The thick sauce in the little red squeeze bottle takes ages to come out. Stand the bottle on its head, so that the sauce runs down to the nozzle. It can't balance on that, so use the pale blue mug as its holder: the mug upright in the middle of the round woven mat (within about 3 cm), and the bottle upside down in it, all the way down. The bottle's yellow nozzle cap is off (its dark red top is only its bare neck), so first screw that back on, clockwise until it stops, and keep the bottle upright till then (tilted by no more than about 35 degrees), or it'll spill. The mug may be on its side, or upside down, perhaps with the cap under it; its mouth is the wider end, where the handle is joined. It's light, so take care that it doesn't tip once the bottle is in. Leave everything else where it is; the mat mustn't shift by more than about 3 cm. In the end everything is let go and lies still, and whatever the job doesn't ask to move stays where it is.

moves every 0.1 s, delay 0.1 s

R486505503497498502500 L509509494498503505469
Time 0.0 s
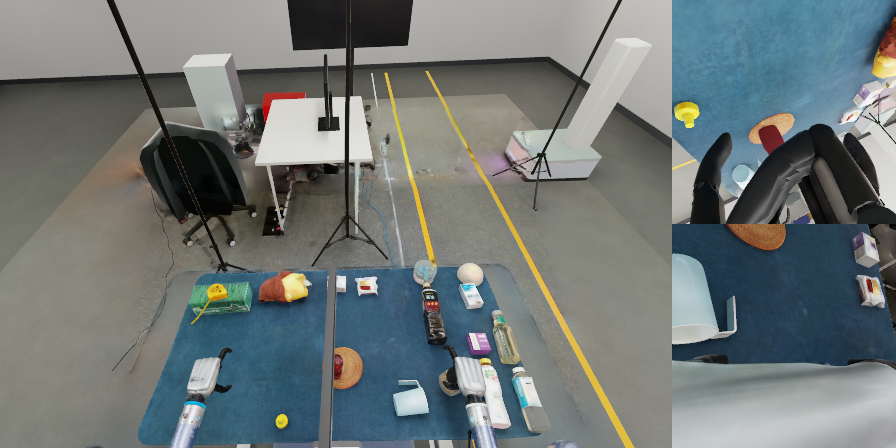C545 R579769348443568547511450586096e609705269 L402763347557573537495457590095e371690273

R472509505495497505500 L519517488496506510469
R466510506494496506500 L524519487495506509487
R468510506494496506500 L525518487496506509500
R466510506494496506500 L525520486496507510500
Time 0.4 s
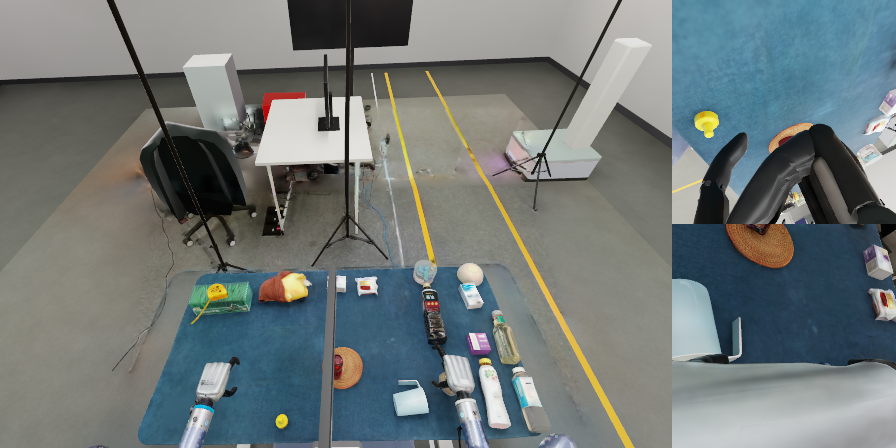C545 R570772350438567540510456589096e608706272 L408769343548582530507462592064e371693273

R467510506494496506500 L524519486495506509500
R467510506494496507500 L524519486495506509500
R467511506494496506500 L525520486495506510500
R467510506494496506500 L524519486495506509500
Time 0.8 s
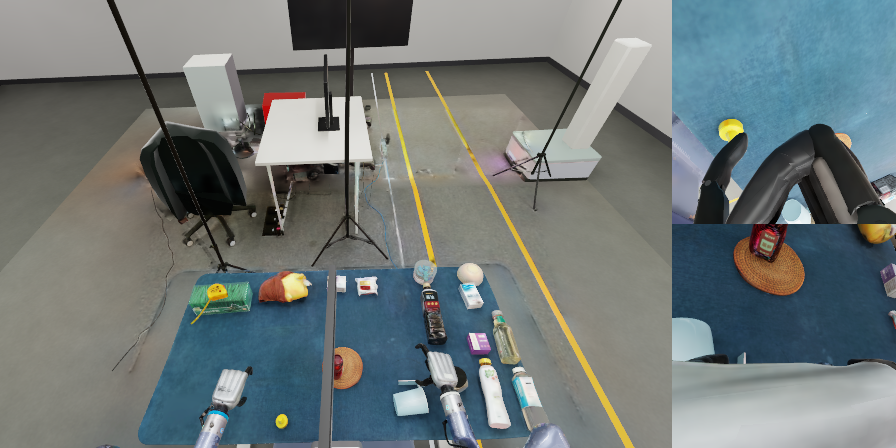C545 R555777353429564529508466594096e606709278 L417778336535592520522471593064e372700275

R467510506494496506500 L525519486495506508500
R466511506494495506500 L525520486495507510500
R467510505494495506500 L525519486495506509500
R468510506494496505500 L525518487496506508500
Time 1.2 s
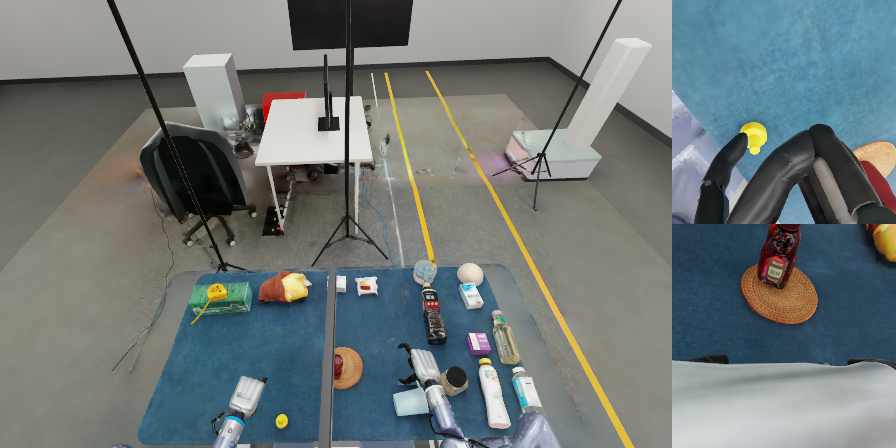C545 R543780355423561521505473596096e604712284 L425785332524596512533480592064e374707276

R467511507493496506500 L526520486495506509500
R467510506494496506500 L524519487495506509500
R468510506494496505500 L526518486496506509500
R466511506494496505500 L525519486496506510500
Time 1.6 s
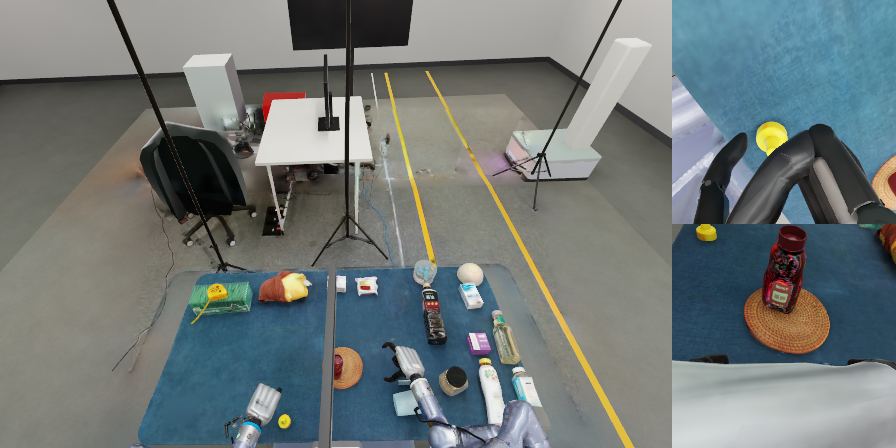C545 R531785357418556511501482598096e599715291 L434793326509599505543492590064e378718278

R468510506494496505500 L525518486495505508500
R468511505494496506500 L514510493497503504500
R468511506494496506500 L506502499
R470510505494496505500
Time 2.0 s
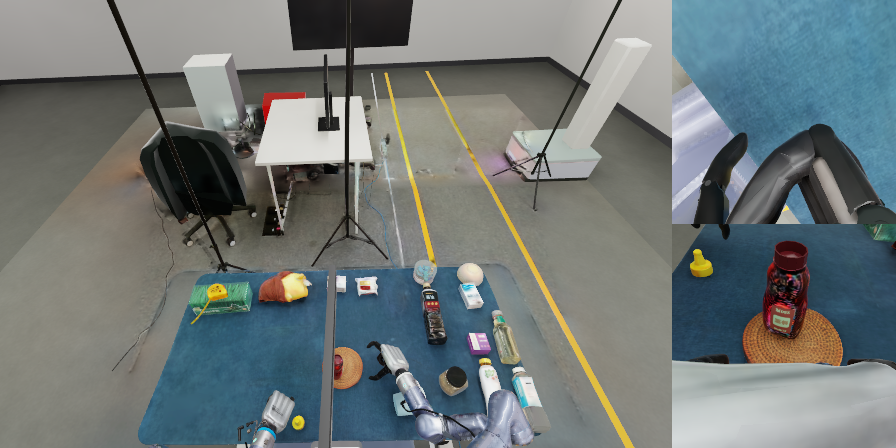C545 R518789360413550502497490599096e594718297 L441798322501600499549500587064e383727279

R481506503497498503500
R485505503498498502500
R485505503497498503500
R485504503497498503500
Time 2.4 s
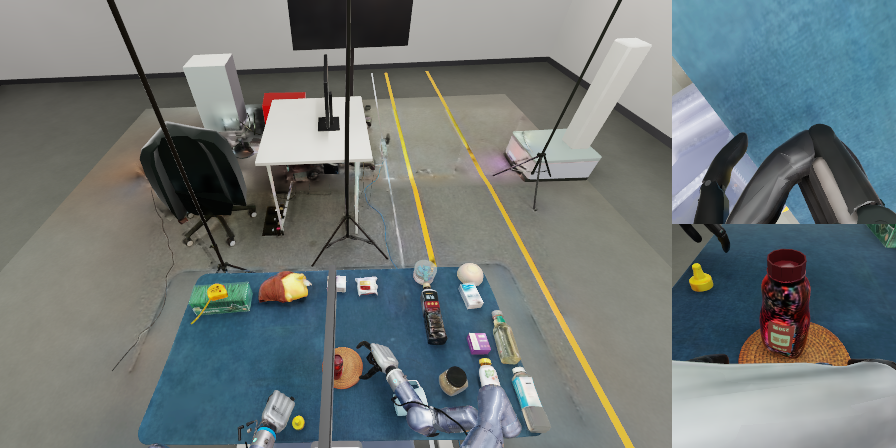C545 R509792361411545496493495600096e589721301 L441798322500600499549500587064e383727279

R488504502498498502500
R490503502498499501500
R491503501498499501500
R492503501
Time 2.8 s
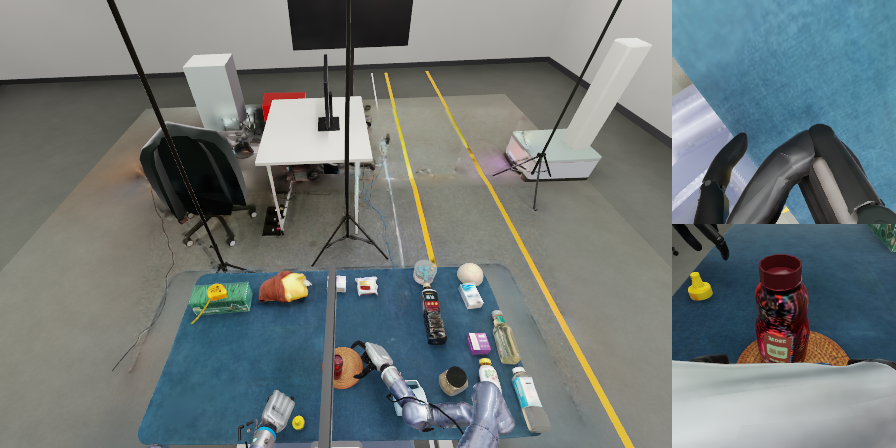C545 R505793362410543494492498600096e587721303 L441798322500600499549500587064e383727279

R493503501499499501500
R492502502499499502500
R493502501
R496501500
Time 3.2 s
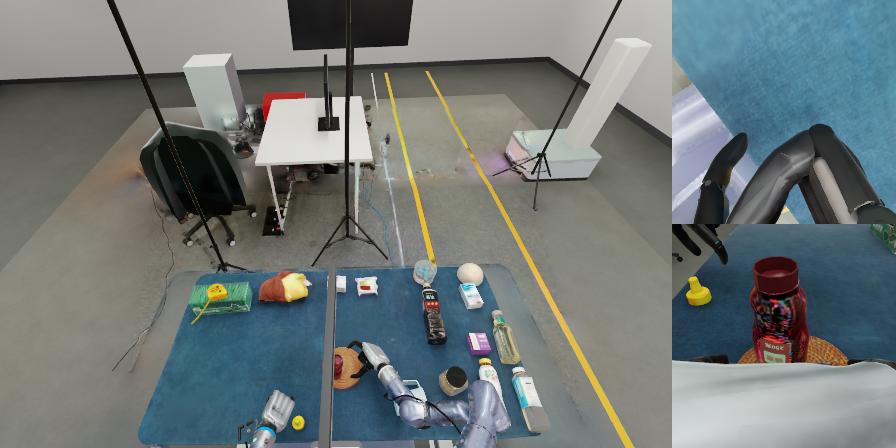C545 R502794363409541492491499600096e586722304 L441798322500600499549500587064e383727279

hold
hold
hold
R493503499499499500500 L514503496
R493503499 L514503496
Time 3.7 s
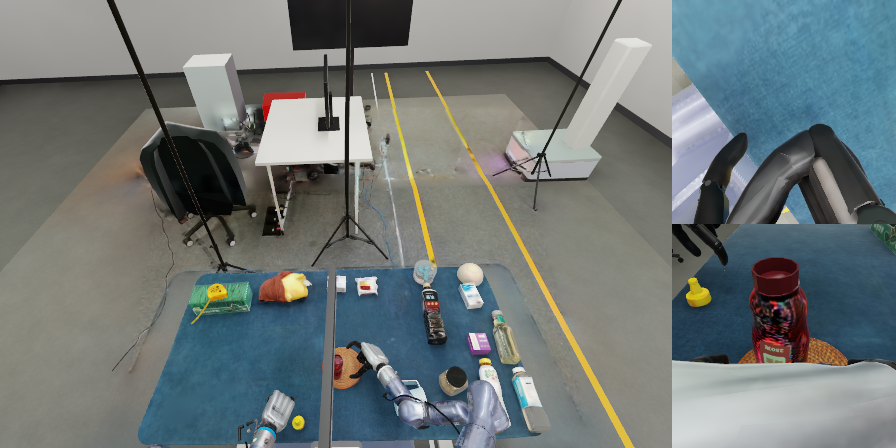C545 R501794363409541492491499600096e585723304 L442798322499600500549500587064e384727279

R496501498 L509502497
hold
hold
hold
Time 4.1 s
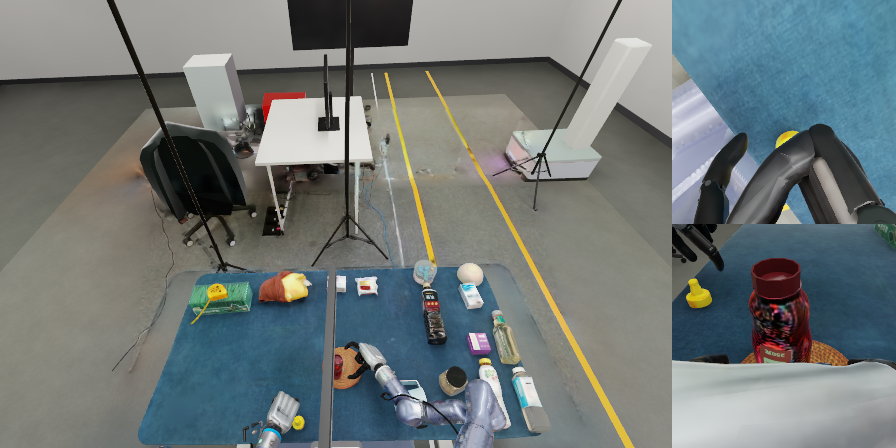C545 R500795362409540491490500599096e584723305 L445799321500600500549500587064e386730280

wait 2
L508501497501507500500
L517502495501513500500
L521504494500516500500
L520504495500516500500
R493503498 L516507496500513499500
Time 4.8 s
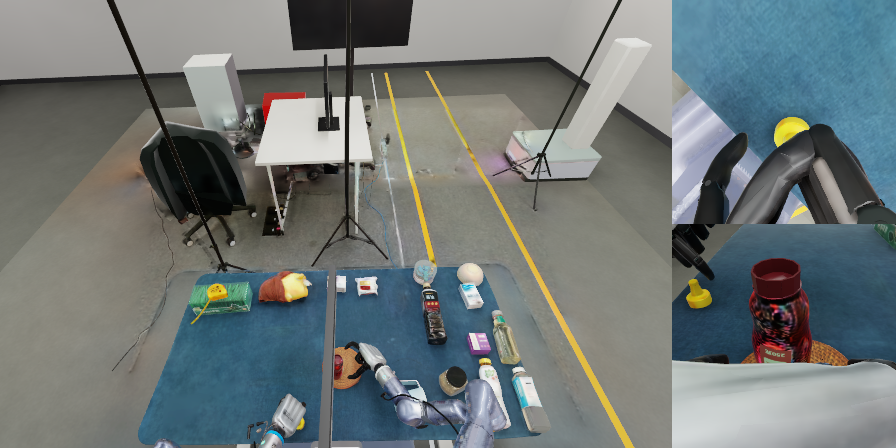C545 R500795362409540491490500599096e584723305 L451800320499600501563500578064e386728283

R486506497 L513510497500510499500
R483506495 L507513498500506500500
R486505496500499500500 L505513499
R489505497 L504511499
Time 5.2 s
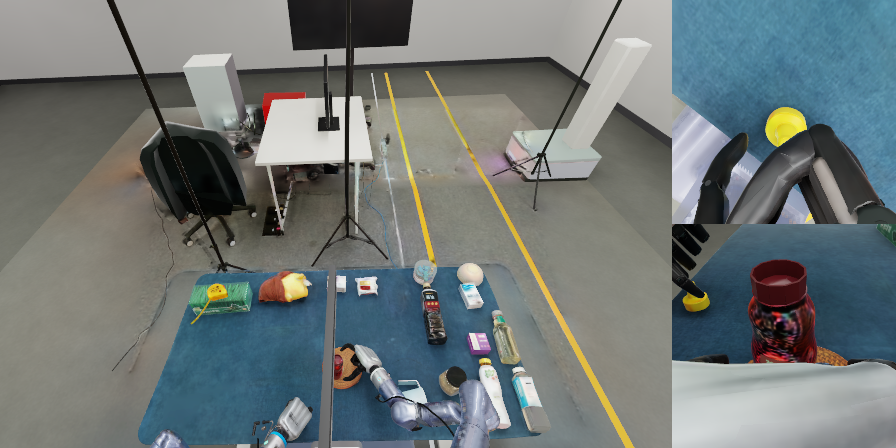C545 R495796361409540491490500599096e581726306 L454804319498600501572500570064e386727286

R491504497 L503509499
R493504498 L502508499
R493503498 L502508499
R493503498 L502507498
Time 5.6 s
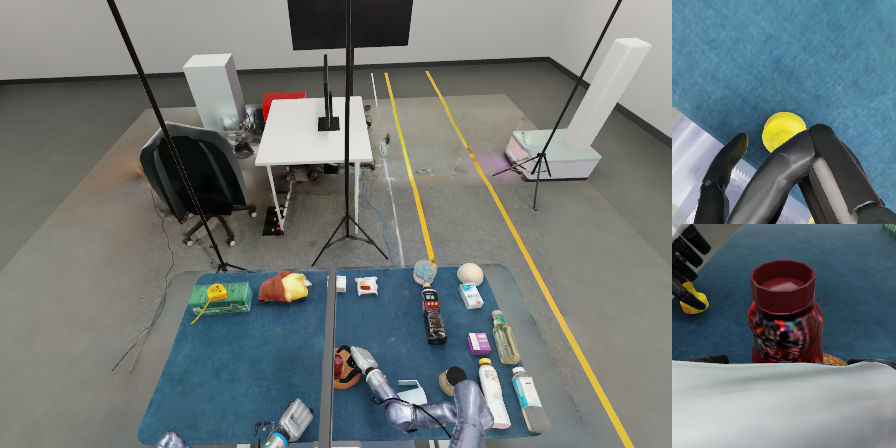C545 R492798360409540490489500599096e578728306 L454808319498600501572500569064e388729286

R493503498 L502507498
R495503499 L502506499
R498501499 L502503499
R499501500 L502501499
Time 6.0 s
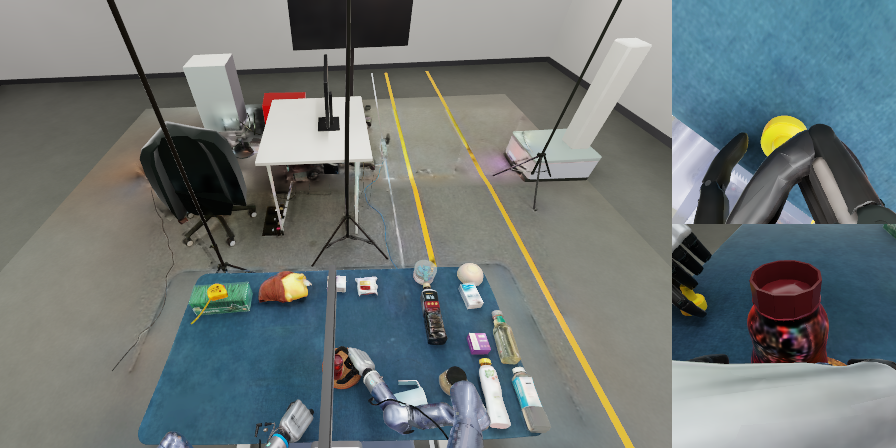C545 R490799359409540490489500599096e576729306 L455810319498600502572500569064e388730286

L502501499
L502500498
L502500498
L502500499
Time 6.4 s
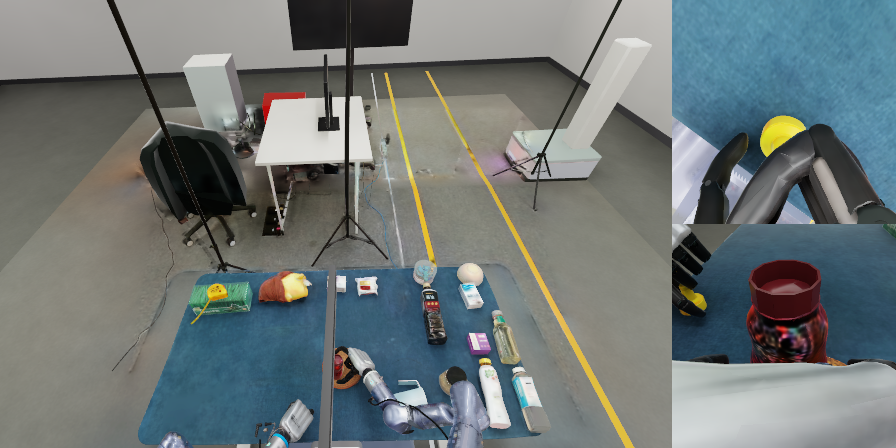C545 R490799360409540490489500599096e576729306 L455810319499600501572500569064e388730286

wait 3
R500500500500499500460 L500500499499500500460
R500500500500499500460 L500500499499500500460
R501499500501500499460 L499501500500500500461
R501499500501500500460 L499501501500500500465
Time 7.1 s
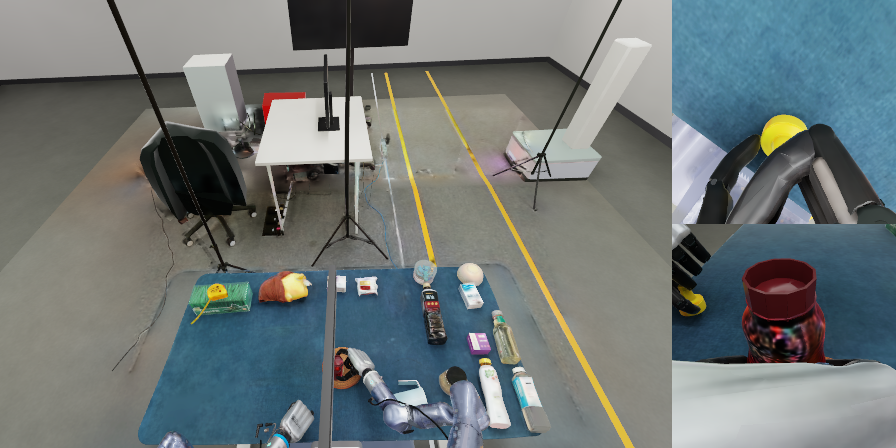C545 R490799359409541489488500599058e576729306 L455810318500600500572500569040e388730286

R500499501500500500460 L499500501500500500465
R500500500500500500460 L499500501500500500465
hold
hold
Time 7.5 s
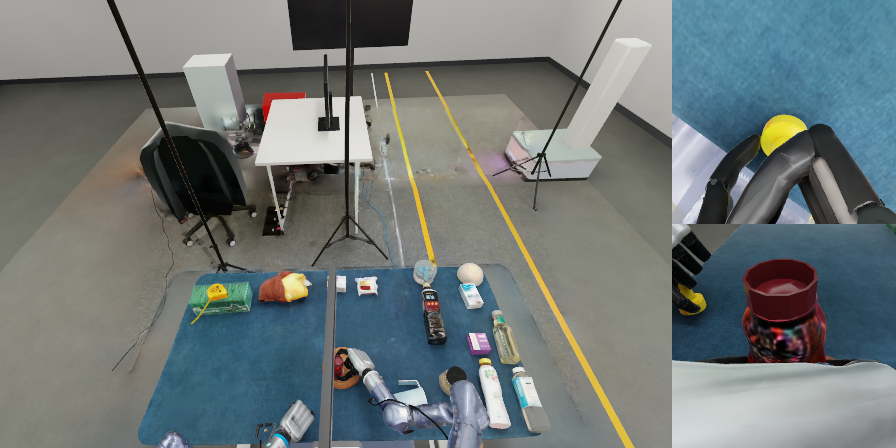C545 R490799359409541489488500599058e576729306 L455810318500600500572500569040e388730286

hold
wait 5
R490492502500498500490 L495492506500497501490
R480484505500495499490 L491483511500494500490
R469484508500493499490 L487483519500491500490
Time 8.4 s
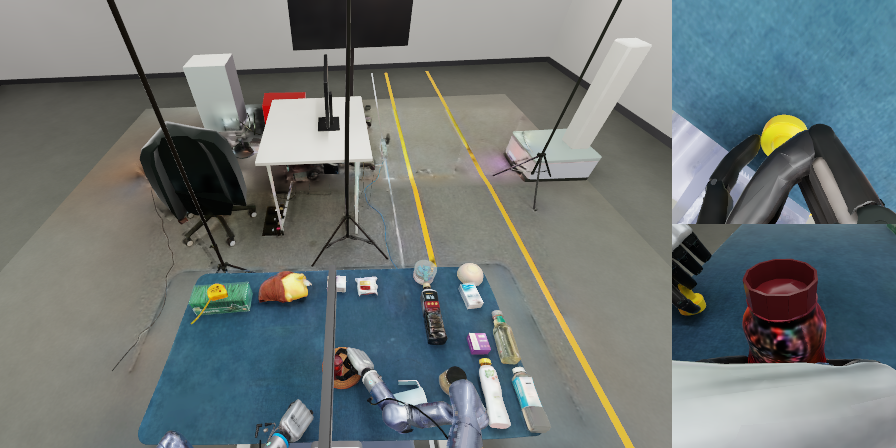C545 R488797360410541488487500599058e575728308 L455809319501600499570500571040e388730286

R465491509500492499490 L483489523500489501490
R471496507500493499490 L485493521500491501490
R471498507500493499490 L486495522500490500490
R467500509500493499490 L483497526499488500490
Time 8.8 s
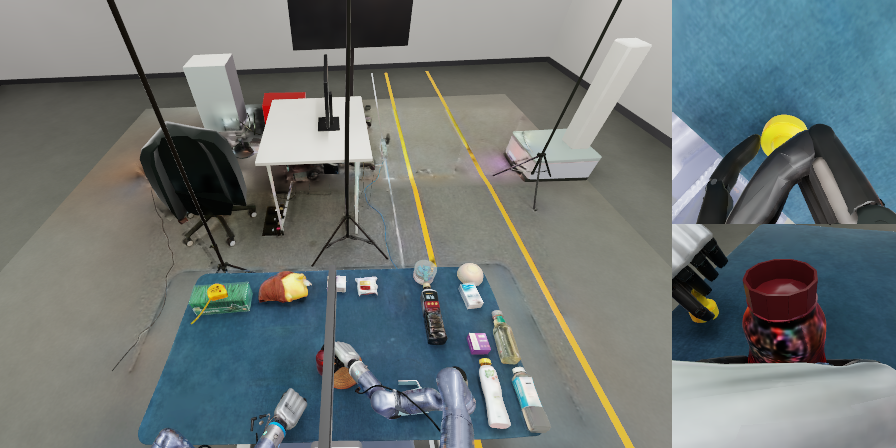C545 R476794363412543479477500597058e567725314 L450805326501600497560502580040e387727287

R465499508500492499490 L483497526499488500490
R470501506499493499490 L484494530499487499490
R473503507500494499490 L483492533497485499490
R480502505500496500490 L487491528499488499490
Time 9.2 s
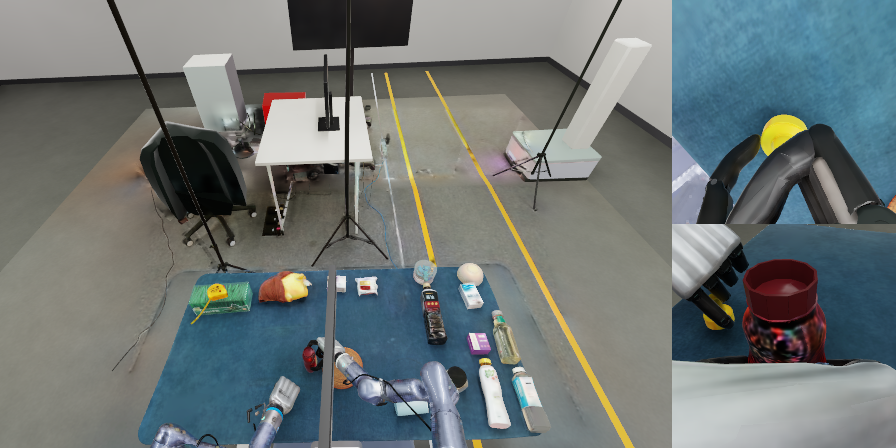C545 R463795366415544471468501595058e558723318 L443805335503600492544505589040e387726291

R488504502 L489486528498489499490
R493507502500498500490 L488485530496487498490
R494507502 L490482531498490499490
R496507501 L493480529497491499490
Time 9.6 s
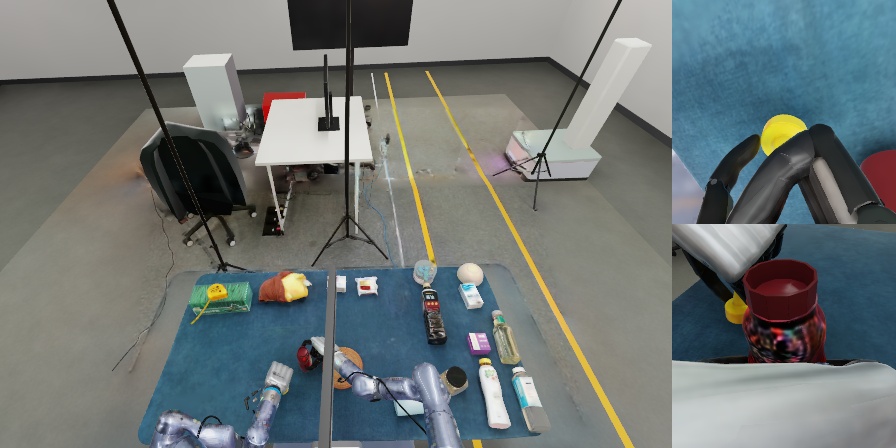C545 R459797367416544467465502593058e554725318 L439801346509599487528510596040e389722297

R498508501 L494477530496490499490
R500508500 L496474532497491499490
R501504501e496499501 L498472529497491500490
Re496495503 L500470528496490500490
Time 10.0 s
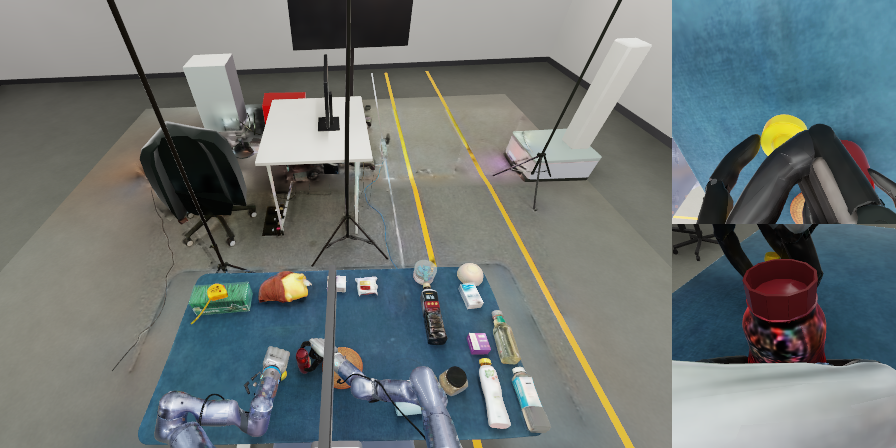C545 R458800367416543467464502593058e552727316 L438794355514597481514517598040e391714306

L503469528497490500490
L505468526498489501490
L509467523497487502490
L508473518498490503490
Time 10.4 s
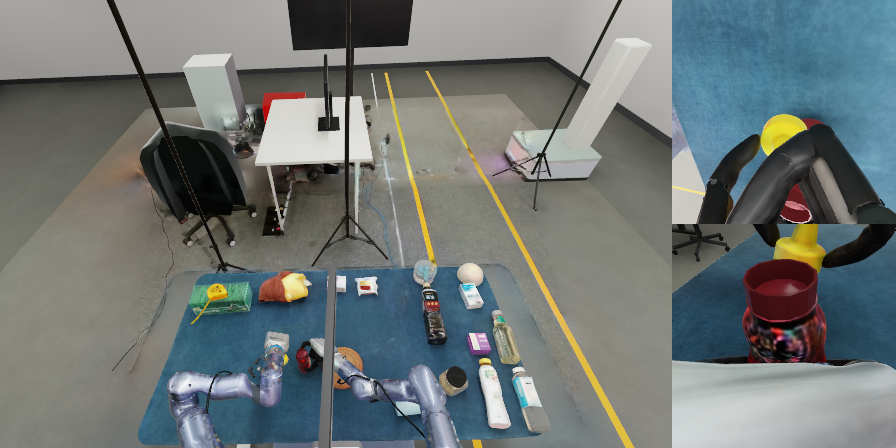C545 R458800367416544467464501593058e551726317 L440783364519596477499523597040e399706315

L511476514500489505490
L514477509500485507490
L519479507502483507490
L517484503503483508490
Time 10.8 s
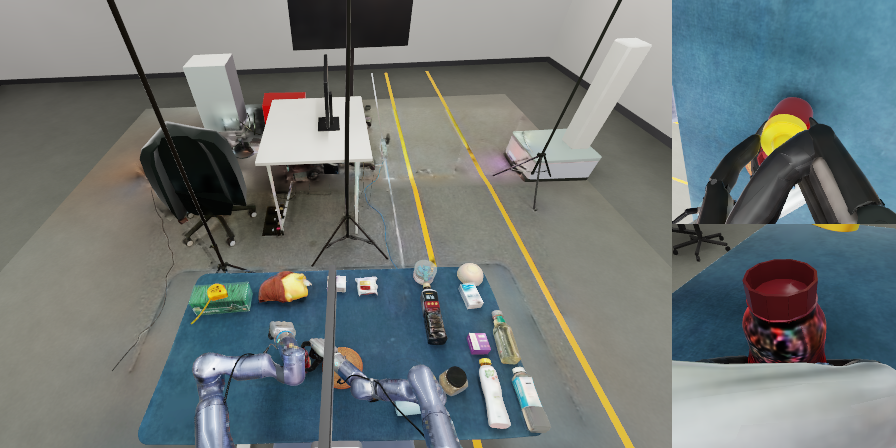C545 R458800367416544467464502593058e551726317 L446774369517597480479523595040e415702324

L515491498504483508490
L515494497505483508490
Re496495503 L508497497502490506490
Re496495503 L506497497503492506490
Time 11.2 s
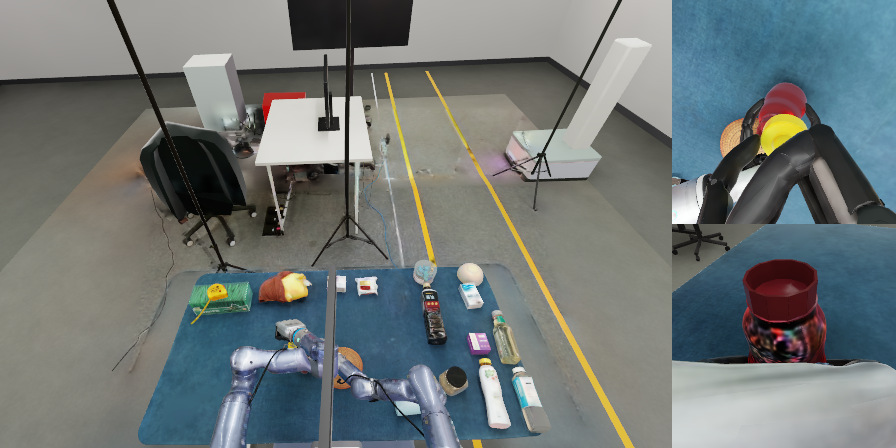C545 R458800367416543467464502593058e551726317 L452770369511599488457515589040e435703327

L505497497504490506490
L508498496504490506490e534497496
L503498498502493504490e521494498
L502498499502495504490
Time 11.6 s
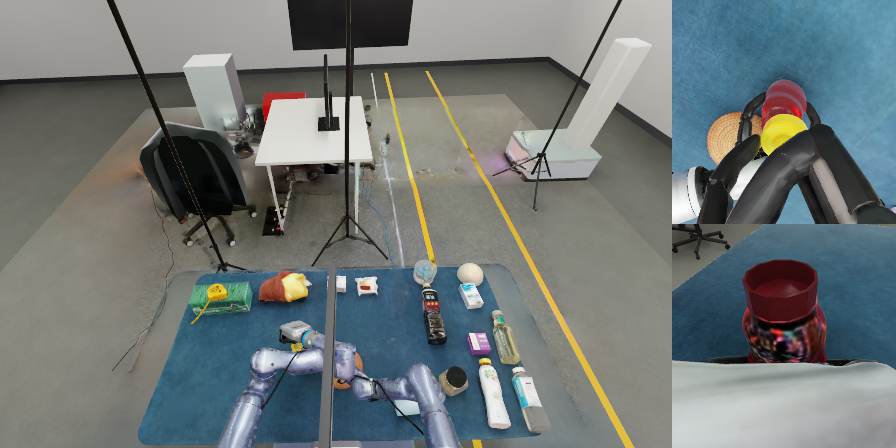C545 R458800367417544467464501593058e550725318 L455770367505600494445508583040e448703326

L503498498503493504490
L506499496503492505490
L505498497504491505490
L503499498502495503490
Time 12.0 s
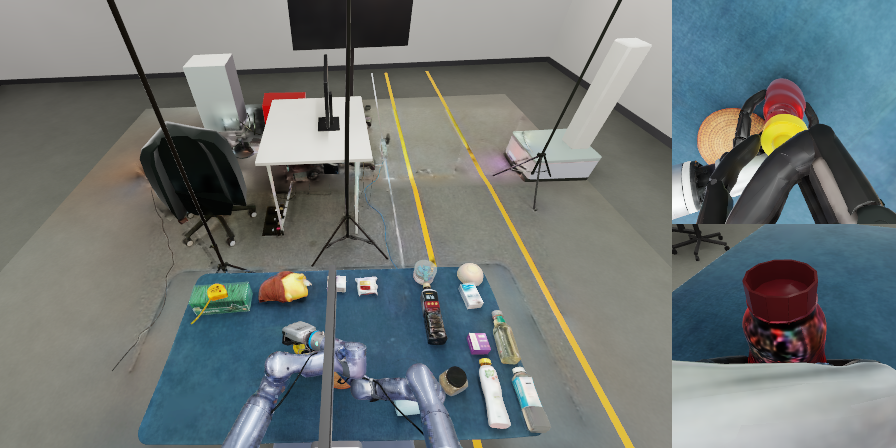C545 R458800367416544467464501593058e550725318 L458770367500600498436502577040e456704323

hold
L499498500
L499498499
L499498499
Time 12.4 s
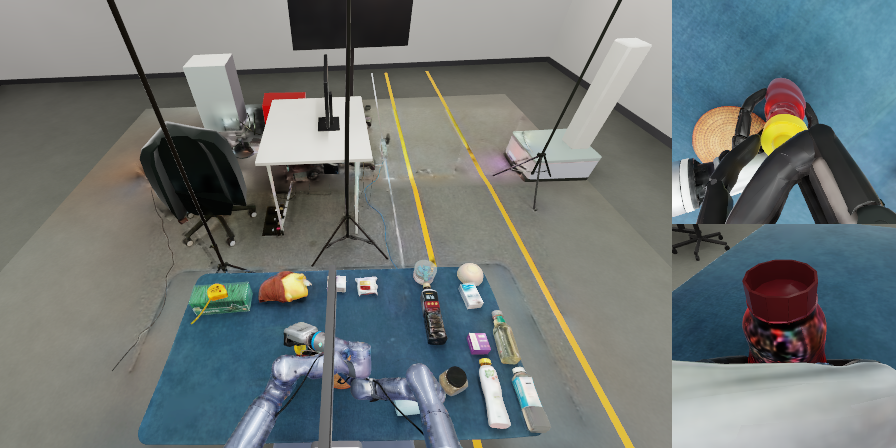C545 R458800367416544467464501593058e550725318 L458770366500600499435501576040e459704322

hold
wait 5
L500503500
L501506500
L501507500
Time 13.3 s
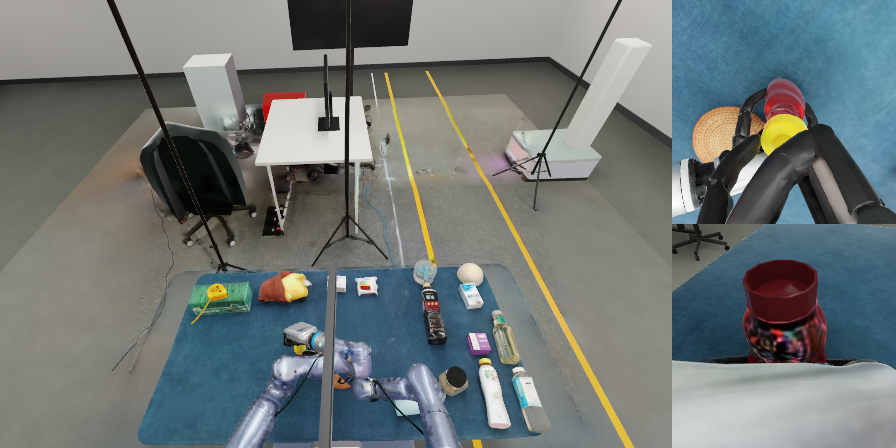C545 R458800367416544467464501593058e550725318 L458770366499600499435500576040e459704322

L501506500
L501507500
L501506500
L501506500e505497498
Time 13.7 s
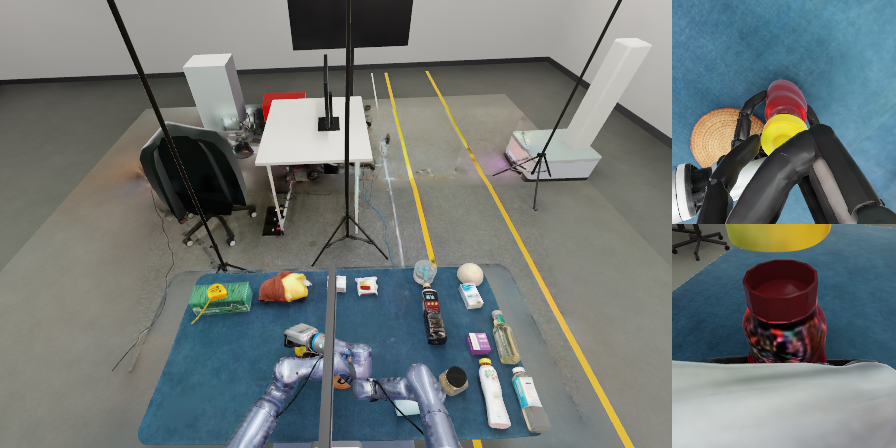C545 R458800367416544467464501593058e550725318 L458773366499600498435501576040e460706321

L502507501e506497498
L501504502
L501505501
L501507500
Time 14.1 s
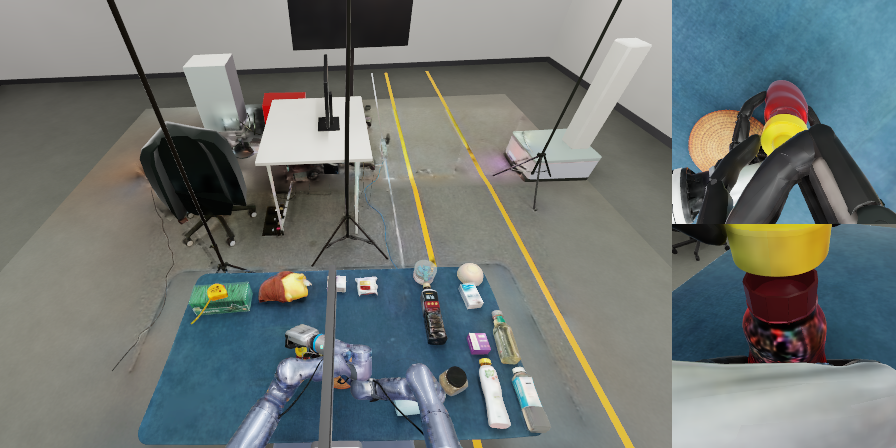C545 R458800367416544467464501593058e550725318 L458775366499600498435501576040e461705321

L501508500
L501507500
L501507500
L500507500
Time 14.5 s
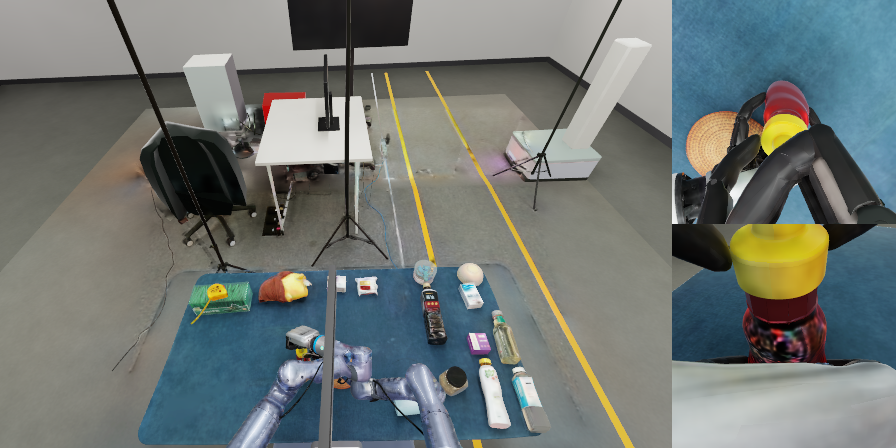C545 R458800367416544467464501593058e550725318 L459777366499600499435500576040e462707320

L500508500
L500508499e505499498
L500507499e505498498
L500506500
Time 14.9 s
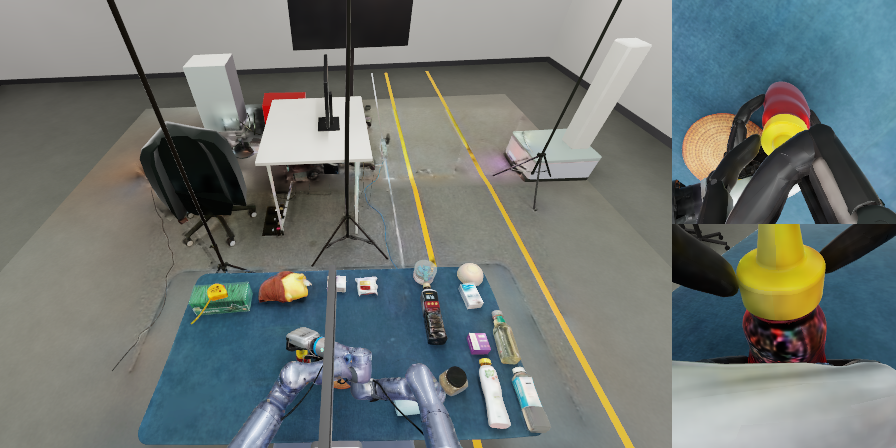C545 R458800367416544467464501593057e550725318 L458780366499600499436500576040e463708319

L501505500
L500503499
hold
hold
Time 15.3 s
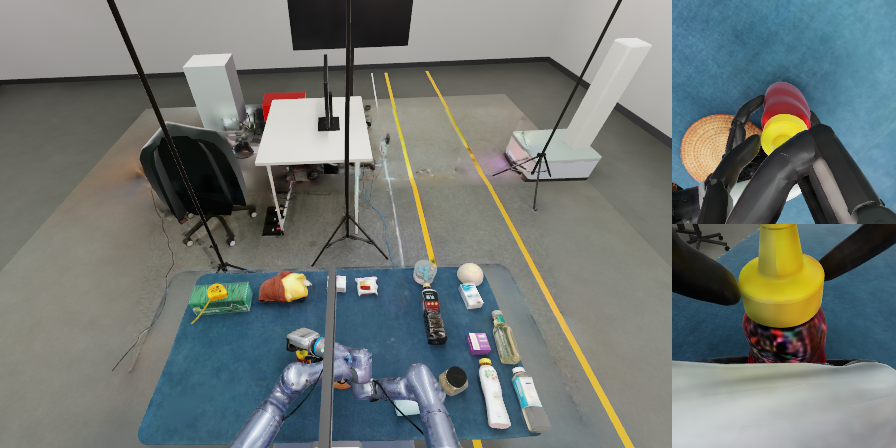C545 R458800367416544467464502593057e550725318 L459781367499600499435500576040e464708319

hold
hold
L500501500500509499490
L500501500500519499490
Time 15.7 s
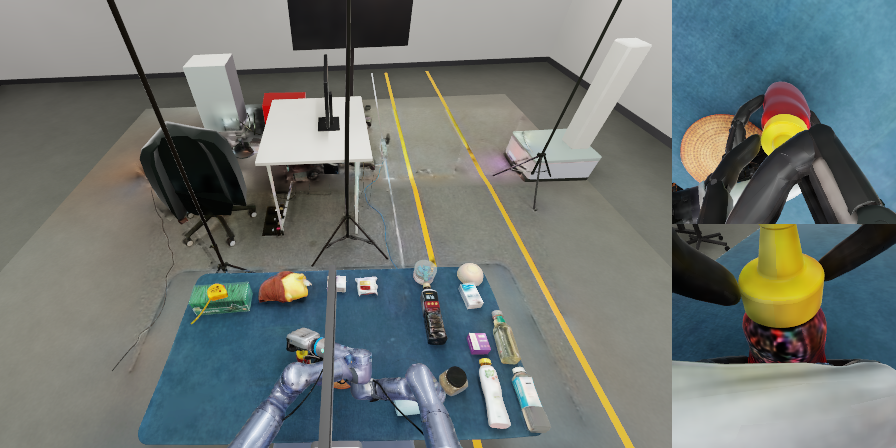C545 R458800367416544467464502593057e550725318 L459781367499600499437500578040e462707320

L500501499499524500490
L500501499499525501490
L500501499499524501490
L500501499499524500490
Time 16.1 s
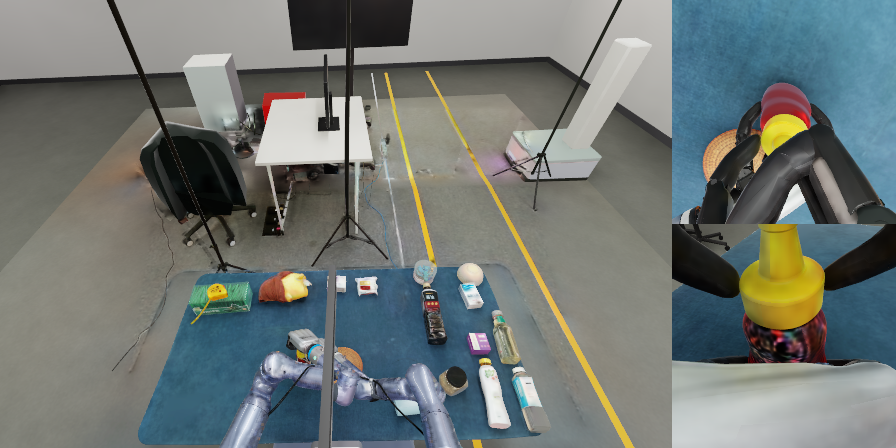C545 R458800367416544467464501593057e550725318 L458781366499600499464500593040e450704325

L500501500499524499490
L500501499498524499490
L500501499498524500490
L500502499499524500490
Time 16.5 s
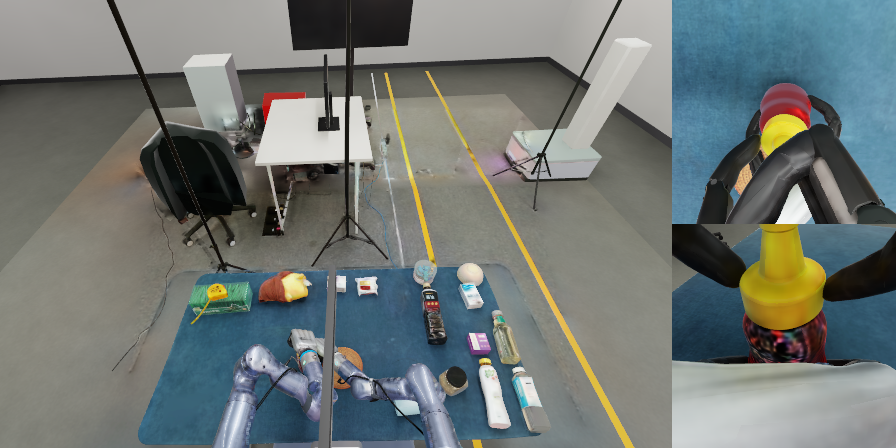C545 R458800367416544467464501593057e550725318 L458781367499600498497501600040e438699328

L500502498499524500490
L499501497498523500490
L499501497498523500490
L499502498498523501490
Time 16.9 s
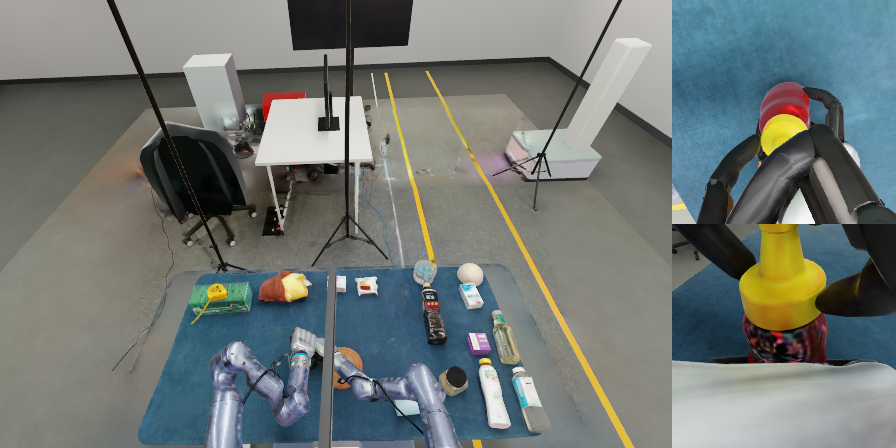C545 R458800367416544467464501593057e550725318 L458781367498600498534502594040e424692327

L499503498498523501490
L498505499498523501490
L497505498499513500490
L496504496498503500490
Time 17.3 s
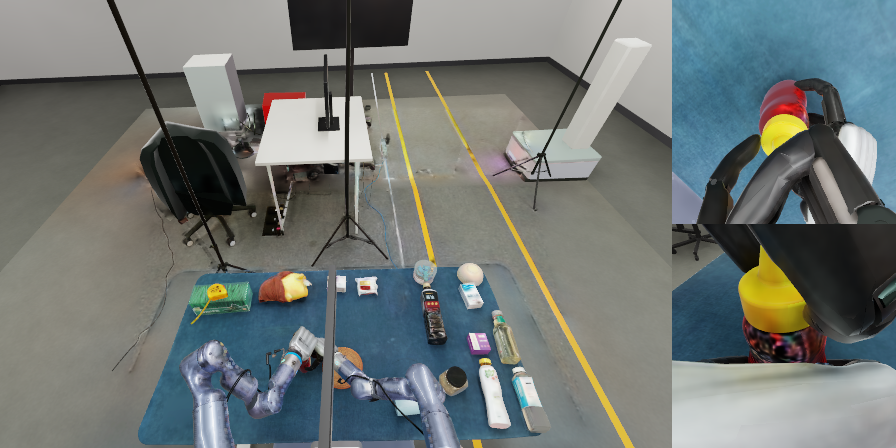C545 R458800367416544467464501593057e550725318 L459781367497600499559502581040e414687325

L496502495
L497502495
L500500500500500500490
L500500500
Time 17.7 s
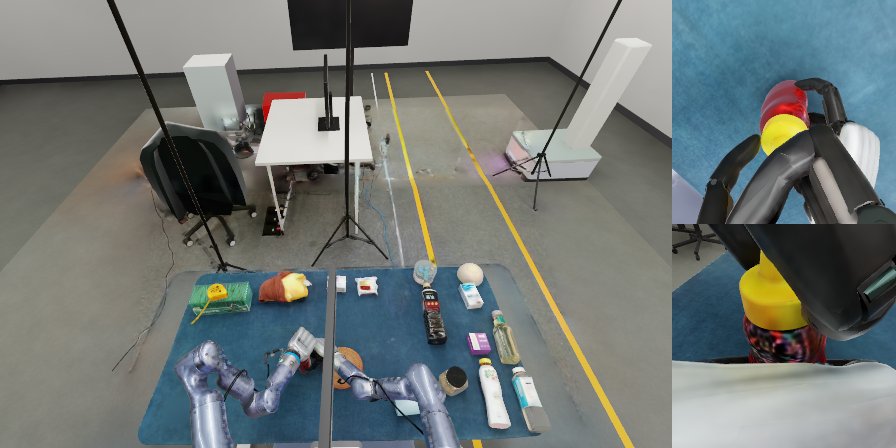C545 R458800367416544467464501593057e550725318 L458781367497600498558503581040e413686324

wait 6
L500499500500500500525
L500498500500500500525
L500497500500500500520
L501496500500500500506
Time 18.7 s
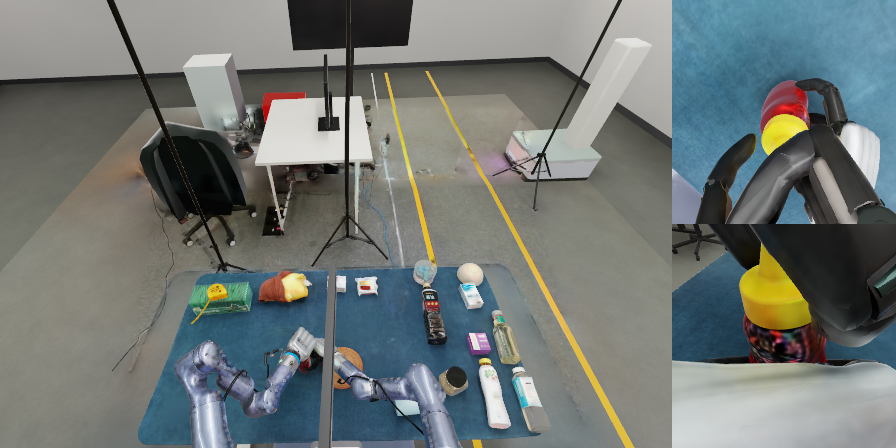C545 R458800367416544467464501593057e550725318 L458781367497600498558503581052e414686325

L501496500500482500500
L502497501501464501500
L509497501503460501500
L509497501503460501500
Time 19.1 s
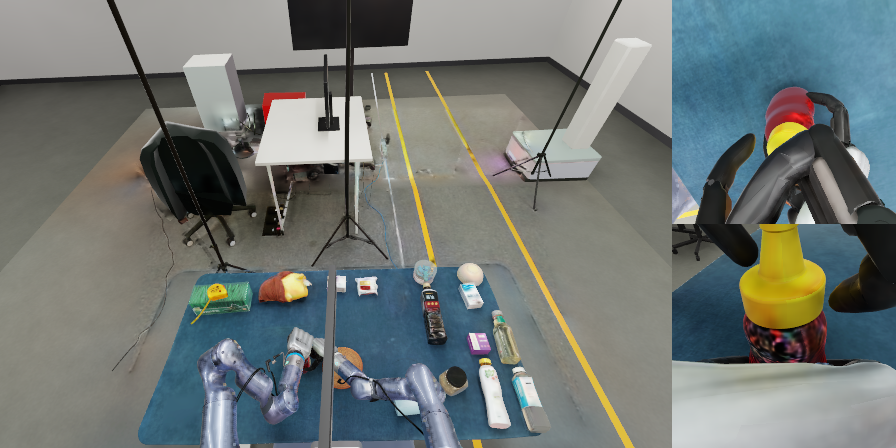C545 R458800367416544467464501593057e550725318 L456781366497600497527504596053e426691327

L506497502502458501500
L506497502502457501500
L505497502502457501500
L503499501502456501500
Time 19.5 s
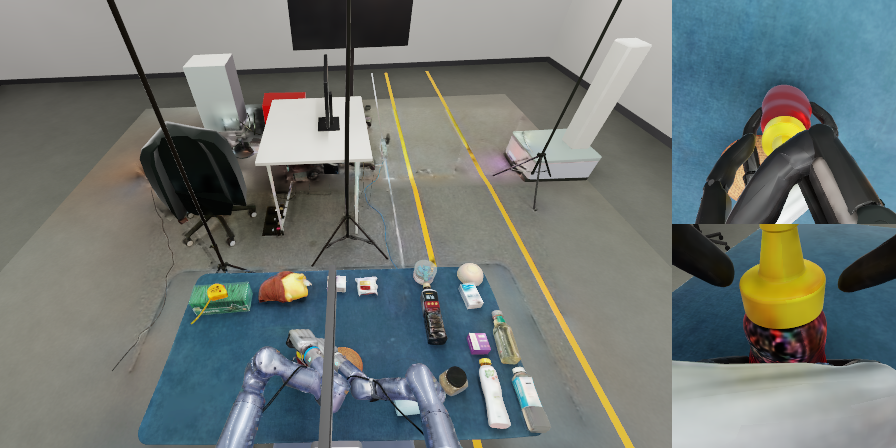C545 R458800367416544467464501593057e550725318 L458780366498600498468502595053e448701326

L501502500502472500500
L500505498501486498500e518509491
L500504498500496499500
L501502499
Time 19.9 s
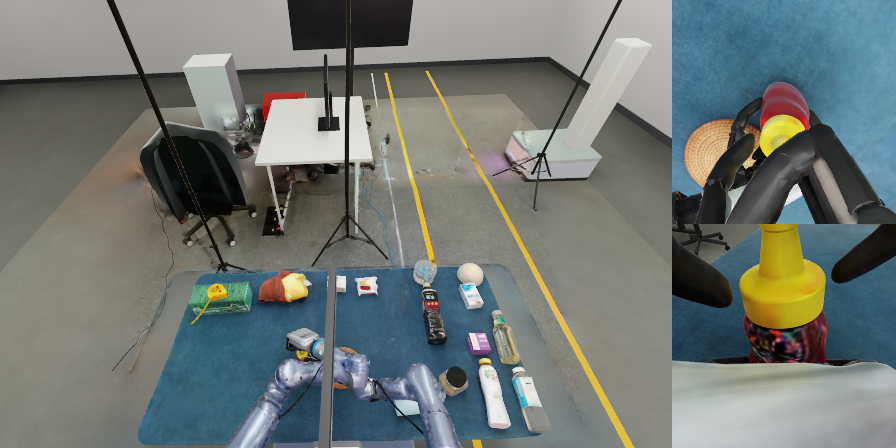C545 R458800367416544467464501593057e550725318 L458781367498600499441500581053e461706321

L502501500
L502501500
L502501500
L502500500
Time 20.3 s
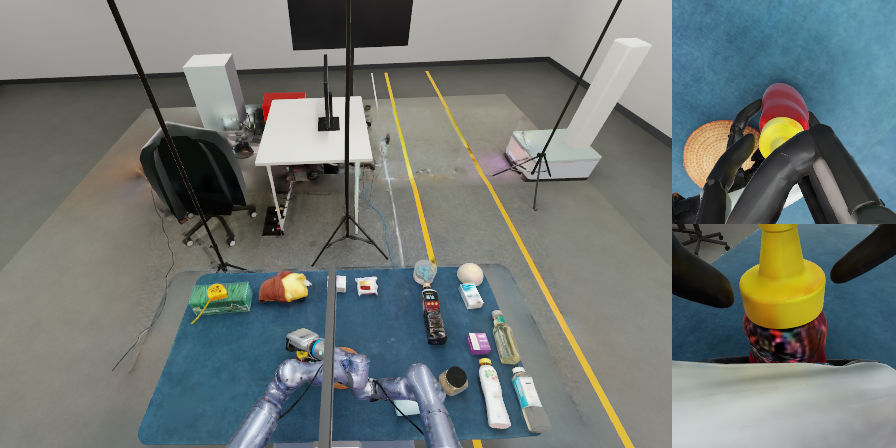C545 R458800367416544467464501593057e550725318 L458781366499600499440500580053e461707321

L502500500
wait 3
L501500500500500500460
L501501500500500500460
L500501500500500500464
L500501500499501500466
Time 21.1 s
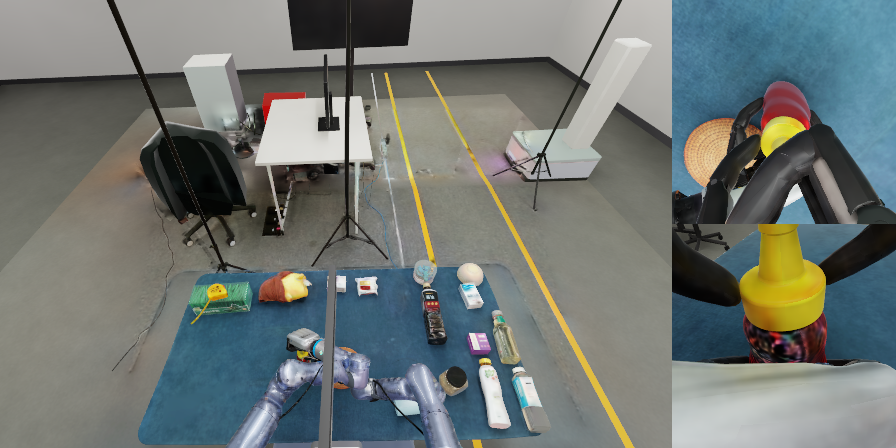C545 R458800367416544467464501593057e550725318 L459781367499600499440500580039e461707321

L500501500499501500466
L499501500500500500466
L499502500500510500490
L499502500500520500490
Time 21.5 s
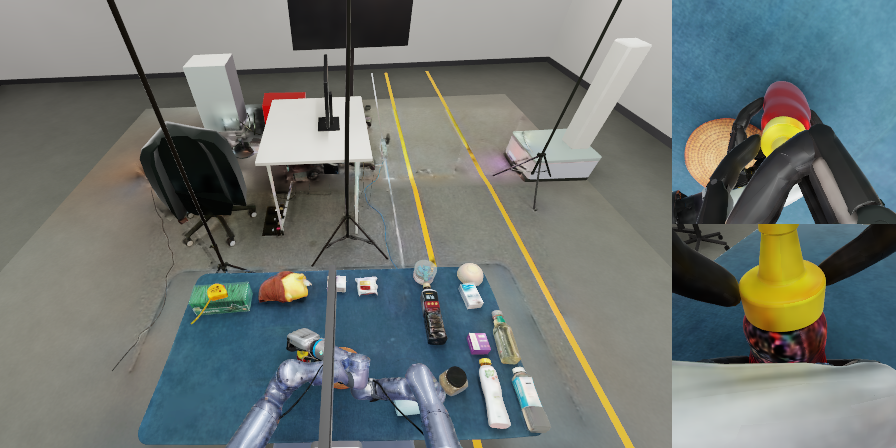C545 R458800367416544467464501593056e550725318 L459781367499600499445500583039e458706322

L499501499499524499490
L499500499499524499490
L500500499499524500490
L500501499499524500490
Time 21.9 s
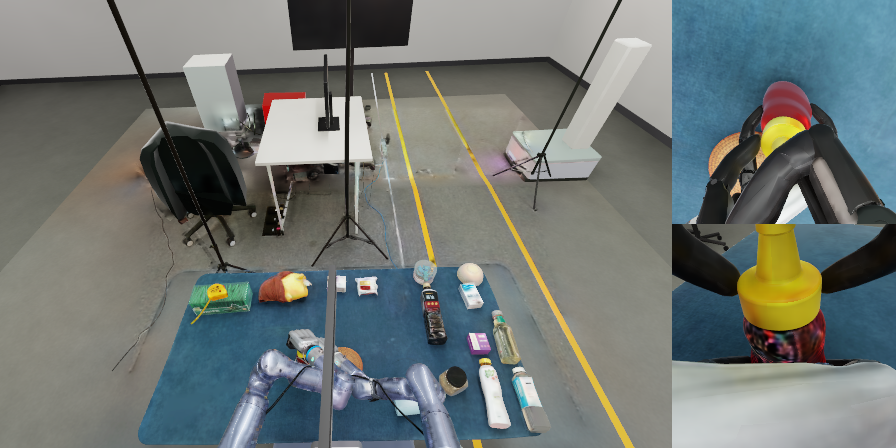C545 R458800367416544468464501593055e550725318 L458781367498600499471500596039e448702326

R500501499500500499460 L500502499499524499490
R500501499500500499460 L500503498499524499490
R499501498500499500460 L500503498499524499490
R499501498500499500460 L500503497499524499490
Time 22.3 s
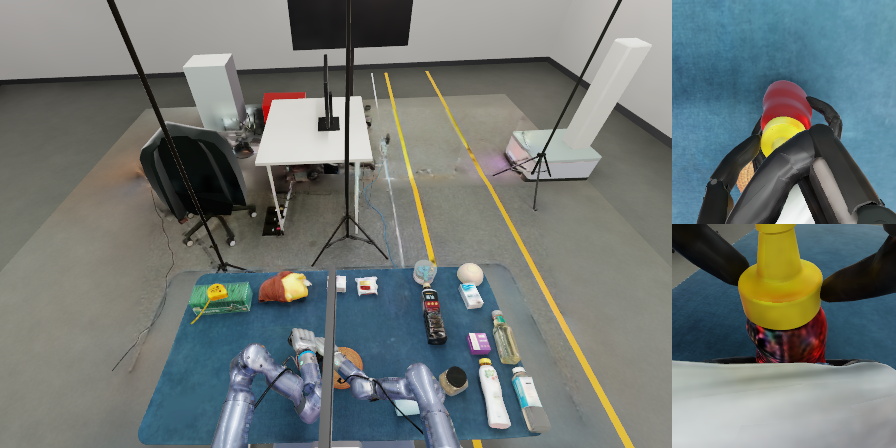C545 R459800368416544468465501594050e550725318 L458781367498600500505501600039e437697328

R499501497499499500460 L500503497499524499490
R498501497 L500500500500500500490
R498501497 L500500500500500500490
R498500498 L502499500501504500490
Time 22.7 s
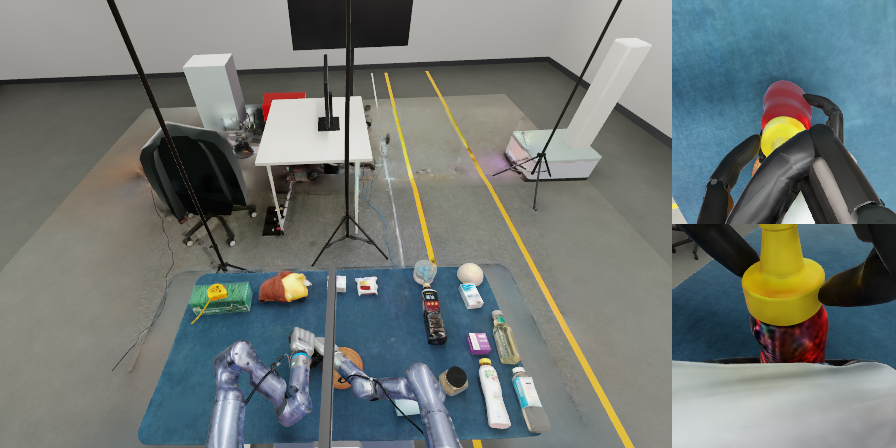C545 R459800368416544468464501593048e550725318 L458781368498600500522501598039e430694328

R498500498 L501499499500504500490
R499500498
R499500498 L501498500
L501496500
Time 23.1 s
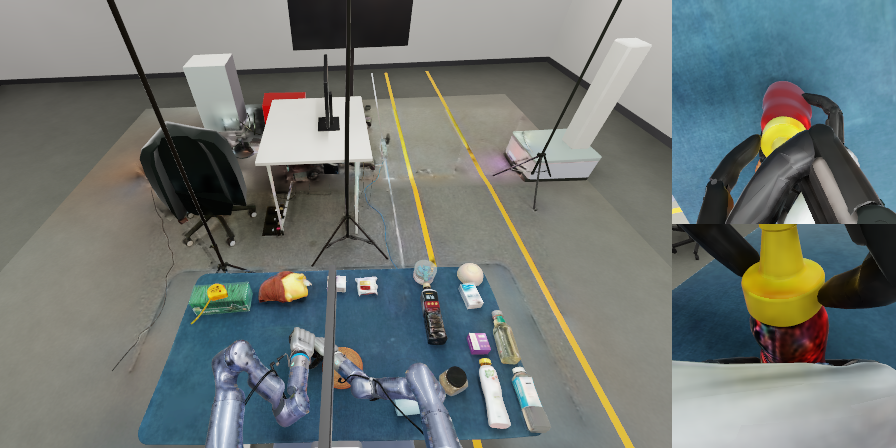C545 R458800368417544467464501593048e550725318 L457781367497600500525501597039e429693328

L501495501
L502494501
L503494502
R501501501 L503495503
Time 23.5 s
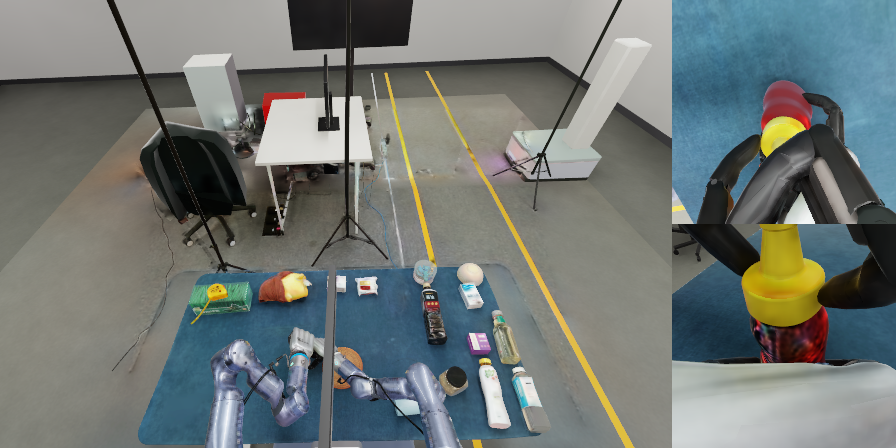C545 R458800367416544467464502593048e550725318 L457781367497600499524502597039e429693328

R502501502 L503495503
R502501502 L503495503
R502501502 L504495503
R502501502 L504495503
R502501502 L503495503
R502501502 L503495503
R502501502 L504498503
R502501502 L504501503
R502501502 L503501504
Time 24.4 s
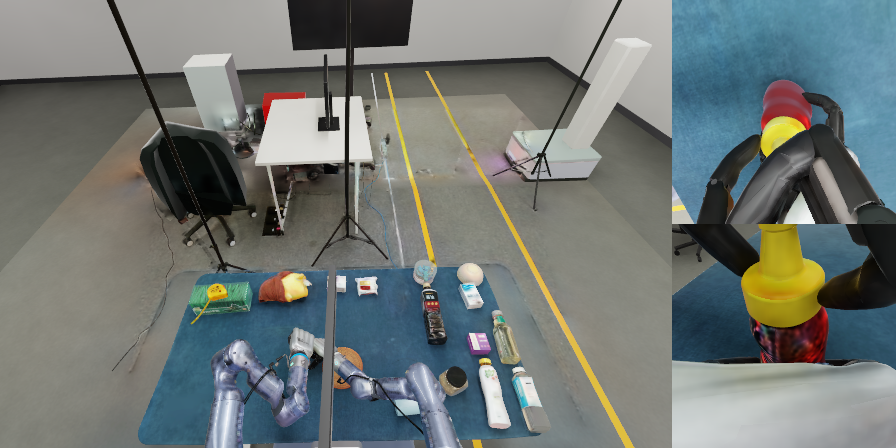C545 R458800367416543466464502593048e550725318 L457781367497600499524502597039e429692328

R501501502 L502500503501506499490
L502500502500511499490
L501499501500513499490
L501499500500512499490
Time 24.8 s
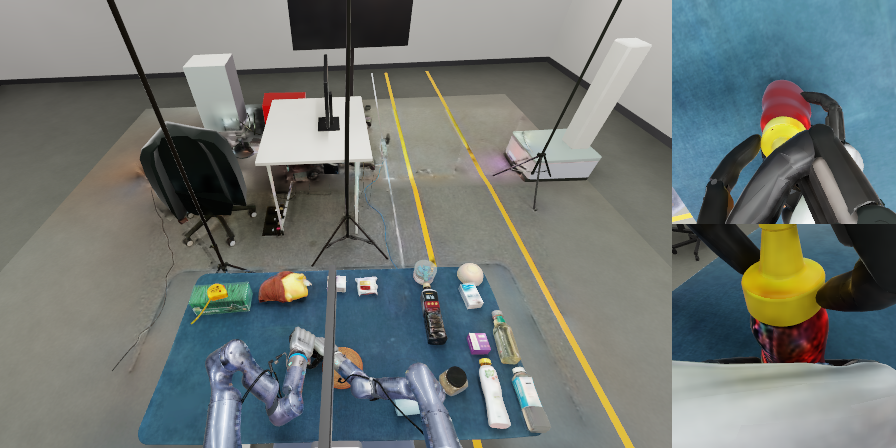C545 R459800368416544467464502593048e550725318 L457781368497600500536501593039e425691327

R499500498 L501500500500512499490
R499500498 L502500500500512499490
R498500497 L502500499499508499490
R498500497 L502500499499503499490
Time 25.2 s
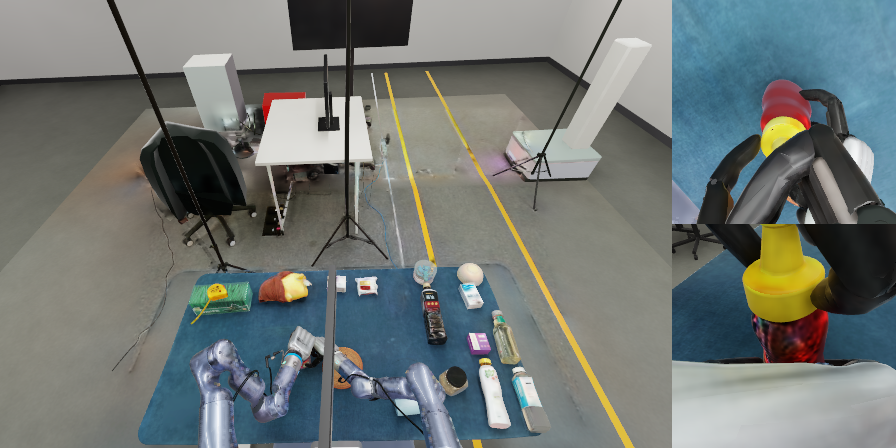C545 R459800368416544468465501594046e550725318 L457781368497600500548501588039e420688326

R498500497 L502500499
R498500497 L502500499
R498500497 L503500499
R498500497 L503500499
R498500497 L502500499
R498500497 L502500499
R498500497 L502500499500506499490
R498500497 L502500499500512499490
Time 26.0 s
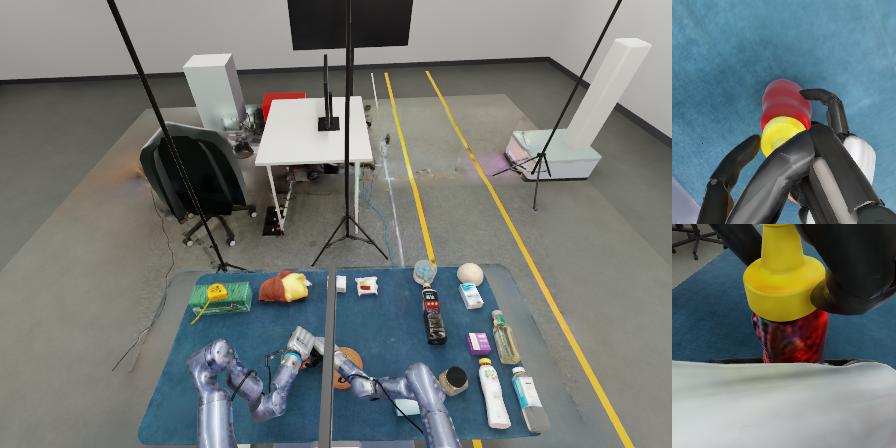C545 R459800368416544468465501594045e550725318 L457781368497600500550501586039e418687326

R498500497 L502500499499515499490
R498500497 L503500499499516499490
R497500496 L502500499499516500490
R496500496 L502500499499515500490
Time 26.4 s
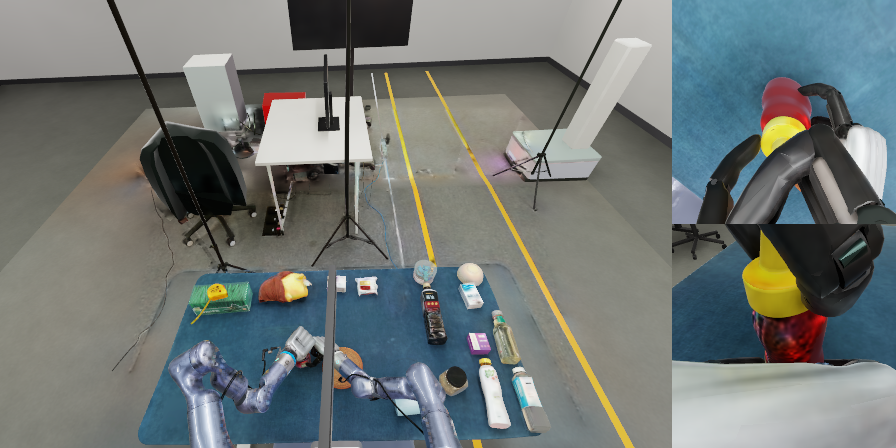C545 R459800369416545468465501594045e551725318 L457781368498600500566501575039e411683323

R496501495 L502500499500509500490
R496501495 L502500498500504500490
R496500494 L502500498
R496500495 L503500499
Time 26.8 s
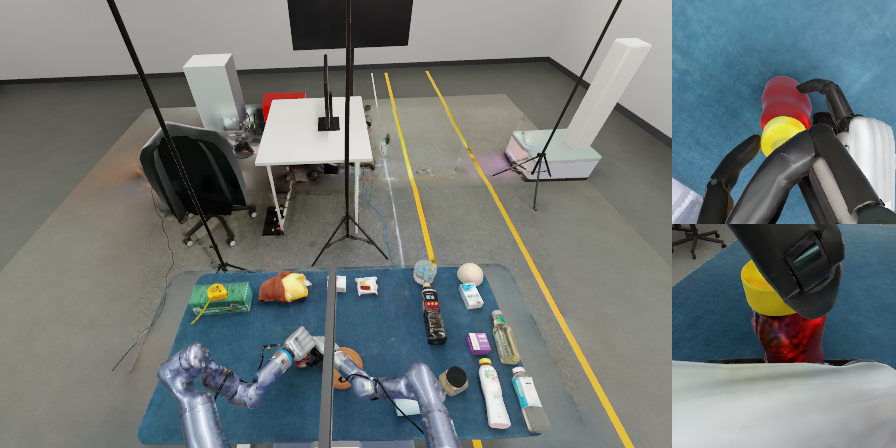C545 R459800369416545468465501594045e551725318 L457781368497600500573502568039e407682321

R496500495 L503500499
R496500495 L503500499
R496500495 L503500499
R496500495 L503500499
R496500495500499500540 L503500499500500499538
R496500495500499500540 L503500499500500499538
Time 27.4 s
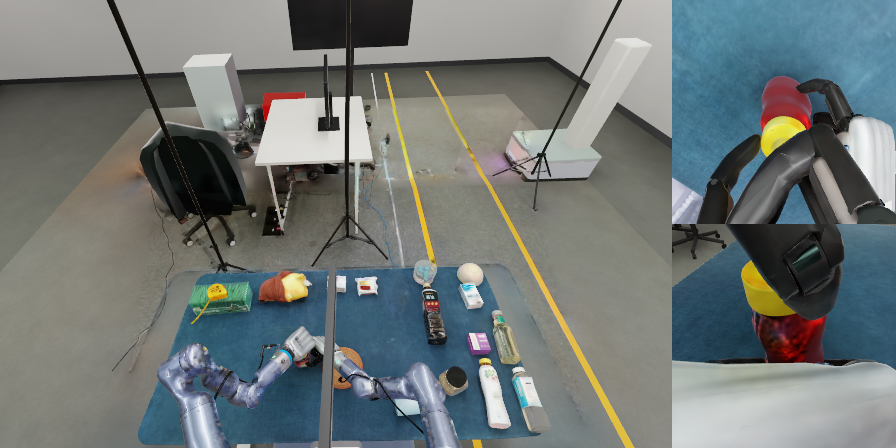C545 R459800369416545469465501594047e550725318 L457781368497600500574502567040e407682321

R496500495499499501540 L502500499500500499527
R501499503500501500523 L499499501500500500507
R502498505501501500514 L499498502
R501498504501501501506 L499499502
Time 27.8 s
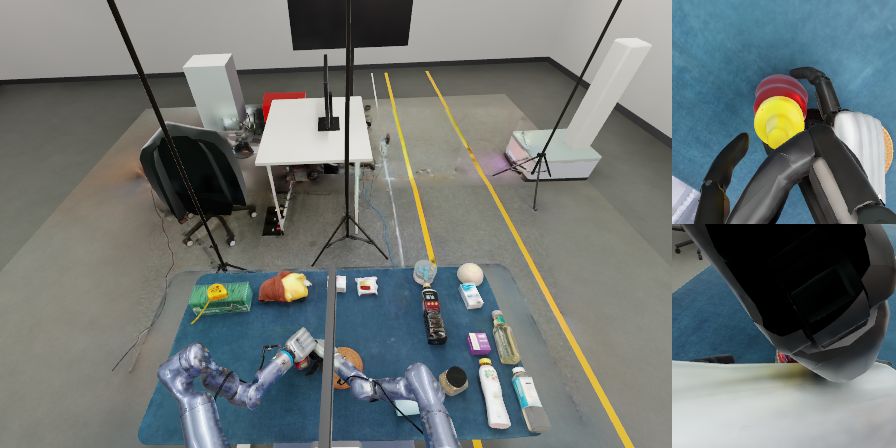C545 R458801366417544466463502593087e550725318 L458781367498600499574502567064e407682321

R501499504
R501500503
hold
hold
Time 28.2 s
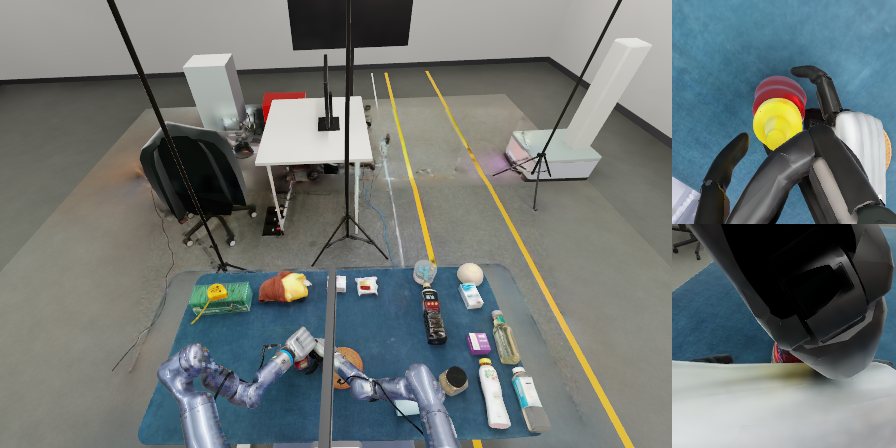C545 R458800367417544467464501593089e552724318 L458781367498600500574502567065e407680321

hold
R514495504 L499487500500499499500
R528491508 L498475501500498497500
R523493508500501499500 L499479502
R523494500501501497500 L497488502499498496500
R527492493501501497500 L496491500498496493500
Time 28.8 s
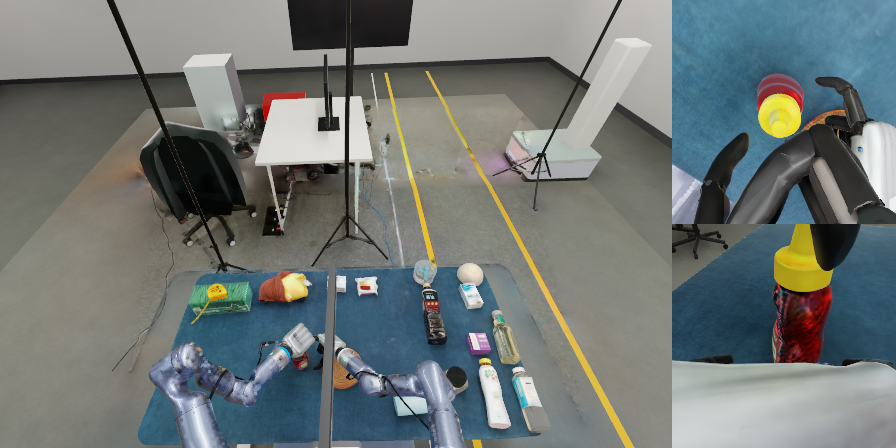C545 R466797368417545467464501593089e559721319 L458774368503600498573499569065e404676318

R526493499 L494492502499497494500
R526494495501502498500 L494497502499496493500
R529493487501502496500 L492501503498494490500
R532493487501503496500 L490503504498494489500
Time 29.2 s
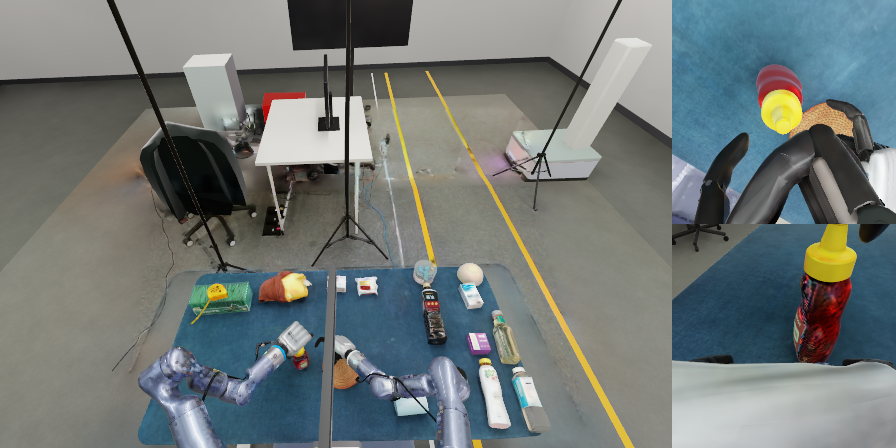C545 R476794366418549470466501594089e566717319 L456773368513599496569494572065e400676316

R531493487501502497500 L490505504498494490500
R532493485501502497500 L490505503498494490500
R534493485502502497500 L491505503498494489500
R533494484502502497500 L490505503498494489500
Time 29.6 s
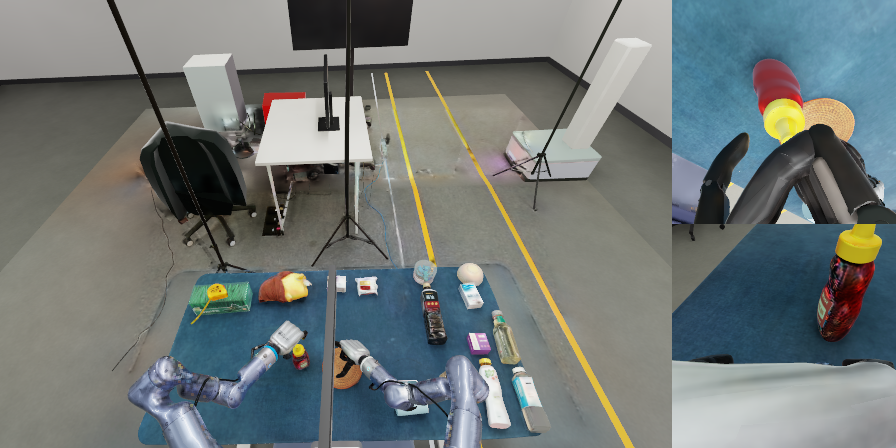C545 R489791360419553473469501595089e575712317 L453774369529595494561486578065e394681312

R534494484502502497500 L490505503497494489500
R533494485502502498500 L490505503497494490500
R534495485502503498500 L490505504498493490500
R534495485502502498500 L491505503498493489500
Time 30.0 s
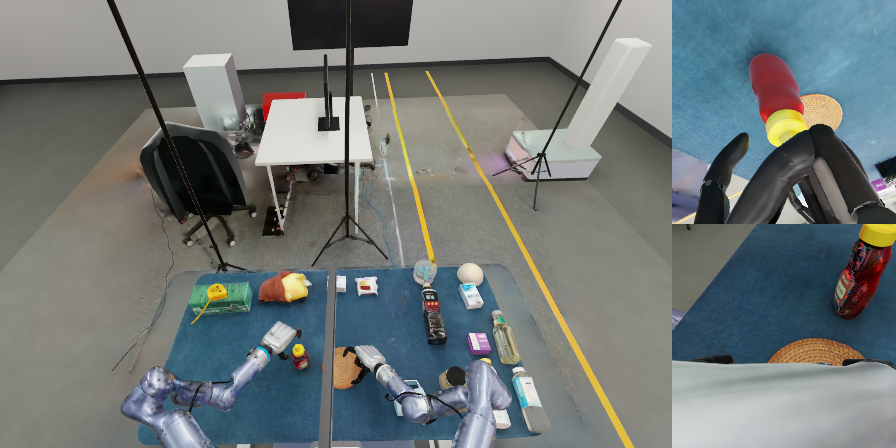C545 R502789354421556477472499596089e585708311 L450776370545589493551481584065e389687308

R534495485502502498500 L491505503498494489500
R535496486502502497500 L491505503498494490500
R534496485502502498500 L491505503498494490500
R534496485503502498500 L493505503498494489500
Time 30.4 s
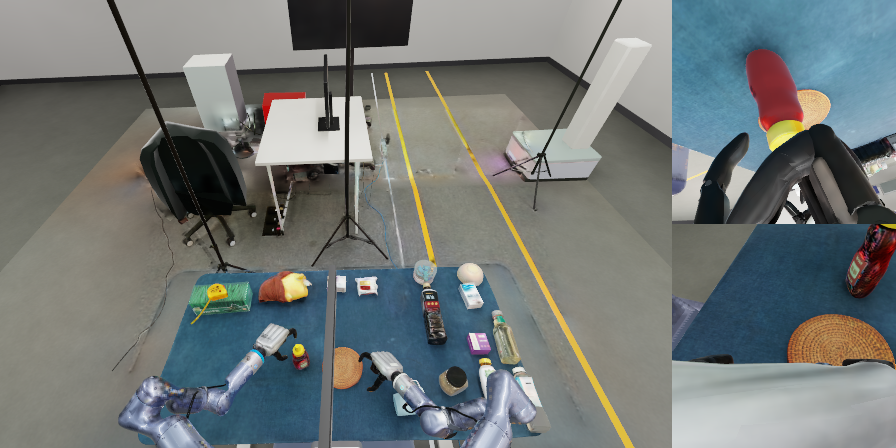C545 R516787348422559481474497597089e594705303 L447778371559580494540477589065e386693305

R534498485503502498500 L494507502499493489500
R534498485503502498500 L496507500498493489500
R535499486504502497500 L497508499498494489500
R535500486504502497500 L498507500498494489500
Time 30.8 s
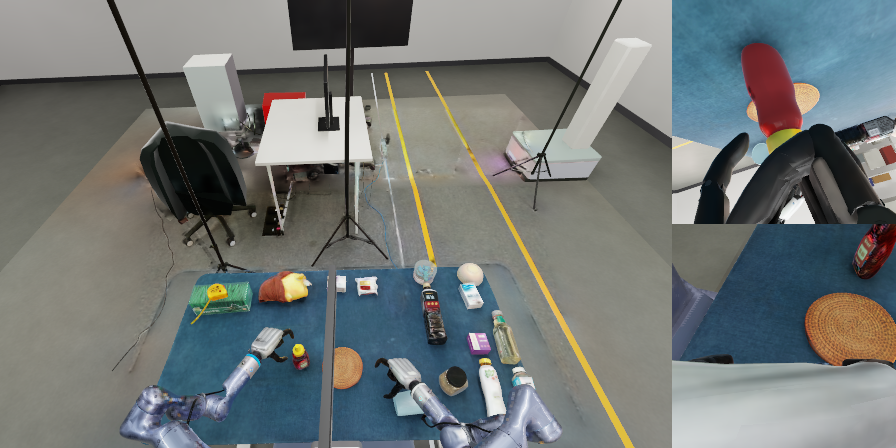C545 R531786341423562487477492597089e602702292 L445781371573568498526475593065e384701302

R535501487505503497500 L498509499498494489500
R536502488505503496500 L500509498498494489500
R535503488506503496500 L499509498498493489500
R536504489507503495500 L500508498498493489500
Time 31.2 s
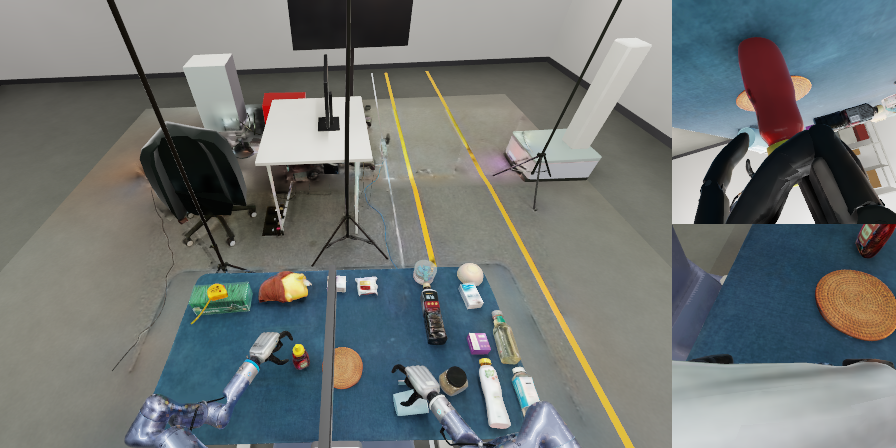C545 R543786337425566494480487597089e606700284 L445784370582557502515475596065e384707300

R535506489507503496500 L500509498498494489500
R533507490507502496500 L500508498498495490500
R529507491507502495500 L499508498498495491500
R524506493506502496500 L500506498499495492500
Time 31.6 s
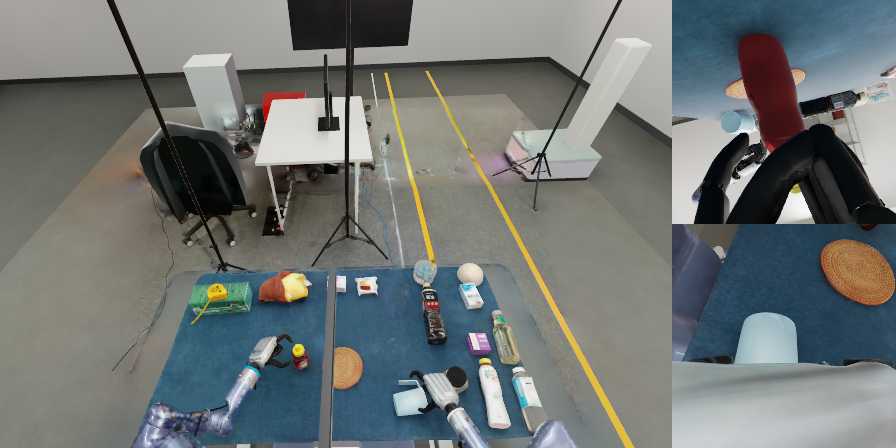C545 R557788333429570503483478596089e608703276 L446788370590543507503477597065e385714297

R518505494505502498500 L500506498499496494500
R514504495504502498500 L500504499499497496500
R507503497 L499506499499496493500
R502501499 L500507498498494489500
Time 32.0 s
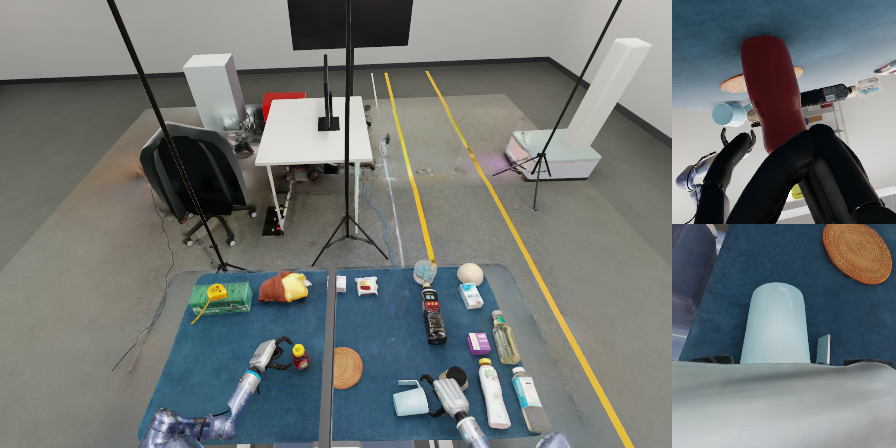C545 R564790331432573510485473595089e609706272 L446790369593535511496480598065e386719296

L499509497498494490500
L500505498499497494500
L499505499499497495500
L500506499498496493500
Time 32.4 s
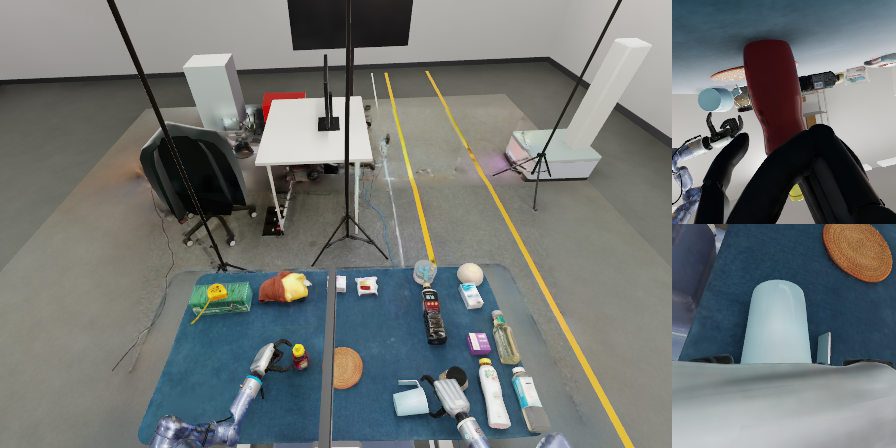C545 R564790331432573510485473595089e609706272 L446792368596523517487483598065e388725293

L500508498498495492500
L499506498499495492500
L499504499499497496500
hold
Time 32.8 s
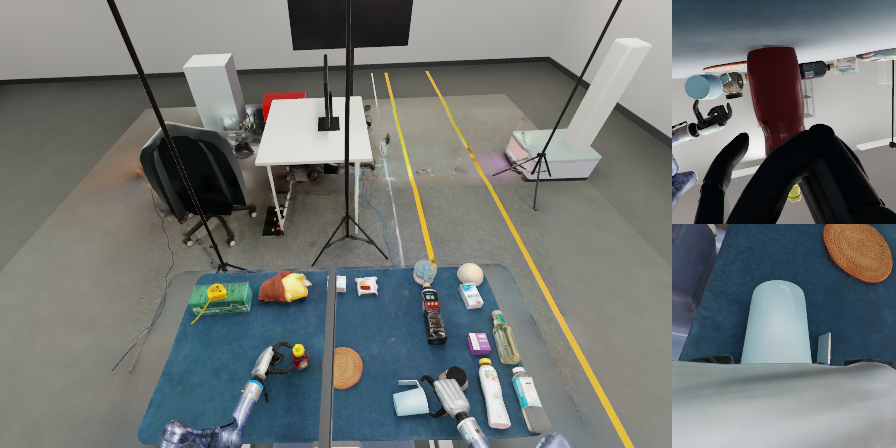C545 R564790331432573510485473595089e609706272 L446795367597514522480488597065e390729292

hold
hold
hold
R498507500 L503504500501499500518
R496513500 L506509501501498501517
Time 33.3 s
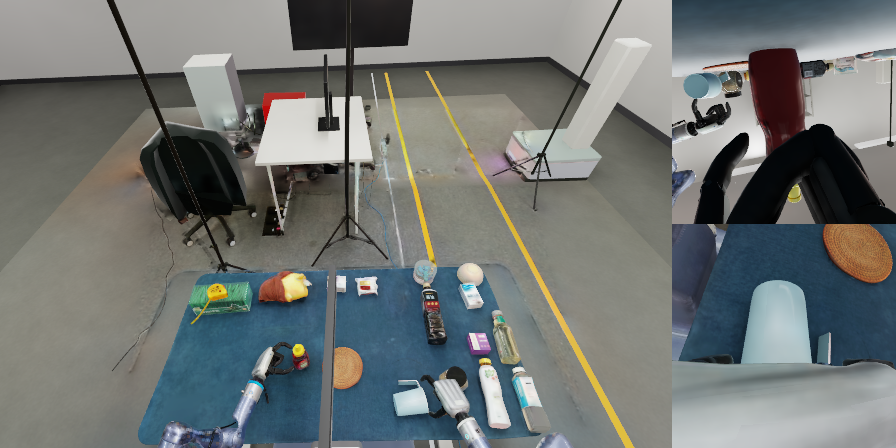C545 R564791331432573510485472595089e608707272 L447795367597513522479488597069e391730291

R495517501 L509512500500497501510
R496517501 L509511501
R497515501 L508510501500498500500
R497513501501501500500 L506509501
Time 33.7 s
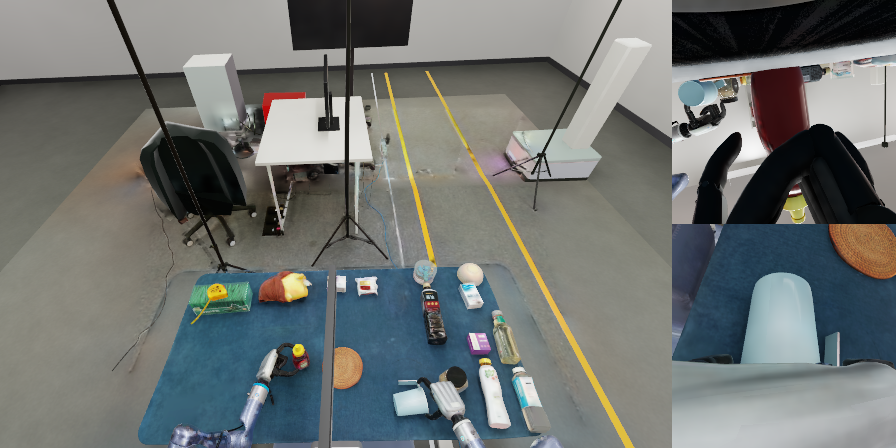C545 R562797331432573510485472595089e607713272 L450799368596513525476488596079e394734291

R498511501 L506507501500498501500
R499506501 L503504501
R500504501 L503503501
R499506501 L503504501
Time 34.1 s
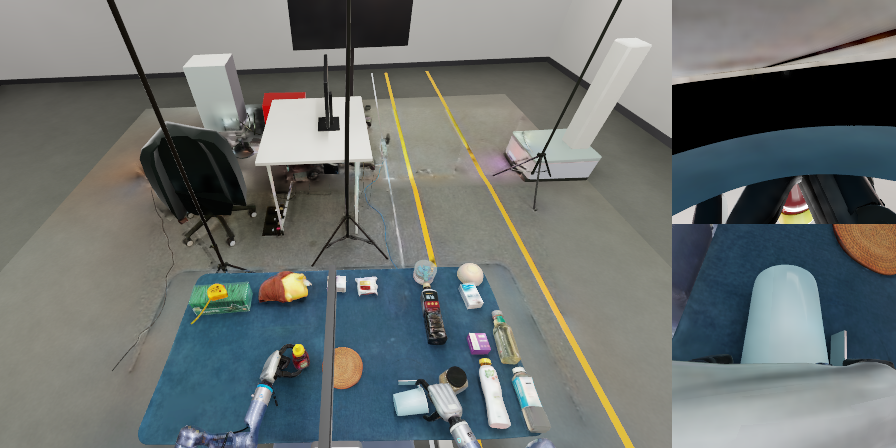C545 R561800331432573511485472595089e605717271 L452802368595514527474488596079e397737290

R498507501 L504505501501499500500
R499507501 L504505501
R500506501 L504504500
R500504501 L502501501
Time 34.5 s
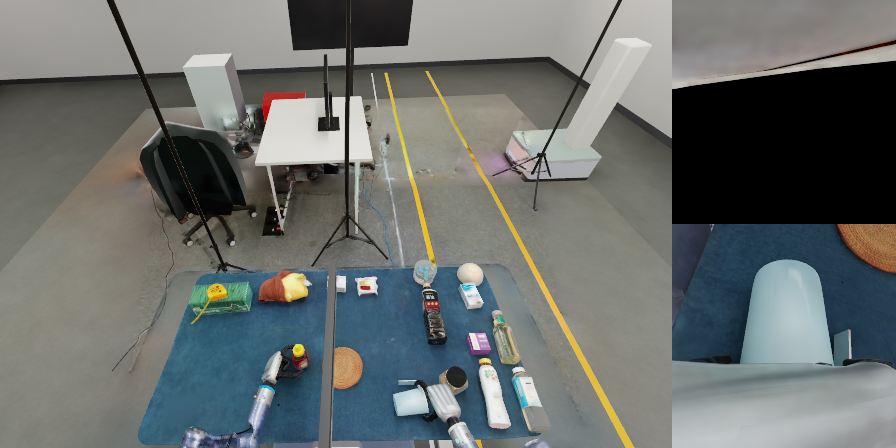C545 R561803331432572511485472595089e604719271 L453804368595514528473488596079e399739290

hold
hold
hold
hold
R500500501500500500460 L501499500500499500460
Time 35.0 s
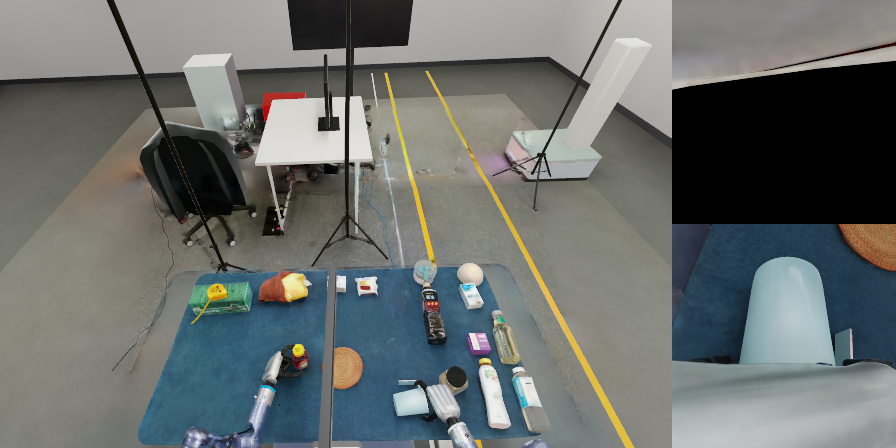C545 R561803332432572511486472595089e604720271 L453804368595514528473488596079e400739290

R500500500500500500460 L501499500500499500460
R500500500500500500460 L500500499500500501460
R500500500500500500460 L499501499500500501460
R500500500500500500460 L499501500500500501460
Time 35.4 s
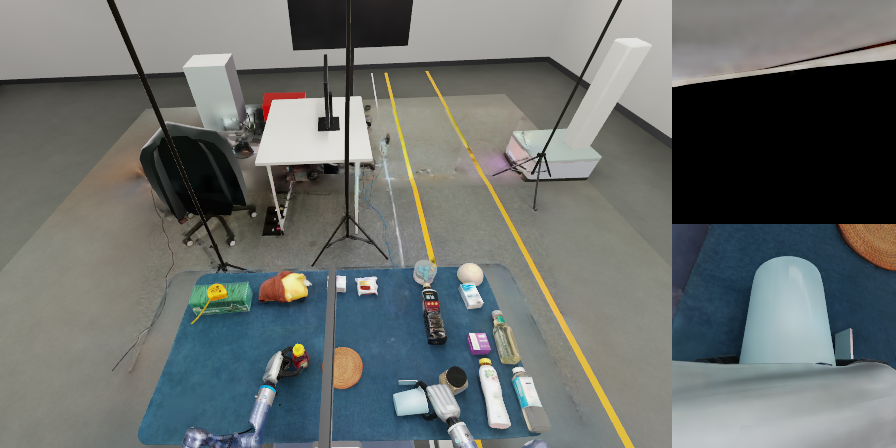C545 R561803332432572511486472595075e604720271 L454804368595513529473488595046e400739290

L499501500500500501460
hold
hold
hold
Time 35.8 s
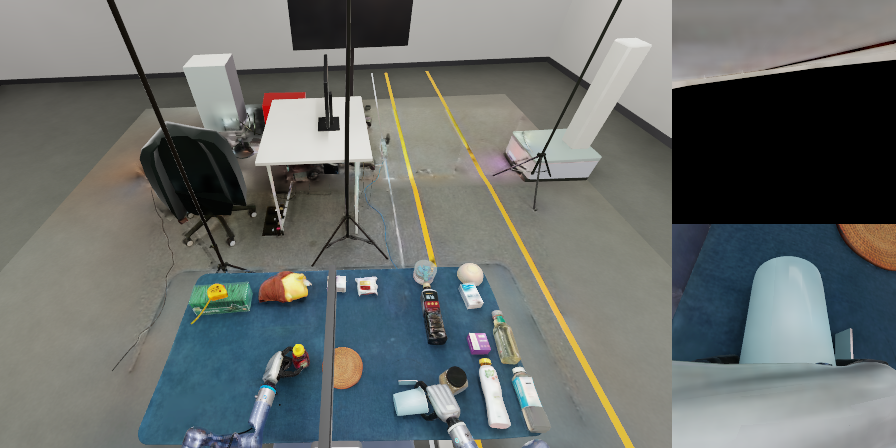C545 R561803332432572511486472595076e604719271 L453804368595514529473487595046e399738290

hold
R498487501501500499490 L500487500499500498490
R496474502502499497490 L500474500498500497490
R490472506504497495490 L502469501496499492490
R486476509506495493490 L503473502494499489490
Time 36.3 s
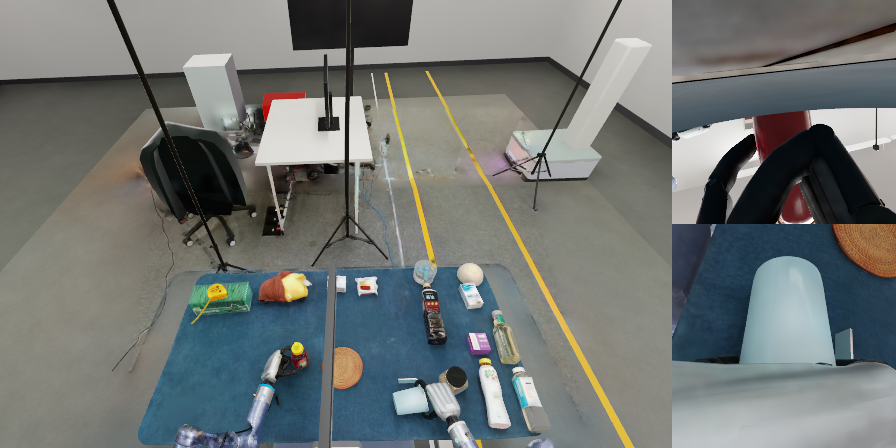C545 R560798332435575512483470594076e606716272 L453799368595513529472491596046e396735291

R478482511508493491490 L504481501491499486490
R475486512509491489490 L505483502490499484490
R471487513510491489490 L506485503489499483490
R472488513510491488490 L505485503489499482490
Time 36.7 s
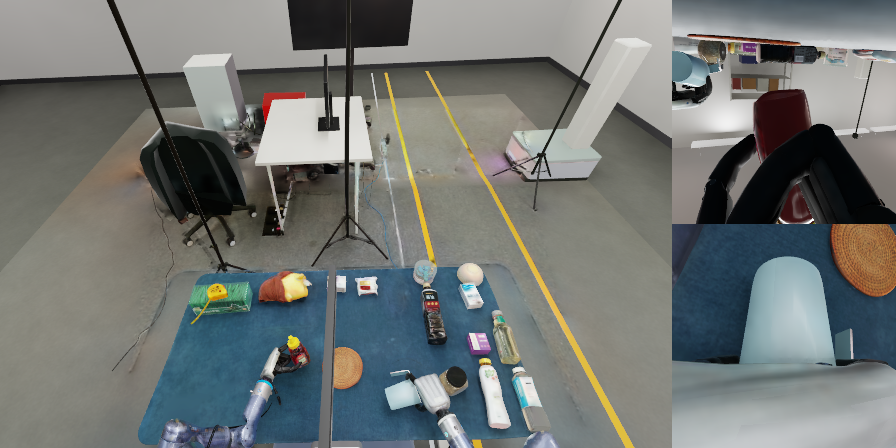C545 R552791336447583515469464588076e606714275 L454793368595499530470510595046e390728292

R471489513510491489490 L505485503490499483490
R471489513510491489490 L505486503490499483490
R471490512509491488490 L505486503489499483490
R471490512509491488490 L504486502489499484490
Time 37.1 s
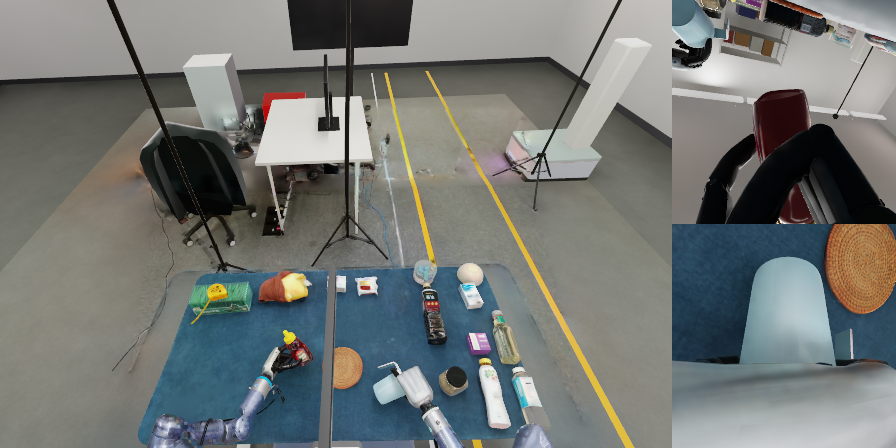C545 R540787342463590523449460576076e603718280 L455789368592480534474535590046e386721294

R472491512510491489490 L505485503489499483490
R471492512510491489490 L505486503489499483490
R472493512510491488490 L505486502490499484490
R472493512509491488490 L505486502490499484490e494496494
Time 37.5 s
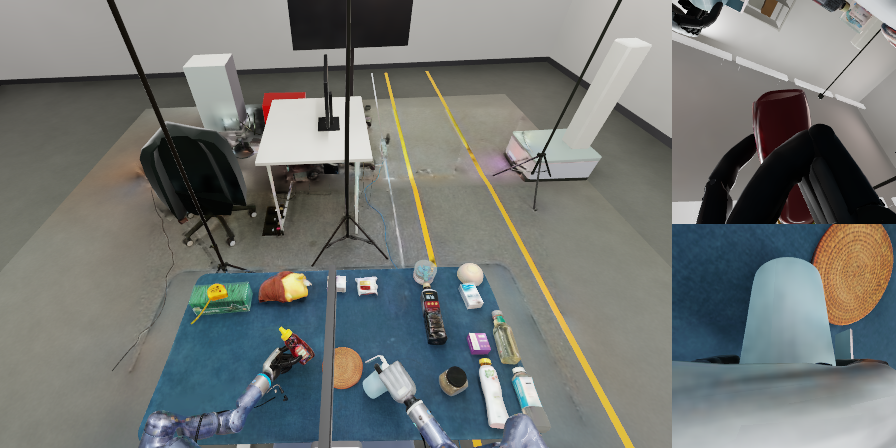C545 R530784347477592532432461563076e600720286 L457784368585466540483555582046e384717294

R472494513509491488490 L504487502489499483490
R471495512509491488490 L503488503489499484490
R472496512510491488490 L502488503490499485490
R473497512510491488490 L502488503490498484490
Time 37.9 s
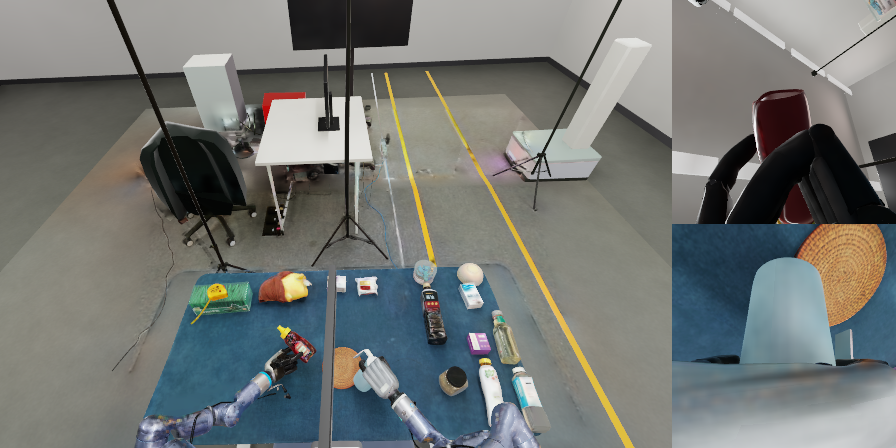C545 R519783352490590543419468548076e595722293 L458780368575454548497570571046e382715292

R473498513510491487490 L502489503490499485490
R472498512509491487490 L503489503490499485490
R473498512509491488490 L504488502490500486490
R473499512510491488490 L505487501490500485490
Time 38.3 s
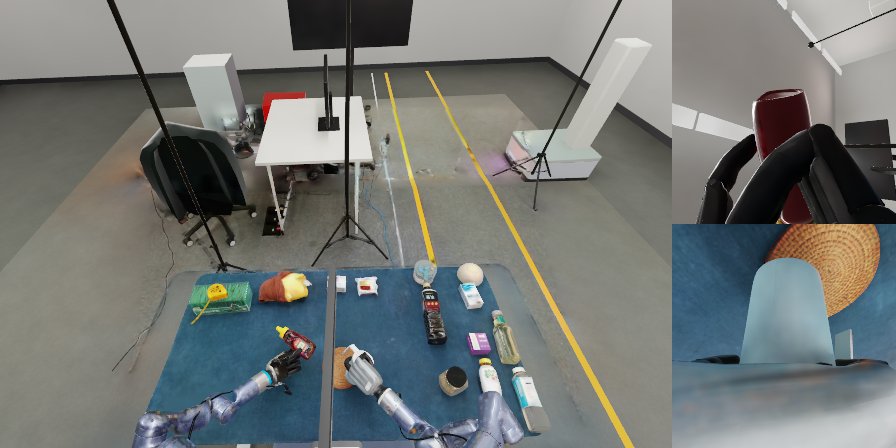C545 R510782357499585553409477535076e590723299 L459777369563448558510580560046e383713295

R473500513510491487490 L505487501491500485490
R472500512510491487490 L505487501491500484490
R476502511509492488490 L505487501490500484490
R478505510507493490490 L505487501490500484490
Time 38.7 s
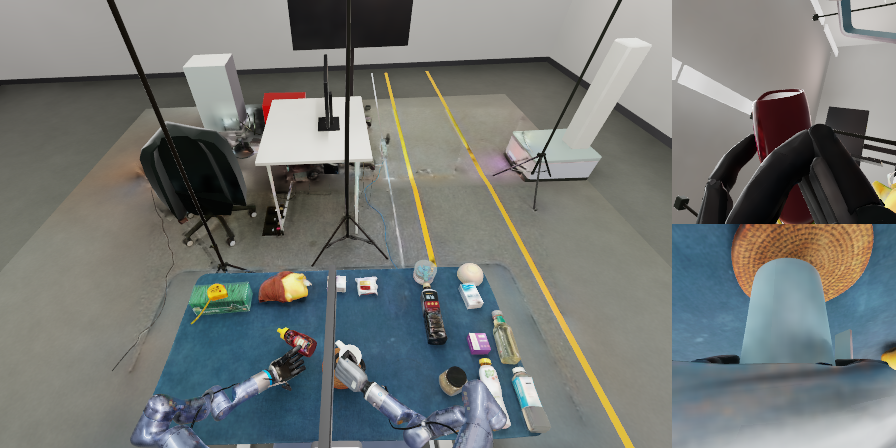C545 R500783362508576565403491522076e583724305 L460773369550446568528584547046e385708302

R483511508506495493490 L506487501490500484490
R487515505504496495490 L506487501490500484490
R493510501502497497490 L506487501490500484490
R497502500 L506487500489499483490
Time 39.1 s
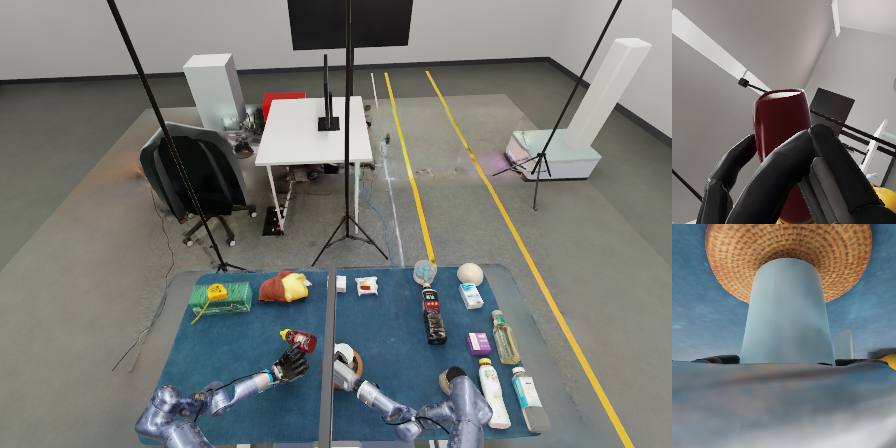C545 R495787365510570570401500515076e577726309 L461769370537448577545582534046e388707306

L506488500489499483490
L506488500489500483490
R499498500 L506487500490500483490
R499498500 L506487500490500483490
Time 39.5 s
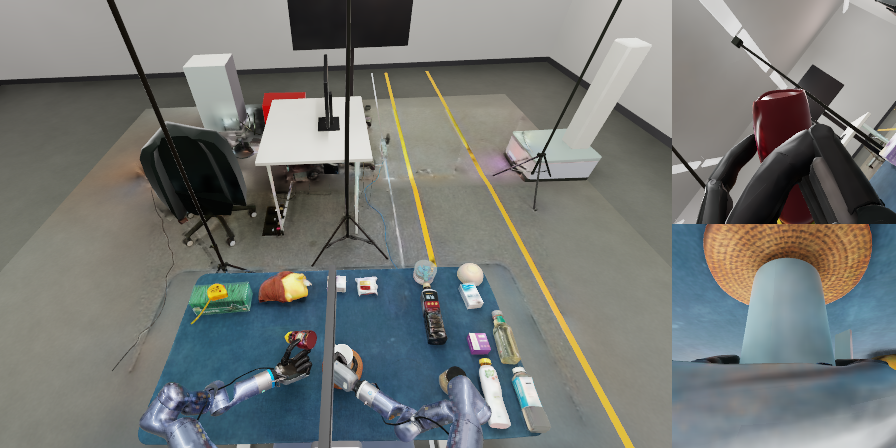C545 R494788365510570571401500514076e576726309 L462764370522455587565573521046e390708307

L506488500489500483490
L506487500489499483490
L506487500489499483490
L506487500488499483490
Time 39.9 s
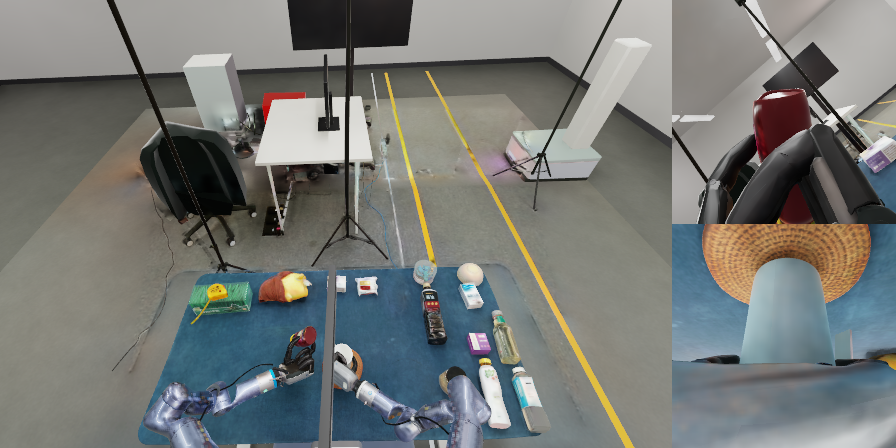C545 R494787365510570571401500514076e576726309 L463761370513465593578561513046e391709308

L506487500489500483490
L506487500489500482490
L505488500490500484490
L504489500491499486490
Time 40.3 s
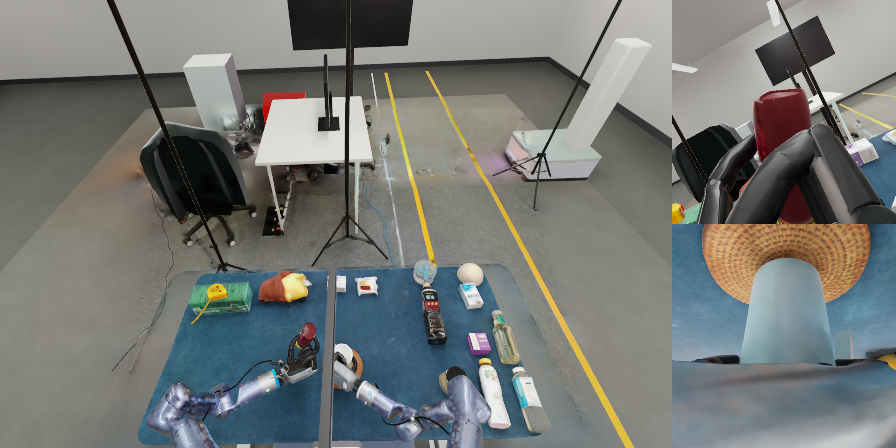C545 R494787365510570571401500514076e576726309 L465757370505478597590544505046e392711308

L504490500492499488490
L505491500492500487490
L504491501492499487490
L503490501493499488490
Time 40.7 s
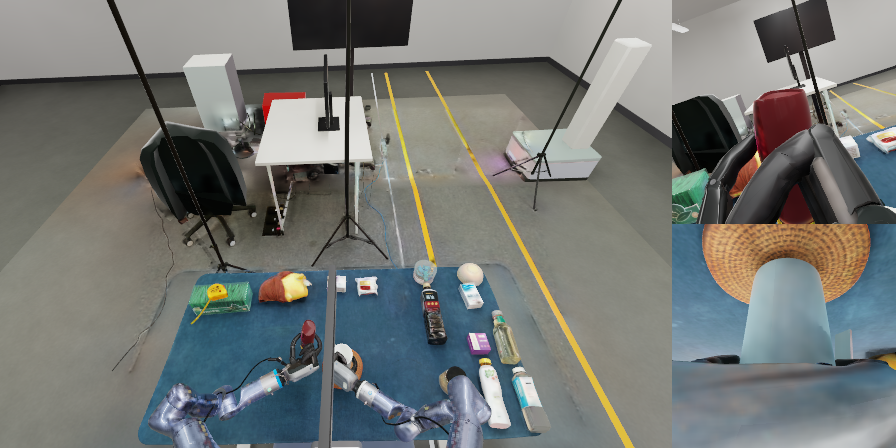C545 R494787365510570571401500514076e576726309 L466755370501489599596529502046e393712308

L502493500495500492490
L502495499498500496490
L501497500
L501497500
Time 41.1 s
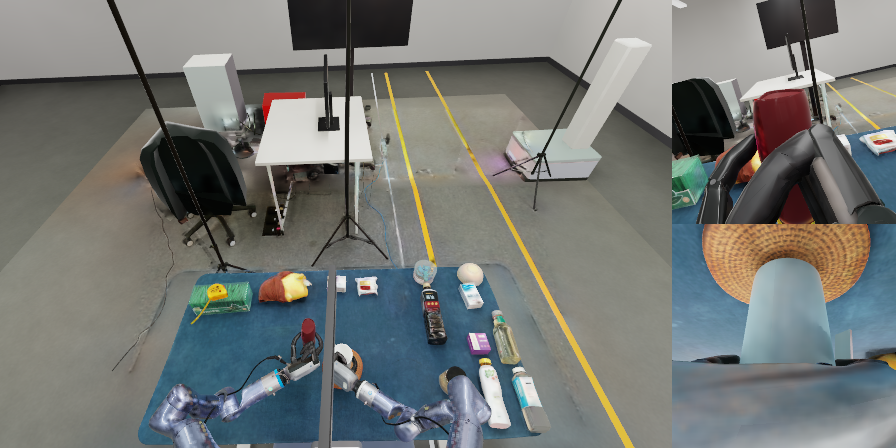C545 R494787365510570571401500514076e576726309 L466753370500495600598522502046e393713308

L501497500
L501498500
L501498500
hold
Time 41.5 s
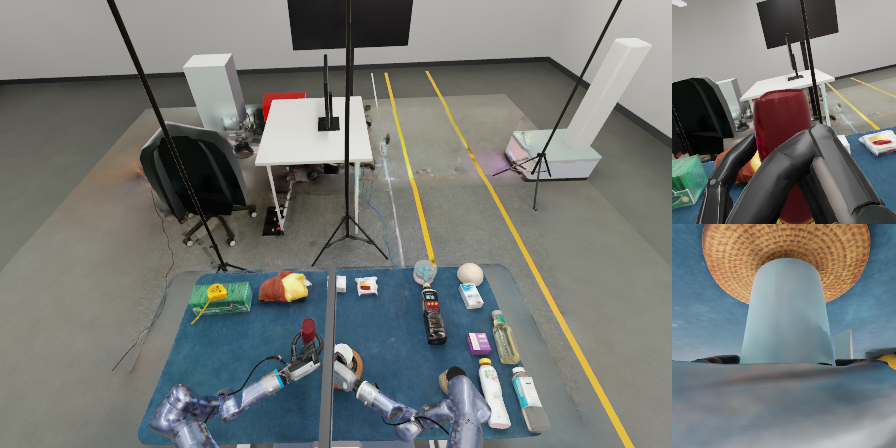C545 R494787365510570571401500514076e576726309 L466753370499495600598522502046e393713308

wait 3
R500503501499500500490
R499506502498500500490
R500505502
R500506500
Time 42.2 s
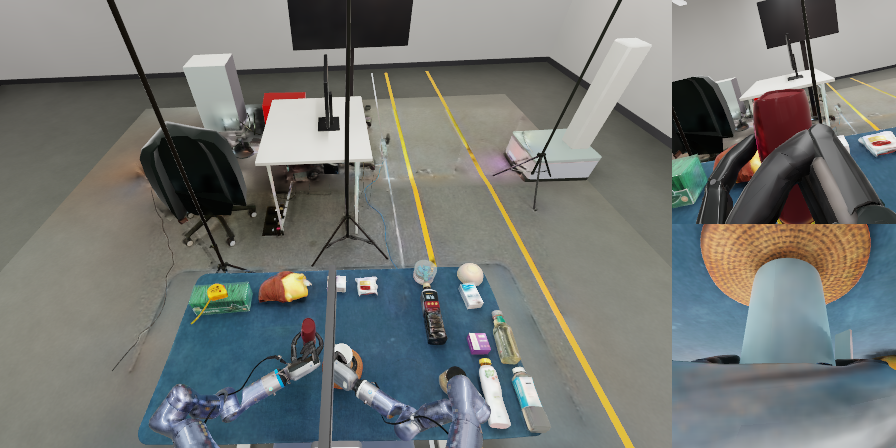C545 R494788365510571570401500514076e576726309 L466752371499495600598521502046e393713308

R500507501499500499490
R500507500
R500507500
R500507500
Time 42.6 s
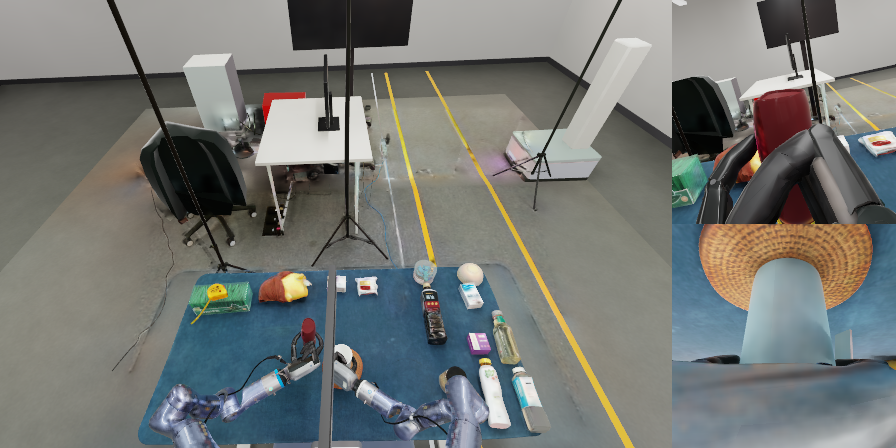C545 R494790366510571570401500514076e575726309 L466752371499495600598521502045e393713308

R500500500500500500490
R500500500
hold
hold
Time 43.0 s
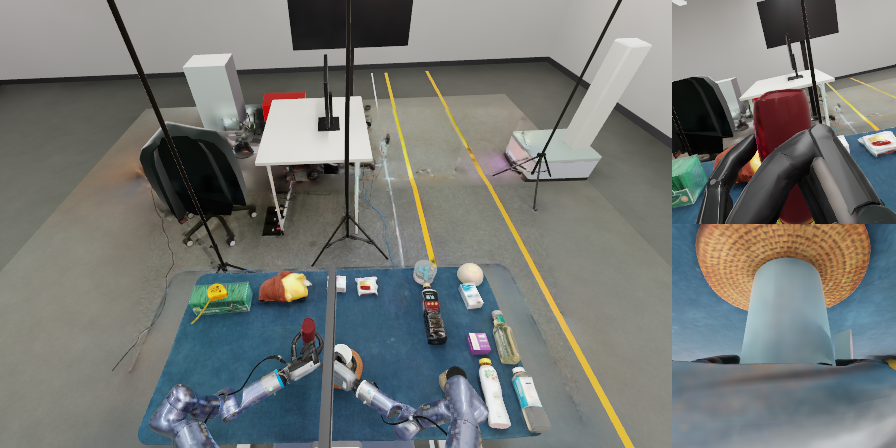C545 R494790366510571570401500514076e575727309 L466752371499495600598521502045e393713308

hold
hold
R501501501500500500526
R501501500500500500526
R500501500500500500520
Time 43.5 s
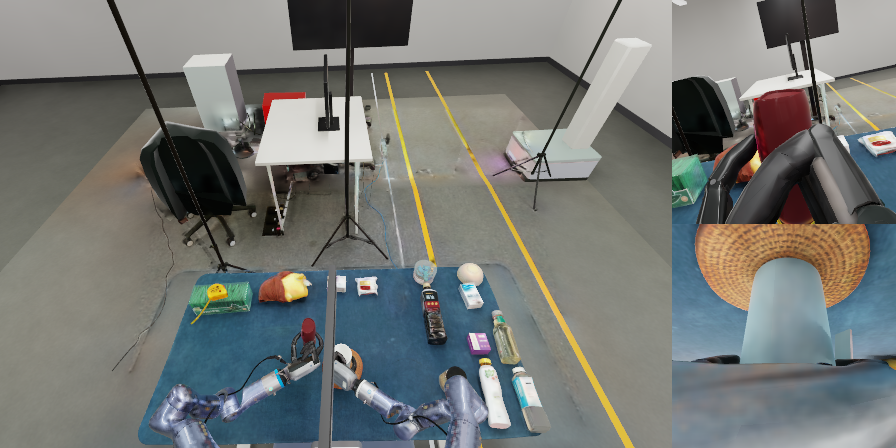C545 R494790366510571570401500514081e575727309 L466752371499495600598521502045e393713308

R500501499500500500505
hold
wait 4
R500487496
R499475491
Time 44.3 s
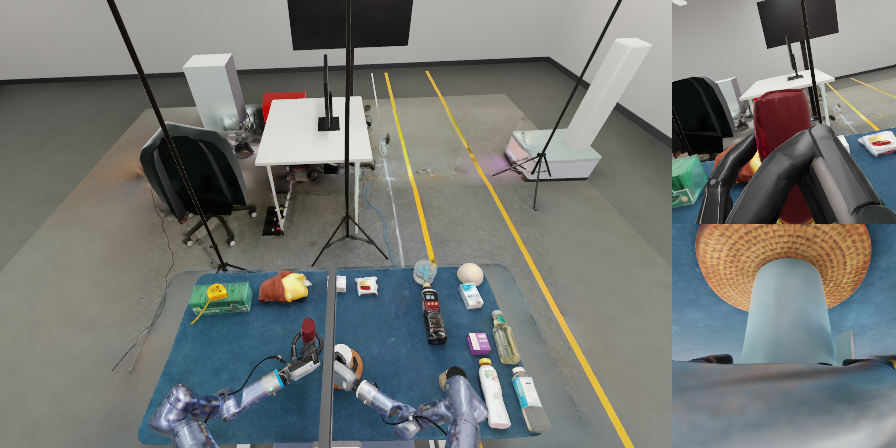C545 R494789365510570571401501513089e576726309 L466752371499495600598521502045e393713308

R507473490499502504500
R517478491497504506500
R528485493497505507500
R533490494496506509500
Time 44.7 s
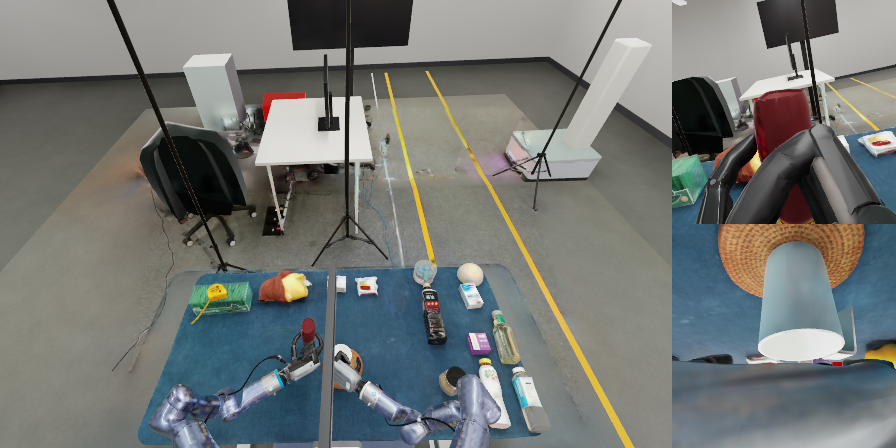C545 R498780362508572569402495517089e582722307 L466752371499495600598521502045e393713308

R527495496497505507500
R527495497498504507500 L514495499
R532496496497505509500 L528490498
R534496497498506508500 L533488496
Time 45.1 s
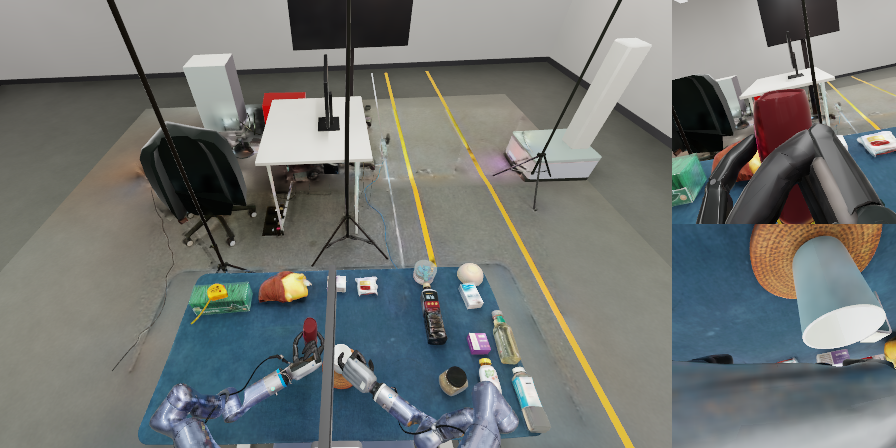C545 R509778360503577564404484524089e589720302 L469751370499496600598521502045e393713308

R534496497498506508500 L533494496501501501490
R534496496497506508500 L533499496
R533497497498505507500 L532500496
R519498498499503504500 L520500497
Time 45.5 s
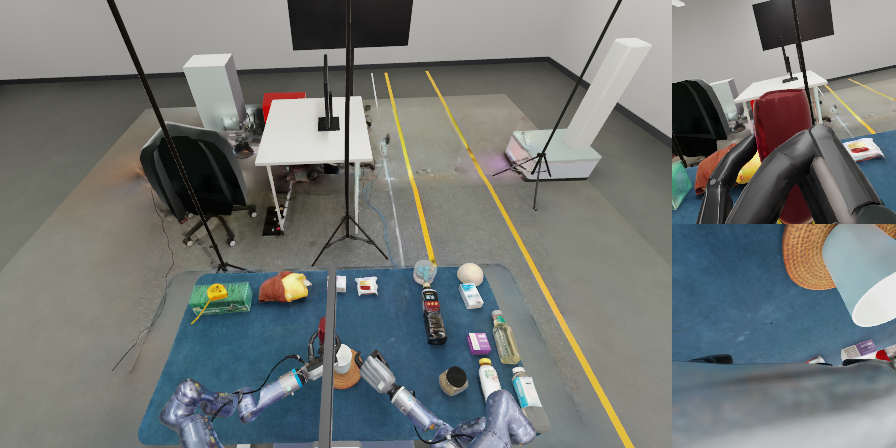C545 R523776358499580560409473533089e595718296 L482749369500495600598521501045e397714311

R516498499499503503500 L516502497
R515498498498503504500 L515505498
R516498499499503504500 L516505498
R513498499499502503500 L513504499
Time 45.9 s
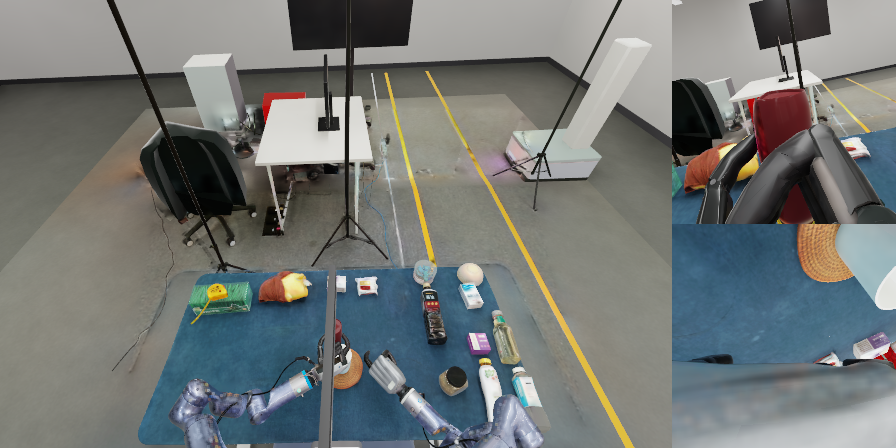C545 R529776357496581559413469538089e598716293 L489750368500496600598520501045e400717312

R511498499499501502500 L510503499
R509499499500501502500 L508503499
R508499499500501502500 L507503500
R508499499499501502500 L508502500
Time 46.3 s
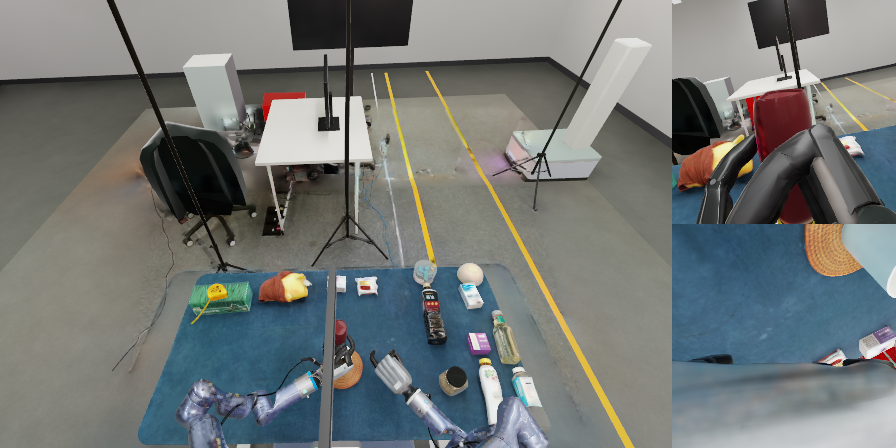C545 R534775357494581558415465540089e599716292 L493752368500496600598520501045e403720312

R508499500499501501500 L508502499
R507499500500502501500 L506502499
R504500500 L503501500
hold
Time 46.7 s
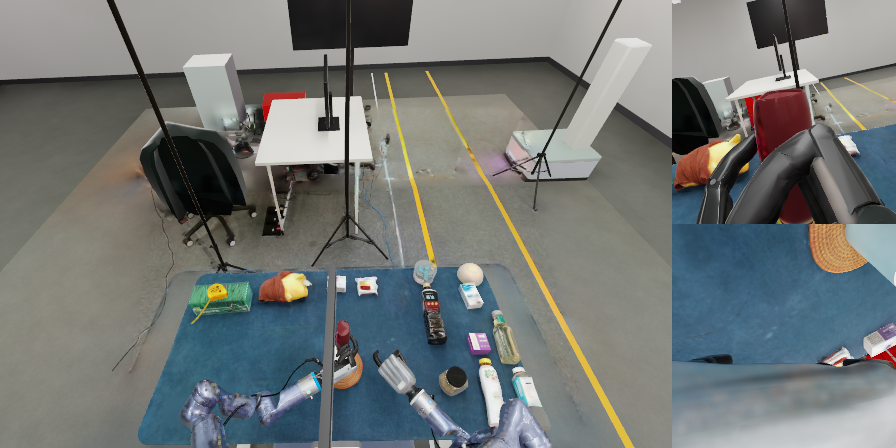C545 R536775356494582557416464542089e600715291 L495753368500496600598520501045e405721313

hold
hold
hold
hold
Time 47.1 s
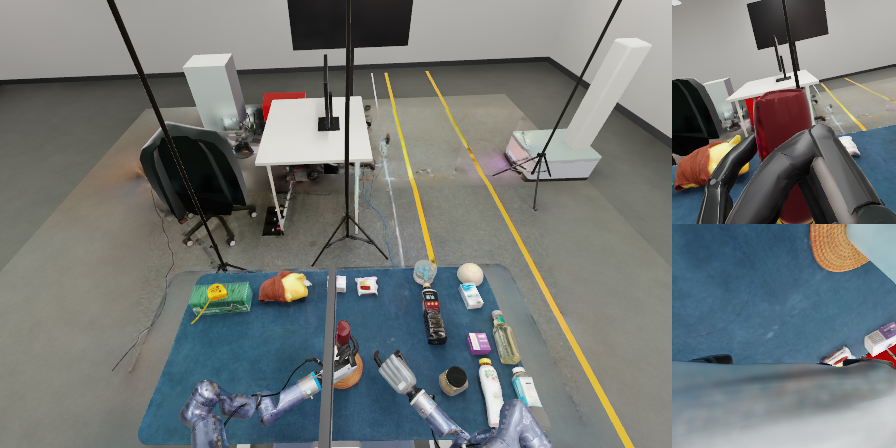C545 R536775356494582557416464542089e600715291 L495752368500495600598521501045e405721313

hold
hold
L499513499
L498526497
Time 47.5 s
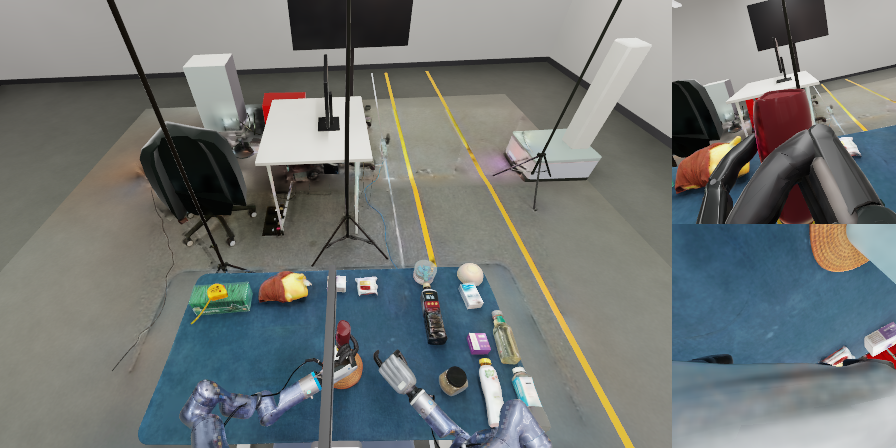C545 R536775356494582557416464542089e600715291 L495753368500494600598521501045e405722312

L497534496499501501490
L497533496
L497532497
L498529496
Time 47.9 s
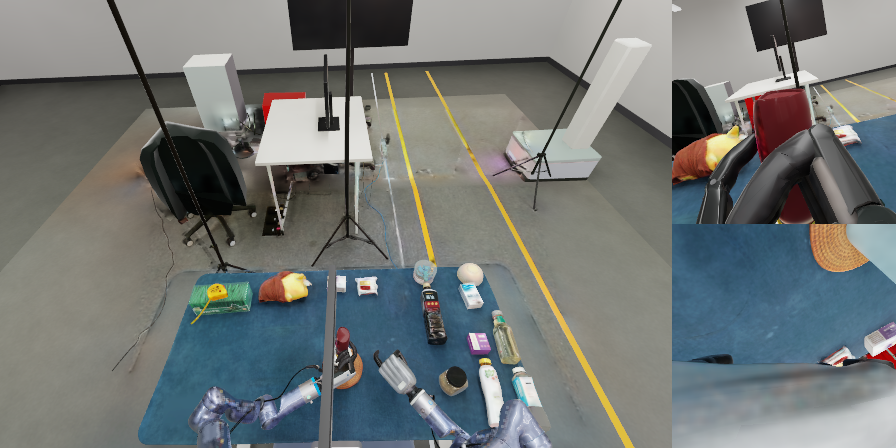C545 R536775356494582557416464542089e600715291 L495765367501493600597523501045e409728310

L498519497
L498515498
L498514498
L499515498
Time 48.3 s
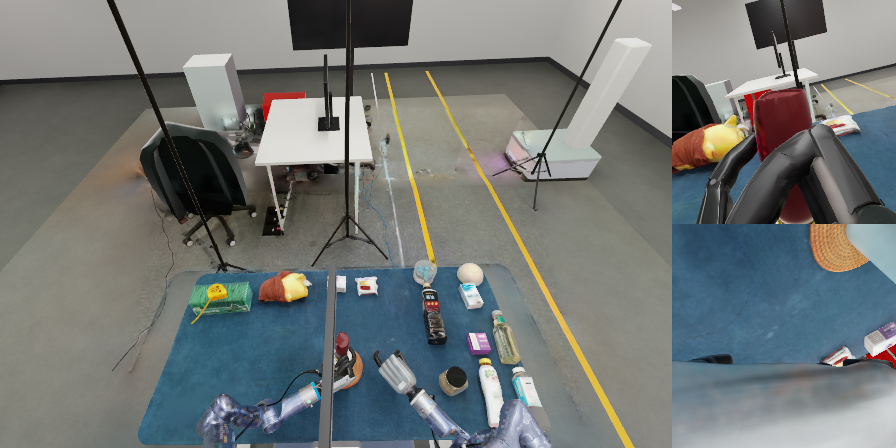C545 R536775356494582557416464542089e600715291 L494772366501493600597523501045e414734308

L499510498
L499509498
L499509498
L499509498
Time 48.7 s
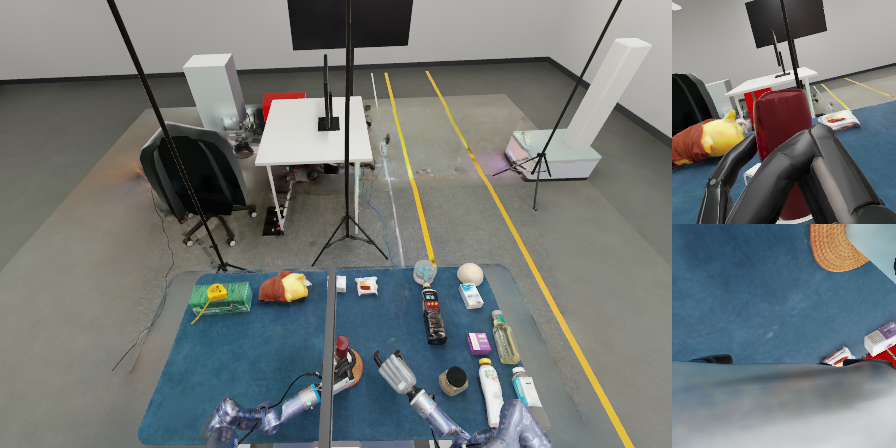C545 R536775356494582557416464542089e600715291 L494776366501493600597523501045e416737306

L499508498
L499509498
L499507499
L499504499
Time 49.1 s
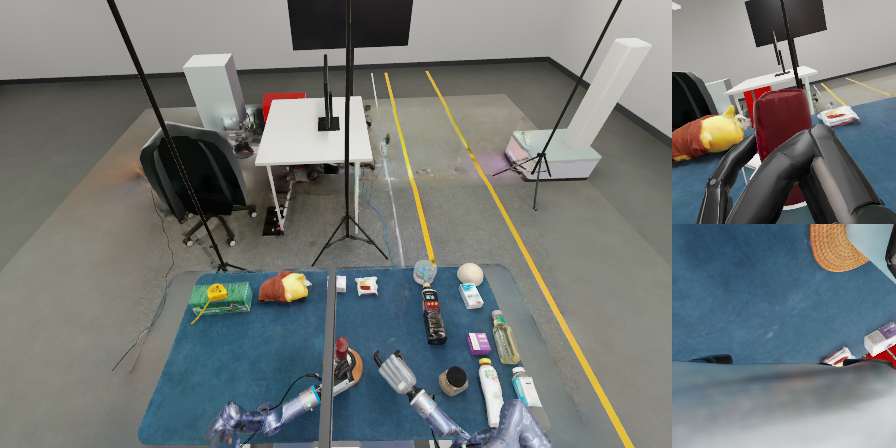C545 R536775356494582557416464542089e600715291 L493779366501493600597523501045e418739304

L499502499
L500502498
L500501499
hold
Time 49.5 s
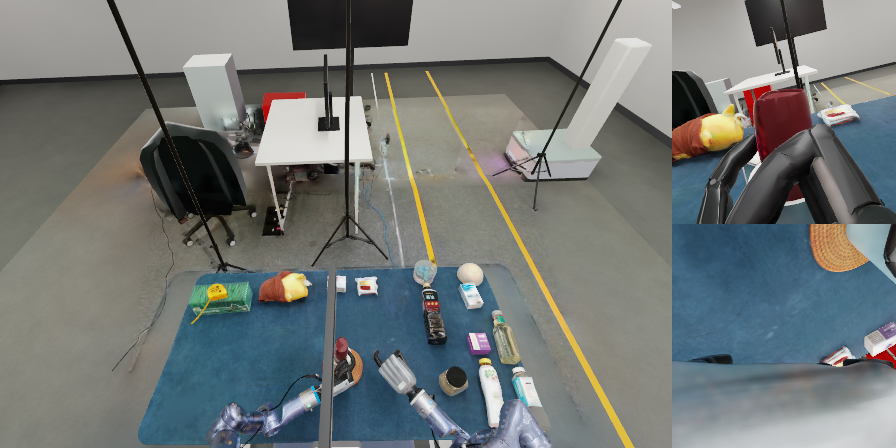C545 R536775356494582557416464542089e600715291 L493779365501493600597523501045e419739304

hold
hold
hold
L500500500500500500540
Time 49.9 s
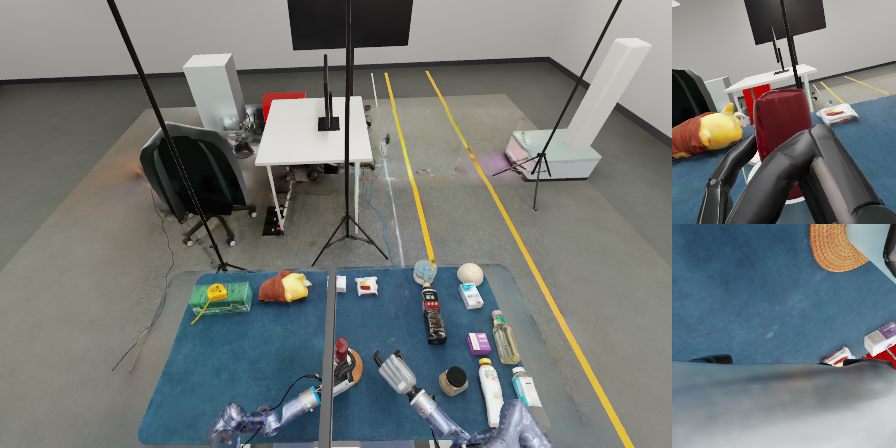C545 R536775356494582557416464542089e600715291 L493779365501494600597522501045e419739304

L500500500500500500540
L500500500500500500533
L500502500500500501511
L500502500500500501506
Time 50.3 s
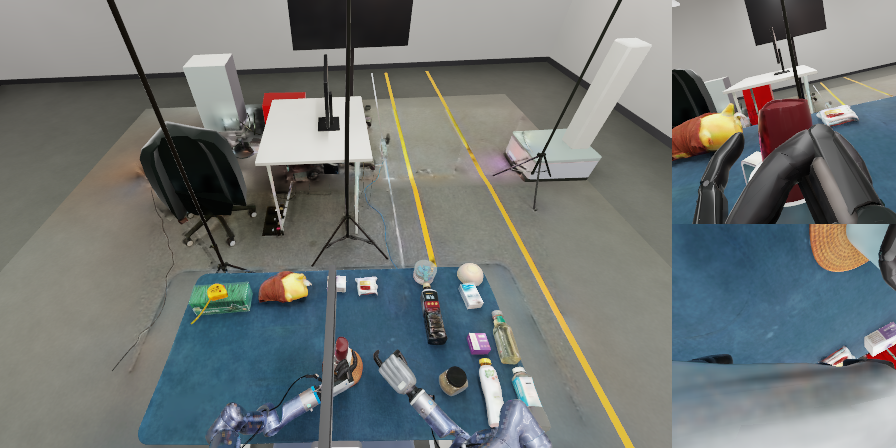C545 R536775356494582557416464542089e600715291 L493779365501494600598522501076e419739304

hold
hold
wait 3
L500496490
L500492479
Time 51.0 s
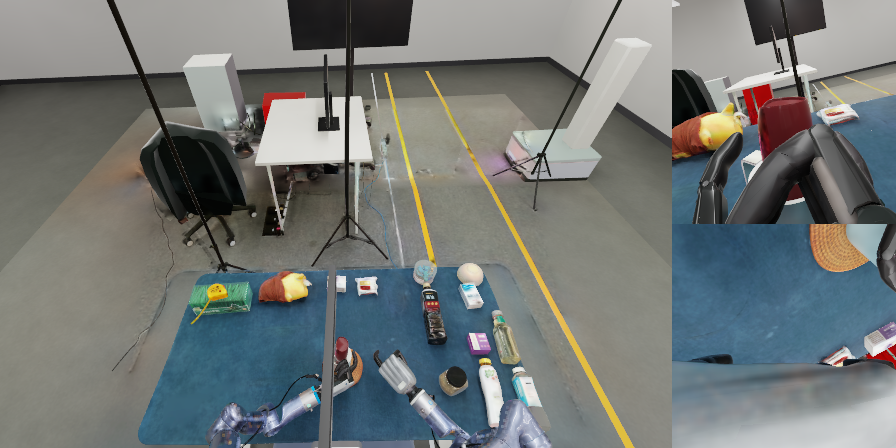C545 R536775356494582557416464542089e600715291 L493779365501493600597523501077e418739304

L497487475
L495483477
L490474479
L487468479
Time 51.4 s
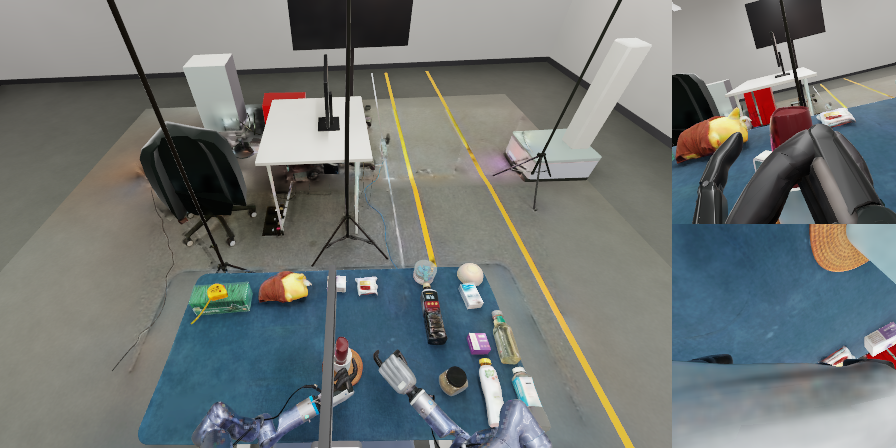C545 R536775356494582557416464542090e600715291 L492771354501493600597523500077e408734304

L483461480
L481457481
L488473489
L495491497
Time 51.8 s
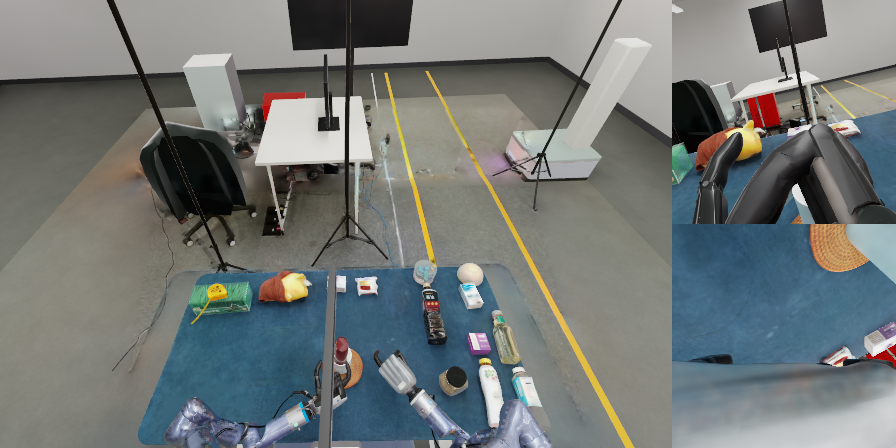C545 R536775356494582557416464542090e600715291 L486758348501493600597522500077e397726303

hold
hold
hold
hold
hold
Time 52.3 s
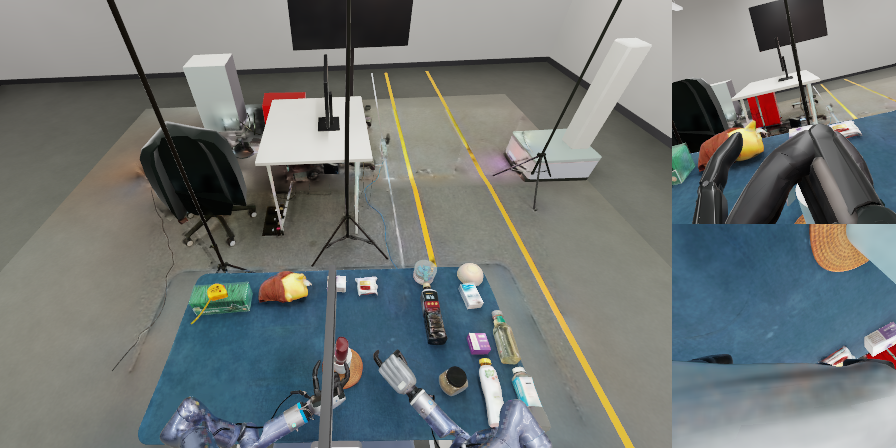C545 R536775356494582557416464542090e600715291 L486757347501494600597522500077e396724303

hold
hold
hold
hold
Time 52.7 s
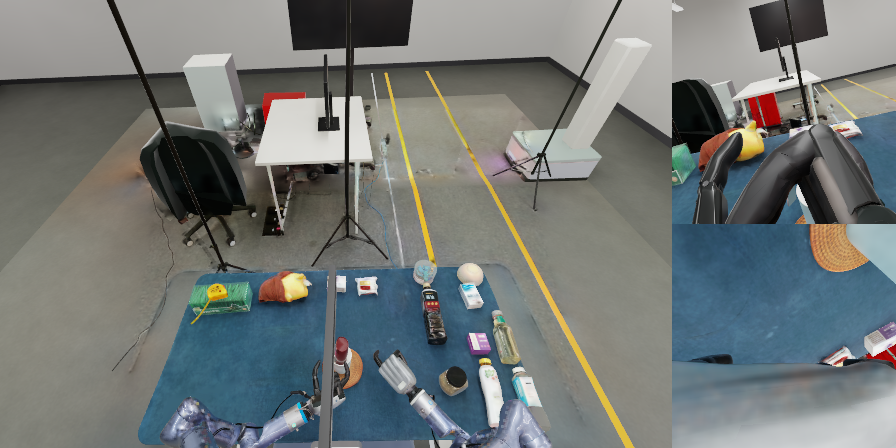C545 R536775356494582557416464542090e600715291 L486757347501494600597522501077e396724303

hold
hold
hold
hold
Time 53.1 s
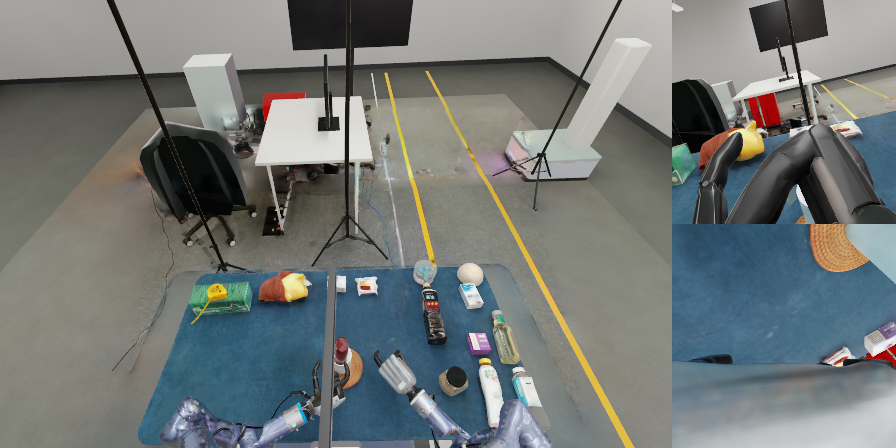C545 R536775356494582557416464542090e600715291 L486757347501494600597523501077e396724303

hold
hold
hold
hold
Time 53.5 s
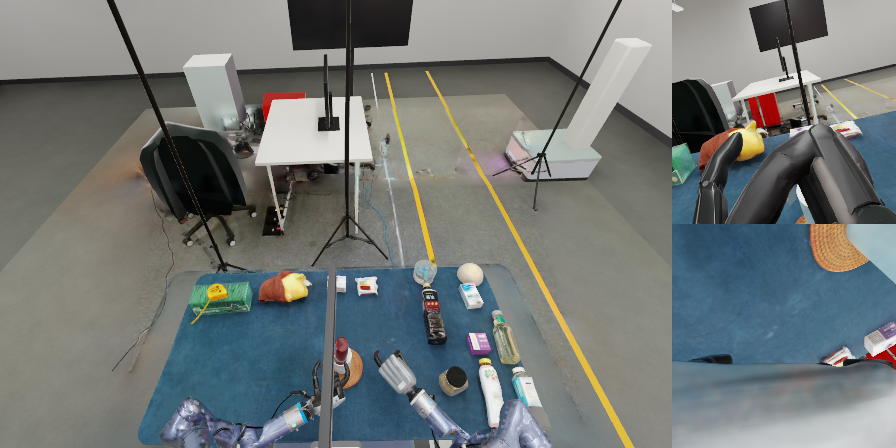C545 R536775356494582557416464542090e600715291 L486757347501494600597523501077e396724303

done
